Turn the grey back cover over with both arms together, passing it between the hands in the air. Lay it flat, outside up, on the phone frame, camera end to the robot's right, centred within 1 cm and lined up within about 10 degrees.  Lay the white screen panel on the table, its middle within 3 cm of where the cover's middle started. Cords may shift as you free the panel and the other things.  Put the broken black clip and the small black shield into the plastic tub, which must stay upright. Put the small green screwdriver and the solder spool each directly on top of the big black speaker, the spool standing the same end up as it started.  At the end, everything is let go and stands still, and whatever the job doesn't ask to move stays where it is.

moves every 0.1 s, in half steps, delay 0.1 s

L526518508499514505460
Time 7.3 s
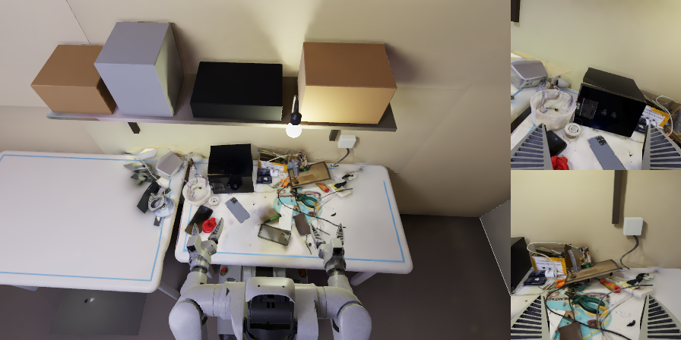C558 R576798370503535594600502496119e551759207 L444801371505536593595469507119e455761208

L551536519499530510460
L580558529498546515460e379560542
L595566534497554518460e357570565
L604570538496560521465
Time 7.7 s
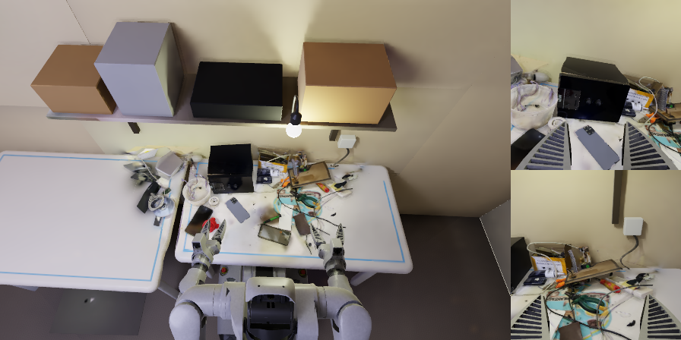C558 R576798370503535594600502496119e551759207 L458811376526539588596478482043e440769216

L602570539496560521489
L599570541497560523500
L599570541499560522500
L595570541499560522500
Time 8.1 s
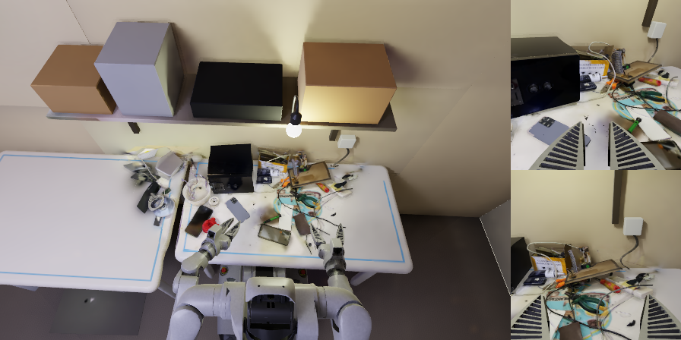C558 R576798370503535594600502496119e551759207 L479826383554547570582489444030e417780240

L590570542497560523500
L585568545500558523500
L579564551500556523500
L565548550502548520500
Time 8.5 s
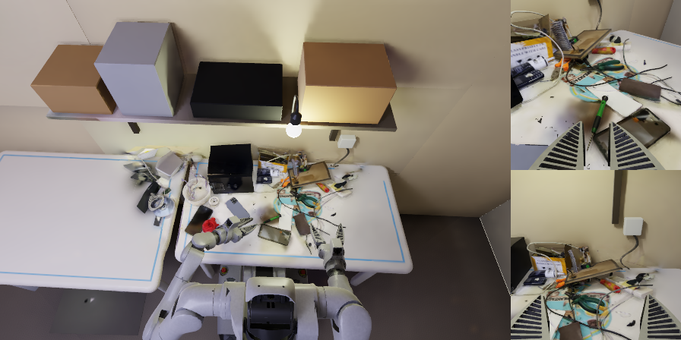C558 R576798370503535594600502496119e551759207 L501842387571558541553495415030e404784272

L548532553505538516500
L524512537505520509500
L502494527505506504500
L500496507
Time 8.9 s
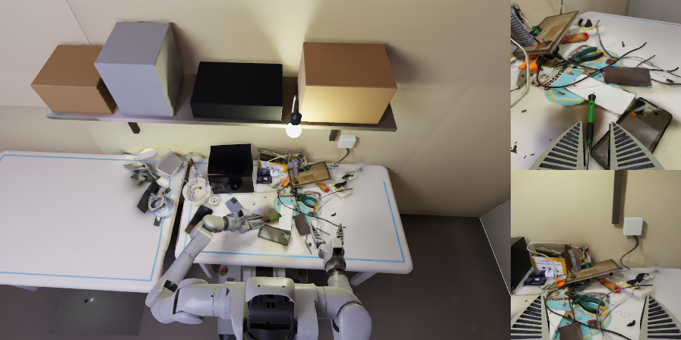C558 R576798370503535594600502496119e551759207 L507846393572562530539500408030e403783292

hold
hold
hold
L518524510498502504500
L537548522497502507500
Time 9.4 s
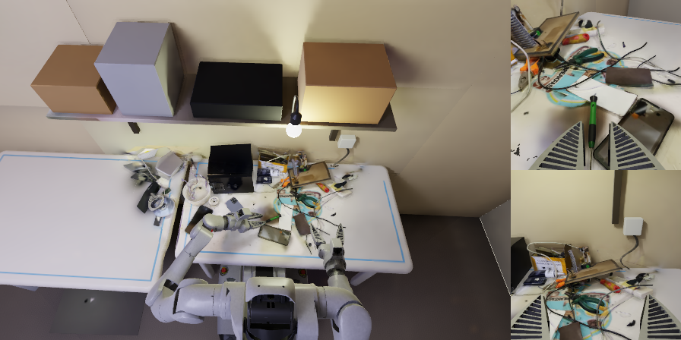C558 R576798370503535594600502496119e551759207 L509849393572563529537500407030e405783295

L547554540497502507500
L550556545498500508500
L545542541
L539530530
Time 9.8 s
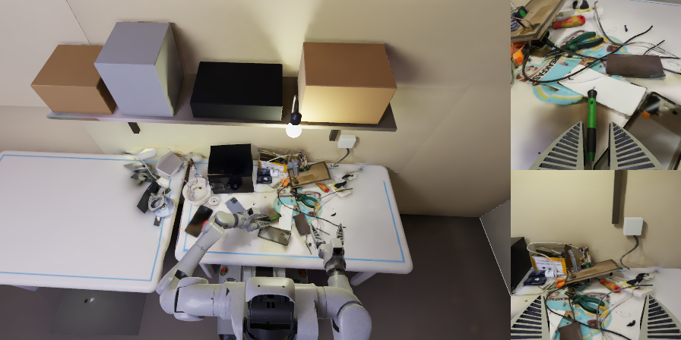C558 R576798370503535594600502496119e551759207 L518861399569568526536499407030e412786304

L527518521
L520510514
L510502508
L505500504
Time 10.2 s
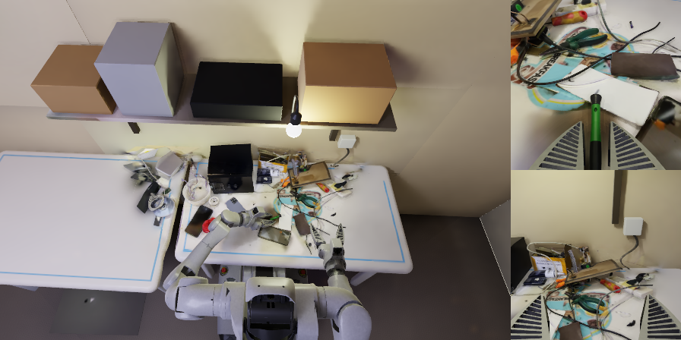C558 R576798370503535594600502496119e551759207 L522864401569567527537500407030e416788307

hold
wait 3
L503498501500500500495
L501500502500500500495
L500500500500500500490
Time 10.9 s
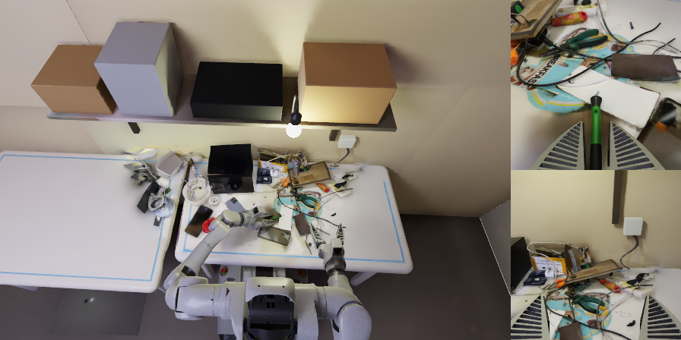C558 R576798370503535594600502496119e551759207 L522864402569567527537500407026e416788308

L500500500500500500490
L500498500500500500490
L500498500500500500492
L500500500500500500493
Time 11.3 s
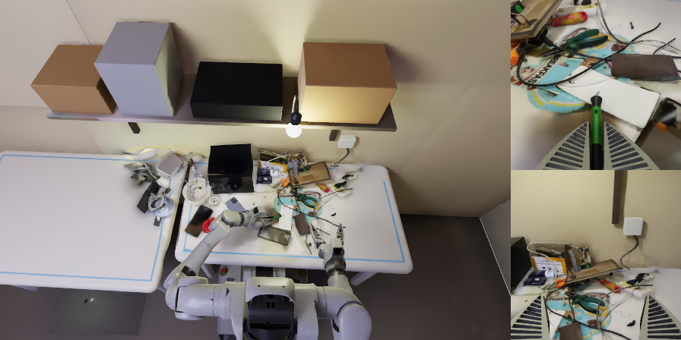C558 R576798370503535594600502496119e551759207 L522864402569567527537500407013e416788308

L500500500500500500494
L500500500500500500495
L500500500500500500495
L500500500500500500505
hold
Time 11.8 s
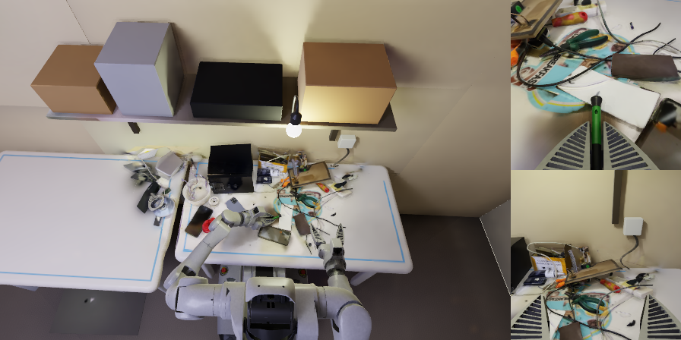C558 R576798370503535594600502496119e551759207 L522864402569567527537500407013e416788308

hold
hold
L496470505500498500500
L491440512502494499500
L480406528502486496500
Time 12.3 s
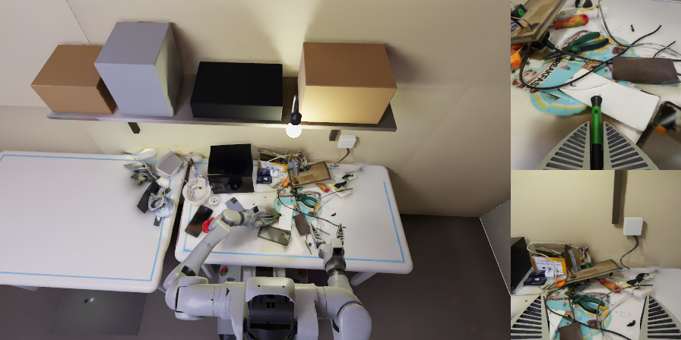C558 R576798370503535594600502496119e551759207 L521857404568567529538501408013e415787307

L474392534502480492500
L469384542502476492500
L473384540502476492500
L471382545505474492500
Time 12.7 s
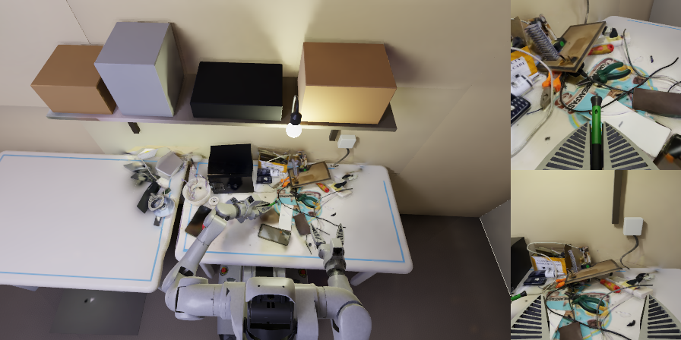C558 R576798370503535594600502496119e551759207 L514835412566563541553500415013e415787306

L470378551505474492500
L460394566503474493500
L450410584501472495500
L439444601499472498500
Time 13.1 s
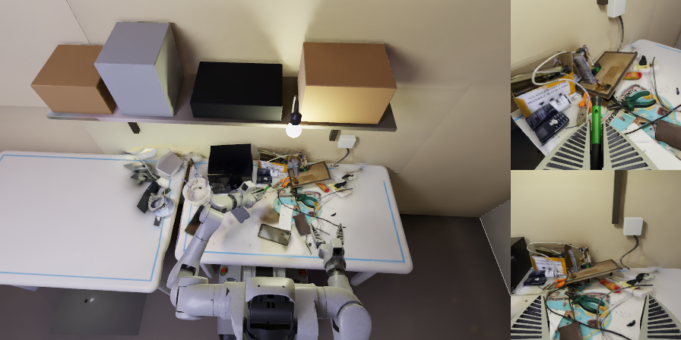C558 R576798370503535594600502496119e551759207 L505815425559559555568500427013e418787311

L434470612496472500500
L426486619495472503500
L426492619495474503500
L426496619496474505500
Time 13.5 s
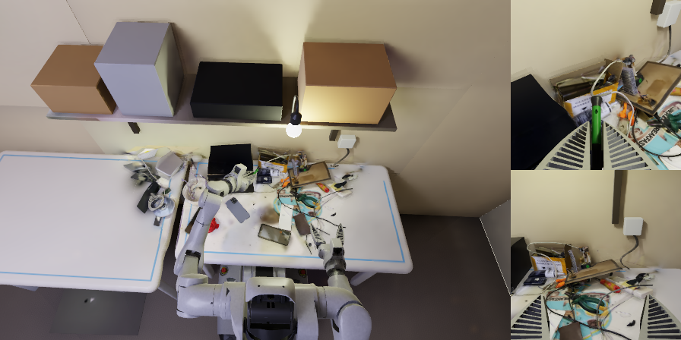C558 R576798370503535594600502496119e551759207 L491812447547563562581499441013e423782323

L425494620496474505500
L443502599495480503500
L458512581495486503500
L476520549495494503500
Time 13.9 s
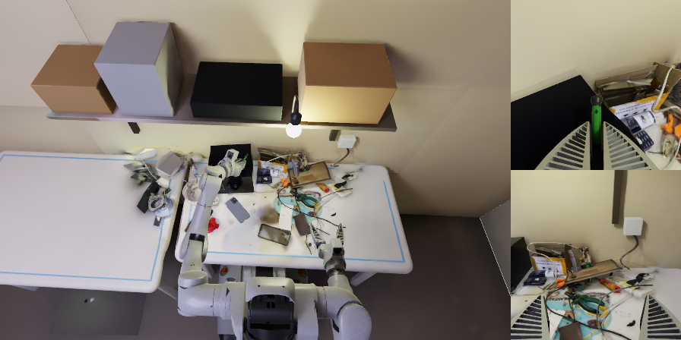C558 R576798370503535594600502496119e551759207 L478815466535567565589499454013e427775334

L490522527495498503500
L497518511
L503514505
L502506503
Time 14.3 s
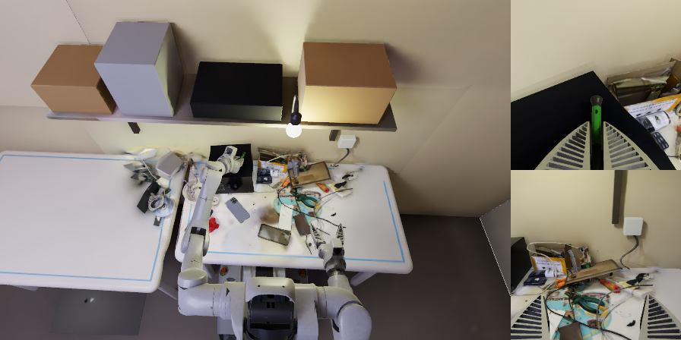C558 R576798370503535594600502496119e551759207 L476819469533569564589500454013e428772338

L503506501
hold
hold
hold
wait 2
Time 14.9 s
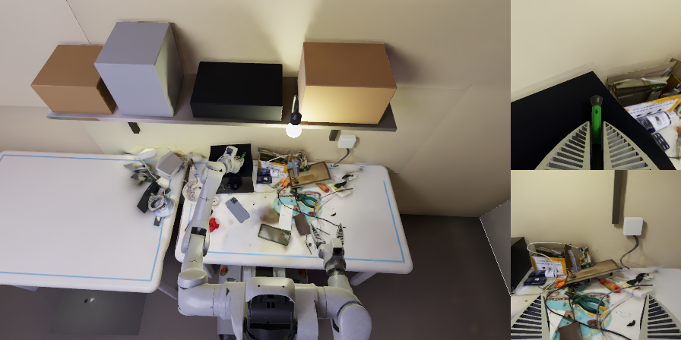C558 R576798370503535594600502496119e551759207 L477819469533569564589500454013e428772338

hold
L500500500500500500540
L499500498500500500540
L495478480502500499540
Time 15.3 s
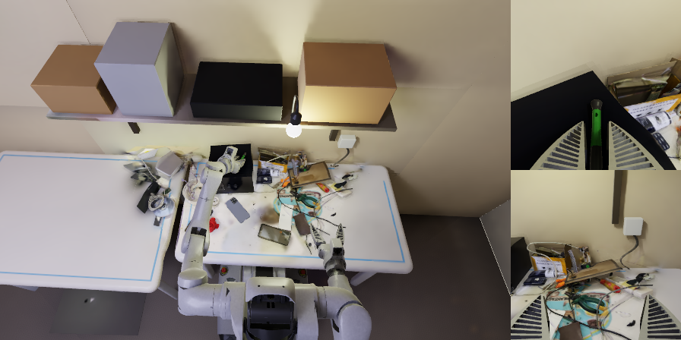C558 R576798370503535594600502496119e551759207 L477820469533569564589500454047e428774336

L493454460502498499532
L469466425503490498522
L451488399509486495509
L467512422499488498500
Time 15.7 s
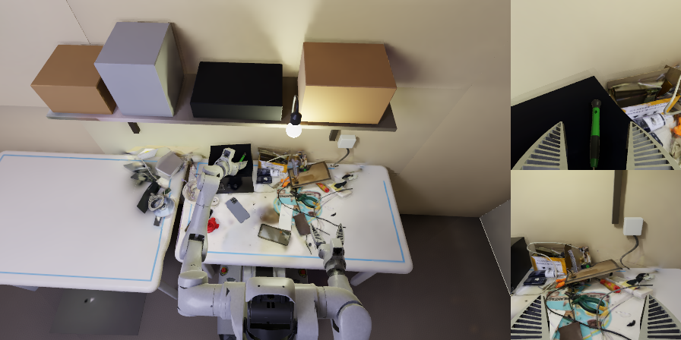C558 R576798370503535594600502496119e551759207 L471811459532563571591500459078e424778329

L466518416494486501500e396476439
L438502400499476503500e404488418
L413500366502470503500e422520370
L405508338505468501500e447542334
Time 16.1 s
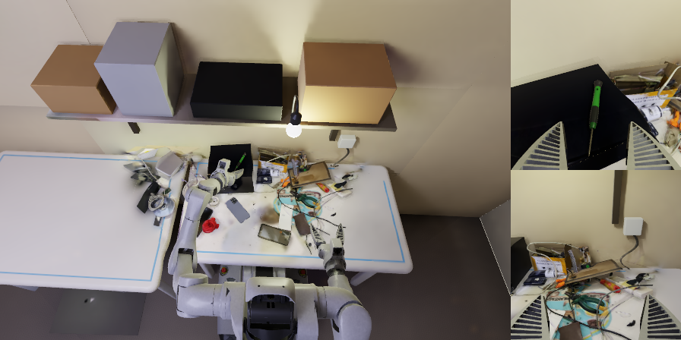C558 R576798370503535594600502496119e551759207 L466812447526562574594499467078e415783313

L409538336501470502500e470546325
L429574358492474502500
L451594406487480501500
L463604431485482498500e491502431
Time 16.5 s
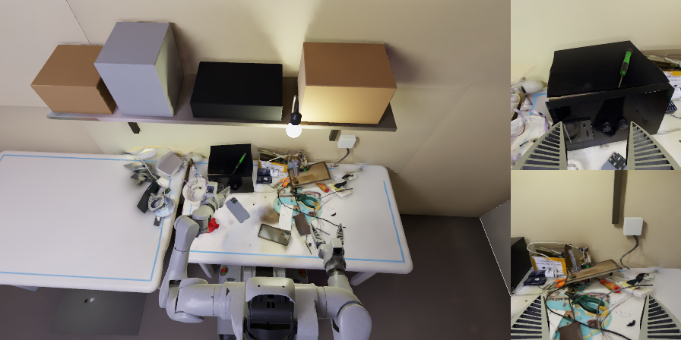C558 R576798370503535594600502496119e551759207 L450822421511564576599500486078e410789289

L460610449482482501500e483492456
L459616455480482502500
L466598467484486500500
L471582471486488499500
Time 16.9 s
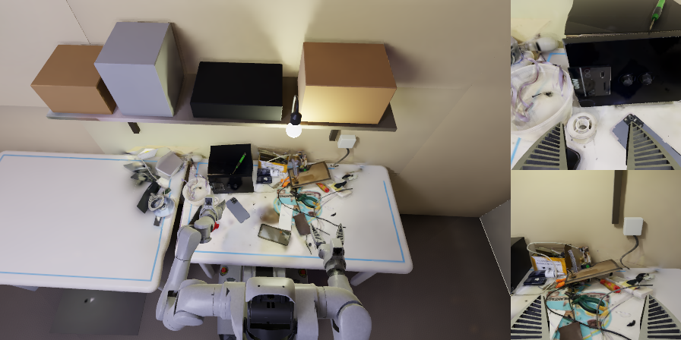C558 R576798370503535594600502496119e551759207 L442842412502572569600499498078e410789281

L485546483491494501500e493496497
L497516495e489492502
hold
hold
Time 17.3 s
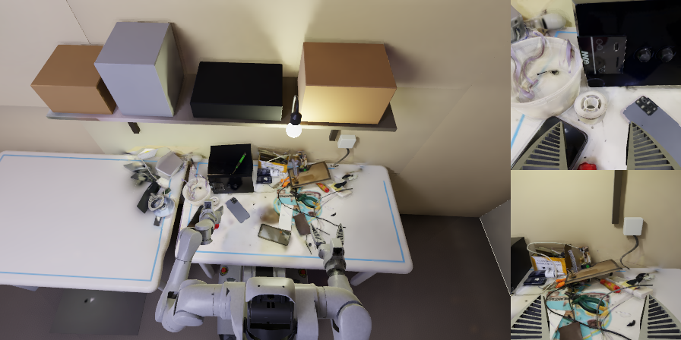C558 R576798370503535594600502496119e551759207 L440848410499575566600500501078e409789280

hold
hold
hold
hold
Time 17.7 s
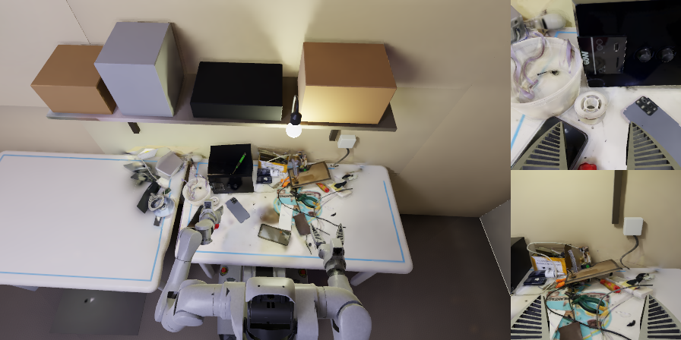C558 R576798370503535594600502496119e551759207 L440848410500575566600500501078e409789281

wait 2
L499522522
L498546543
L493550551
L492542549
L495530538
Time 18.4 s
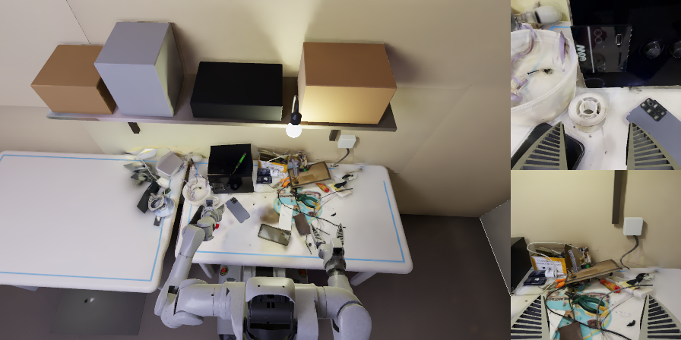C558 R576798370503535594600502496119e551759207 L441858418500575566600500501078e409788286

L495522531
L507512519
L513504511
L522498506
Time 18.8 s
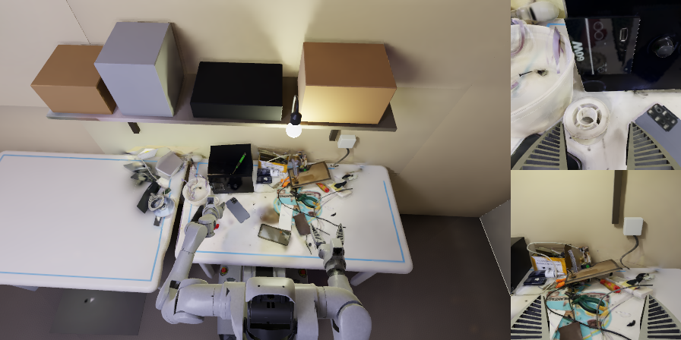C558 R576798370503535594600502496119e551759207 L442861422500575566600500501078e410789291

L523498503
L515500510
L507502519
L498502524
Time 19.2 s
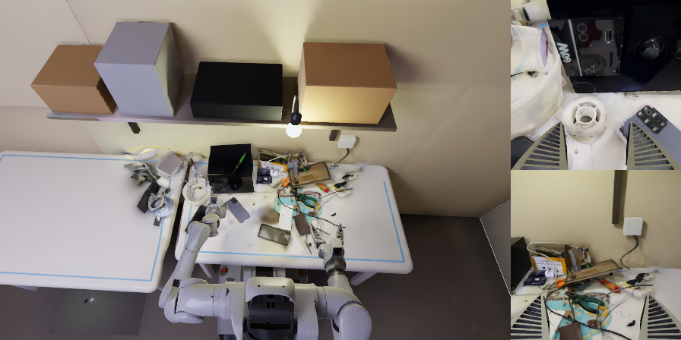C558 R576798370503535594600502496119e551759207 L444862424499575566600500501078e412789293

L498502527
L496502528
L494502529
L498500520
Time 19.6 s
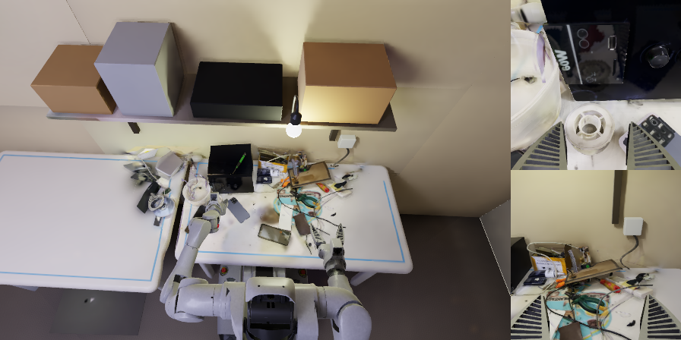C558 R576798370503535594600502496119e551759207 L444863428500575566600500501078e412789296

L499498510
hold
hold
hold
L500498507
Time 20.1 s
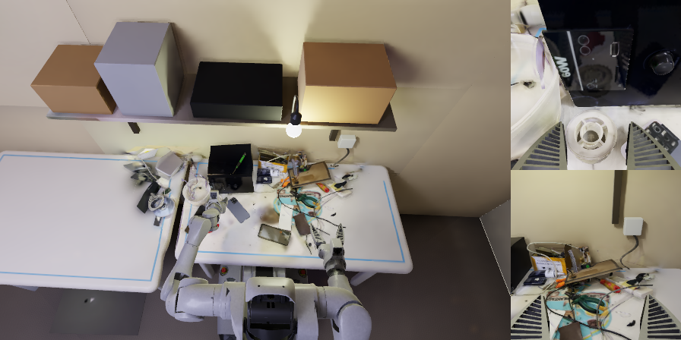C558 R576798370503535594600502496119e551759207 L444863430500575566600500501078e412789298

L500500512
L501500509
L500498504
hold
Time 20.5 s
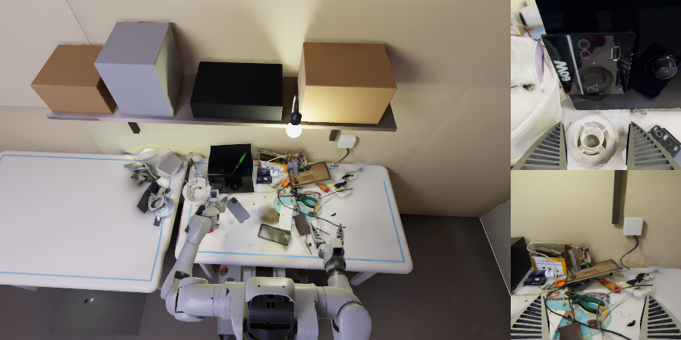C558 R576798370503535594600502496119e551759207 L443862431500575566600500501078e412788299

hold
hold
L502500499500500500495
L502500499500500500495
L500500500500500500490
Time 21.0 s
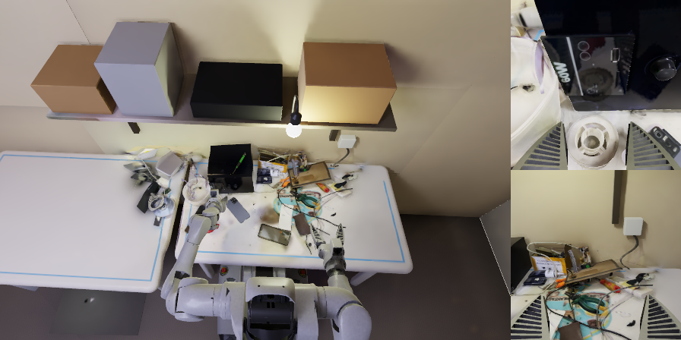C558 R576798370503535594600502496119e551759207 L444862431500575566600500501073e412788299

L499500498500500500490
L500500500500500500490
L500500500500500500490
L499502498500500500495
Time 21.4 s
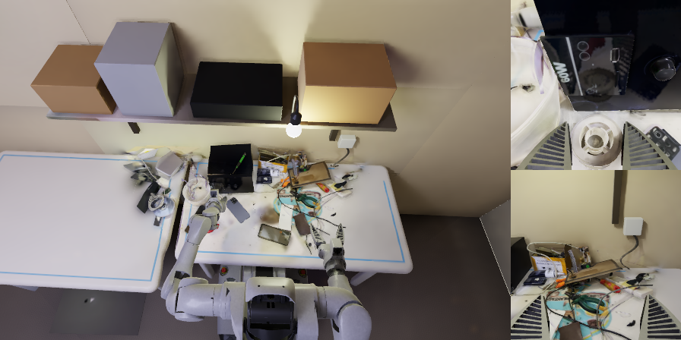C558 R576798370503535594600502496119e551759207 L444862431500575566600500501065e412788299

L499502498500500500495
L500500500500500500495
L500500500500500500505
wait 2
R498520501487492494460 L502476492502502499500
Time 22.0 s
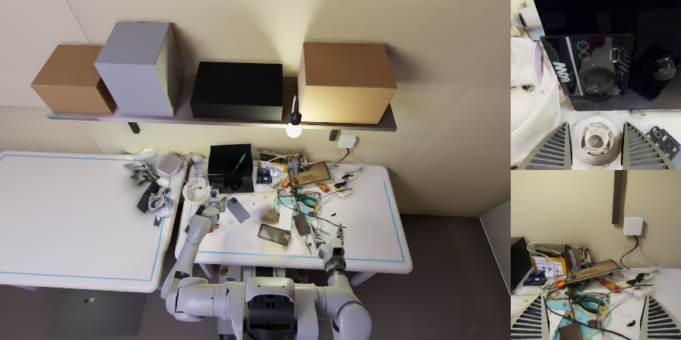C558 R576798370503535594600502496119e553762208 L444862431500575566600500501065e412788299

R498538504475482489460 L503450486502504499500
R492544510466474486460 L510420485504514500500
R489548513462472483460 L518400487509522499500
R490550518461468481460e654646680 L521386488512528500500
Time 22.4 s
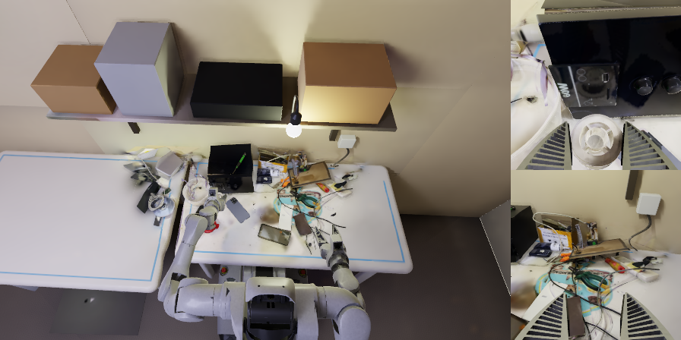C558 R575810369495556583599495510043e567776219 L446847430506572569600498493065e408786296

R492554519467464480481e703578660 L521386485512528500500
R500526519476478484500e701510622 L510434489505516501500
R510538513467480480500e748444662 L511434491505518501500e453450500
R510554508455474476500e760398701 L518406491509524499500e439430499
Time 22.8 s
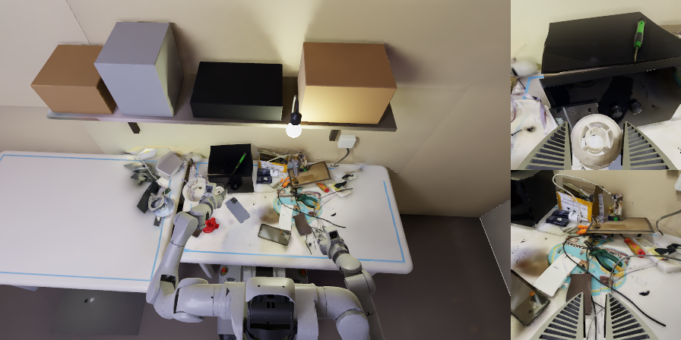C558 R571818372486568572596492526025e594786242 L450831427518568571597497477065e399778295

R517568506442464469500e764352743 L510384524510524501500
R532576507434460463500e754294777 L515398549505524501500
R547580509428456457500e724234804 L508436588500516504500e483422601
R575578516427460448500e642300816 L501468614494506506500e504424623
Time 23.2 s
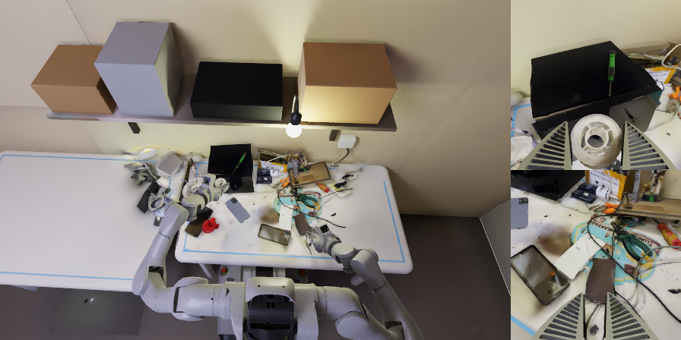C558 R558830370475583551587496549025e616778264 L455815434530567568592498462065e394765305

R611574527430466442500e575324809 L487474634494500506500
R637568539432468441500e532318803 L488470640494498506500
R651562542434470440500e506310790 L495490605493498504500
R660560542431470436500e483288787 L502500578494498501500
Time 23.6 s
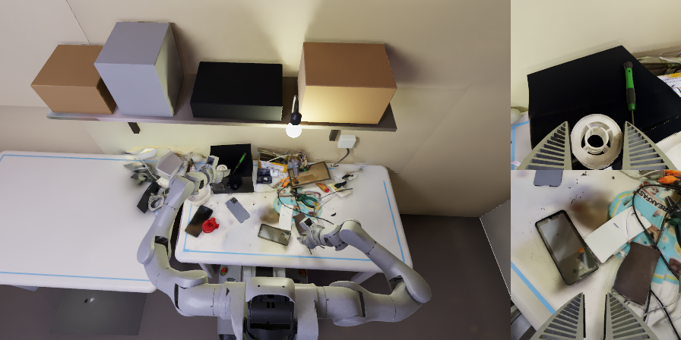C558 R550843369475593527575501566025e625767294 L453816457526573564592500462065e398754326

R671540540441478440500e487290743 L502512543494500501500e518462545
R683520545453484442500e492294701 L503506524e508468525
R691500551467490445500e499302659 L495498515
R688486553477496451500e505316621 L495504508
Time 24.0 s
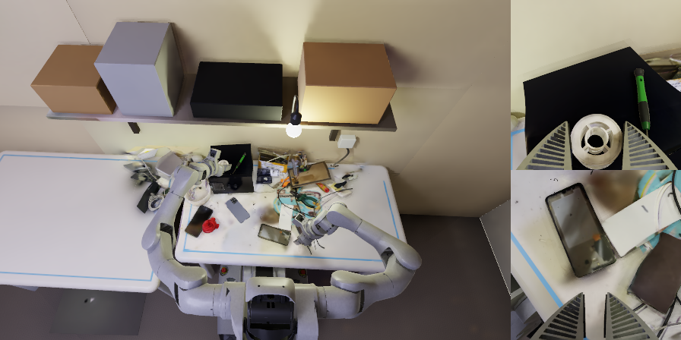C558 R550852367481598506567508574025e624757313 L454819462526575561592500462065e401749334

R669472557489502458500e506344585 L499504503
R638464560498504469500e507380554
R590462558505504481500e504420530
R528464555509504495500
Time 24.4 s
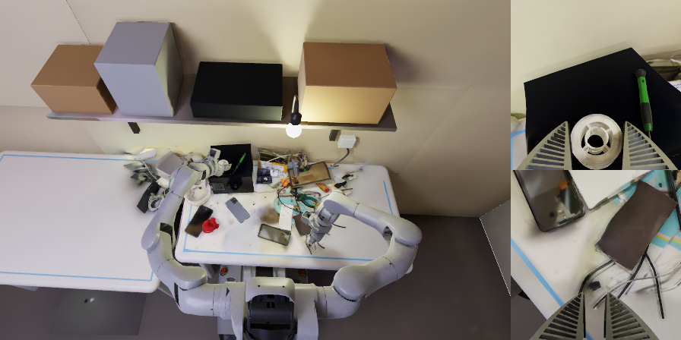C558 R571851371499600500567501574025e624742324 L454820462526574561592499462065e401749334

R499488522
hold
hold
hold
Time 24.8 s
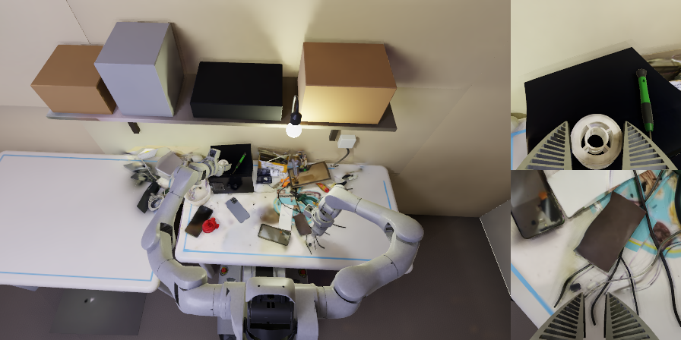C558 R571849374499600501568500573025e624739325 L454820462526574561592499462065e401749334

L500498500500500500520
L500498500500500500520
R499498498 L500498500500500500513
Re501474506
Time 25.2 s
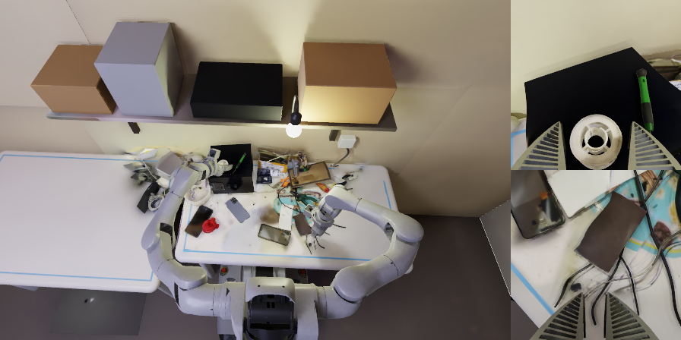C558 R571849374499600501568500573025e624738325 L454820462526574561592499462083e401749333

Re501468506 L495476484
R495486519 L490452471e475472485
R499496503 L476454440494508506500e460450475
R504506491 L460458421490516511500
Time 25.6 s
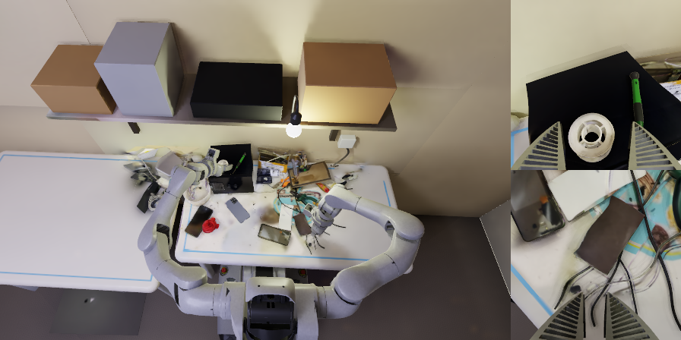C558 R570848375499600502568500573025e625735326 L453813456527575560592499460083e397744330

R502514473499486498500e505478497 L453476398484528516500
R498520462500470500500e510476489 L451496380479538520500
R491512466503464501500 L447512380477540521500
R493516460501464502500 L450520385479540520500
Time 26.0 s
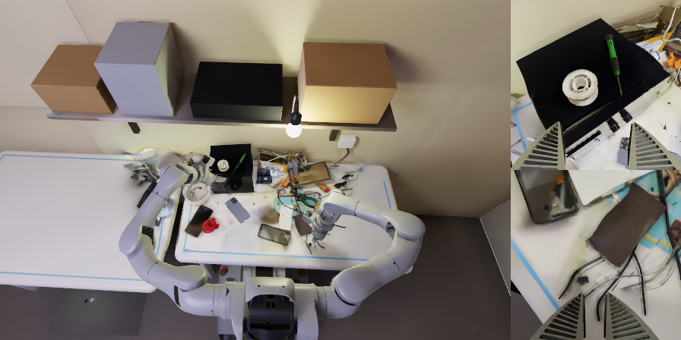C558 R571852368499600501555500583025e626733324 L445814433530586541579501438083e390732324

R496512470500478500500 L463538399481538518500
R496502486500494500500 L475552412482538517500
Re500478504 L489552427485534514500
Re500472507 L495544440487528510500
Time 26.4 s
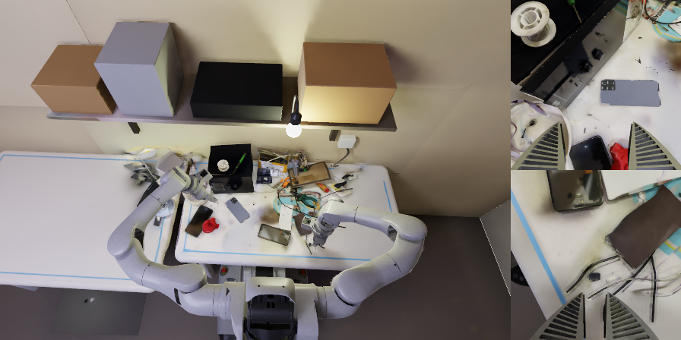C558 R570854362500600500548500588025e627732323 L440826413527594520560500420083e388725322

R499494510 L499522471494516506500
R499496510 L503504493
L504496502
hold
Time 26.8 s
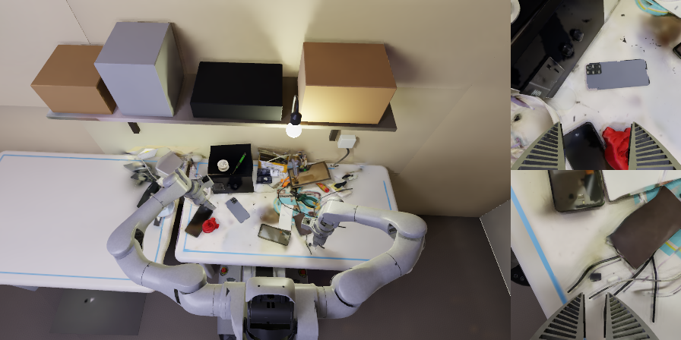C558 R570853364499600501547499588025e626730324 L439829410526595515554499416083e388724322

hold
hold
hold
hold
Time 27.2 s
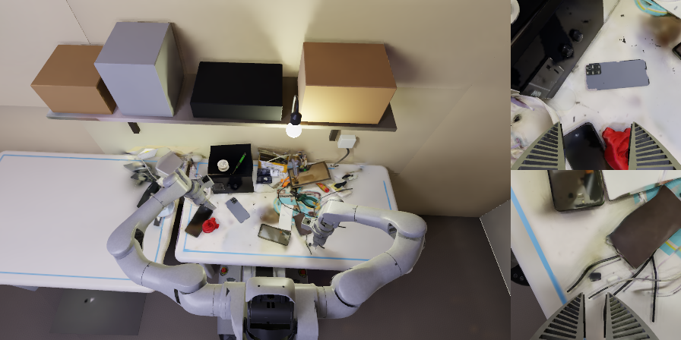C558 R570853364499600501548499588025e626730324 L439829410526595515554499416083e388724322

hold
R495510503500486500500
R488522507500470500500
R482528509499462503500
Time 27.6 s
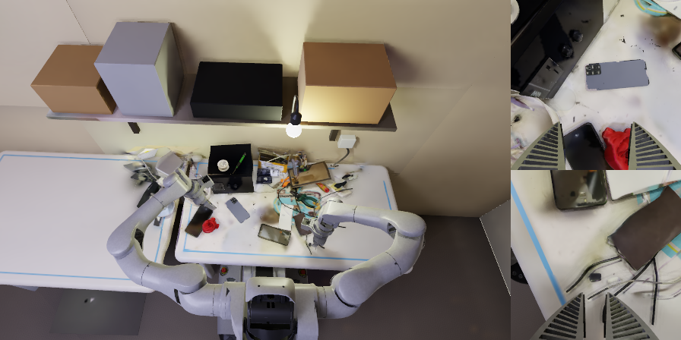C558 R569856364500600501539499592025e626730325 L439829410526595515554499416083e388724322

R479530508499460503500
R486530508500472500500
R494530506500482500500
R500524500500492500500
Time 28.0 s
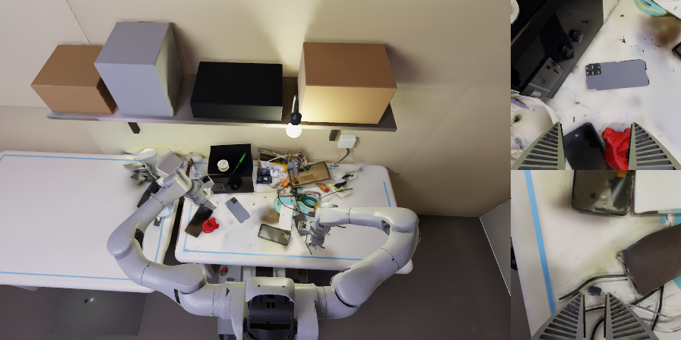C558 R567862365499600501520499598025e624729328 L439829410526595515554499416083e388724322

R501516495
R502512499
R502512499
R502508499
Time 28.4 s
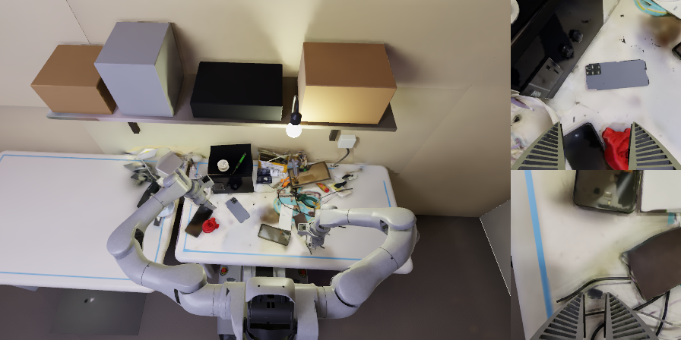C558 R567864365498600501519500598025e623730328 L439829410526595515554499416083e388724322

R502504499
hold
hold
hold
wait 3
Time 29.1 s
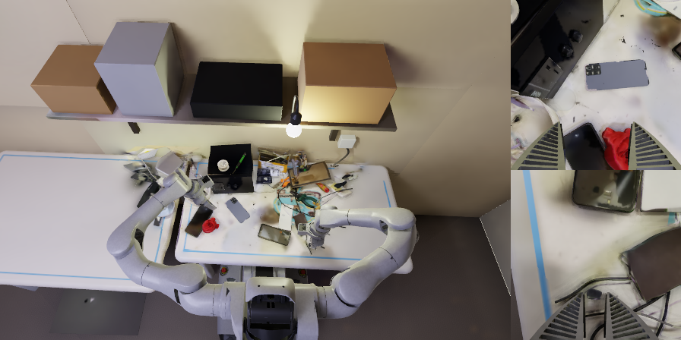C558 R567864365498600501519500598025e623730328 L439829410526595515554499416083e388724322

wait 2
R500504500
R500508500
R500506500
R498504501
R499504503
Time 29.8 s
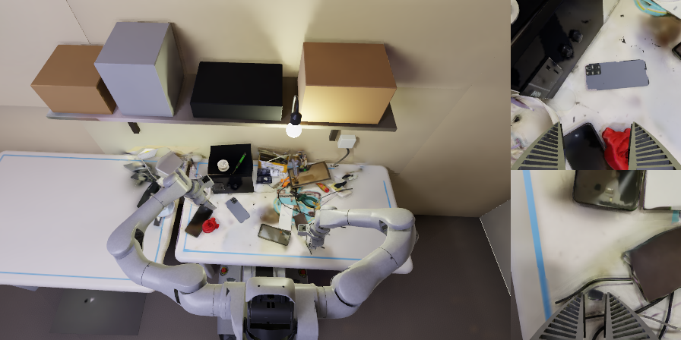C558 R567865364499600500519500598025e623731329 L439829410526595515554499416083e388724322

R499504503
R499504503
R499504503
R499504503
R499504503
R499504503
R499504503
R499504503
R499504503
R499504503
R499504503
R499504503
R499504503
R499504503
R499504503500500500495
R499504503500500500495
R499504503500500500495
R500498500500500500495
R500496500500500500495
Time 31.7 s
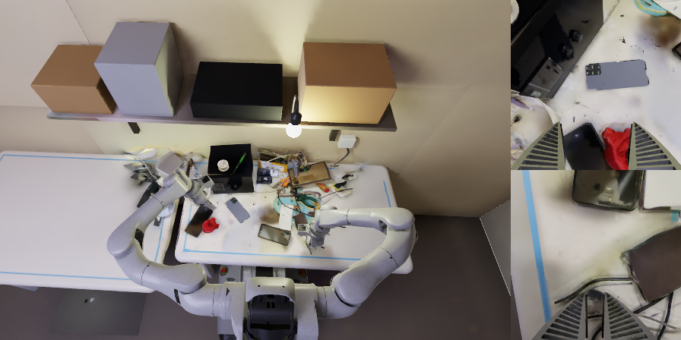C558 R567865365499600500519500598018e623731329 L439829410526595515554499416083e388724322

R500490500500500500495
R500490500502500499495
R500494500502500499495e498504504
R498496501500500500495
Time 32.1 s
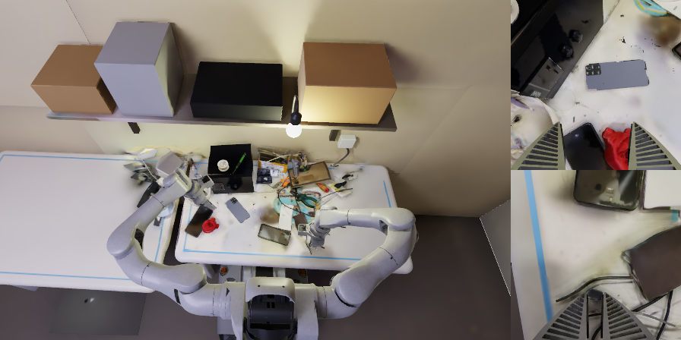C558 R568865364499600501519500598016e623730328 L439829410526595515554499416083e388724322

R498498501500500500508
R498498501
R498498504
hold
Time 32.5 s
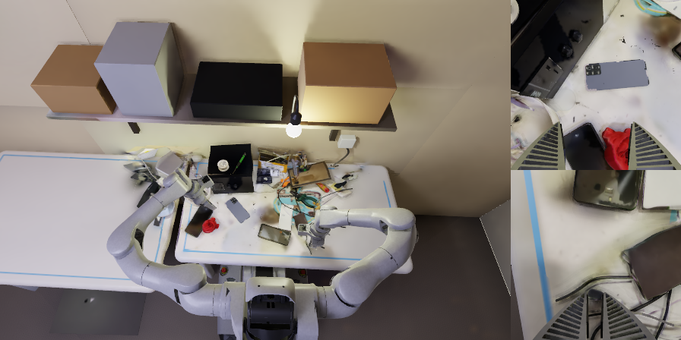C558 R567864365499600501519499598016e623730328 L439829410526595515554499416083e388724322

hold
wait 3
R498482501
R495466503
R481442516501502502500
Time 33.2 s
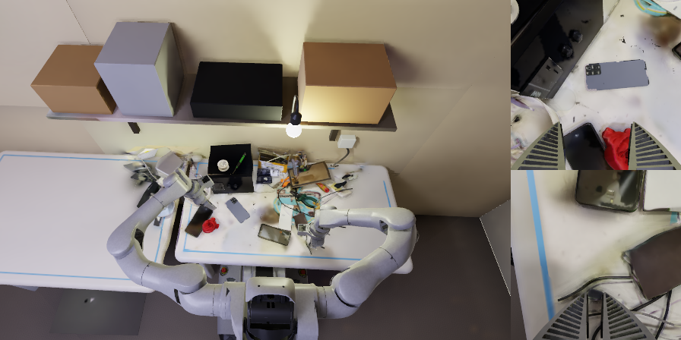C558 R567862364499600500519500598016e623729330 L439829410526595515554499416083e388724322

R469426526
R446438535500504500500
R428458536502506499500
R417486533
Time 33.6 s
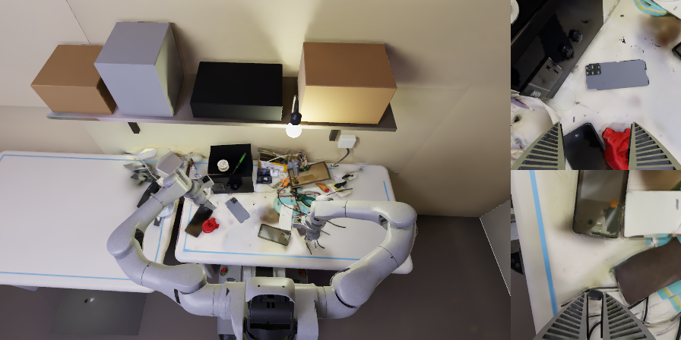C558 R556849371498600501522499598016e618726335 L439829410526595515554499416083e388724322

R415504525499504498500
R410510526
R409510527499504498500
R406508526e409506554
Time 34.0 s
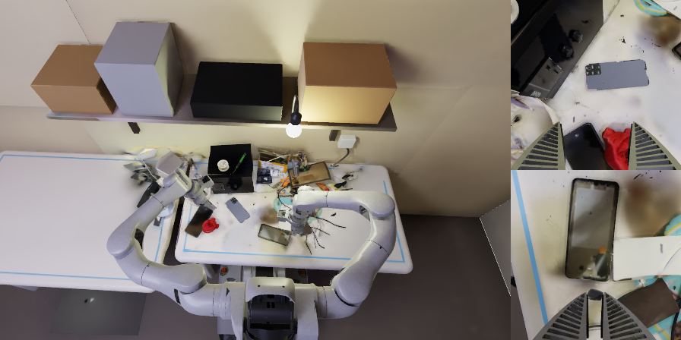C558 R538849376498600501525499597016e603730347 L439829410526595515554499416083e388724322

R406508526499504498500e405498548
R403502537
R399500542503504501500
R402506531
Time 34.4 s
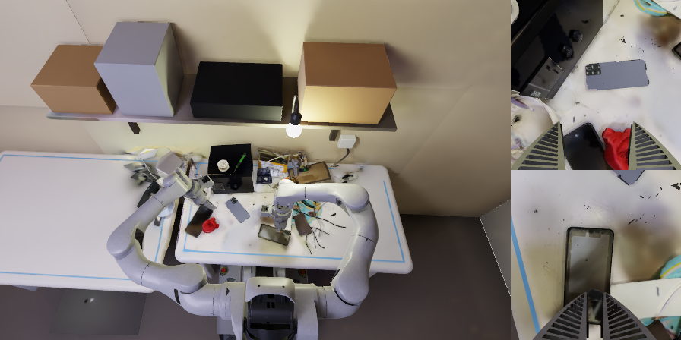C558 R519850382498600501528500596016e585731355 L439829410526595515554499416083e388724322

R404508527500504500500e396500518
R408514522500504500500e398500512
R411516530
R424530517500502500500
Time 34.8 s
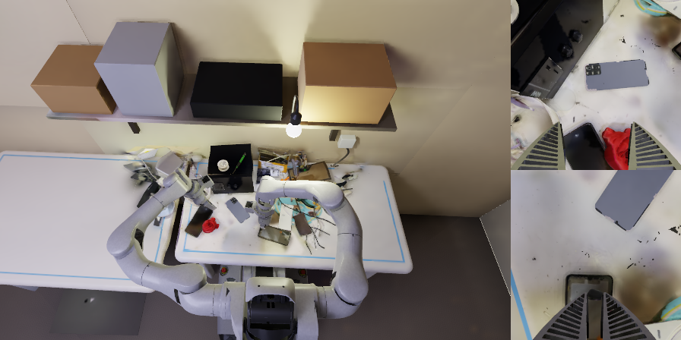C558 R501852387498600500531500595016e567734357 L439829410526595515554499416083e388724322

R438544509
R449550505
R454548502e442526486
R471536501e461516489
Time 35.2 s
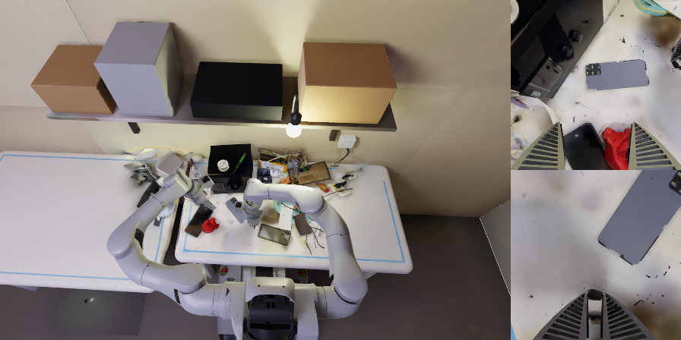C558 R491861388499600500532500595016e554739355 L439829410526595515554499416083e388724322

R476520503
R490514503
R500514504
R503508505
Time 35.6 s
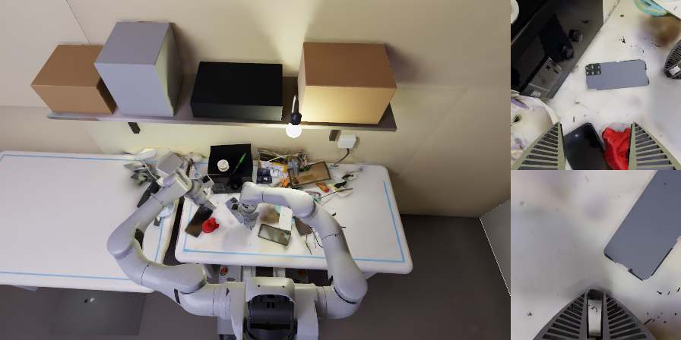C558 R488864388499600500532501595016e549742354 L439829410526595515554499416083e388724322

R501504506
R502502508
R502502508
R504502507
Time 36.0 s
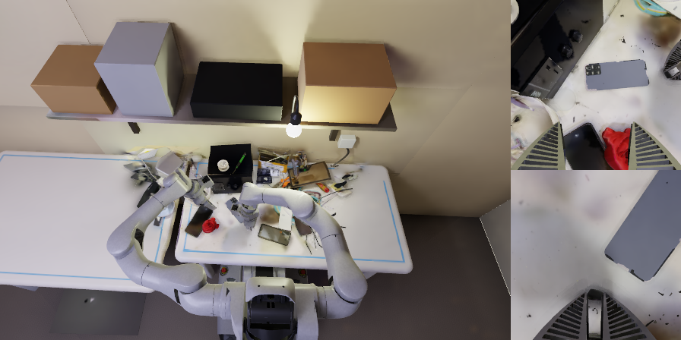C558 R488865388499600500532501595016e549742354 L439829410526595515554499416083e388724322

R504502507
R502500503
hold
hold
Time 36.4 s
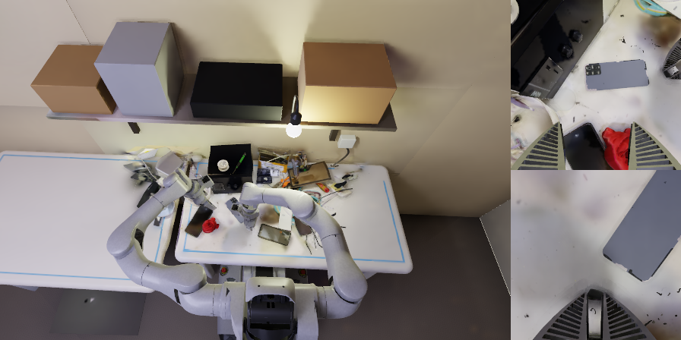C558 R488865388499600500532500595016e550742354 L439829410526595515554499416083e388724322

hold
R501500502502500499514 L500500500500500500495
R500500500502500499508 L500500500500500500495
R505466497498498501500 L500500500500500500490
R512432493 L499498498500500500490
R557412506502488503500 L499498498500500500490
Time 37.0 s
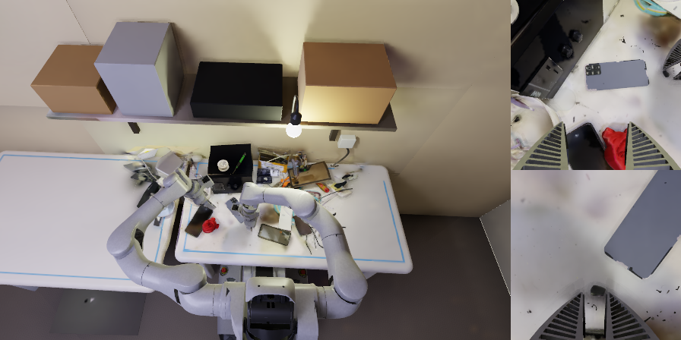C558 R489859387498600499530501595025e555737355 L440829410526595515554499416069e388724322

R596412508502478503500 L497498499500498500490
R621418516503474505500 L521510488499516505490
R623422519501474506500 L544522476497532511490
R629438525501476506500 L576528466498548515490
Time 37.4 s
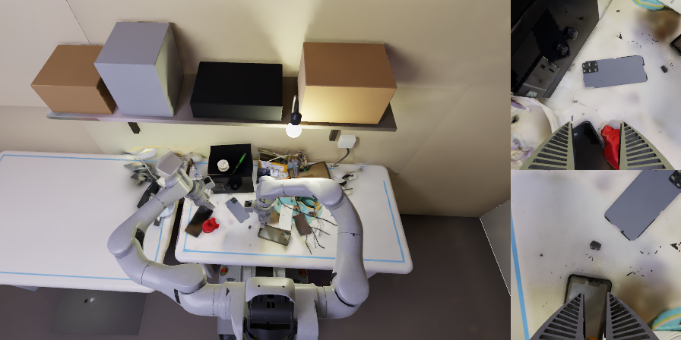C558 R510845387496600498513502599025e576722357 L443832407523597511545500411054e390725325

R631452531502478508500 L589528465499556517490
R632470533502480508500e622466450 L597528463497560518490
R629478537501482506500e610484446 L595528464498558520490
R632486533501482506500 L596528466500558519490
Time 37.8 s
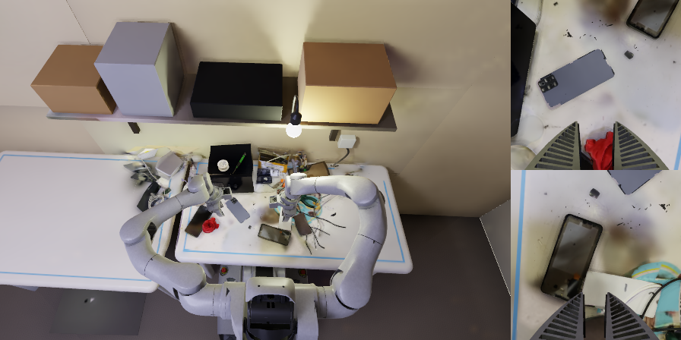C558 R538840392493600498496502600025e599712349 L459840398511599502508501400037e398727336

R631488536501482506500 L597530463499560517490
R629486537501482506500 L600538468499550514493
R631484543501482506500 L602544476498540513500e600496570
R632484542502482508500e557530447 L591548488500522507500e595502557
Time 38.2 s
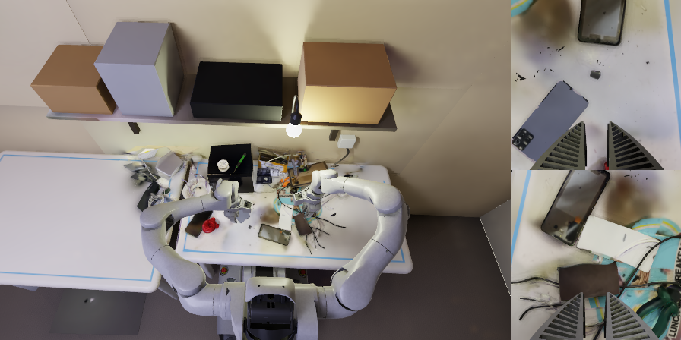C558 R564839396490599495482503598025e614712339 L477849390499600497474497404027e412729348

R635488543503482505500e547540453 L584540508503510501500
R638496532501482506500 L545528506
R637498530499482505500 L515516494
R624516528500484504500 L501504497
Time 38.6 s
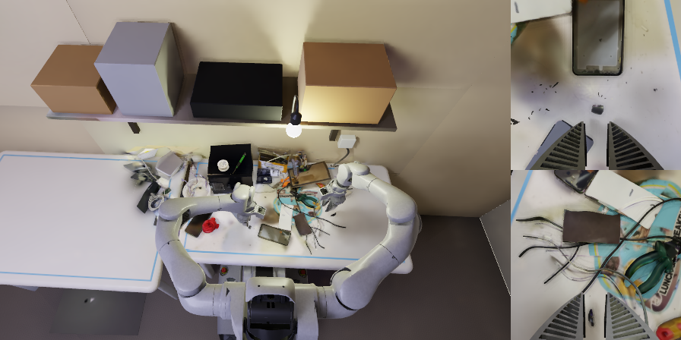C558 R591836403487599495468501595025e620720333 L488854391499600498469498405027e423730355

R610540525500484504500 Le509482507
R558568507499490503500 Le510480506
R513588495 L502494511
R491558493
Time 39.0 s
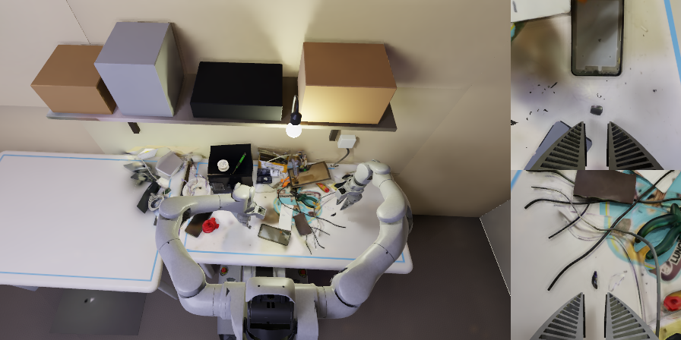C558 R605847406486599494461500592025e618730335 L488854391499600499469498405027e424728355

R496522498 L498502497
R499502505 L498502497
R497500507
R497498507
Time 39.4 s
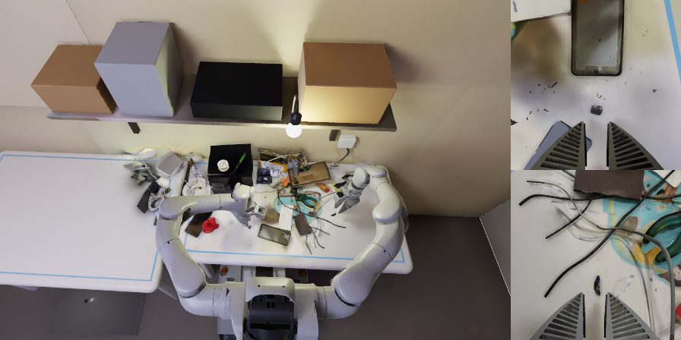C558 R605850405486599493461500592025e617732336 L487854391499600498470498405027e424728355

R499498505
hold
hold
hold
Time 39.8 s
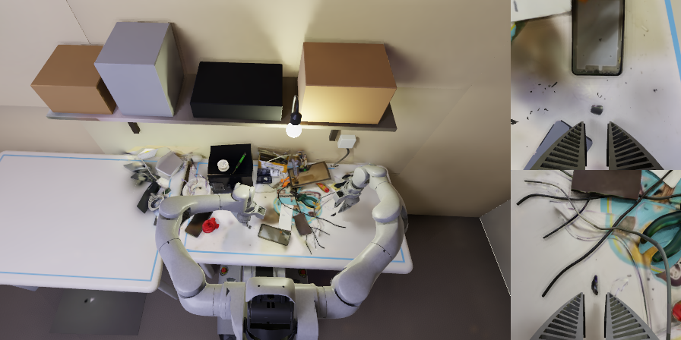C558 R604850406486599494461500592025e617732336 L487854391499600498470498405027e425728356

hold
L511522496500506500500
L523546491501514502500
L520548490501512502500
L512538493500506500500
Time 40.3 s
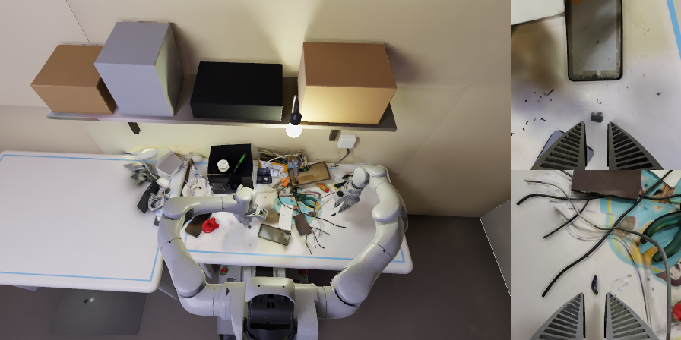C558 R605850406486599494461500592025e617733336 L490860390498600499464498407027e427730356

L502524499
L499518498
L500512500
L500512500
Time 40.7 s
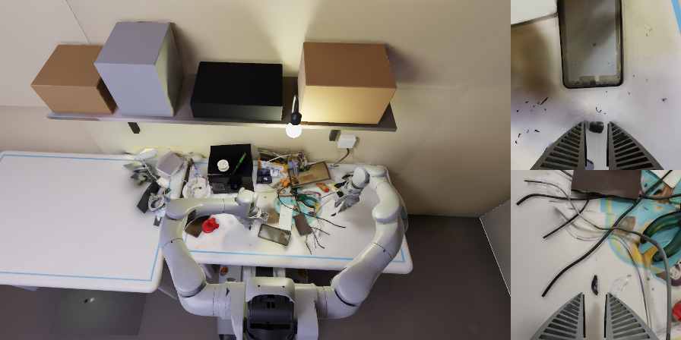C558 R605850406486599494461500592025e617733336 L491863390499600499463498407027e428733356

L498508501
L498506501
hold
hold
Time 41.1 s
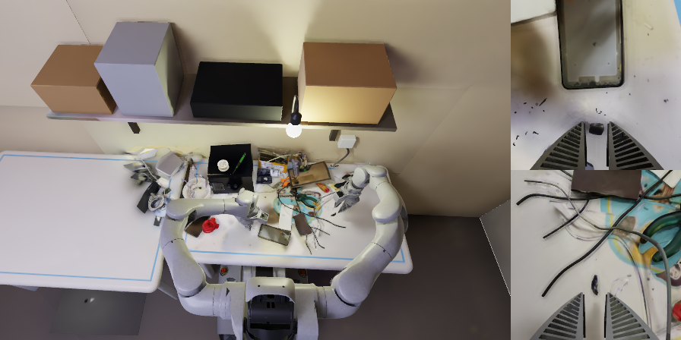C558 R605850406486599494461500592025e617733336 L491864390499600499463498407027e429733356

L497506499
L497510499
L497508499
L498506501
L498506501
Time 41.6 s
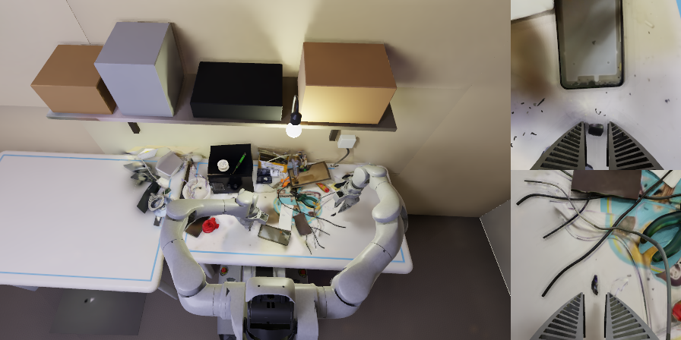C558 R605850406486599494461500592025e617733336 L491865390499600499463498407027e429734356

L500506500
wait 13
L500504500500500500495
L500504500500500500495
L500502500500500500495
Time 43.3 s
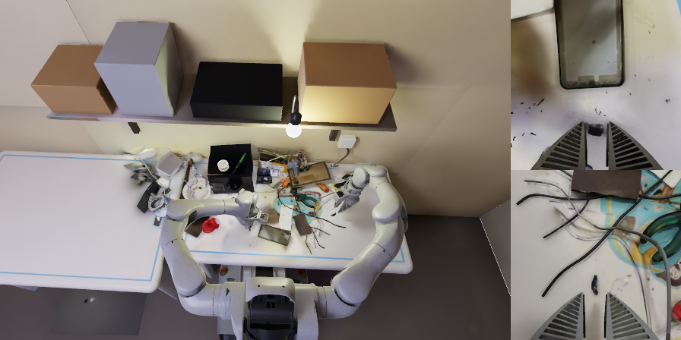C558 R605850406486599494461500592025e617733336 L491866390499600499463498407021e429734356

L497500499500500500495
L497500499500500500495
L497500499500500500495
L500500500500500500495
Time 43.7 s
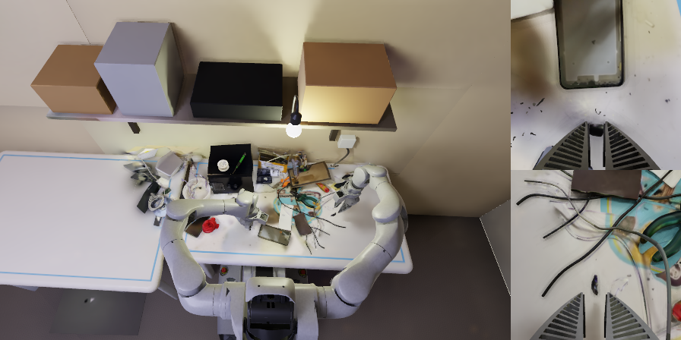C558 R605850406486599494461500592025e617733336 L491866390499600499463498407017e429734356

L500500500500500500495
L500500500500500500495
L500500500500500500508
hold
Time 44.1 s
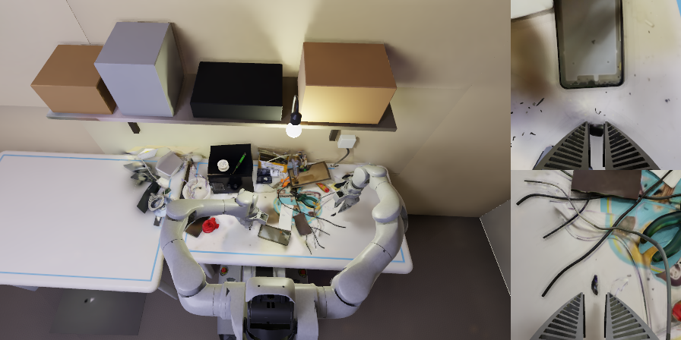C558 R605850406486599494461500592025e617733336 L491866390499600499463498407017e428734356

hold
hold
L491484501501496497500
L485466502501490497500
L464444510503474493500
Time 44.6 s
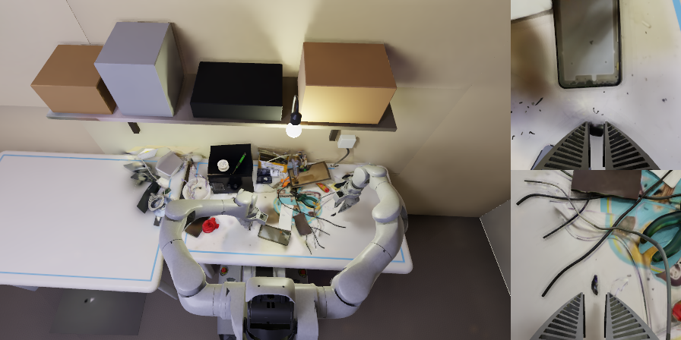C558 R605850406486599494461500592025e617733336 L489863389500600499465499406017e424733354

L444430512504462488500
L428428513504456488500
L425430510504456488500
L423438511504456488500
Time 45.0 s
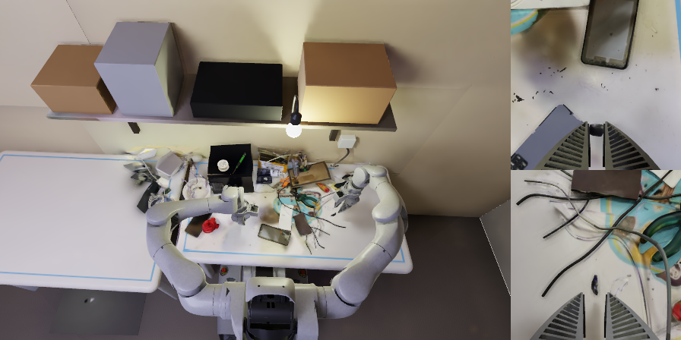C558 R605850406486599494461500592025e617733336 L480848392509600503491504401017e409728346

L418444514503454486500
L412458520502456487500
L407470528501456490500
L408486537501460490500
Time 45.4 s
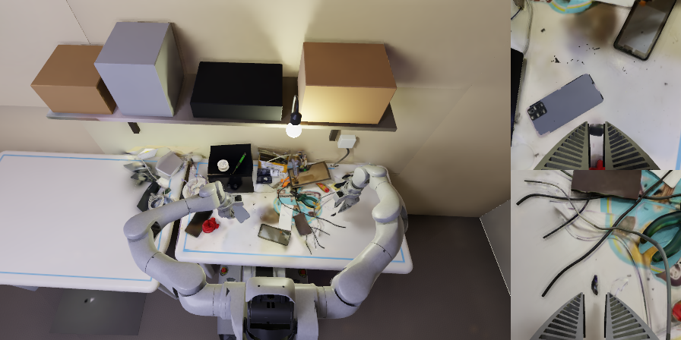C558 R604850406486599494461500592025e617733336 L465837398517598510521507402017e395726334

L406496542501462490500
L411502546503464489500
L413502550503466489500
L415504549503466489500
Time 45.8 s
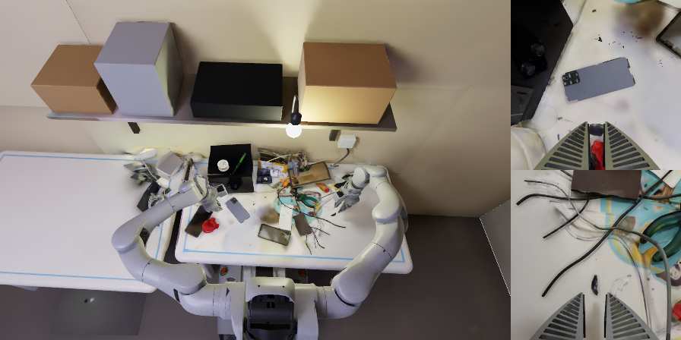C558 R604850406486599494461500592025e617733336 L447836407521596517544506411017e389725325

L416502550503466489500
L415502549503466489500
L414500551503466489500
L415500553503466489500
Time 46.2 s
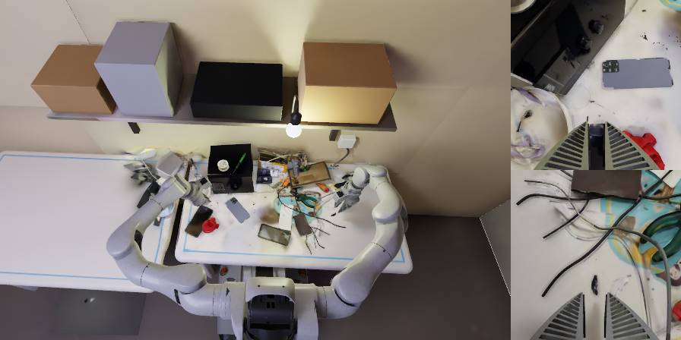C558 R604850406486599494461500592025e617733336 L431836417524594525564504423017e387725321

L418500554503466489500e500518496
L422510553503468489500e504526502
L433534540498470489500
L466554537500480493500
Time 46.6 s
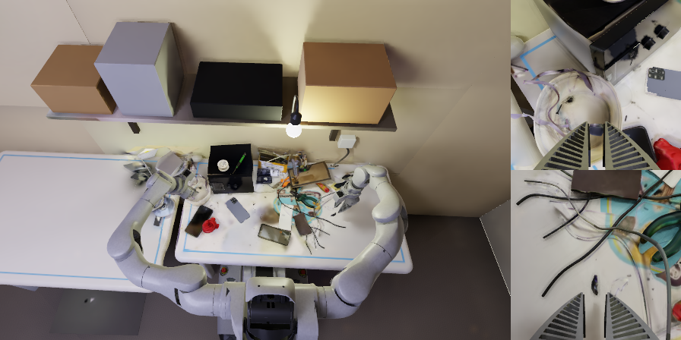C558 R604850406486599494461500592025e617733336 L414837428524592532580500440017e388729322

L493564539502488496500
L516578530
L522580524
L522570522
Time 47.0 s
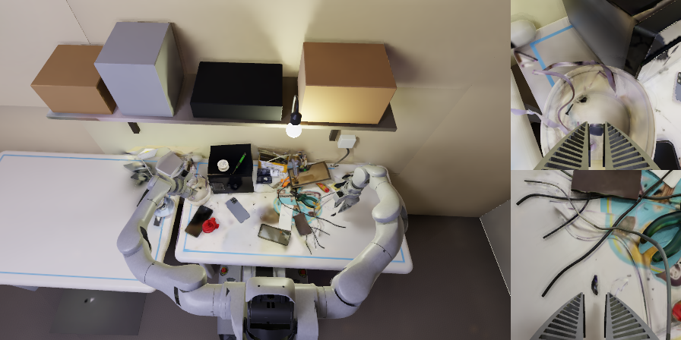C558 R604850406486599494461500592025e617733336 L414851435524591534583500444017e392735328

L518560519
L515548517
L514538512
L512520504
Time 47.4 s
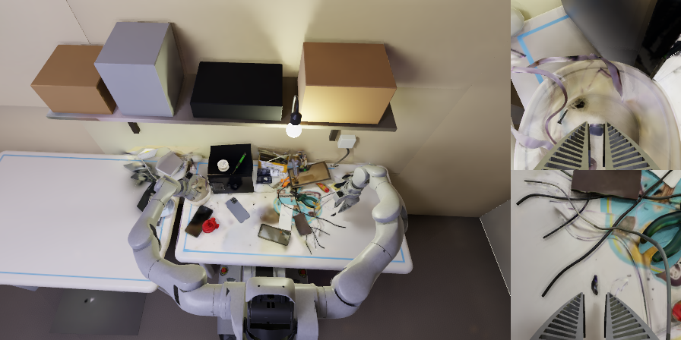C558 R604850406486599494461500592025e617733336 L416860438523591535583500444017e397740333

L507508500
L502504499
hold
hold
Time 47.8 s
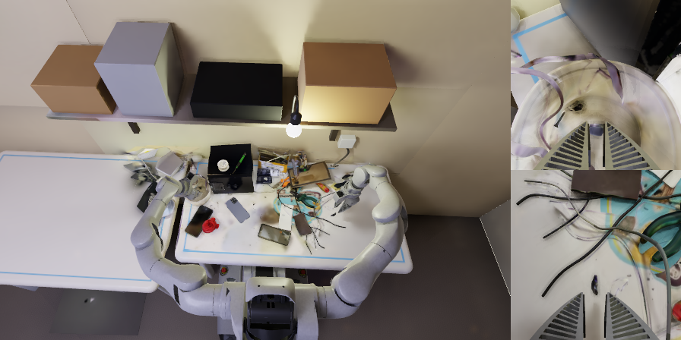C558 R604850406486599494461500592025e617733336 L417861439524591535583500444017e398741334

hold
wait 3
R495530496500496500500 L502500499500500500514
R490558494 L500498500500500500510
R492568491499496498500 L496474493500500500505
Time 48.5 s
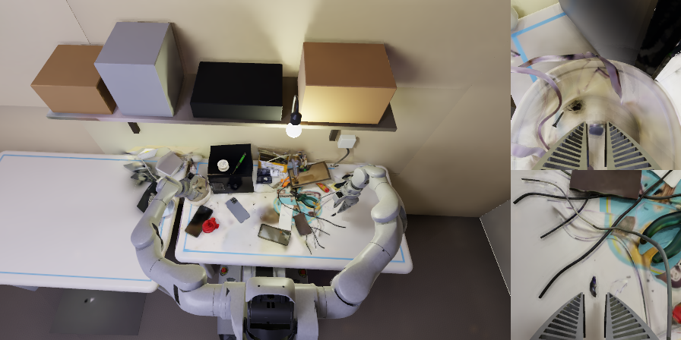C558 R603854406485599494460499592025e615735337 L417861438524591534583499444027e397740333

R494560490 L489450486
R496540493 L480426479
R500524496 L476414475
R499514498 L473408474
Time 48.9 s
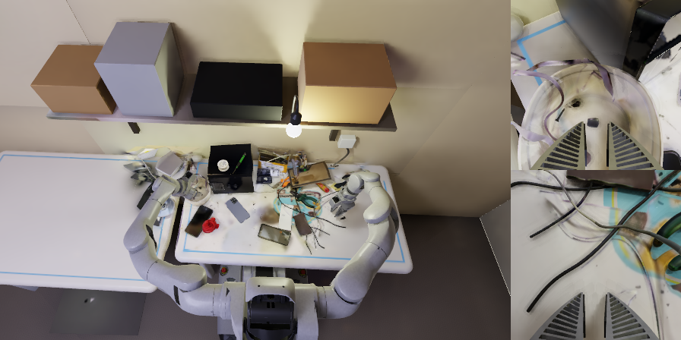C558 R602863405486599494459500591025e613741338 L416850434525591534582499443027e393735328

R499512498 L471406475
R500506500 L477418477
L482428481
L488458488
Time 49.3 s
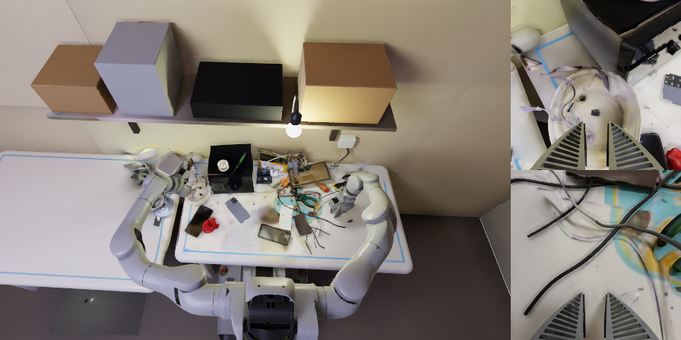C558 R602864404486599494459500591025e612742338 L412835430524591534583499444027e388729322

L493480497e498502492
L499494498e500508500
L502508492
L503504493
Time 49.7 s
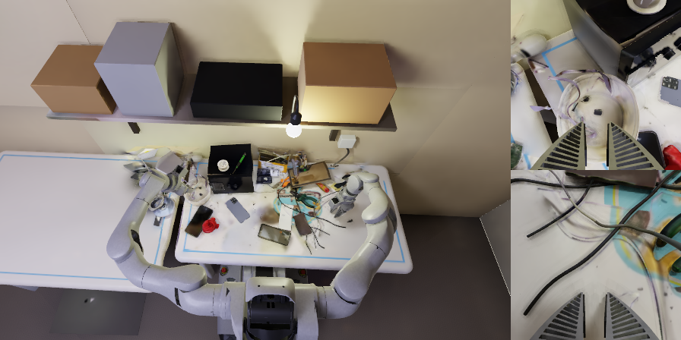C558 R602864404486599494459500591025e612742338 L411832430524591535583500444027e387727320

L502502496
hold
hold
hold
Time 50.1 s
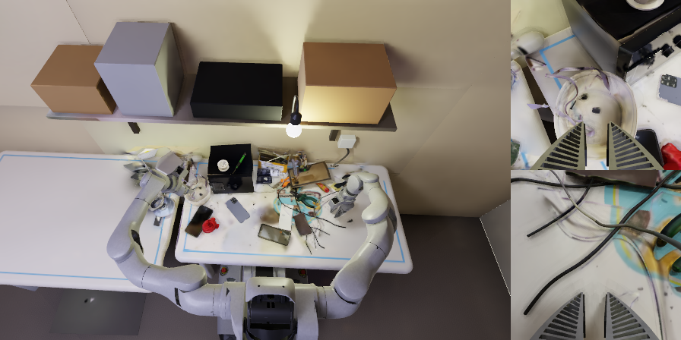C558 R602864404486599494459500591025e612742338 L411832429524591534583499444027e387728320

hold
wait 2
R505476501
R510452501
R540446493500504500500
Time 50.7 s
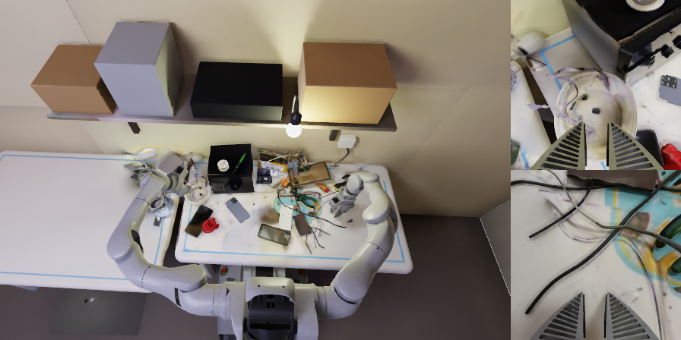C558 R602860404486599493459500591025e614740337 L411832429524591534583499444027e387728320

R565452484500510500500
R581462472500514500500
R585466470500514500500
R576472471500512500500
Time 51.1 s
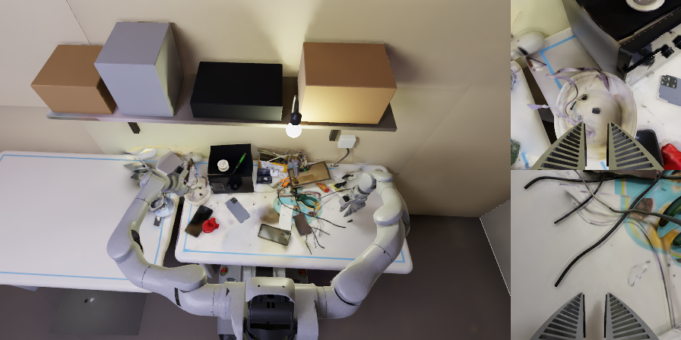C558 R616853400485599494465500594025e619735332 L411832429524591534583499444027e387728320

R567476476500512500500
R538484486500508500500
R514492496
R501496502
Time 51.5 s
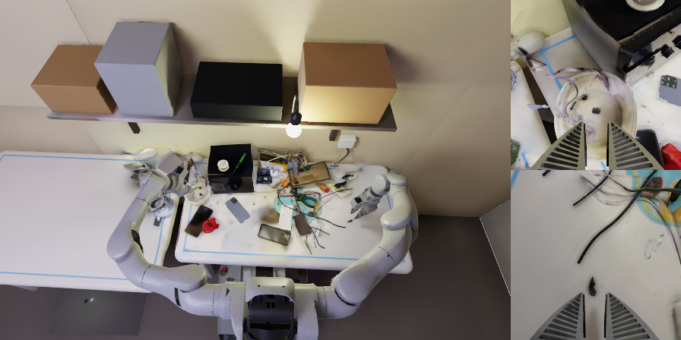C558 R625850397486599495470500595025e622735329 L411832429524591534583499444027e387728320

hold
hold
hold
hold
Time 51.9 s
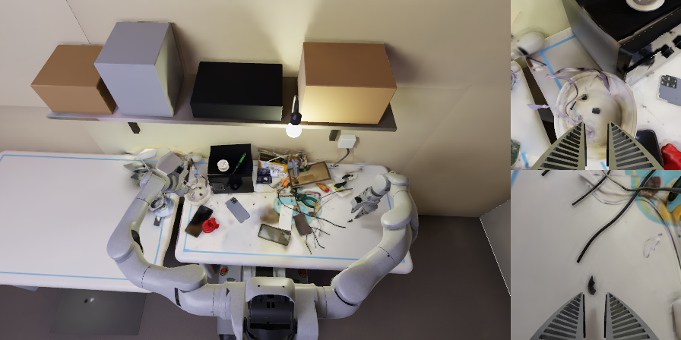C558 R625850398485599495470500595025e622734329 L411832429524591534583499444027e387728320

hold
hold
R495528491503488493500
R491558485506474487500
R487558489504480491500
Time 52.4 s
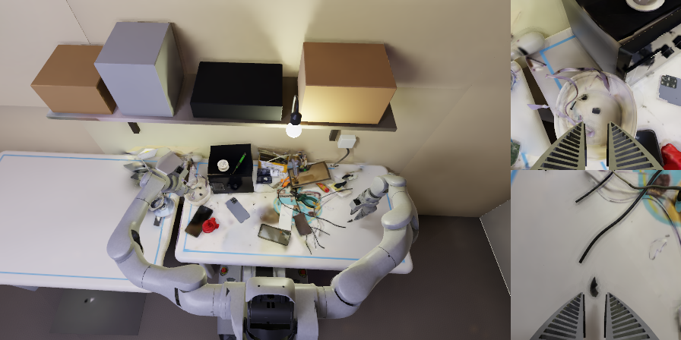C558 R625856395490599496462500593025e623734328 L411832429524591534583499444027e387728320

R487550498502490496500
R498538497
R502524499
R504514502
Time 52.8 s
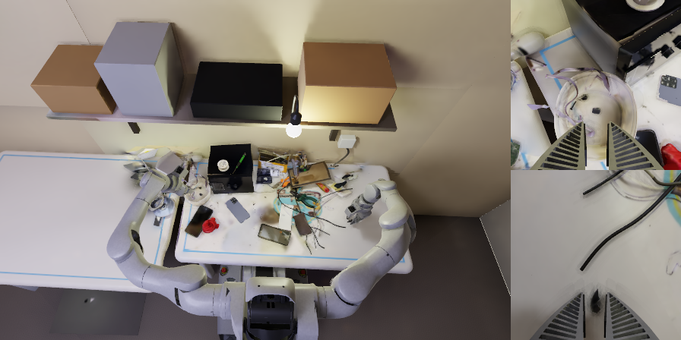C558 R623863394492600496458500591025e622736329 L411832429524591534583499444027e387728320

R501512502
R500506500
hold
hold
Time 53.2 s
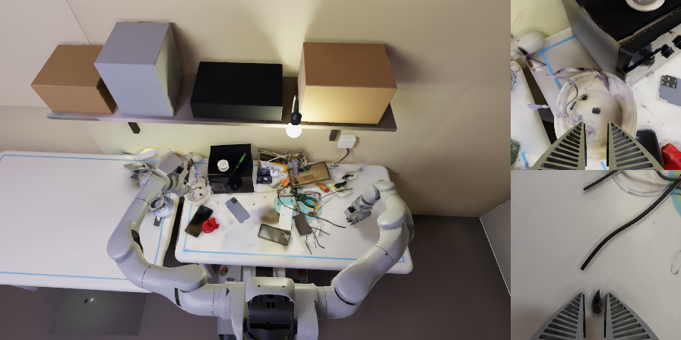C558 R623864394492600496458500591025e622737329 L411832429524591534583499444027e387728320

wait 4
R498500501500500500495
R500500500500500500495
R500500500500500500495
R500500500500500500495
R500500500500500500495
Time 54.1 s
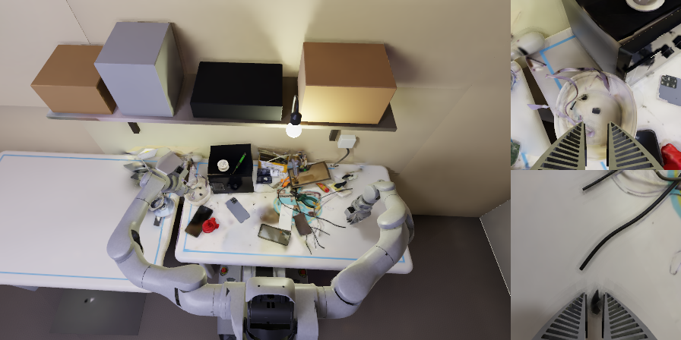C558 R623864394492600496458500591017e622737329 L411832429524591534583499444027e387728320

R500500500500500500495
R500500500500500500495
R500500500500500500495
R500500500500500500495
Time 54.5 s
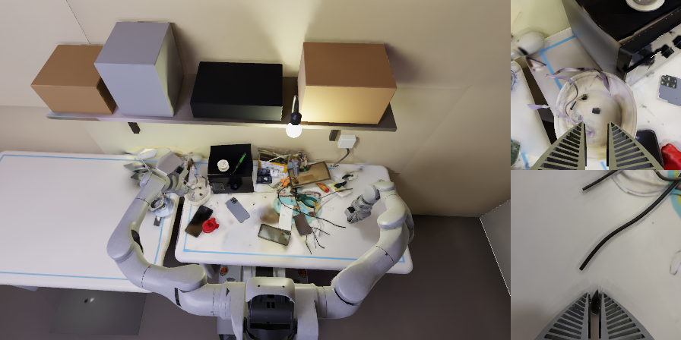C558 R623864394492600496458500591011e622737329 L411832429524591534583499444027e387728320

R500500500500500500495
R500500500500500500495
R500500500500500500508
hold
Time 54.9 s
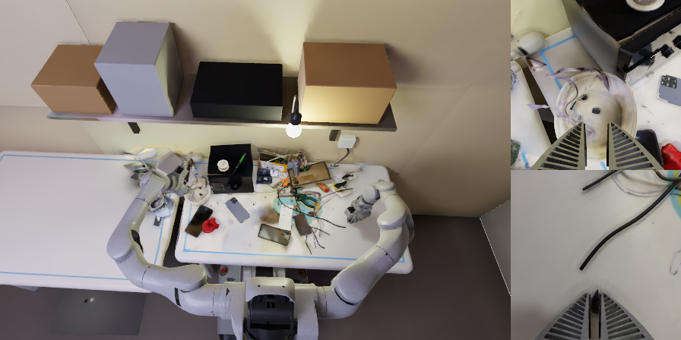C558 R623864394492600496458500591011e622737329 L411832429524591534583499444027e387728320

hold
hold
R503478501 L525496483497512502500
R504456502 L550494463495522503500
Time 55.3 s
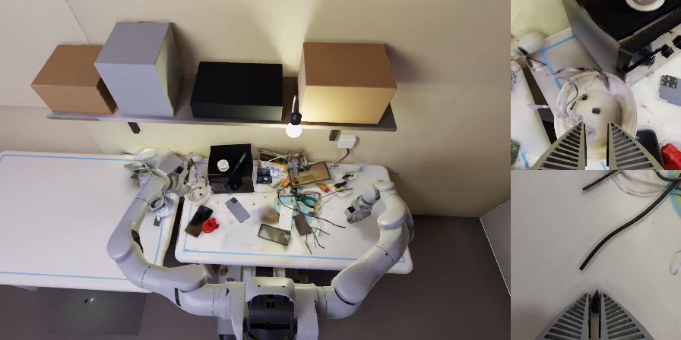C558 R623864394492600496458500591011e622735328 L413832428524591533581499442027e387727320

R506420506 L567488453494528506500
R507396508 L568486450493530509500
R467402508503508501500 L574484449492530507500
R429422505504516500500 L572484450494530506500
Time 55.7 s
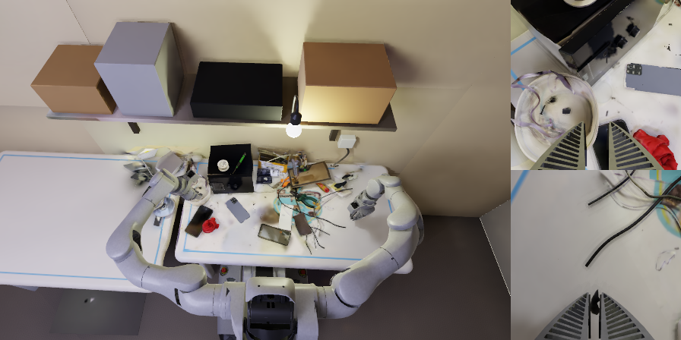C558 R622848394493600496460501591011e626727325 L427831418526594523568499427027e387726320

R386454501503520501500e518470471 L570486453494530506500
R369476499501522502500e507488489 L565488457494528506500
R366496487498524501500 L539488476499516503500e503504505
R366500482500524500500 L515492494e500506500
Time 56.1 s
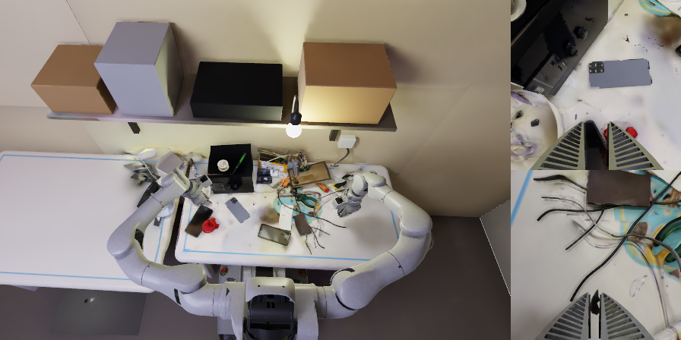C558 R598843393492600497474500597011e627721323 L440828410527595516554499416027e388725322

R364496491500524500500 L499506494
R365498488500522500500 L495504496
R367502484499522498500e465516551 L497502499
R368506479497522499500e457528556 L496500500
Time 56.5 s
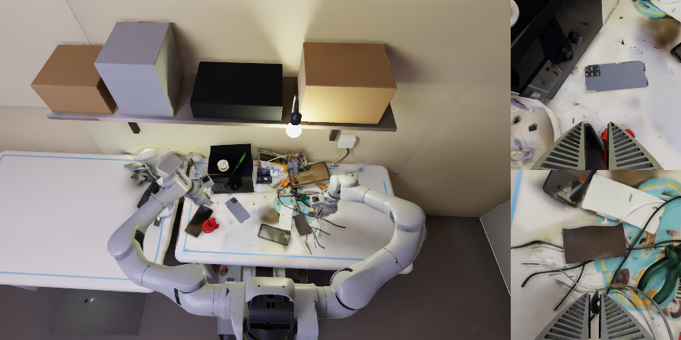C558 R570840395491600501491498600011e622721331 L440828410527595516554499416027e387726321

R370514470496524500500 L497500499
R370516470495522499500
R370512473496522498500
R370512473496522498500
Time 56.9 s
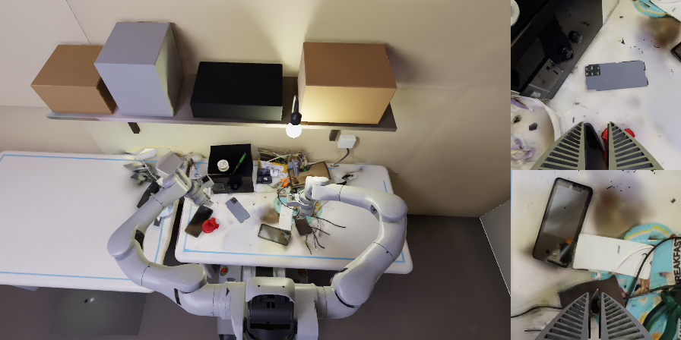C558 R543840393490600502508498600011e609727343 L440828410526595516554499416027e387725321

R372514474496522498500e402566554
R372516474496522498500e392574546
R377526469495520499500
R379530472495518499500
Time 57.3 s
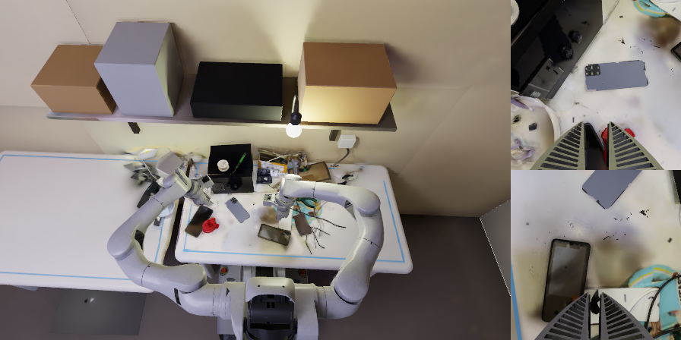C558 R517841392491599504524498597011e590737352 L440828409526595515554499416027e387725321

R394546475495514499500
R405554482496508498500e400534508
R422564486e419524502
R432566492
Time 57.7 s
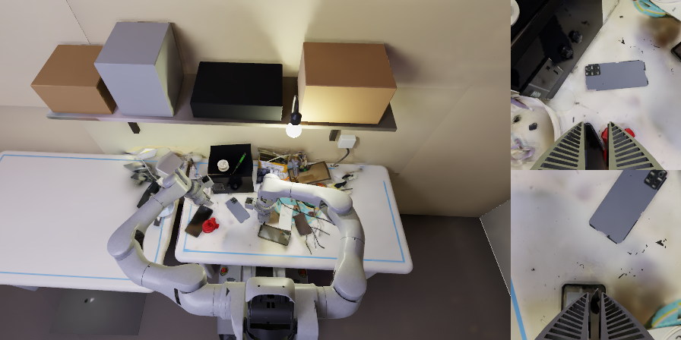C558 R499850389493600503531499595011e571746354 L440828410526595515554499416027e387725321

R443564494
R450562495
R465546493e466502497
R479530492e480490502
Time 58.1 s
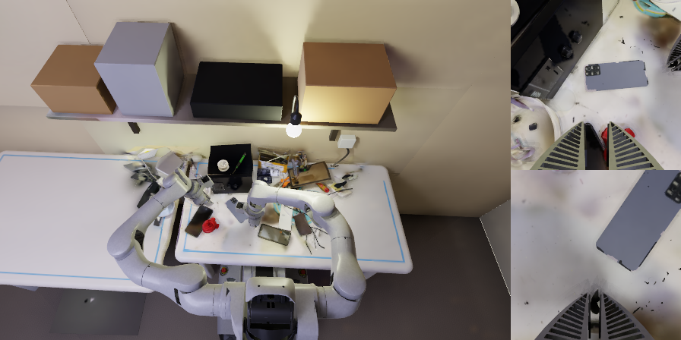C558 R490863388493600502531501595011e561750353 L440828410526595515554499416027e387725321

R488510507
R494506506
R498506501
Re502490503
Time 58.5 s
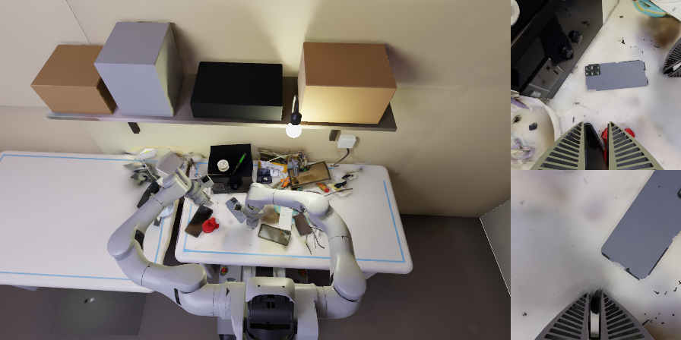C558 R489864389492600503531500595011e559749353 L440828410526595515554499416027e387725321

Re502490503
hold
hold
hold
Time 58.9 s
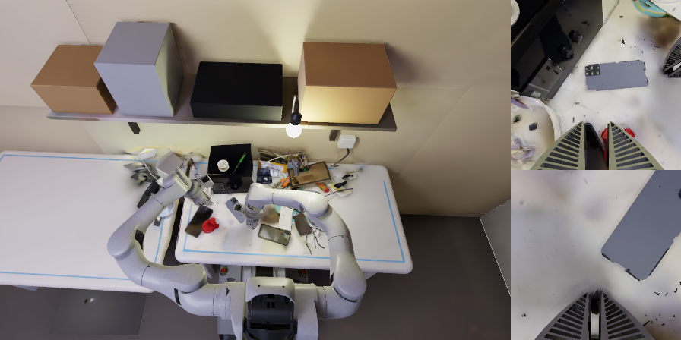C558 R489864389492600503531500595011e559748354 L440828410526595515554499416027e387725321

R502500499500502500518
R502500499500502500518
R505470497500500500512
R509442495
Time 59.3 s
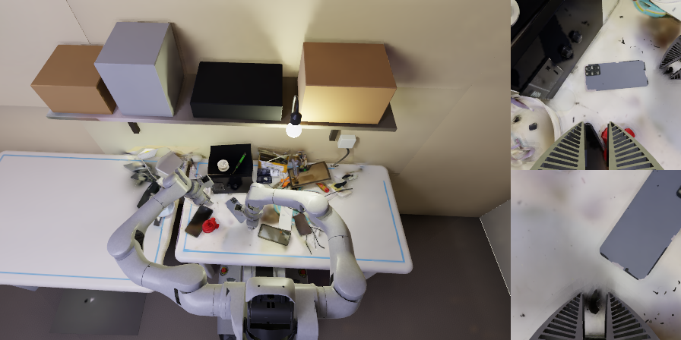C558 R489863388492600502531500595028e562746354 L440828410526595515554499416027e388726322

R551434504506484499500e564426522 L523510488499516505500
R592446506512470497500e600410519 L546522475498532513500
R613446509517462497500 L579526469498548515500
R617450512517458497500 L592526466499558517500
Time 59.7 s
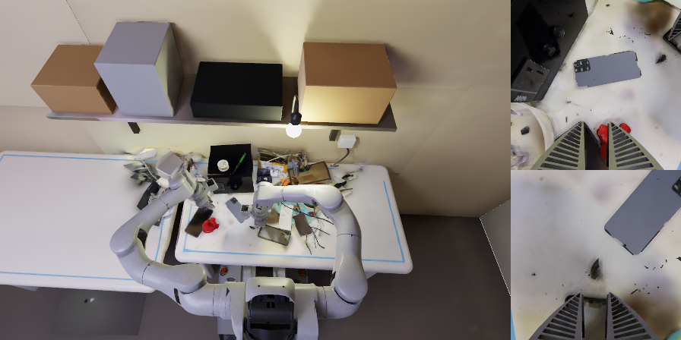C558 R503853387493600507513493599028e576733356 L445834404520598509538501408027e391727327

R621454507514458496500 L601526466499562517500
R620452505515458498500 L601526466499562517500
R615450506517458497500 L602528464499560517500
R611450506515460498500e615432431 L602528464499560517500
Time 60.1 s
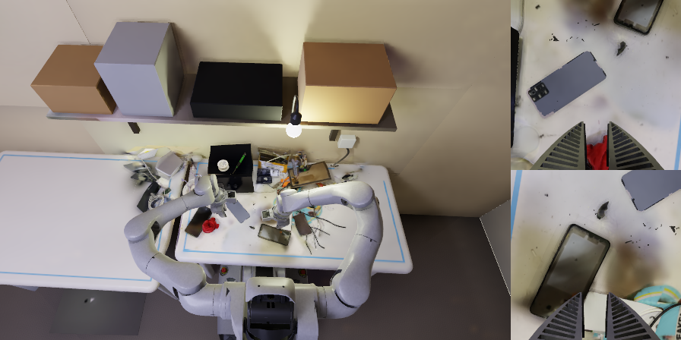C558 R529847386494599515482484597028e598718350 L462842396508600500498501400027e401728339

R590454507513466499500e598448430 L605536470498552515500e590488577
R576464503512474500500 L607544476498542513500e602490574
R538476505507486500500 L598538500503524505500
R504484507 L588542503502510499500
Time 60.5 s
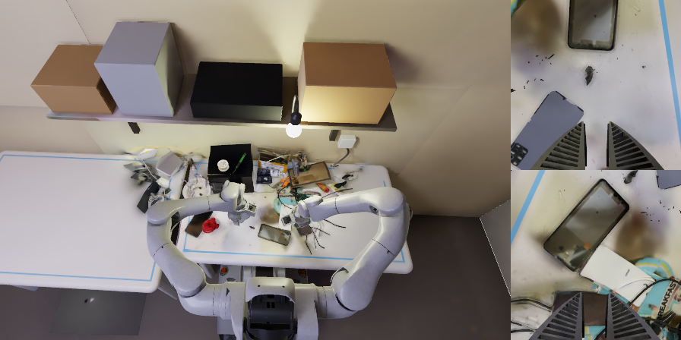C558 R545841385492598521463478590028e613709340 L481850391498600498471498404027e416729351

R496492505 L549532496
R497496502 L522514494e520500509
R497496502 L508502498e508492505
R497498502 L505496504
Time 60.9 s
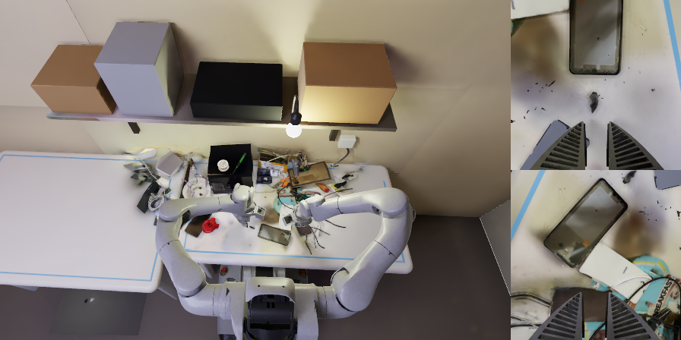C558 R545840386492597521463478590028e614708339 L487854390499600498470498405027e423731355

R498498504 L504498502
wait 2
L523518496
L544534488500502500500
L537546485
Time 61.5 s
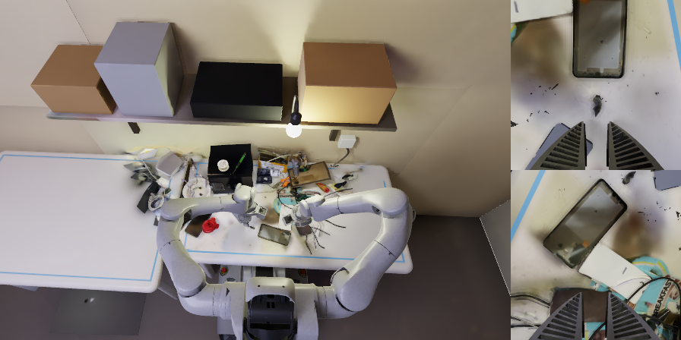C558 R545840386492597521463478590028e614708339 L491857390499600498470498405027e425732355

L522548489
L506536494e516510504
L502524492e511500503
L503510501
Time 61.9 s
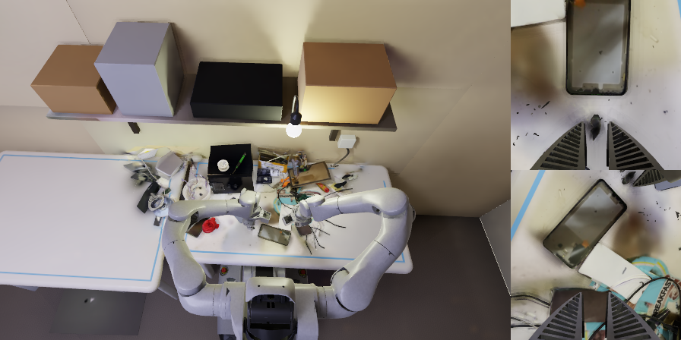C558 R544840386492597521463477590028e614708339 L493864389499600498470498405027e430736356

L503508501
L502506496
L503506493
L501504495
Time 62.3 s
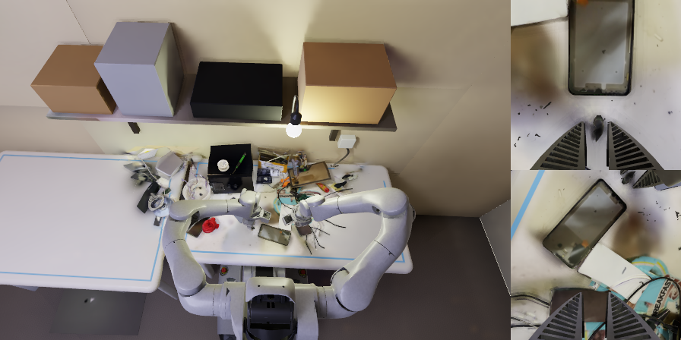C558 R544840386492597521463477590028e614708339 L493865390499600499470498405027e430736357

L500504493
L500504493
L501504495
L501502495
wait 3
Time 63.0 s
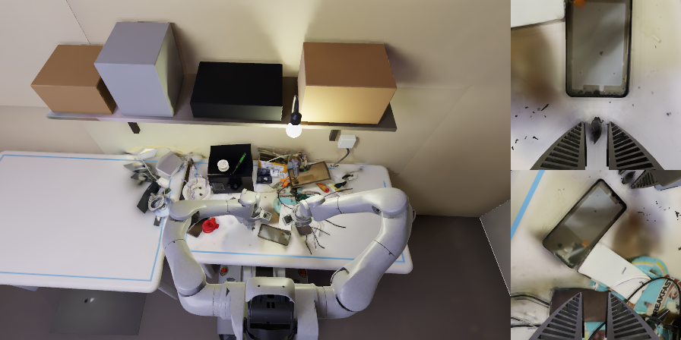C558 R544840386492597521463477590028e614708339 L494865389499600498469498405027e430736357

hold
L500502500500500500495
L500500500500500500495
L500500500500500500495
L500500500500500500495
L500500500500500500495
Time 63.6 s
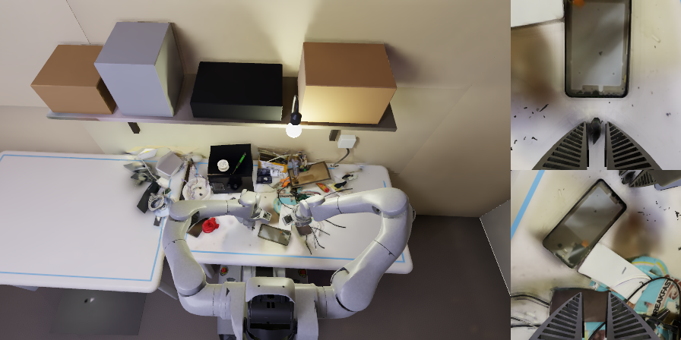C558 R544840386492597521463477590028e614708339 L494865389499600498469498405018e430736356

L500500500500500500495
L500500500500500500495
L500500500500500500495
L500500500500500500495
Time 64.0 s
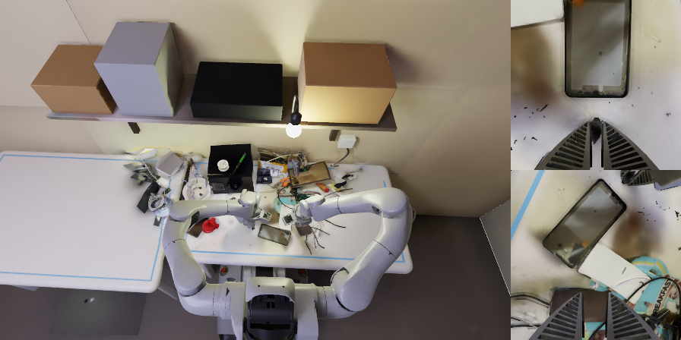C558 R544840386492597521463477590028e614708339 L494865389499600498469498405012e430736356

L500500500500500500495
L500500500500500500495
L500500500500500500508
hold
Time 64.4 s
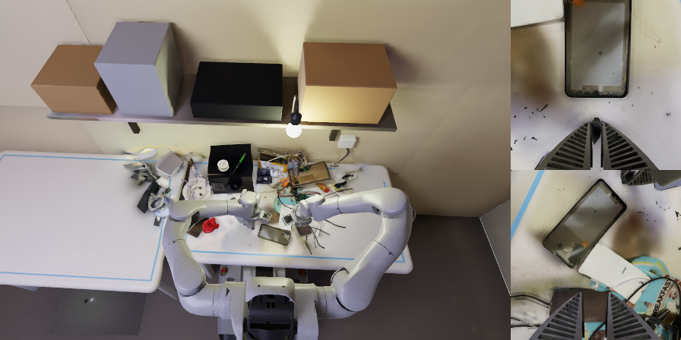C558 R544840386492597521463477590028e614708339 L494865389499600498469498405012e430736356

hold
hold
R500500500500500500540 L492482502502496499500
R500500500500500500540 L483464503502490496500
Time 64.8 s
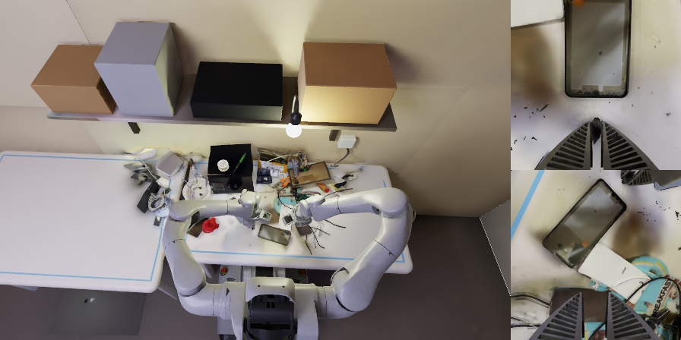C558 R544840386492597521463477590045e614708339 L493865388499600498469498405012e427735355

R502498499500500500540 L454432513506470490500
R502498499500500500527 L431414518506456487500
R501500497500500500517 L406410519507446484500
R500500496498500501506 L398410517507444484500
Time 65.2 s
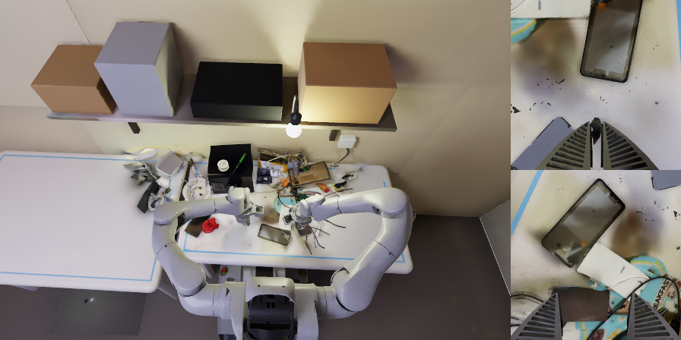C558 R544840386492597521463477590089e614708339 L484848392510599503494504400012e412732348

R500500496 L381430527505442485500
L374448535504442484500
R481504507502484496500 L368478549503446486500
R458508511504466495500 L367502554502452487500
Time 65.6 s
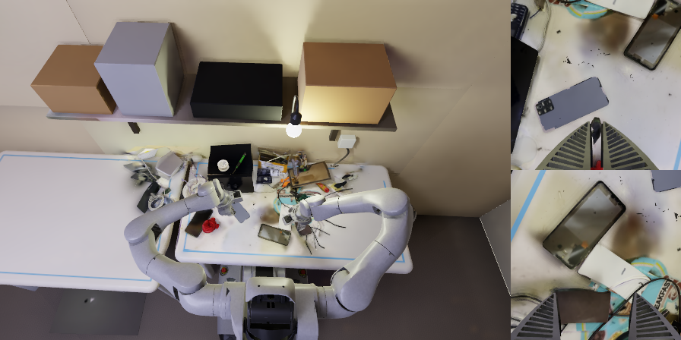C558 R543840387491597522460477588090e612707340 L462834400519597513533506406012e394730332

R437512512505454492500 L375508563503454486500
R432516511504450491500 L375506568503454486500
R426516512503448489500 L377506567503454486500
R426516512506446490500 L379504570505454485500
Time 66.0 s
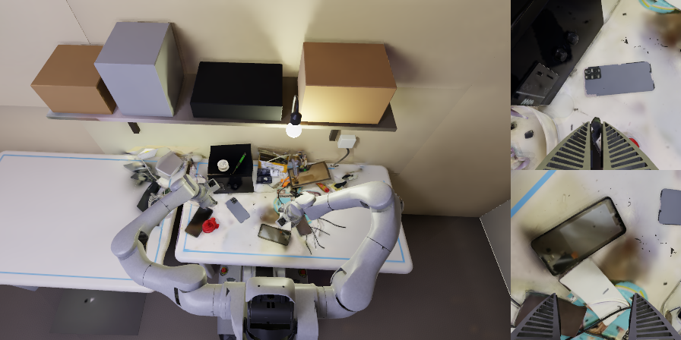C558 R531842390490597522431477569090e603706346 L438834414524594523561504421012e388729322

R424514513506446490500e442508532 L381508569503456486500
R427516511504446491500e445512528 L383510570503456486500
R426516512504448491500 L425536566504468491500
R427518511504448491500 L465564554503482493500
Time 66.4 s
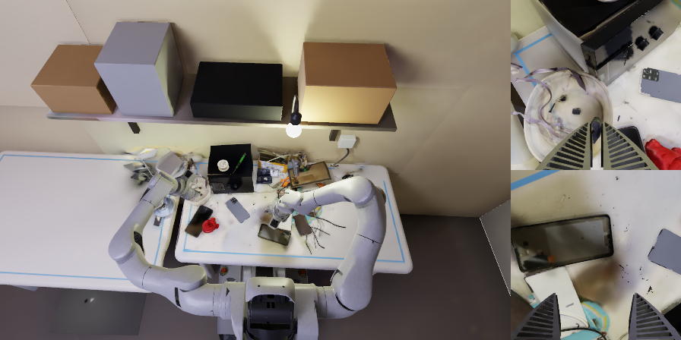C558 R518844393488597523410480537090e591706352 L416837428524591533581500442012e388732321

R424516513506446490500 L504580537501494497500
R426516512506446490500 L514582531
R423514511504446488500 L523574526e530550531
R423516511504446491500e437530515 L519564524e530546526
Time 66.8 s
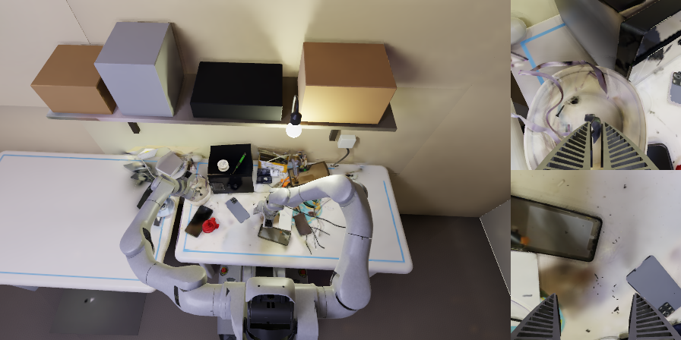C558 R505847397487597522401486500090e578708356 L417852435523591534583500444012e393739327

R421516512504446491500e437536512 L522554513
R427518511504448491500 L518542510
R425516510504448491500 L511522507
R425516510504448491500 L507508503
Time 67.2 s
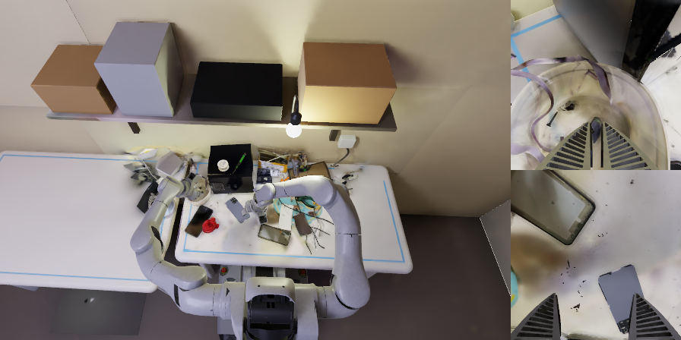C558 R492849401485597521407493463090e564714358 L420860437524591534583499444012e397744331

R428514508504452491500 L500500500
R435514504504458491500
R460510499502476496500e467536496
R484508493499492498500e496524500
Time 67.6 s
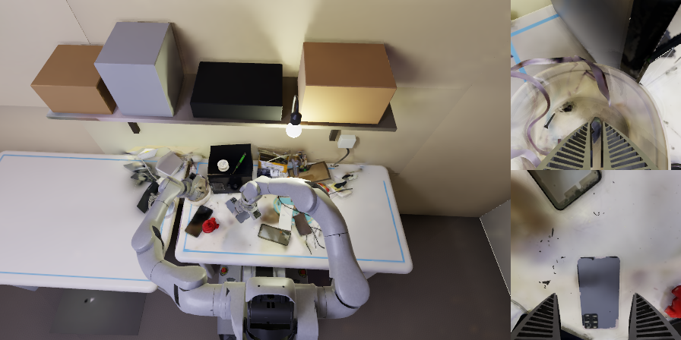C558 R480850404484597520421500439090e553719357 L420860437524591533583499444012e397745331

R501506495
R502502499
R498502497
R498502497
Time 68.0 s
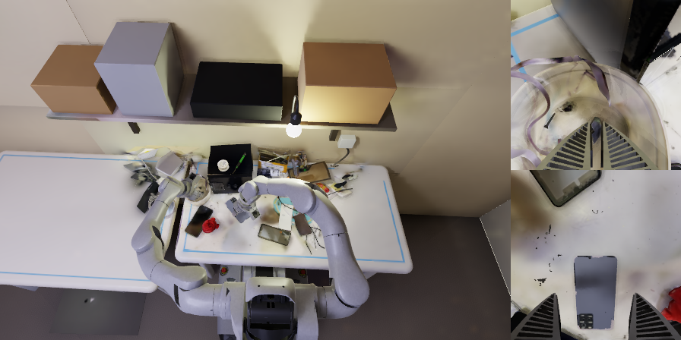C558 R481851404484597519421499439090e553721357 L420860437524591533583499444012e397745331

hold
hold
hold
hold
R497530507 L501500502500500500514
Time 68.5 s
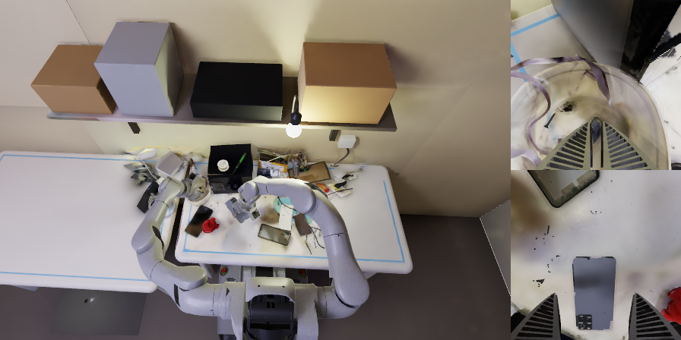C558 R481851403484597519421499439090e552724357 L420860437524591533583499444012e397744331

R494560513 L500500500500500500513
R493570509 L495468491500500500508
R490562503e487578487 L489438481
R494540501e497562490 L477412469
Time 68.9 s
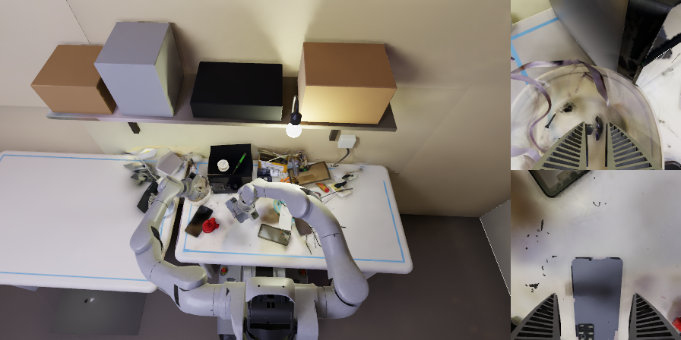C558 R478861407484597520421500438090e549732356 L420854436525591534582499443023e395741328

R501528495 L472400465
R504516500 L474394460499496494500
R501510502 L479394457496496489500
R500508500 L493418446489490469500
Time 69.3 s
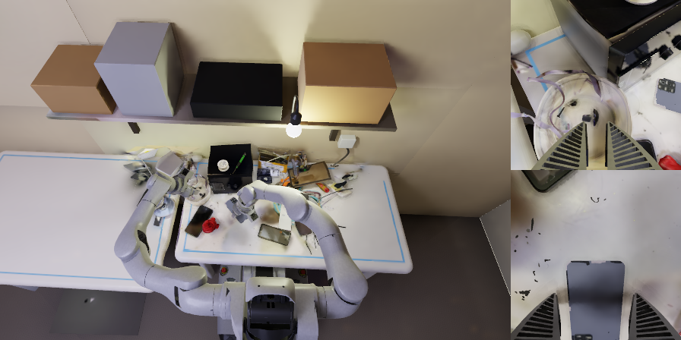C558 R478865407484597519421499439090e548739354 L416835428528590533583494444023e388733320

R502504499e508516498 L514436445485486451500
Re511516498 L517456446482482446500e489500474
R506504499 L520464448482482446500e493512481
R506504499 L528480437478484443500
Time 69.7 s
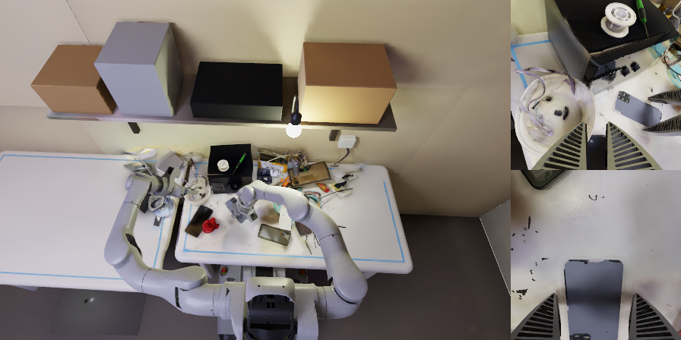C558 R479866407485597519421500439090e549741354 L421822418557577528579459454023e385730315

R496500498 L527478440480484442500
L518476456486484453500
L512482462486488462500
Re508512498 L507492477492494479500
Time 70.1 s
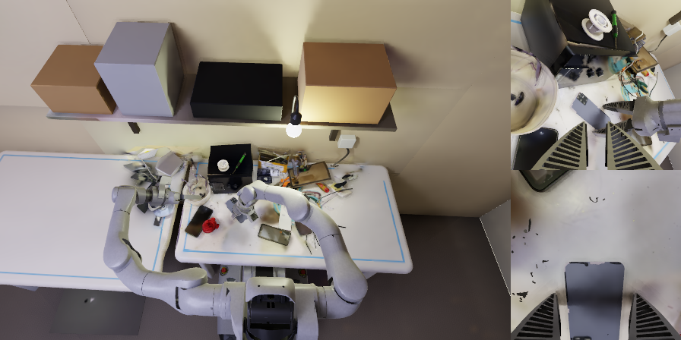C558 R478866406484597519421499439090e549741354 L427818408578557526563429468023e385732313

Re508512498 L503500493496498493500
R505504497
hold
hold
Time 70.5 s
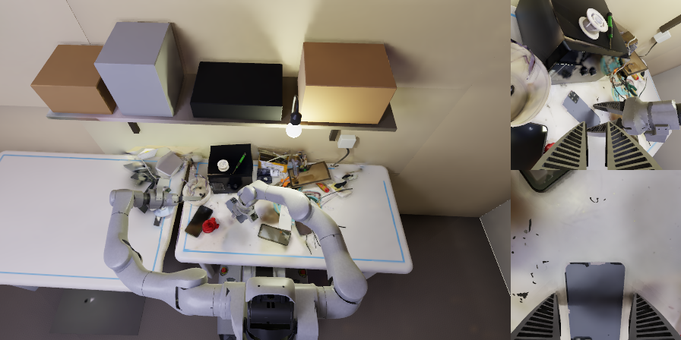C558 R479866406484597519421499439090e549742354 L427817407579555526561427469023e385733313

hold
hold
hold
hold
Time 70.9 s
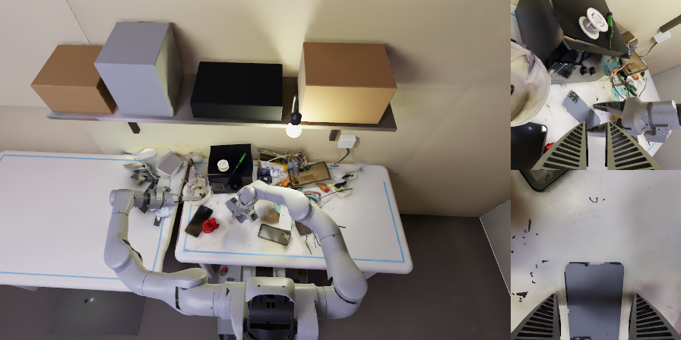C558 R478866406484597519421499439090e549743354 L427818407579555526561427469023e385733314

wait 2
R500502500500500500495
R500504500500500500495
R500502500500500500495
R499500498500500500495
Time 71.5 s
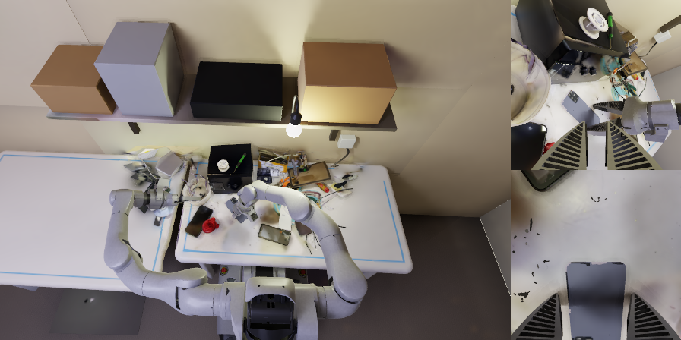C558 R479866407485597519421499439085e549743354 L427818407579555526561427469023e385733314

R499500498500500500495
R499500498500500500495
R500500500500500500495
R500500500500500500495
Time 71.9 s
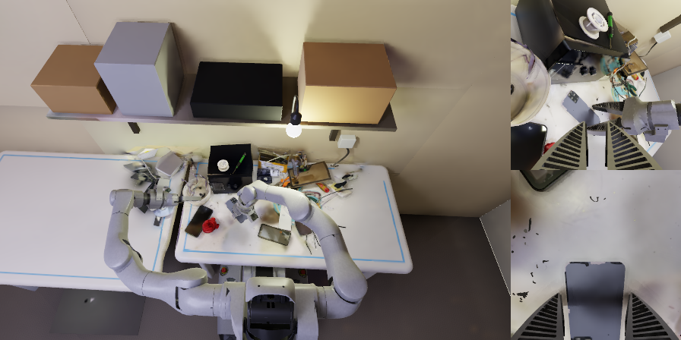C558 R478866406484597519421499439078e549743354 L427818407579555526561427469023e385733314

R503502501500500500495
R503502501500500500495
R504500502500500500495
R503496501500500500495
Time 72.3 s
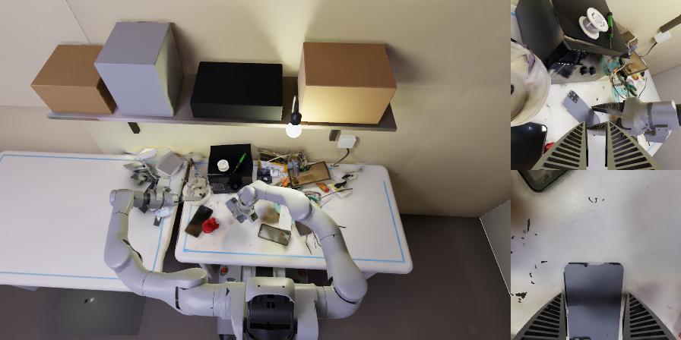C558 R478866406484597519421499439072e550743354 L427818407579555526561427469023e385733314

R501496502500500500495
R500496500500500500495
R500498500500500500495
R501498502500500500495
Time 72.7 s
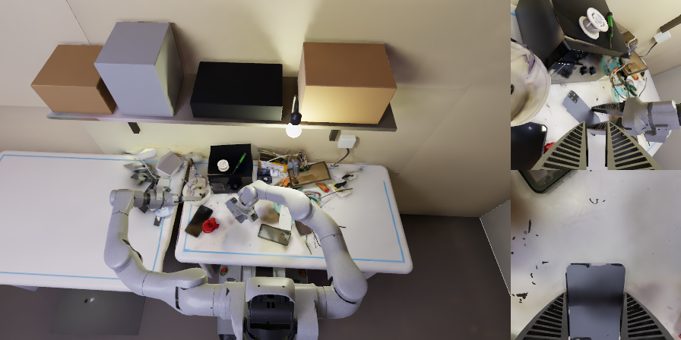C558 R479866406484597519421499439067e550742354 L427818407579555526561427469023e385733314

R498496501500500500495
R503478501500500500508 L500500500500500500540
R504458500 L500500500500500500540
R514430496500502507500 L499500498500500500540
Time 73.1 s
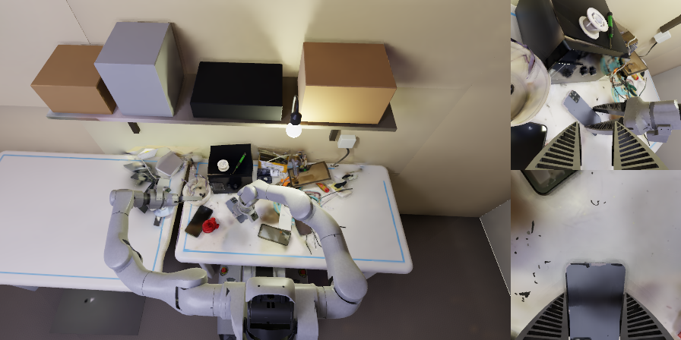C558 R479862406484597518421499439067e554739355 L427818407579555526561427469059e385733314

R525412492496504512500 L499500498500500500536
R533410492491512528500 L497500499500500500526
R530418491485516541500e652470497 L497500499500500500511
R533432489480520549500e655498479
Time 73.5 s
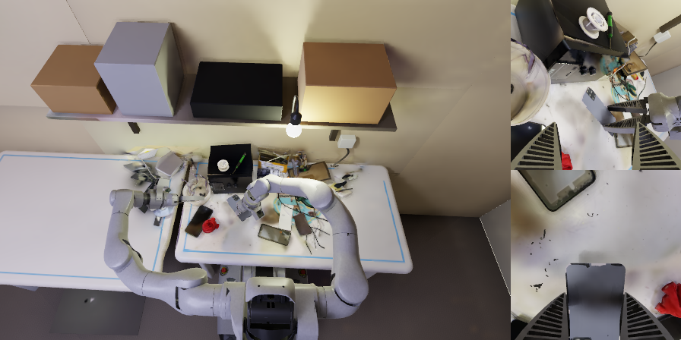C558 R482847402468594513420481443067e572730357 L427818407579555526561427470094e385733313

R536446490480520549500
R533454485480520549500 L534496494497496488500
R527450484480520552500 L567492488494492474500
R528452485480520552500 L590502474487490466500
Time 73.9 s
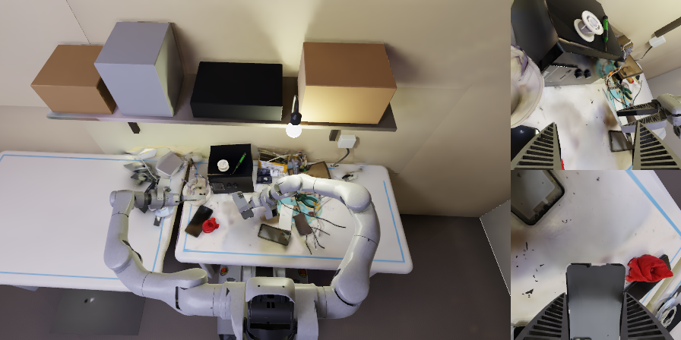C558 R487836398439579506427446458067e597732350 L433815407583548528555421472094e385735312

R530452484479520550500 L596506470485490463500
R530454484479520550500 L604508468485492463500
R528454485480520549500e562552433 L604508468486492462500
R529456483480520549500e552556434 L605504470486490462500
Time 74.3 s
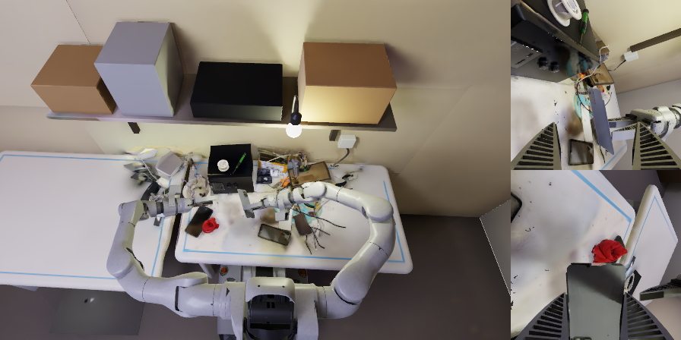C558 R490824395416553507447419476067e612740338 L454813403592526531533407482094e385743308

R532462476479518550500 L605506472485490460500e510576466
R532462476479518550500 L605506472485490460500e516584465
R531458486479520550500 L611508464484490458500
R528462488480518545500 L601506470487492463500
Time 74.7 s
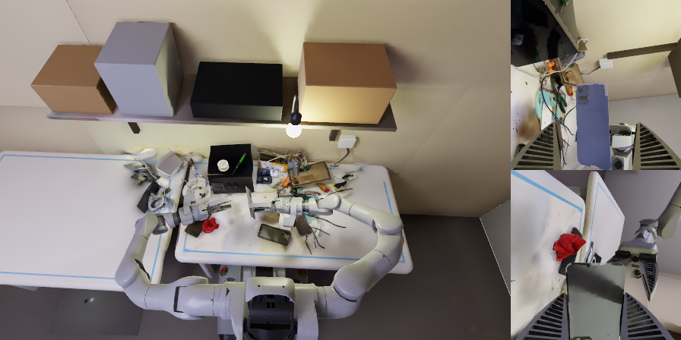C558 R494814390403521512478403493067e619748328 L475812398593503536506400492094e388756303

R524470490481516539500 L589502477488492465500
R514484496490510522500 L551500488492494479500
R506498499497504507500 L519504493496498493500
R502498503
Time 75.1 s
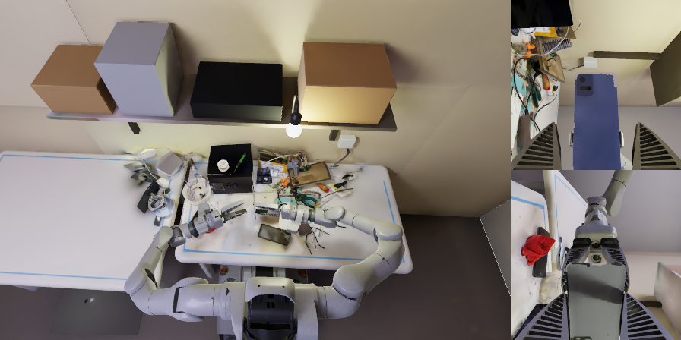C558 R497810388402506517494400502067e620753323 L486812395592491539492400498094e391765300

R500496504
R499496503
R499496503
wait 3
L523496514503498501495
L546492526503498501495
L553488526502500499495
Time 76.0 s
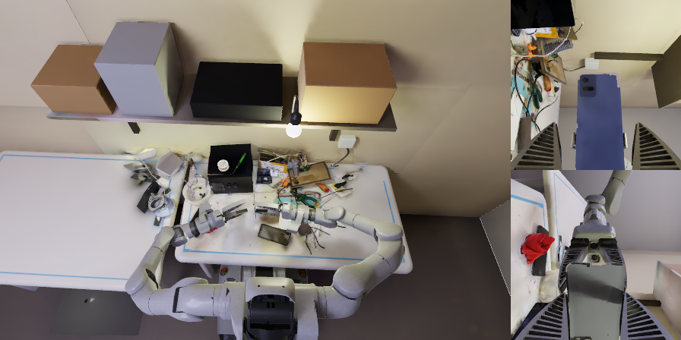C558 R497810389402506517494400502067e620753323 L490812398591492541492400497090e392766300

L546490519
L533492513
L525494511
L515496505
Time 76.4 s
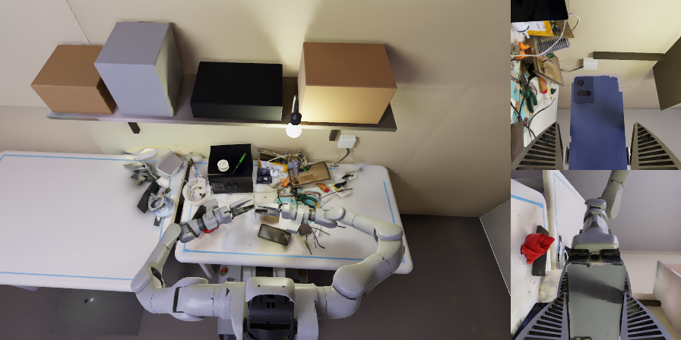C558 R497810389402506517494400502067e620753323 L496811401591492540492400497089e394769302

L507496500
hold
hold
hold
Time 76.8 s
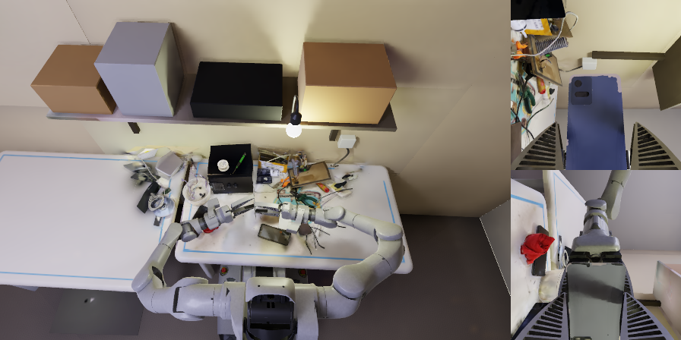C558 R497810389402506517494400502067e620753323 L497811401591491540492400497089e394769303

hold
L502502499500500500495
L500502500500500500495
L499502498500500500494
L500502500500500500494
L500500500500500500494
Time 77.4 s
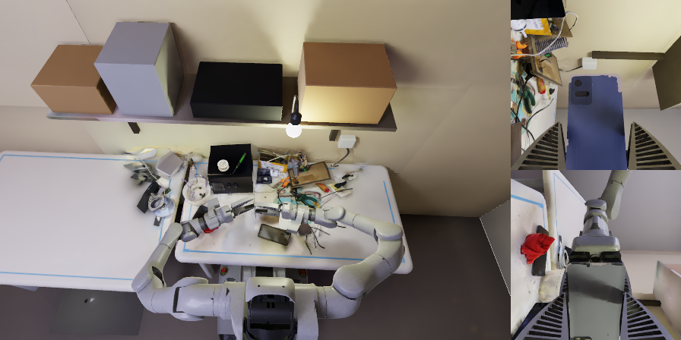C558 R497810389402506517494400502067e620753323 L497811401591491540492400497079e394769302

L500500500500500500494
L500500500500500500494
L500500500500500500494
L500500500500500500494
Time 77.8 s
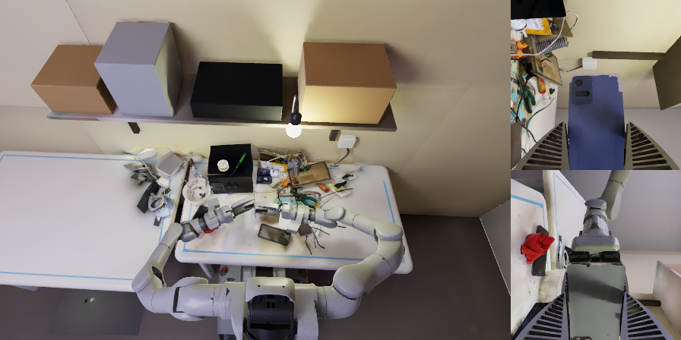C558 R497810389402506517494400502067e620753323 L497811401591491540492400497071e394769302

L500500500500500500494
L500500500500500500495
L500500500500500500495
L500500500500500500507
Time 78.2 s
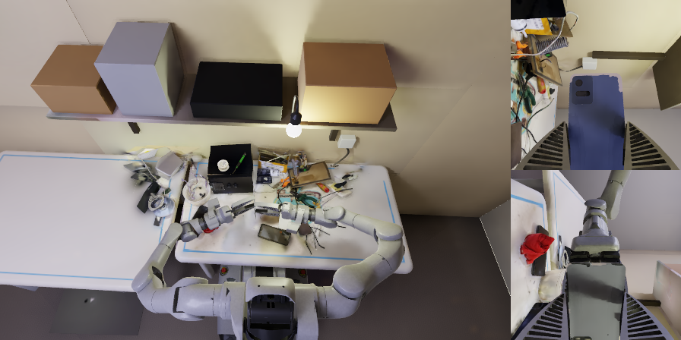C558 R497810389402506517494400502067e620753323 L497811401591491540492400497070e394769302

hold
hold
hold
R500500500500500500521
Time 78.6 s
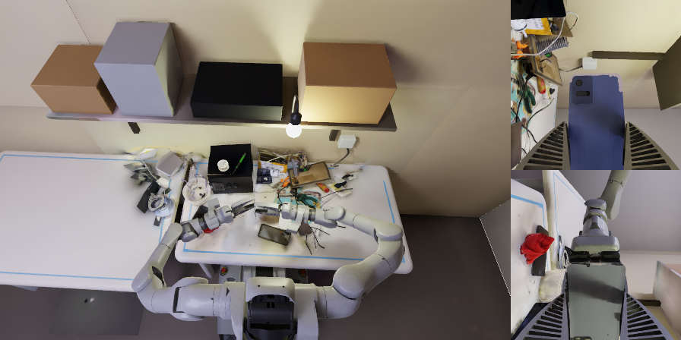C558 R497810389402506517494400502067e620753323 L497811401591491540492400497070e394769302

R502500499500500500521
R527498495500500500513
R554498489
R573512489500502484500 L477502493502502503500
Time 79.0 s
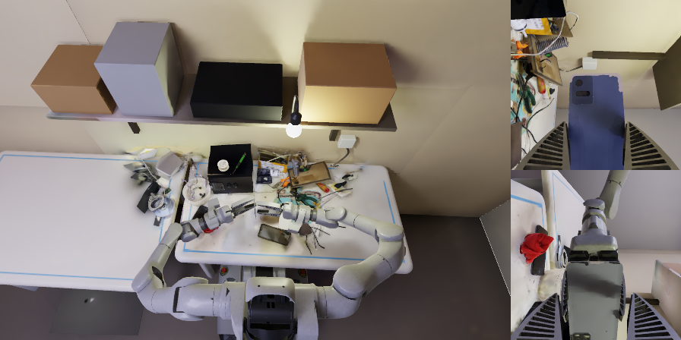C558 R502809387402505517495400502086e623751320 L497811401591491540492400497070e394768303

R580522494498504469500 L453506484504504507500
R572524499499506459500e543456444 L441510491508510521500
R562530502499506452500e535460446 L442514500512516532500
R558534500498506450500 L443506513518520538500
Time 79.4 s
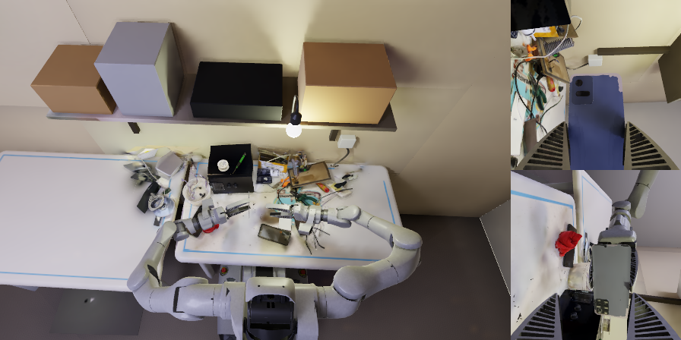C558 R515817387408532521468405505086e629745312 L488814399594501534504400492070e391762305

R556530504498506450500 L445506517519522540500
R553526508501506451500 L444502519521522539500
R552528506501506451500 L445500521521520539500
R552530506500508449500 L445500521519520540500
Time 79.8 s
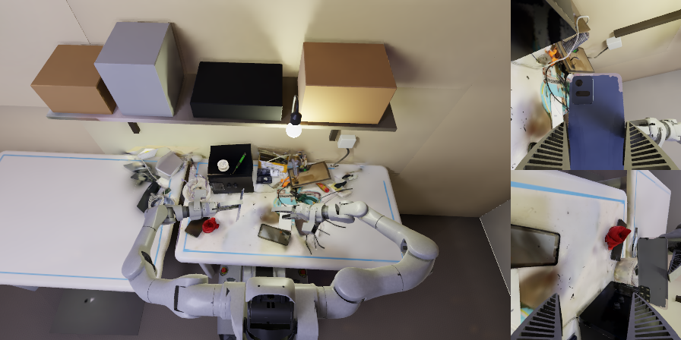C558 R527825387426563523437423509086e632739307 L476818401595525521530407476070e389752312

R551530504498508450500 L447500520519522540500
R547528505498506450500 L448496522521522539500
R547532505498504450500 L448496522521522539500
R537534503499504452500 L449498519521522539500
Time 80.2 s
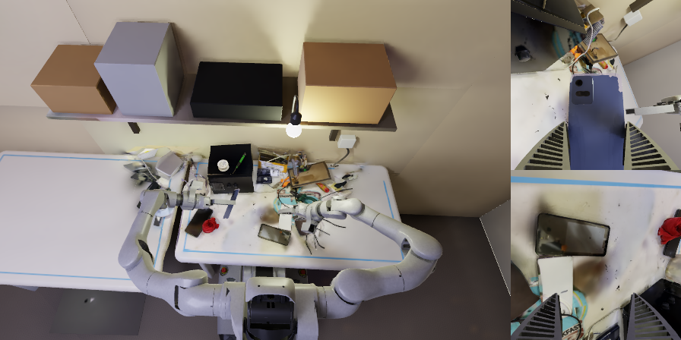C558 R538833388455586525414451514086e631736311 L465821404586549512549423459070e389743318

R530538503499506452500 L450498521520520537500
R508548502499504452500 L449498519521520539500
R491558501499504452500 L449500519521522539500
R464566494496502458500e407534614 L449502519519522540500
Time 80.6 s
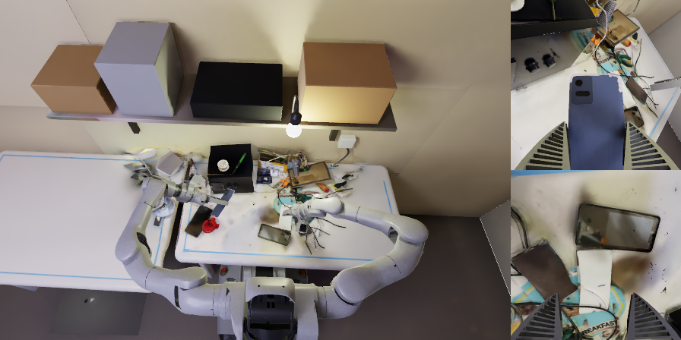C558 R543842389489596526403483519086e623736326 L454824407571570507560445442070e389736321

R447568492496502465500 L450500521521522539500
R458544492498500480500 L450500521521522539500
R480518493499498494500 L449502519521522539500
Re492474514 L450502518521522539500
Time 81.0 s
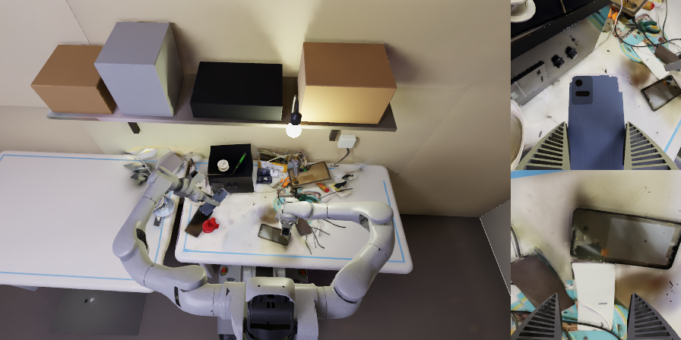C558 R537851388504597524402499520086e610740340 L443826410550586509562472427070e388731322

Re493466516 L450504518521522539500
R499490514 L455504518519518535500
R498492513 L461502516516516530500
R504500502 L476500510509508518500
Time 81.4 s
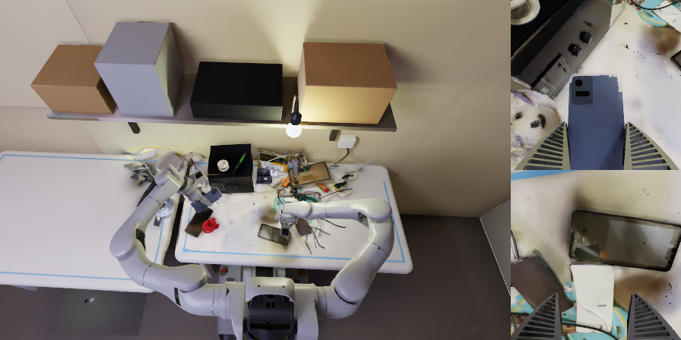C558 R536851388504597524402498520086e609737342 L434828413528595514555496417070e388728322

R503502501e495482508 L491496505503502505500
Re495482508 L495498503
R498496504 L496498500
hold
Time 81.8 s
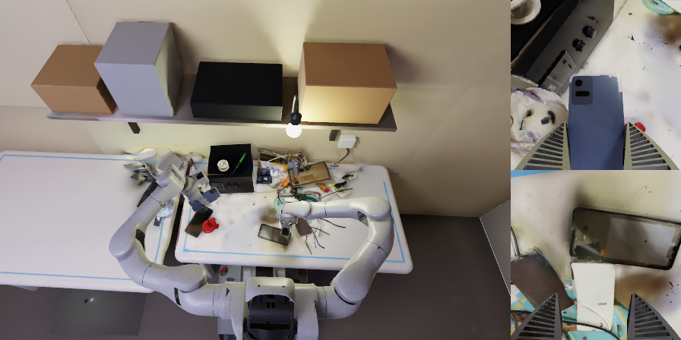C558 R537851388504597525402499520086e609736343 L433828413526595515554498416070e388728322

hold
hold
hold
hold
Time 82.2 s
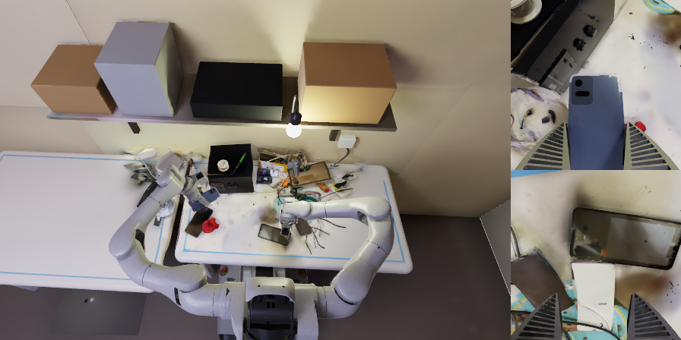C558 R537851388504597524402499520086e608736343 L433828413526595515554498416070e388727322

hold
R501528502
R501556506
R502568508
R502562508
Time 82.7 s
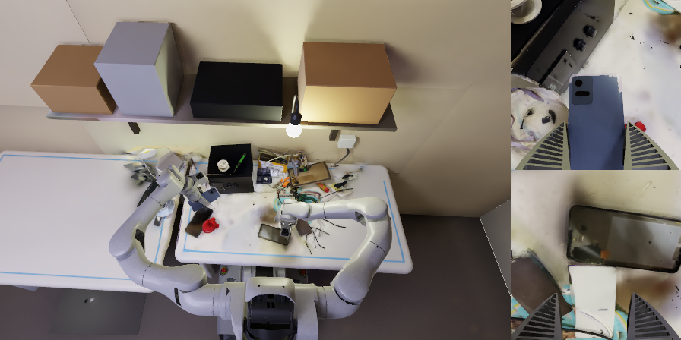C558 R537859389504597524402498521086e607739343 L433828413526595515554498416070e388727322

R503542505
R501526502
R501518502e491498508
R501516502e492496507
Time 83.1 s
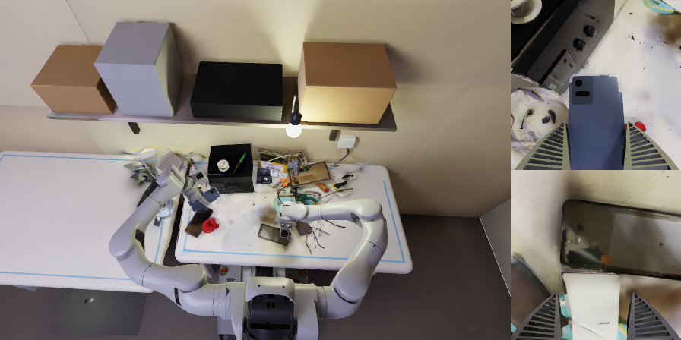C558 R537865390504597524402499520086e605742344 L433828413526595515554498416070e388727322

R500504507
R500498504
hold
hold
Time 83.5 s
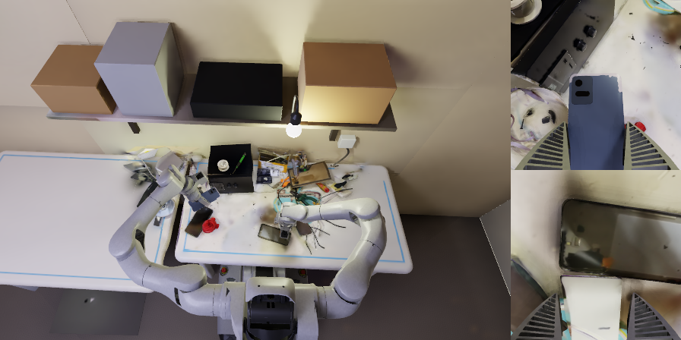C558 R537866391504597524402499520086e604741344 L433828413526595515554498416070e388727322

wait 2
R500502500500502500495
R500504500500502500495
R499504498500500500495
R499502498500500500495
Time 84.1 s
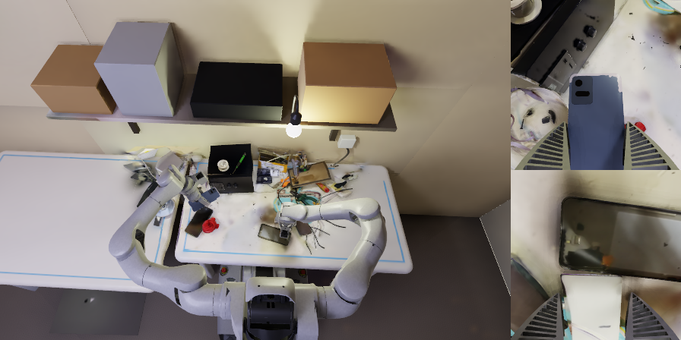C558 R537866391504597524402499521081e604741344 L433828413526595515554498416070e388727322

R499502498500500500495
R499502498500500500495
R499502498500500500495
R499502498500500500495
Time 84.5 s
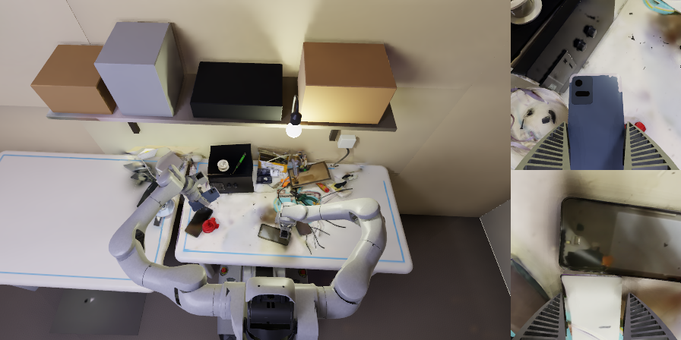C558 R537866391504597524402499521072e604741344 L433828413526595515554498416070e388727322

R500502500500500500495
R500500500500500500495
R500500500500500500495
R500500500500498500495
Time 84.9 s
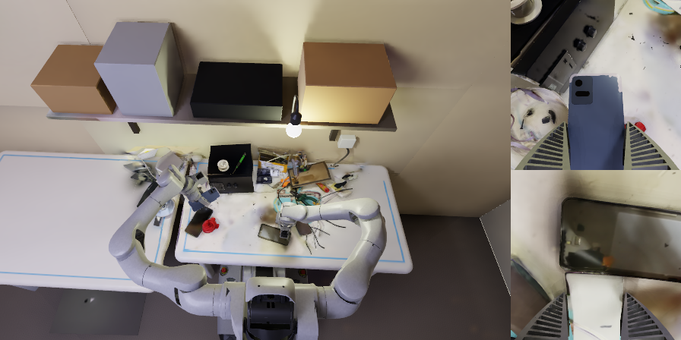C558 R537866391504597524402499521067e604742344 L433828413526595515554498416070e388727322

R500500500500498500495
R500502500500500500495
R500498500500500500495
R498486501500500500495
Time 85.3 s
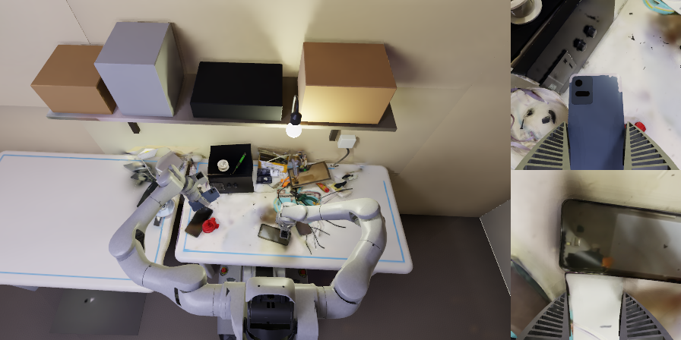C558 R537866390504597524402499521064e604741344 L433828413526595515554498416070e388727322

R498474501500500500495
R471476510500500500508
R445484514
R424492517500494500500
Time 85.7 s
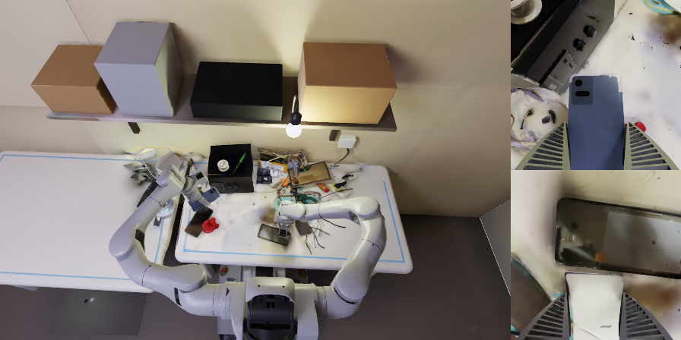C558 R531862392504597524402498521064e601741346 L433828413526595515554498416070e388727322

R418498514500488500500
R410500517500472500500
R405500517499460498500
R401498522499450498500
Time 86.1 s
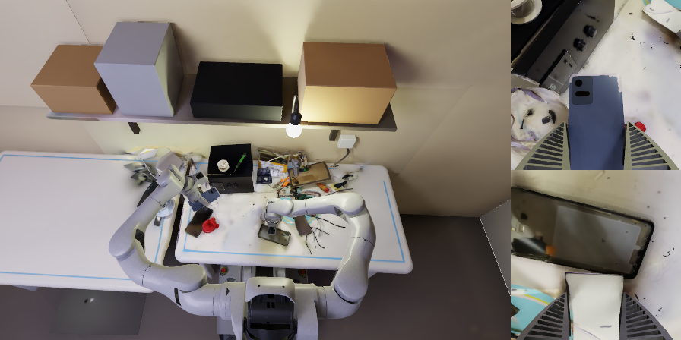C558 R515862394500597524400499504064e588742352 L433828413526595515554498416070e388727322

R400494527502448499500
R403494528503448501500
R403494528503446501500
R405494529502446499500
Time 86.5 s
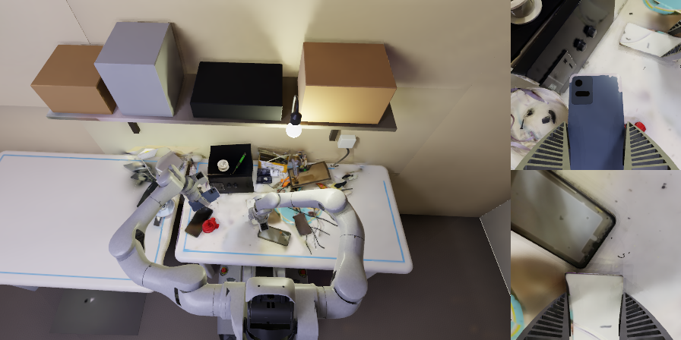C558 R496862399490597523405498468064e573741355 L433828413526595515554498416070e388727322

R408494525501448497500
R426500521501458497500
R442504516502468499500
R471514506500484500500
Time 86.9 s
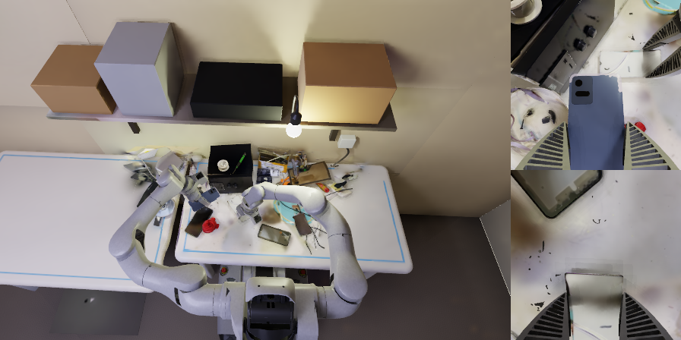C558 R481862404484597520419499441064e559741356 L433828413526595515554498416070e388727322

R491518501
R503518501
R504514502
R505508501
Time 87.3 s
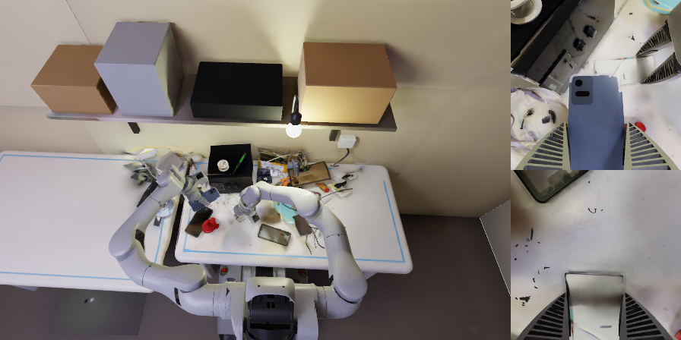C558 R480865404483597519421498439064e555743355 L433828413526595515554498416070e388727322

R505502501
R504500502e501510497
R504500502e501510497
R507504500
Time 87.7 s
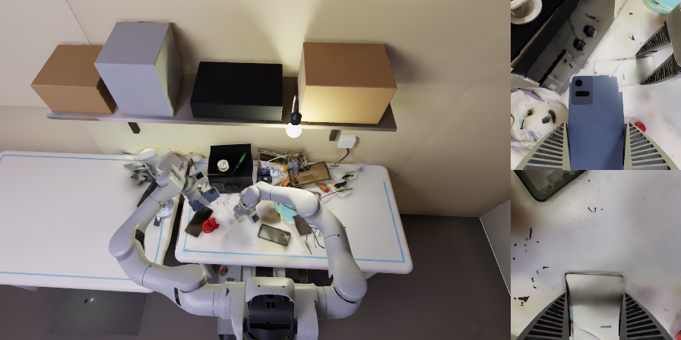C558 R480865404483597518421498439064e555744354 L433828413526595515554498416070e388727322

R505500504
R502498503
hold
hold
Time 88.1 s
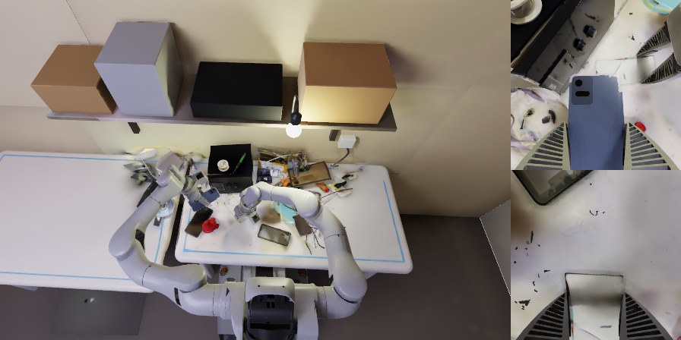C558 R481865404484597519421498439064e555745354 L433828413526595515554498416070e388727322

hold
hold
hold
R499500498500498500523
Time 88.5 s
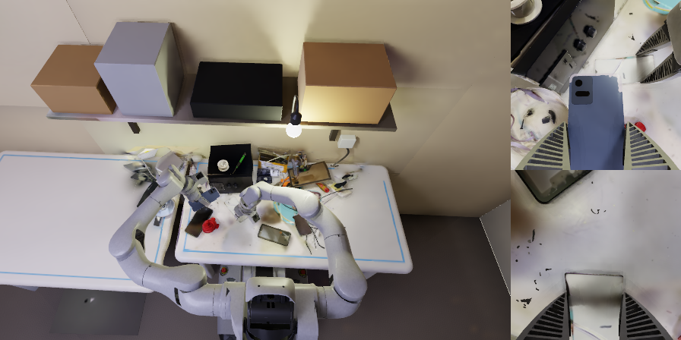C558 R481865404484597519421498439064e555744354 L433828413526595515554498416070e388727322

R499500498500498500523
R502474492500500500515
R509448488
R538430494497512502500
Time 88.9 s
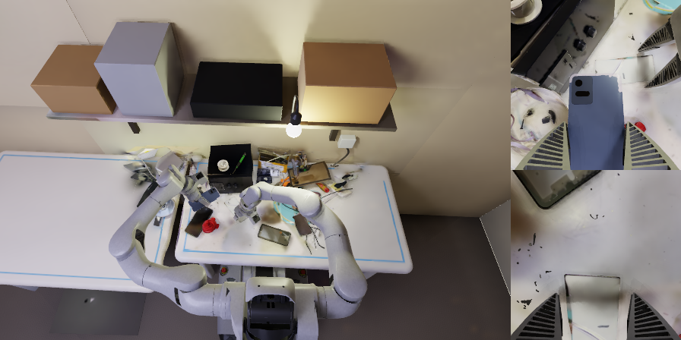C558 R481861402484597518421499439086e560742355 L433828413526595515554498416070e388727322

R568426497493522504500
R599432502491532505500
R616436503490538506500
R624444505488542507500e629480479 L531508486500512500500
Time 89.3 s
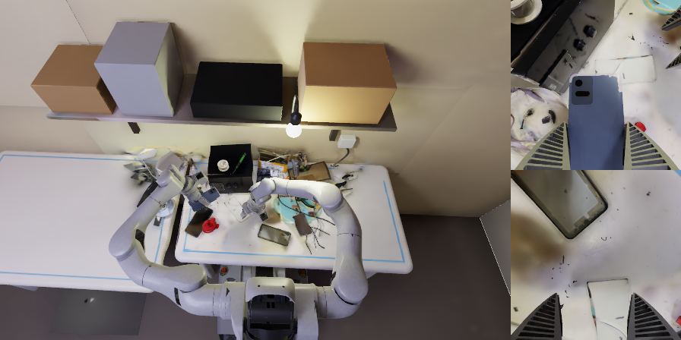C558 R498849399485598514411492455086e577734356 L433828413526595515554498416070e388728322

R625448507489542509500e624488466 L562516472500522500500
R631466501486544508500 L594524455500532500500
R633472500486544508500 L612530445499538498500
R634480506488542507500 L619532443499542498500
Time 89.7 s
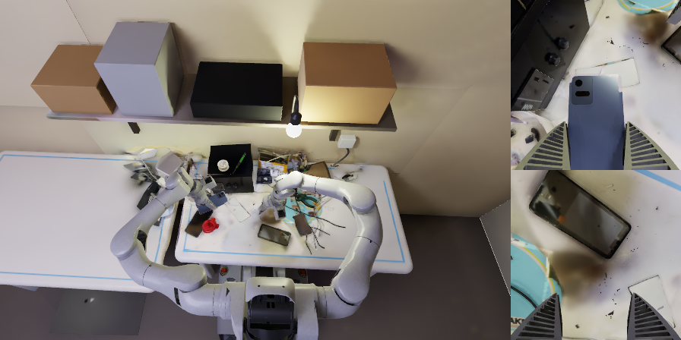C558 R521841398483598510403484483086e599731349 L448831407529595511538499407070e389730324

R635486508488542507500 L619532443499542498500
R635490508488540507500e575512441 L622528443499540498500
R634492506487540505500e565518440 L621526446501540497500
R633500500485542506500 L621526446500540496500
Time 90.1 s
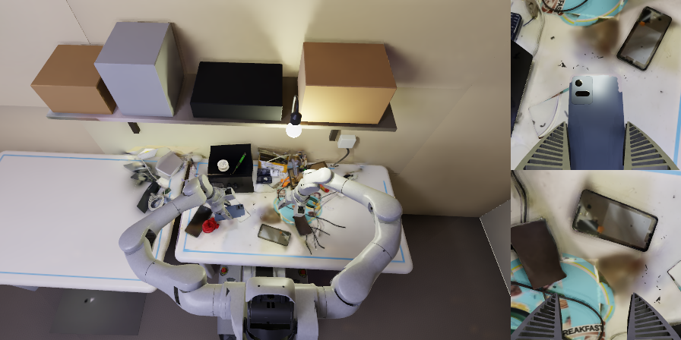C558 R546838399480598507403480512086e614731339 L471837396531595502511499401070e394735330

R633500500485540506500 L621526446500540496500
R615498501488534507500 L618530455501538497500
R597496503491528505500 L616532461501534497500e560520557
R553496503495516503500 L610538469499528498500e567518558
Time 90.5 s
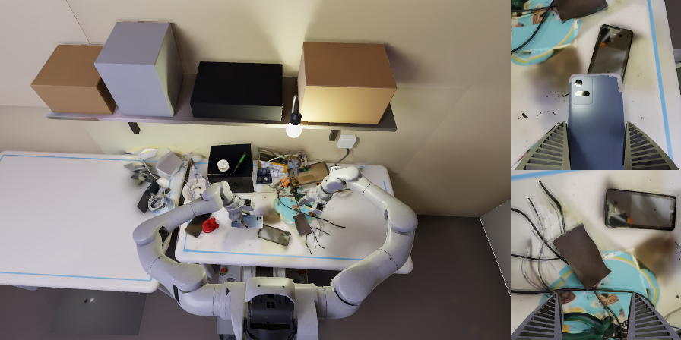C558 R567838399477597503409478535086e621733331 L494844386532595494486498401070e403740339

R518498503498506501500 L606536483502526499500
Re501508497 L597538486502522499500
L589536484501520497500
R500504496 L553522492501512497500
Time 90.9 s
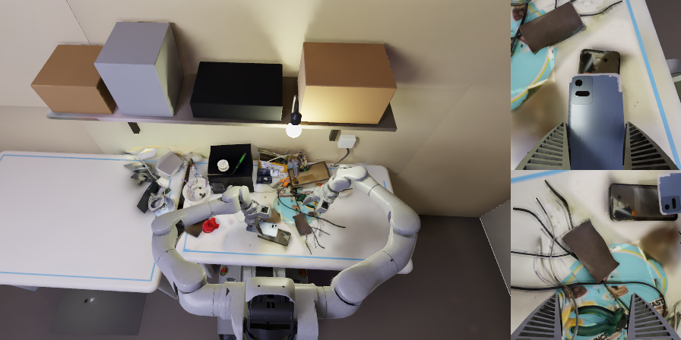C558 R569837400477597504410477538086e622733329 L512851383531594489472498404070e414744347

R501502497 L523508496
L503504498
R499496503 L501504497
L499506498
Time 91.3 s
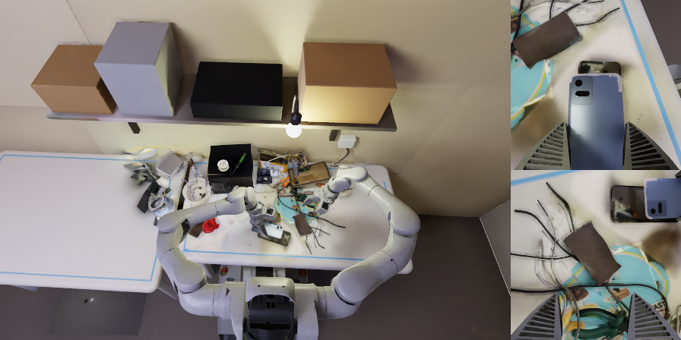C558 R569838399477597503410478538086e622734329 L515852382532594489470499405070e418745349

L501504497
hold
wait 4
L521514492
L542526484501502502500
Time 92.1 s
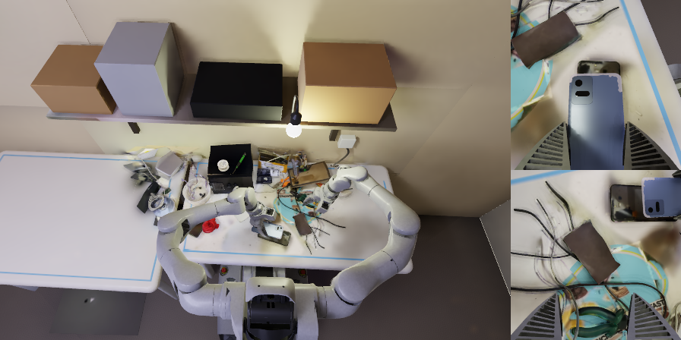C558 R569837400477597503410478538086e622734329 L517853382532594489469499405070e420747349

L549536477
L549536480498502501500
L528532488
L510524497
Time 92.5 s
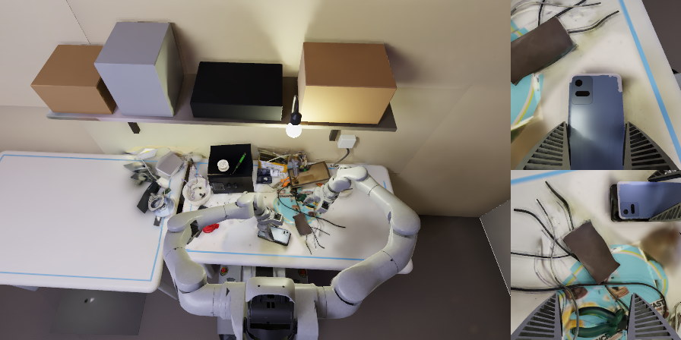C558 R569837400477597503410478538086e622734329 L525860378531594488468498405070e426750350

L500516500
L500512500
L502506499
hold
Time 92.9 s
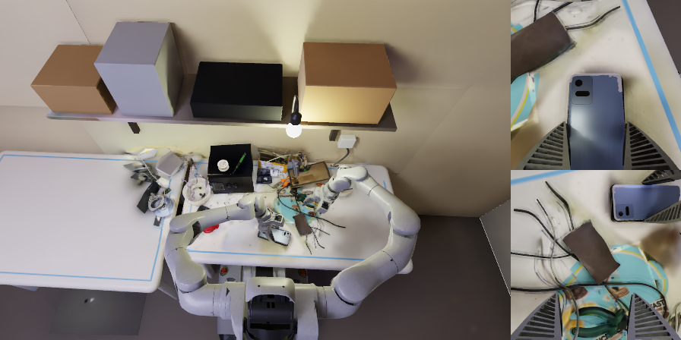C558 R569837400477597503410478538086e622734329 L525862378531594488468498405070e427752350

hold
hold
L500500500500500500520
L500498500500500500520
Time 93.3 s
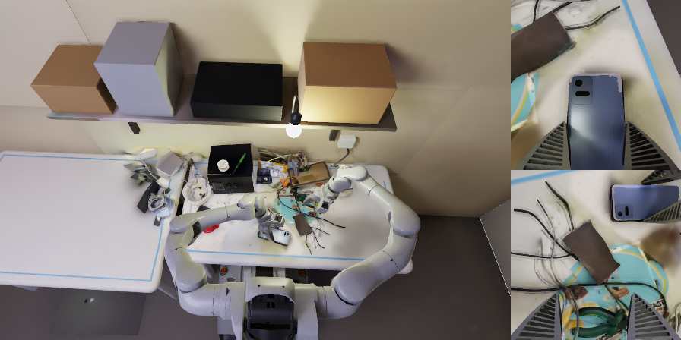C558 R569837400477597503410478538086e622734329 L525862378531594488468498405076e427752350

L500498500500500500513
hold
L492480502
L486462504
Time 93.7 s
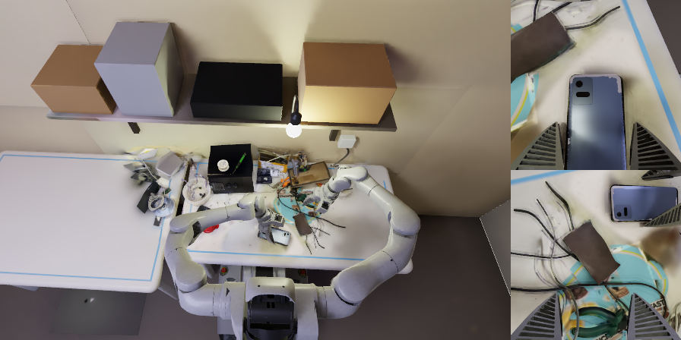C558 R569837400477597503410478538086e622734329 L525862378531594488468499405088e426751350

L468446505
L454440502
L436436499
L424434494e429440479
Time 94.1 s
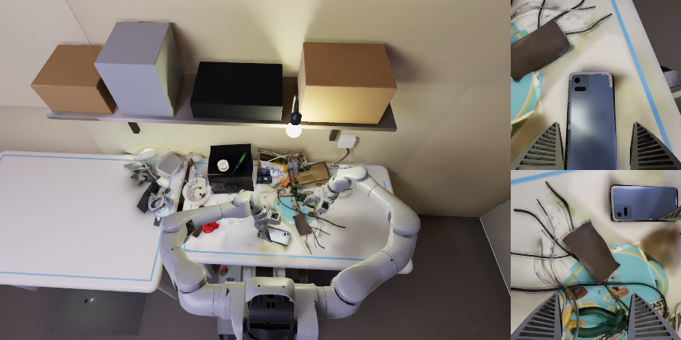C558 R569837400477597503410478538086e622734329 L518851377531594488467499406088e418745349

L429442494e436440478
L437448503
L464470503
L487486501
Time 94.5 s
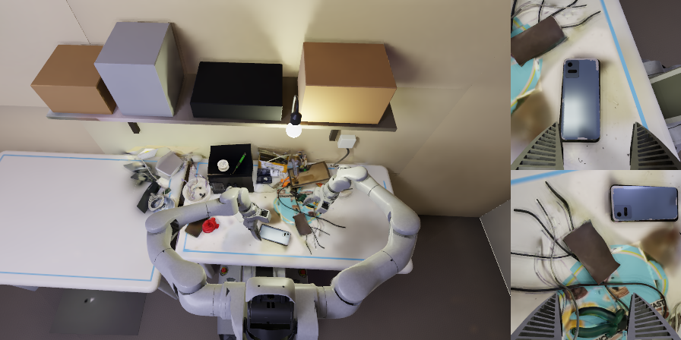C558 R569837400477597503410478538086e622734329 L506842376531594488468499405088e409738345

L500494500
L500494500
L500494500
hold
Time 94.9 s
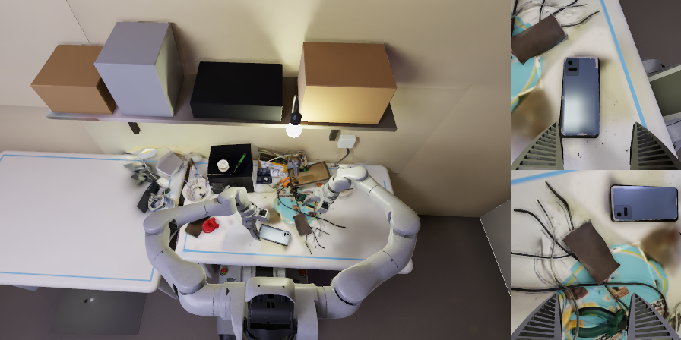C558 R569837400477597503410478538086e622734329 L506842376531594488468498405088e408737345

hold
hold
hold
hold
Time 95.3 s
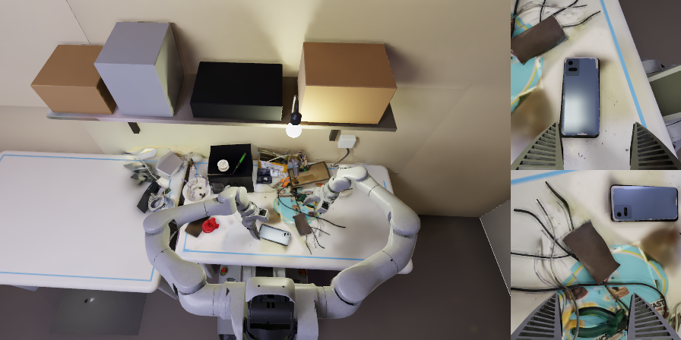C558 R569837400477597503410478538086e622734329 L506841376531594488468498405088e408737345

hold
hold
hold
hold
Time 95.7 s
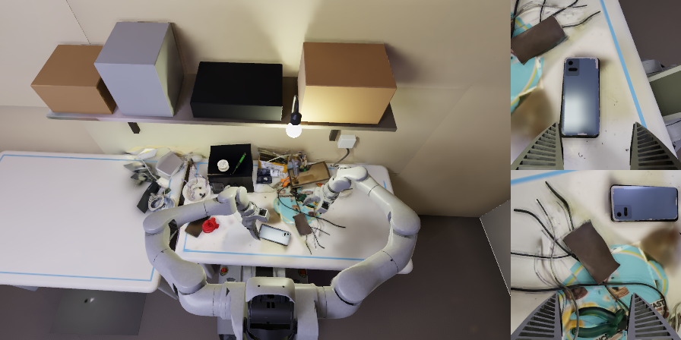C558 R569837400477597503410478538086e622734329 L506841376531594488468498405088e408737345

hold
hold
hold
hold
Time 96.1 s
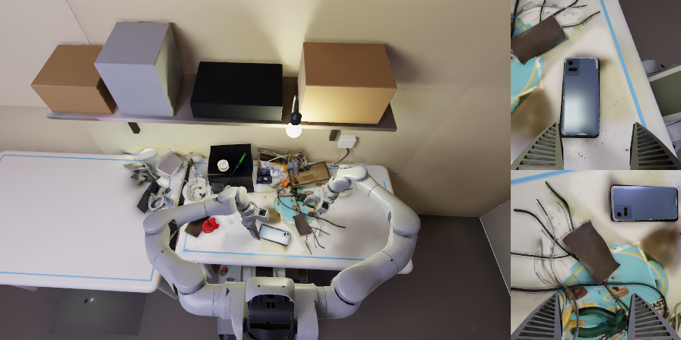C558 R569837400477597503410478538086e622734329 L506841376531594488468498405088e408737345

done
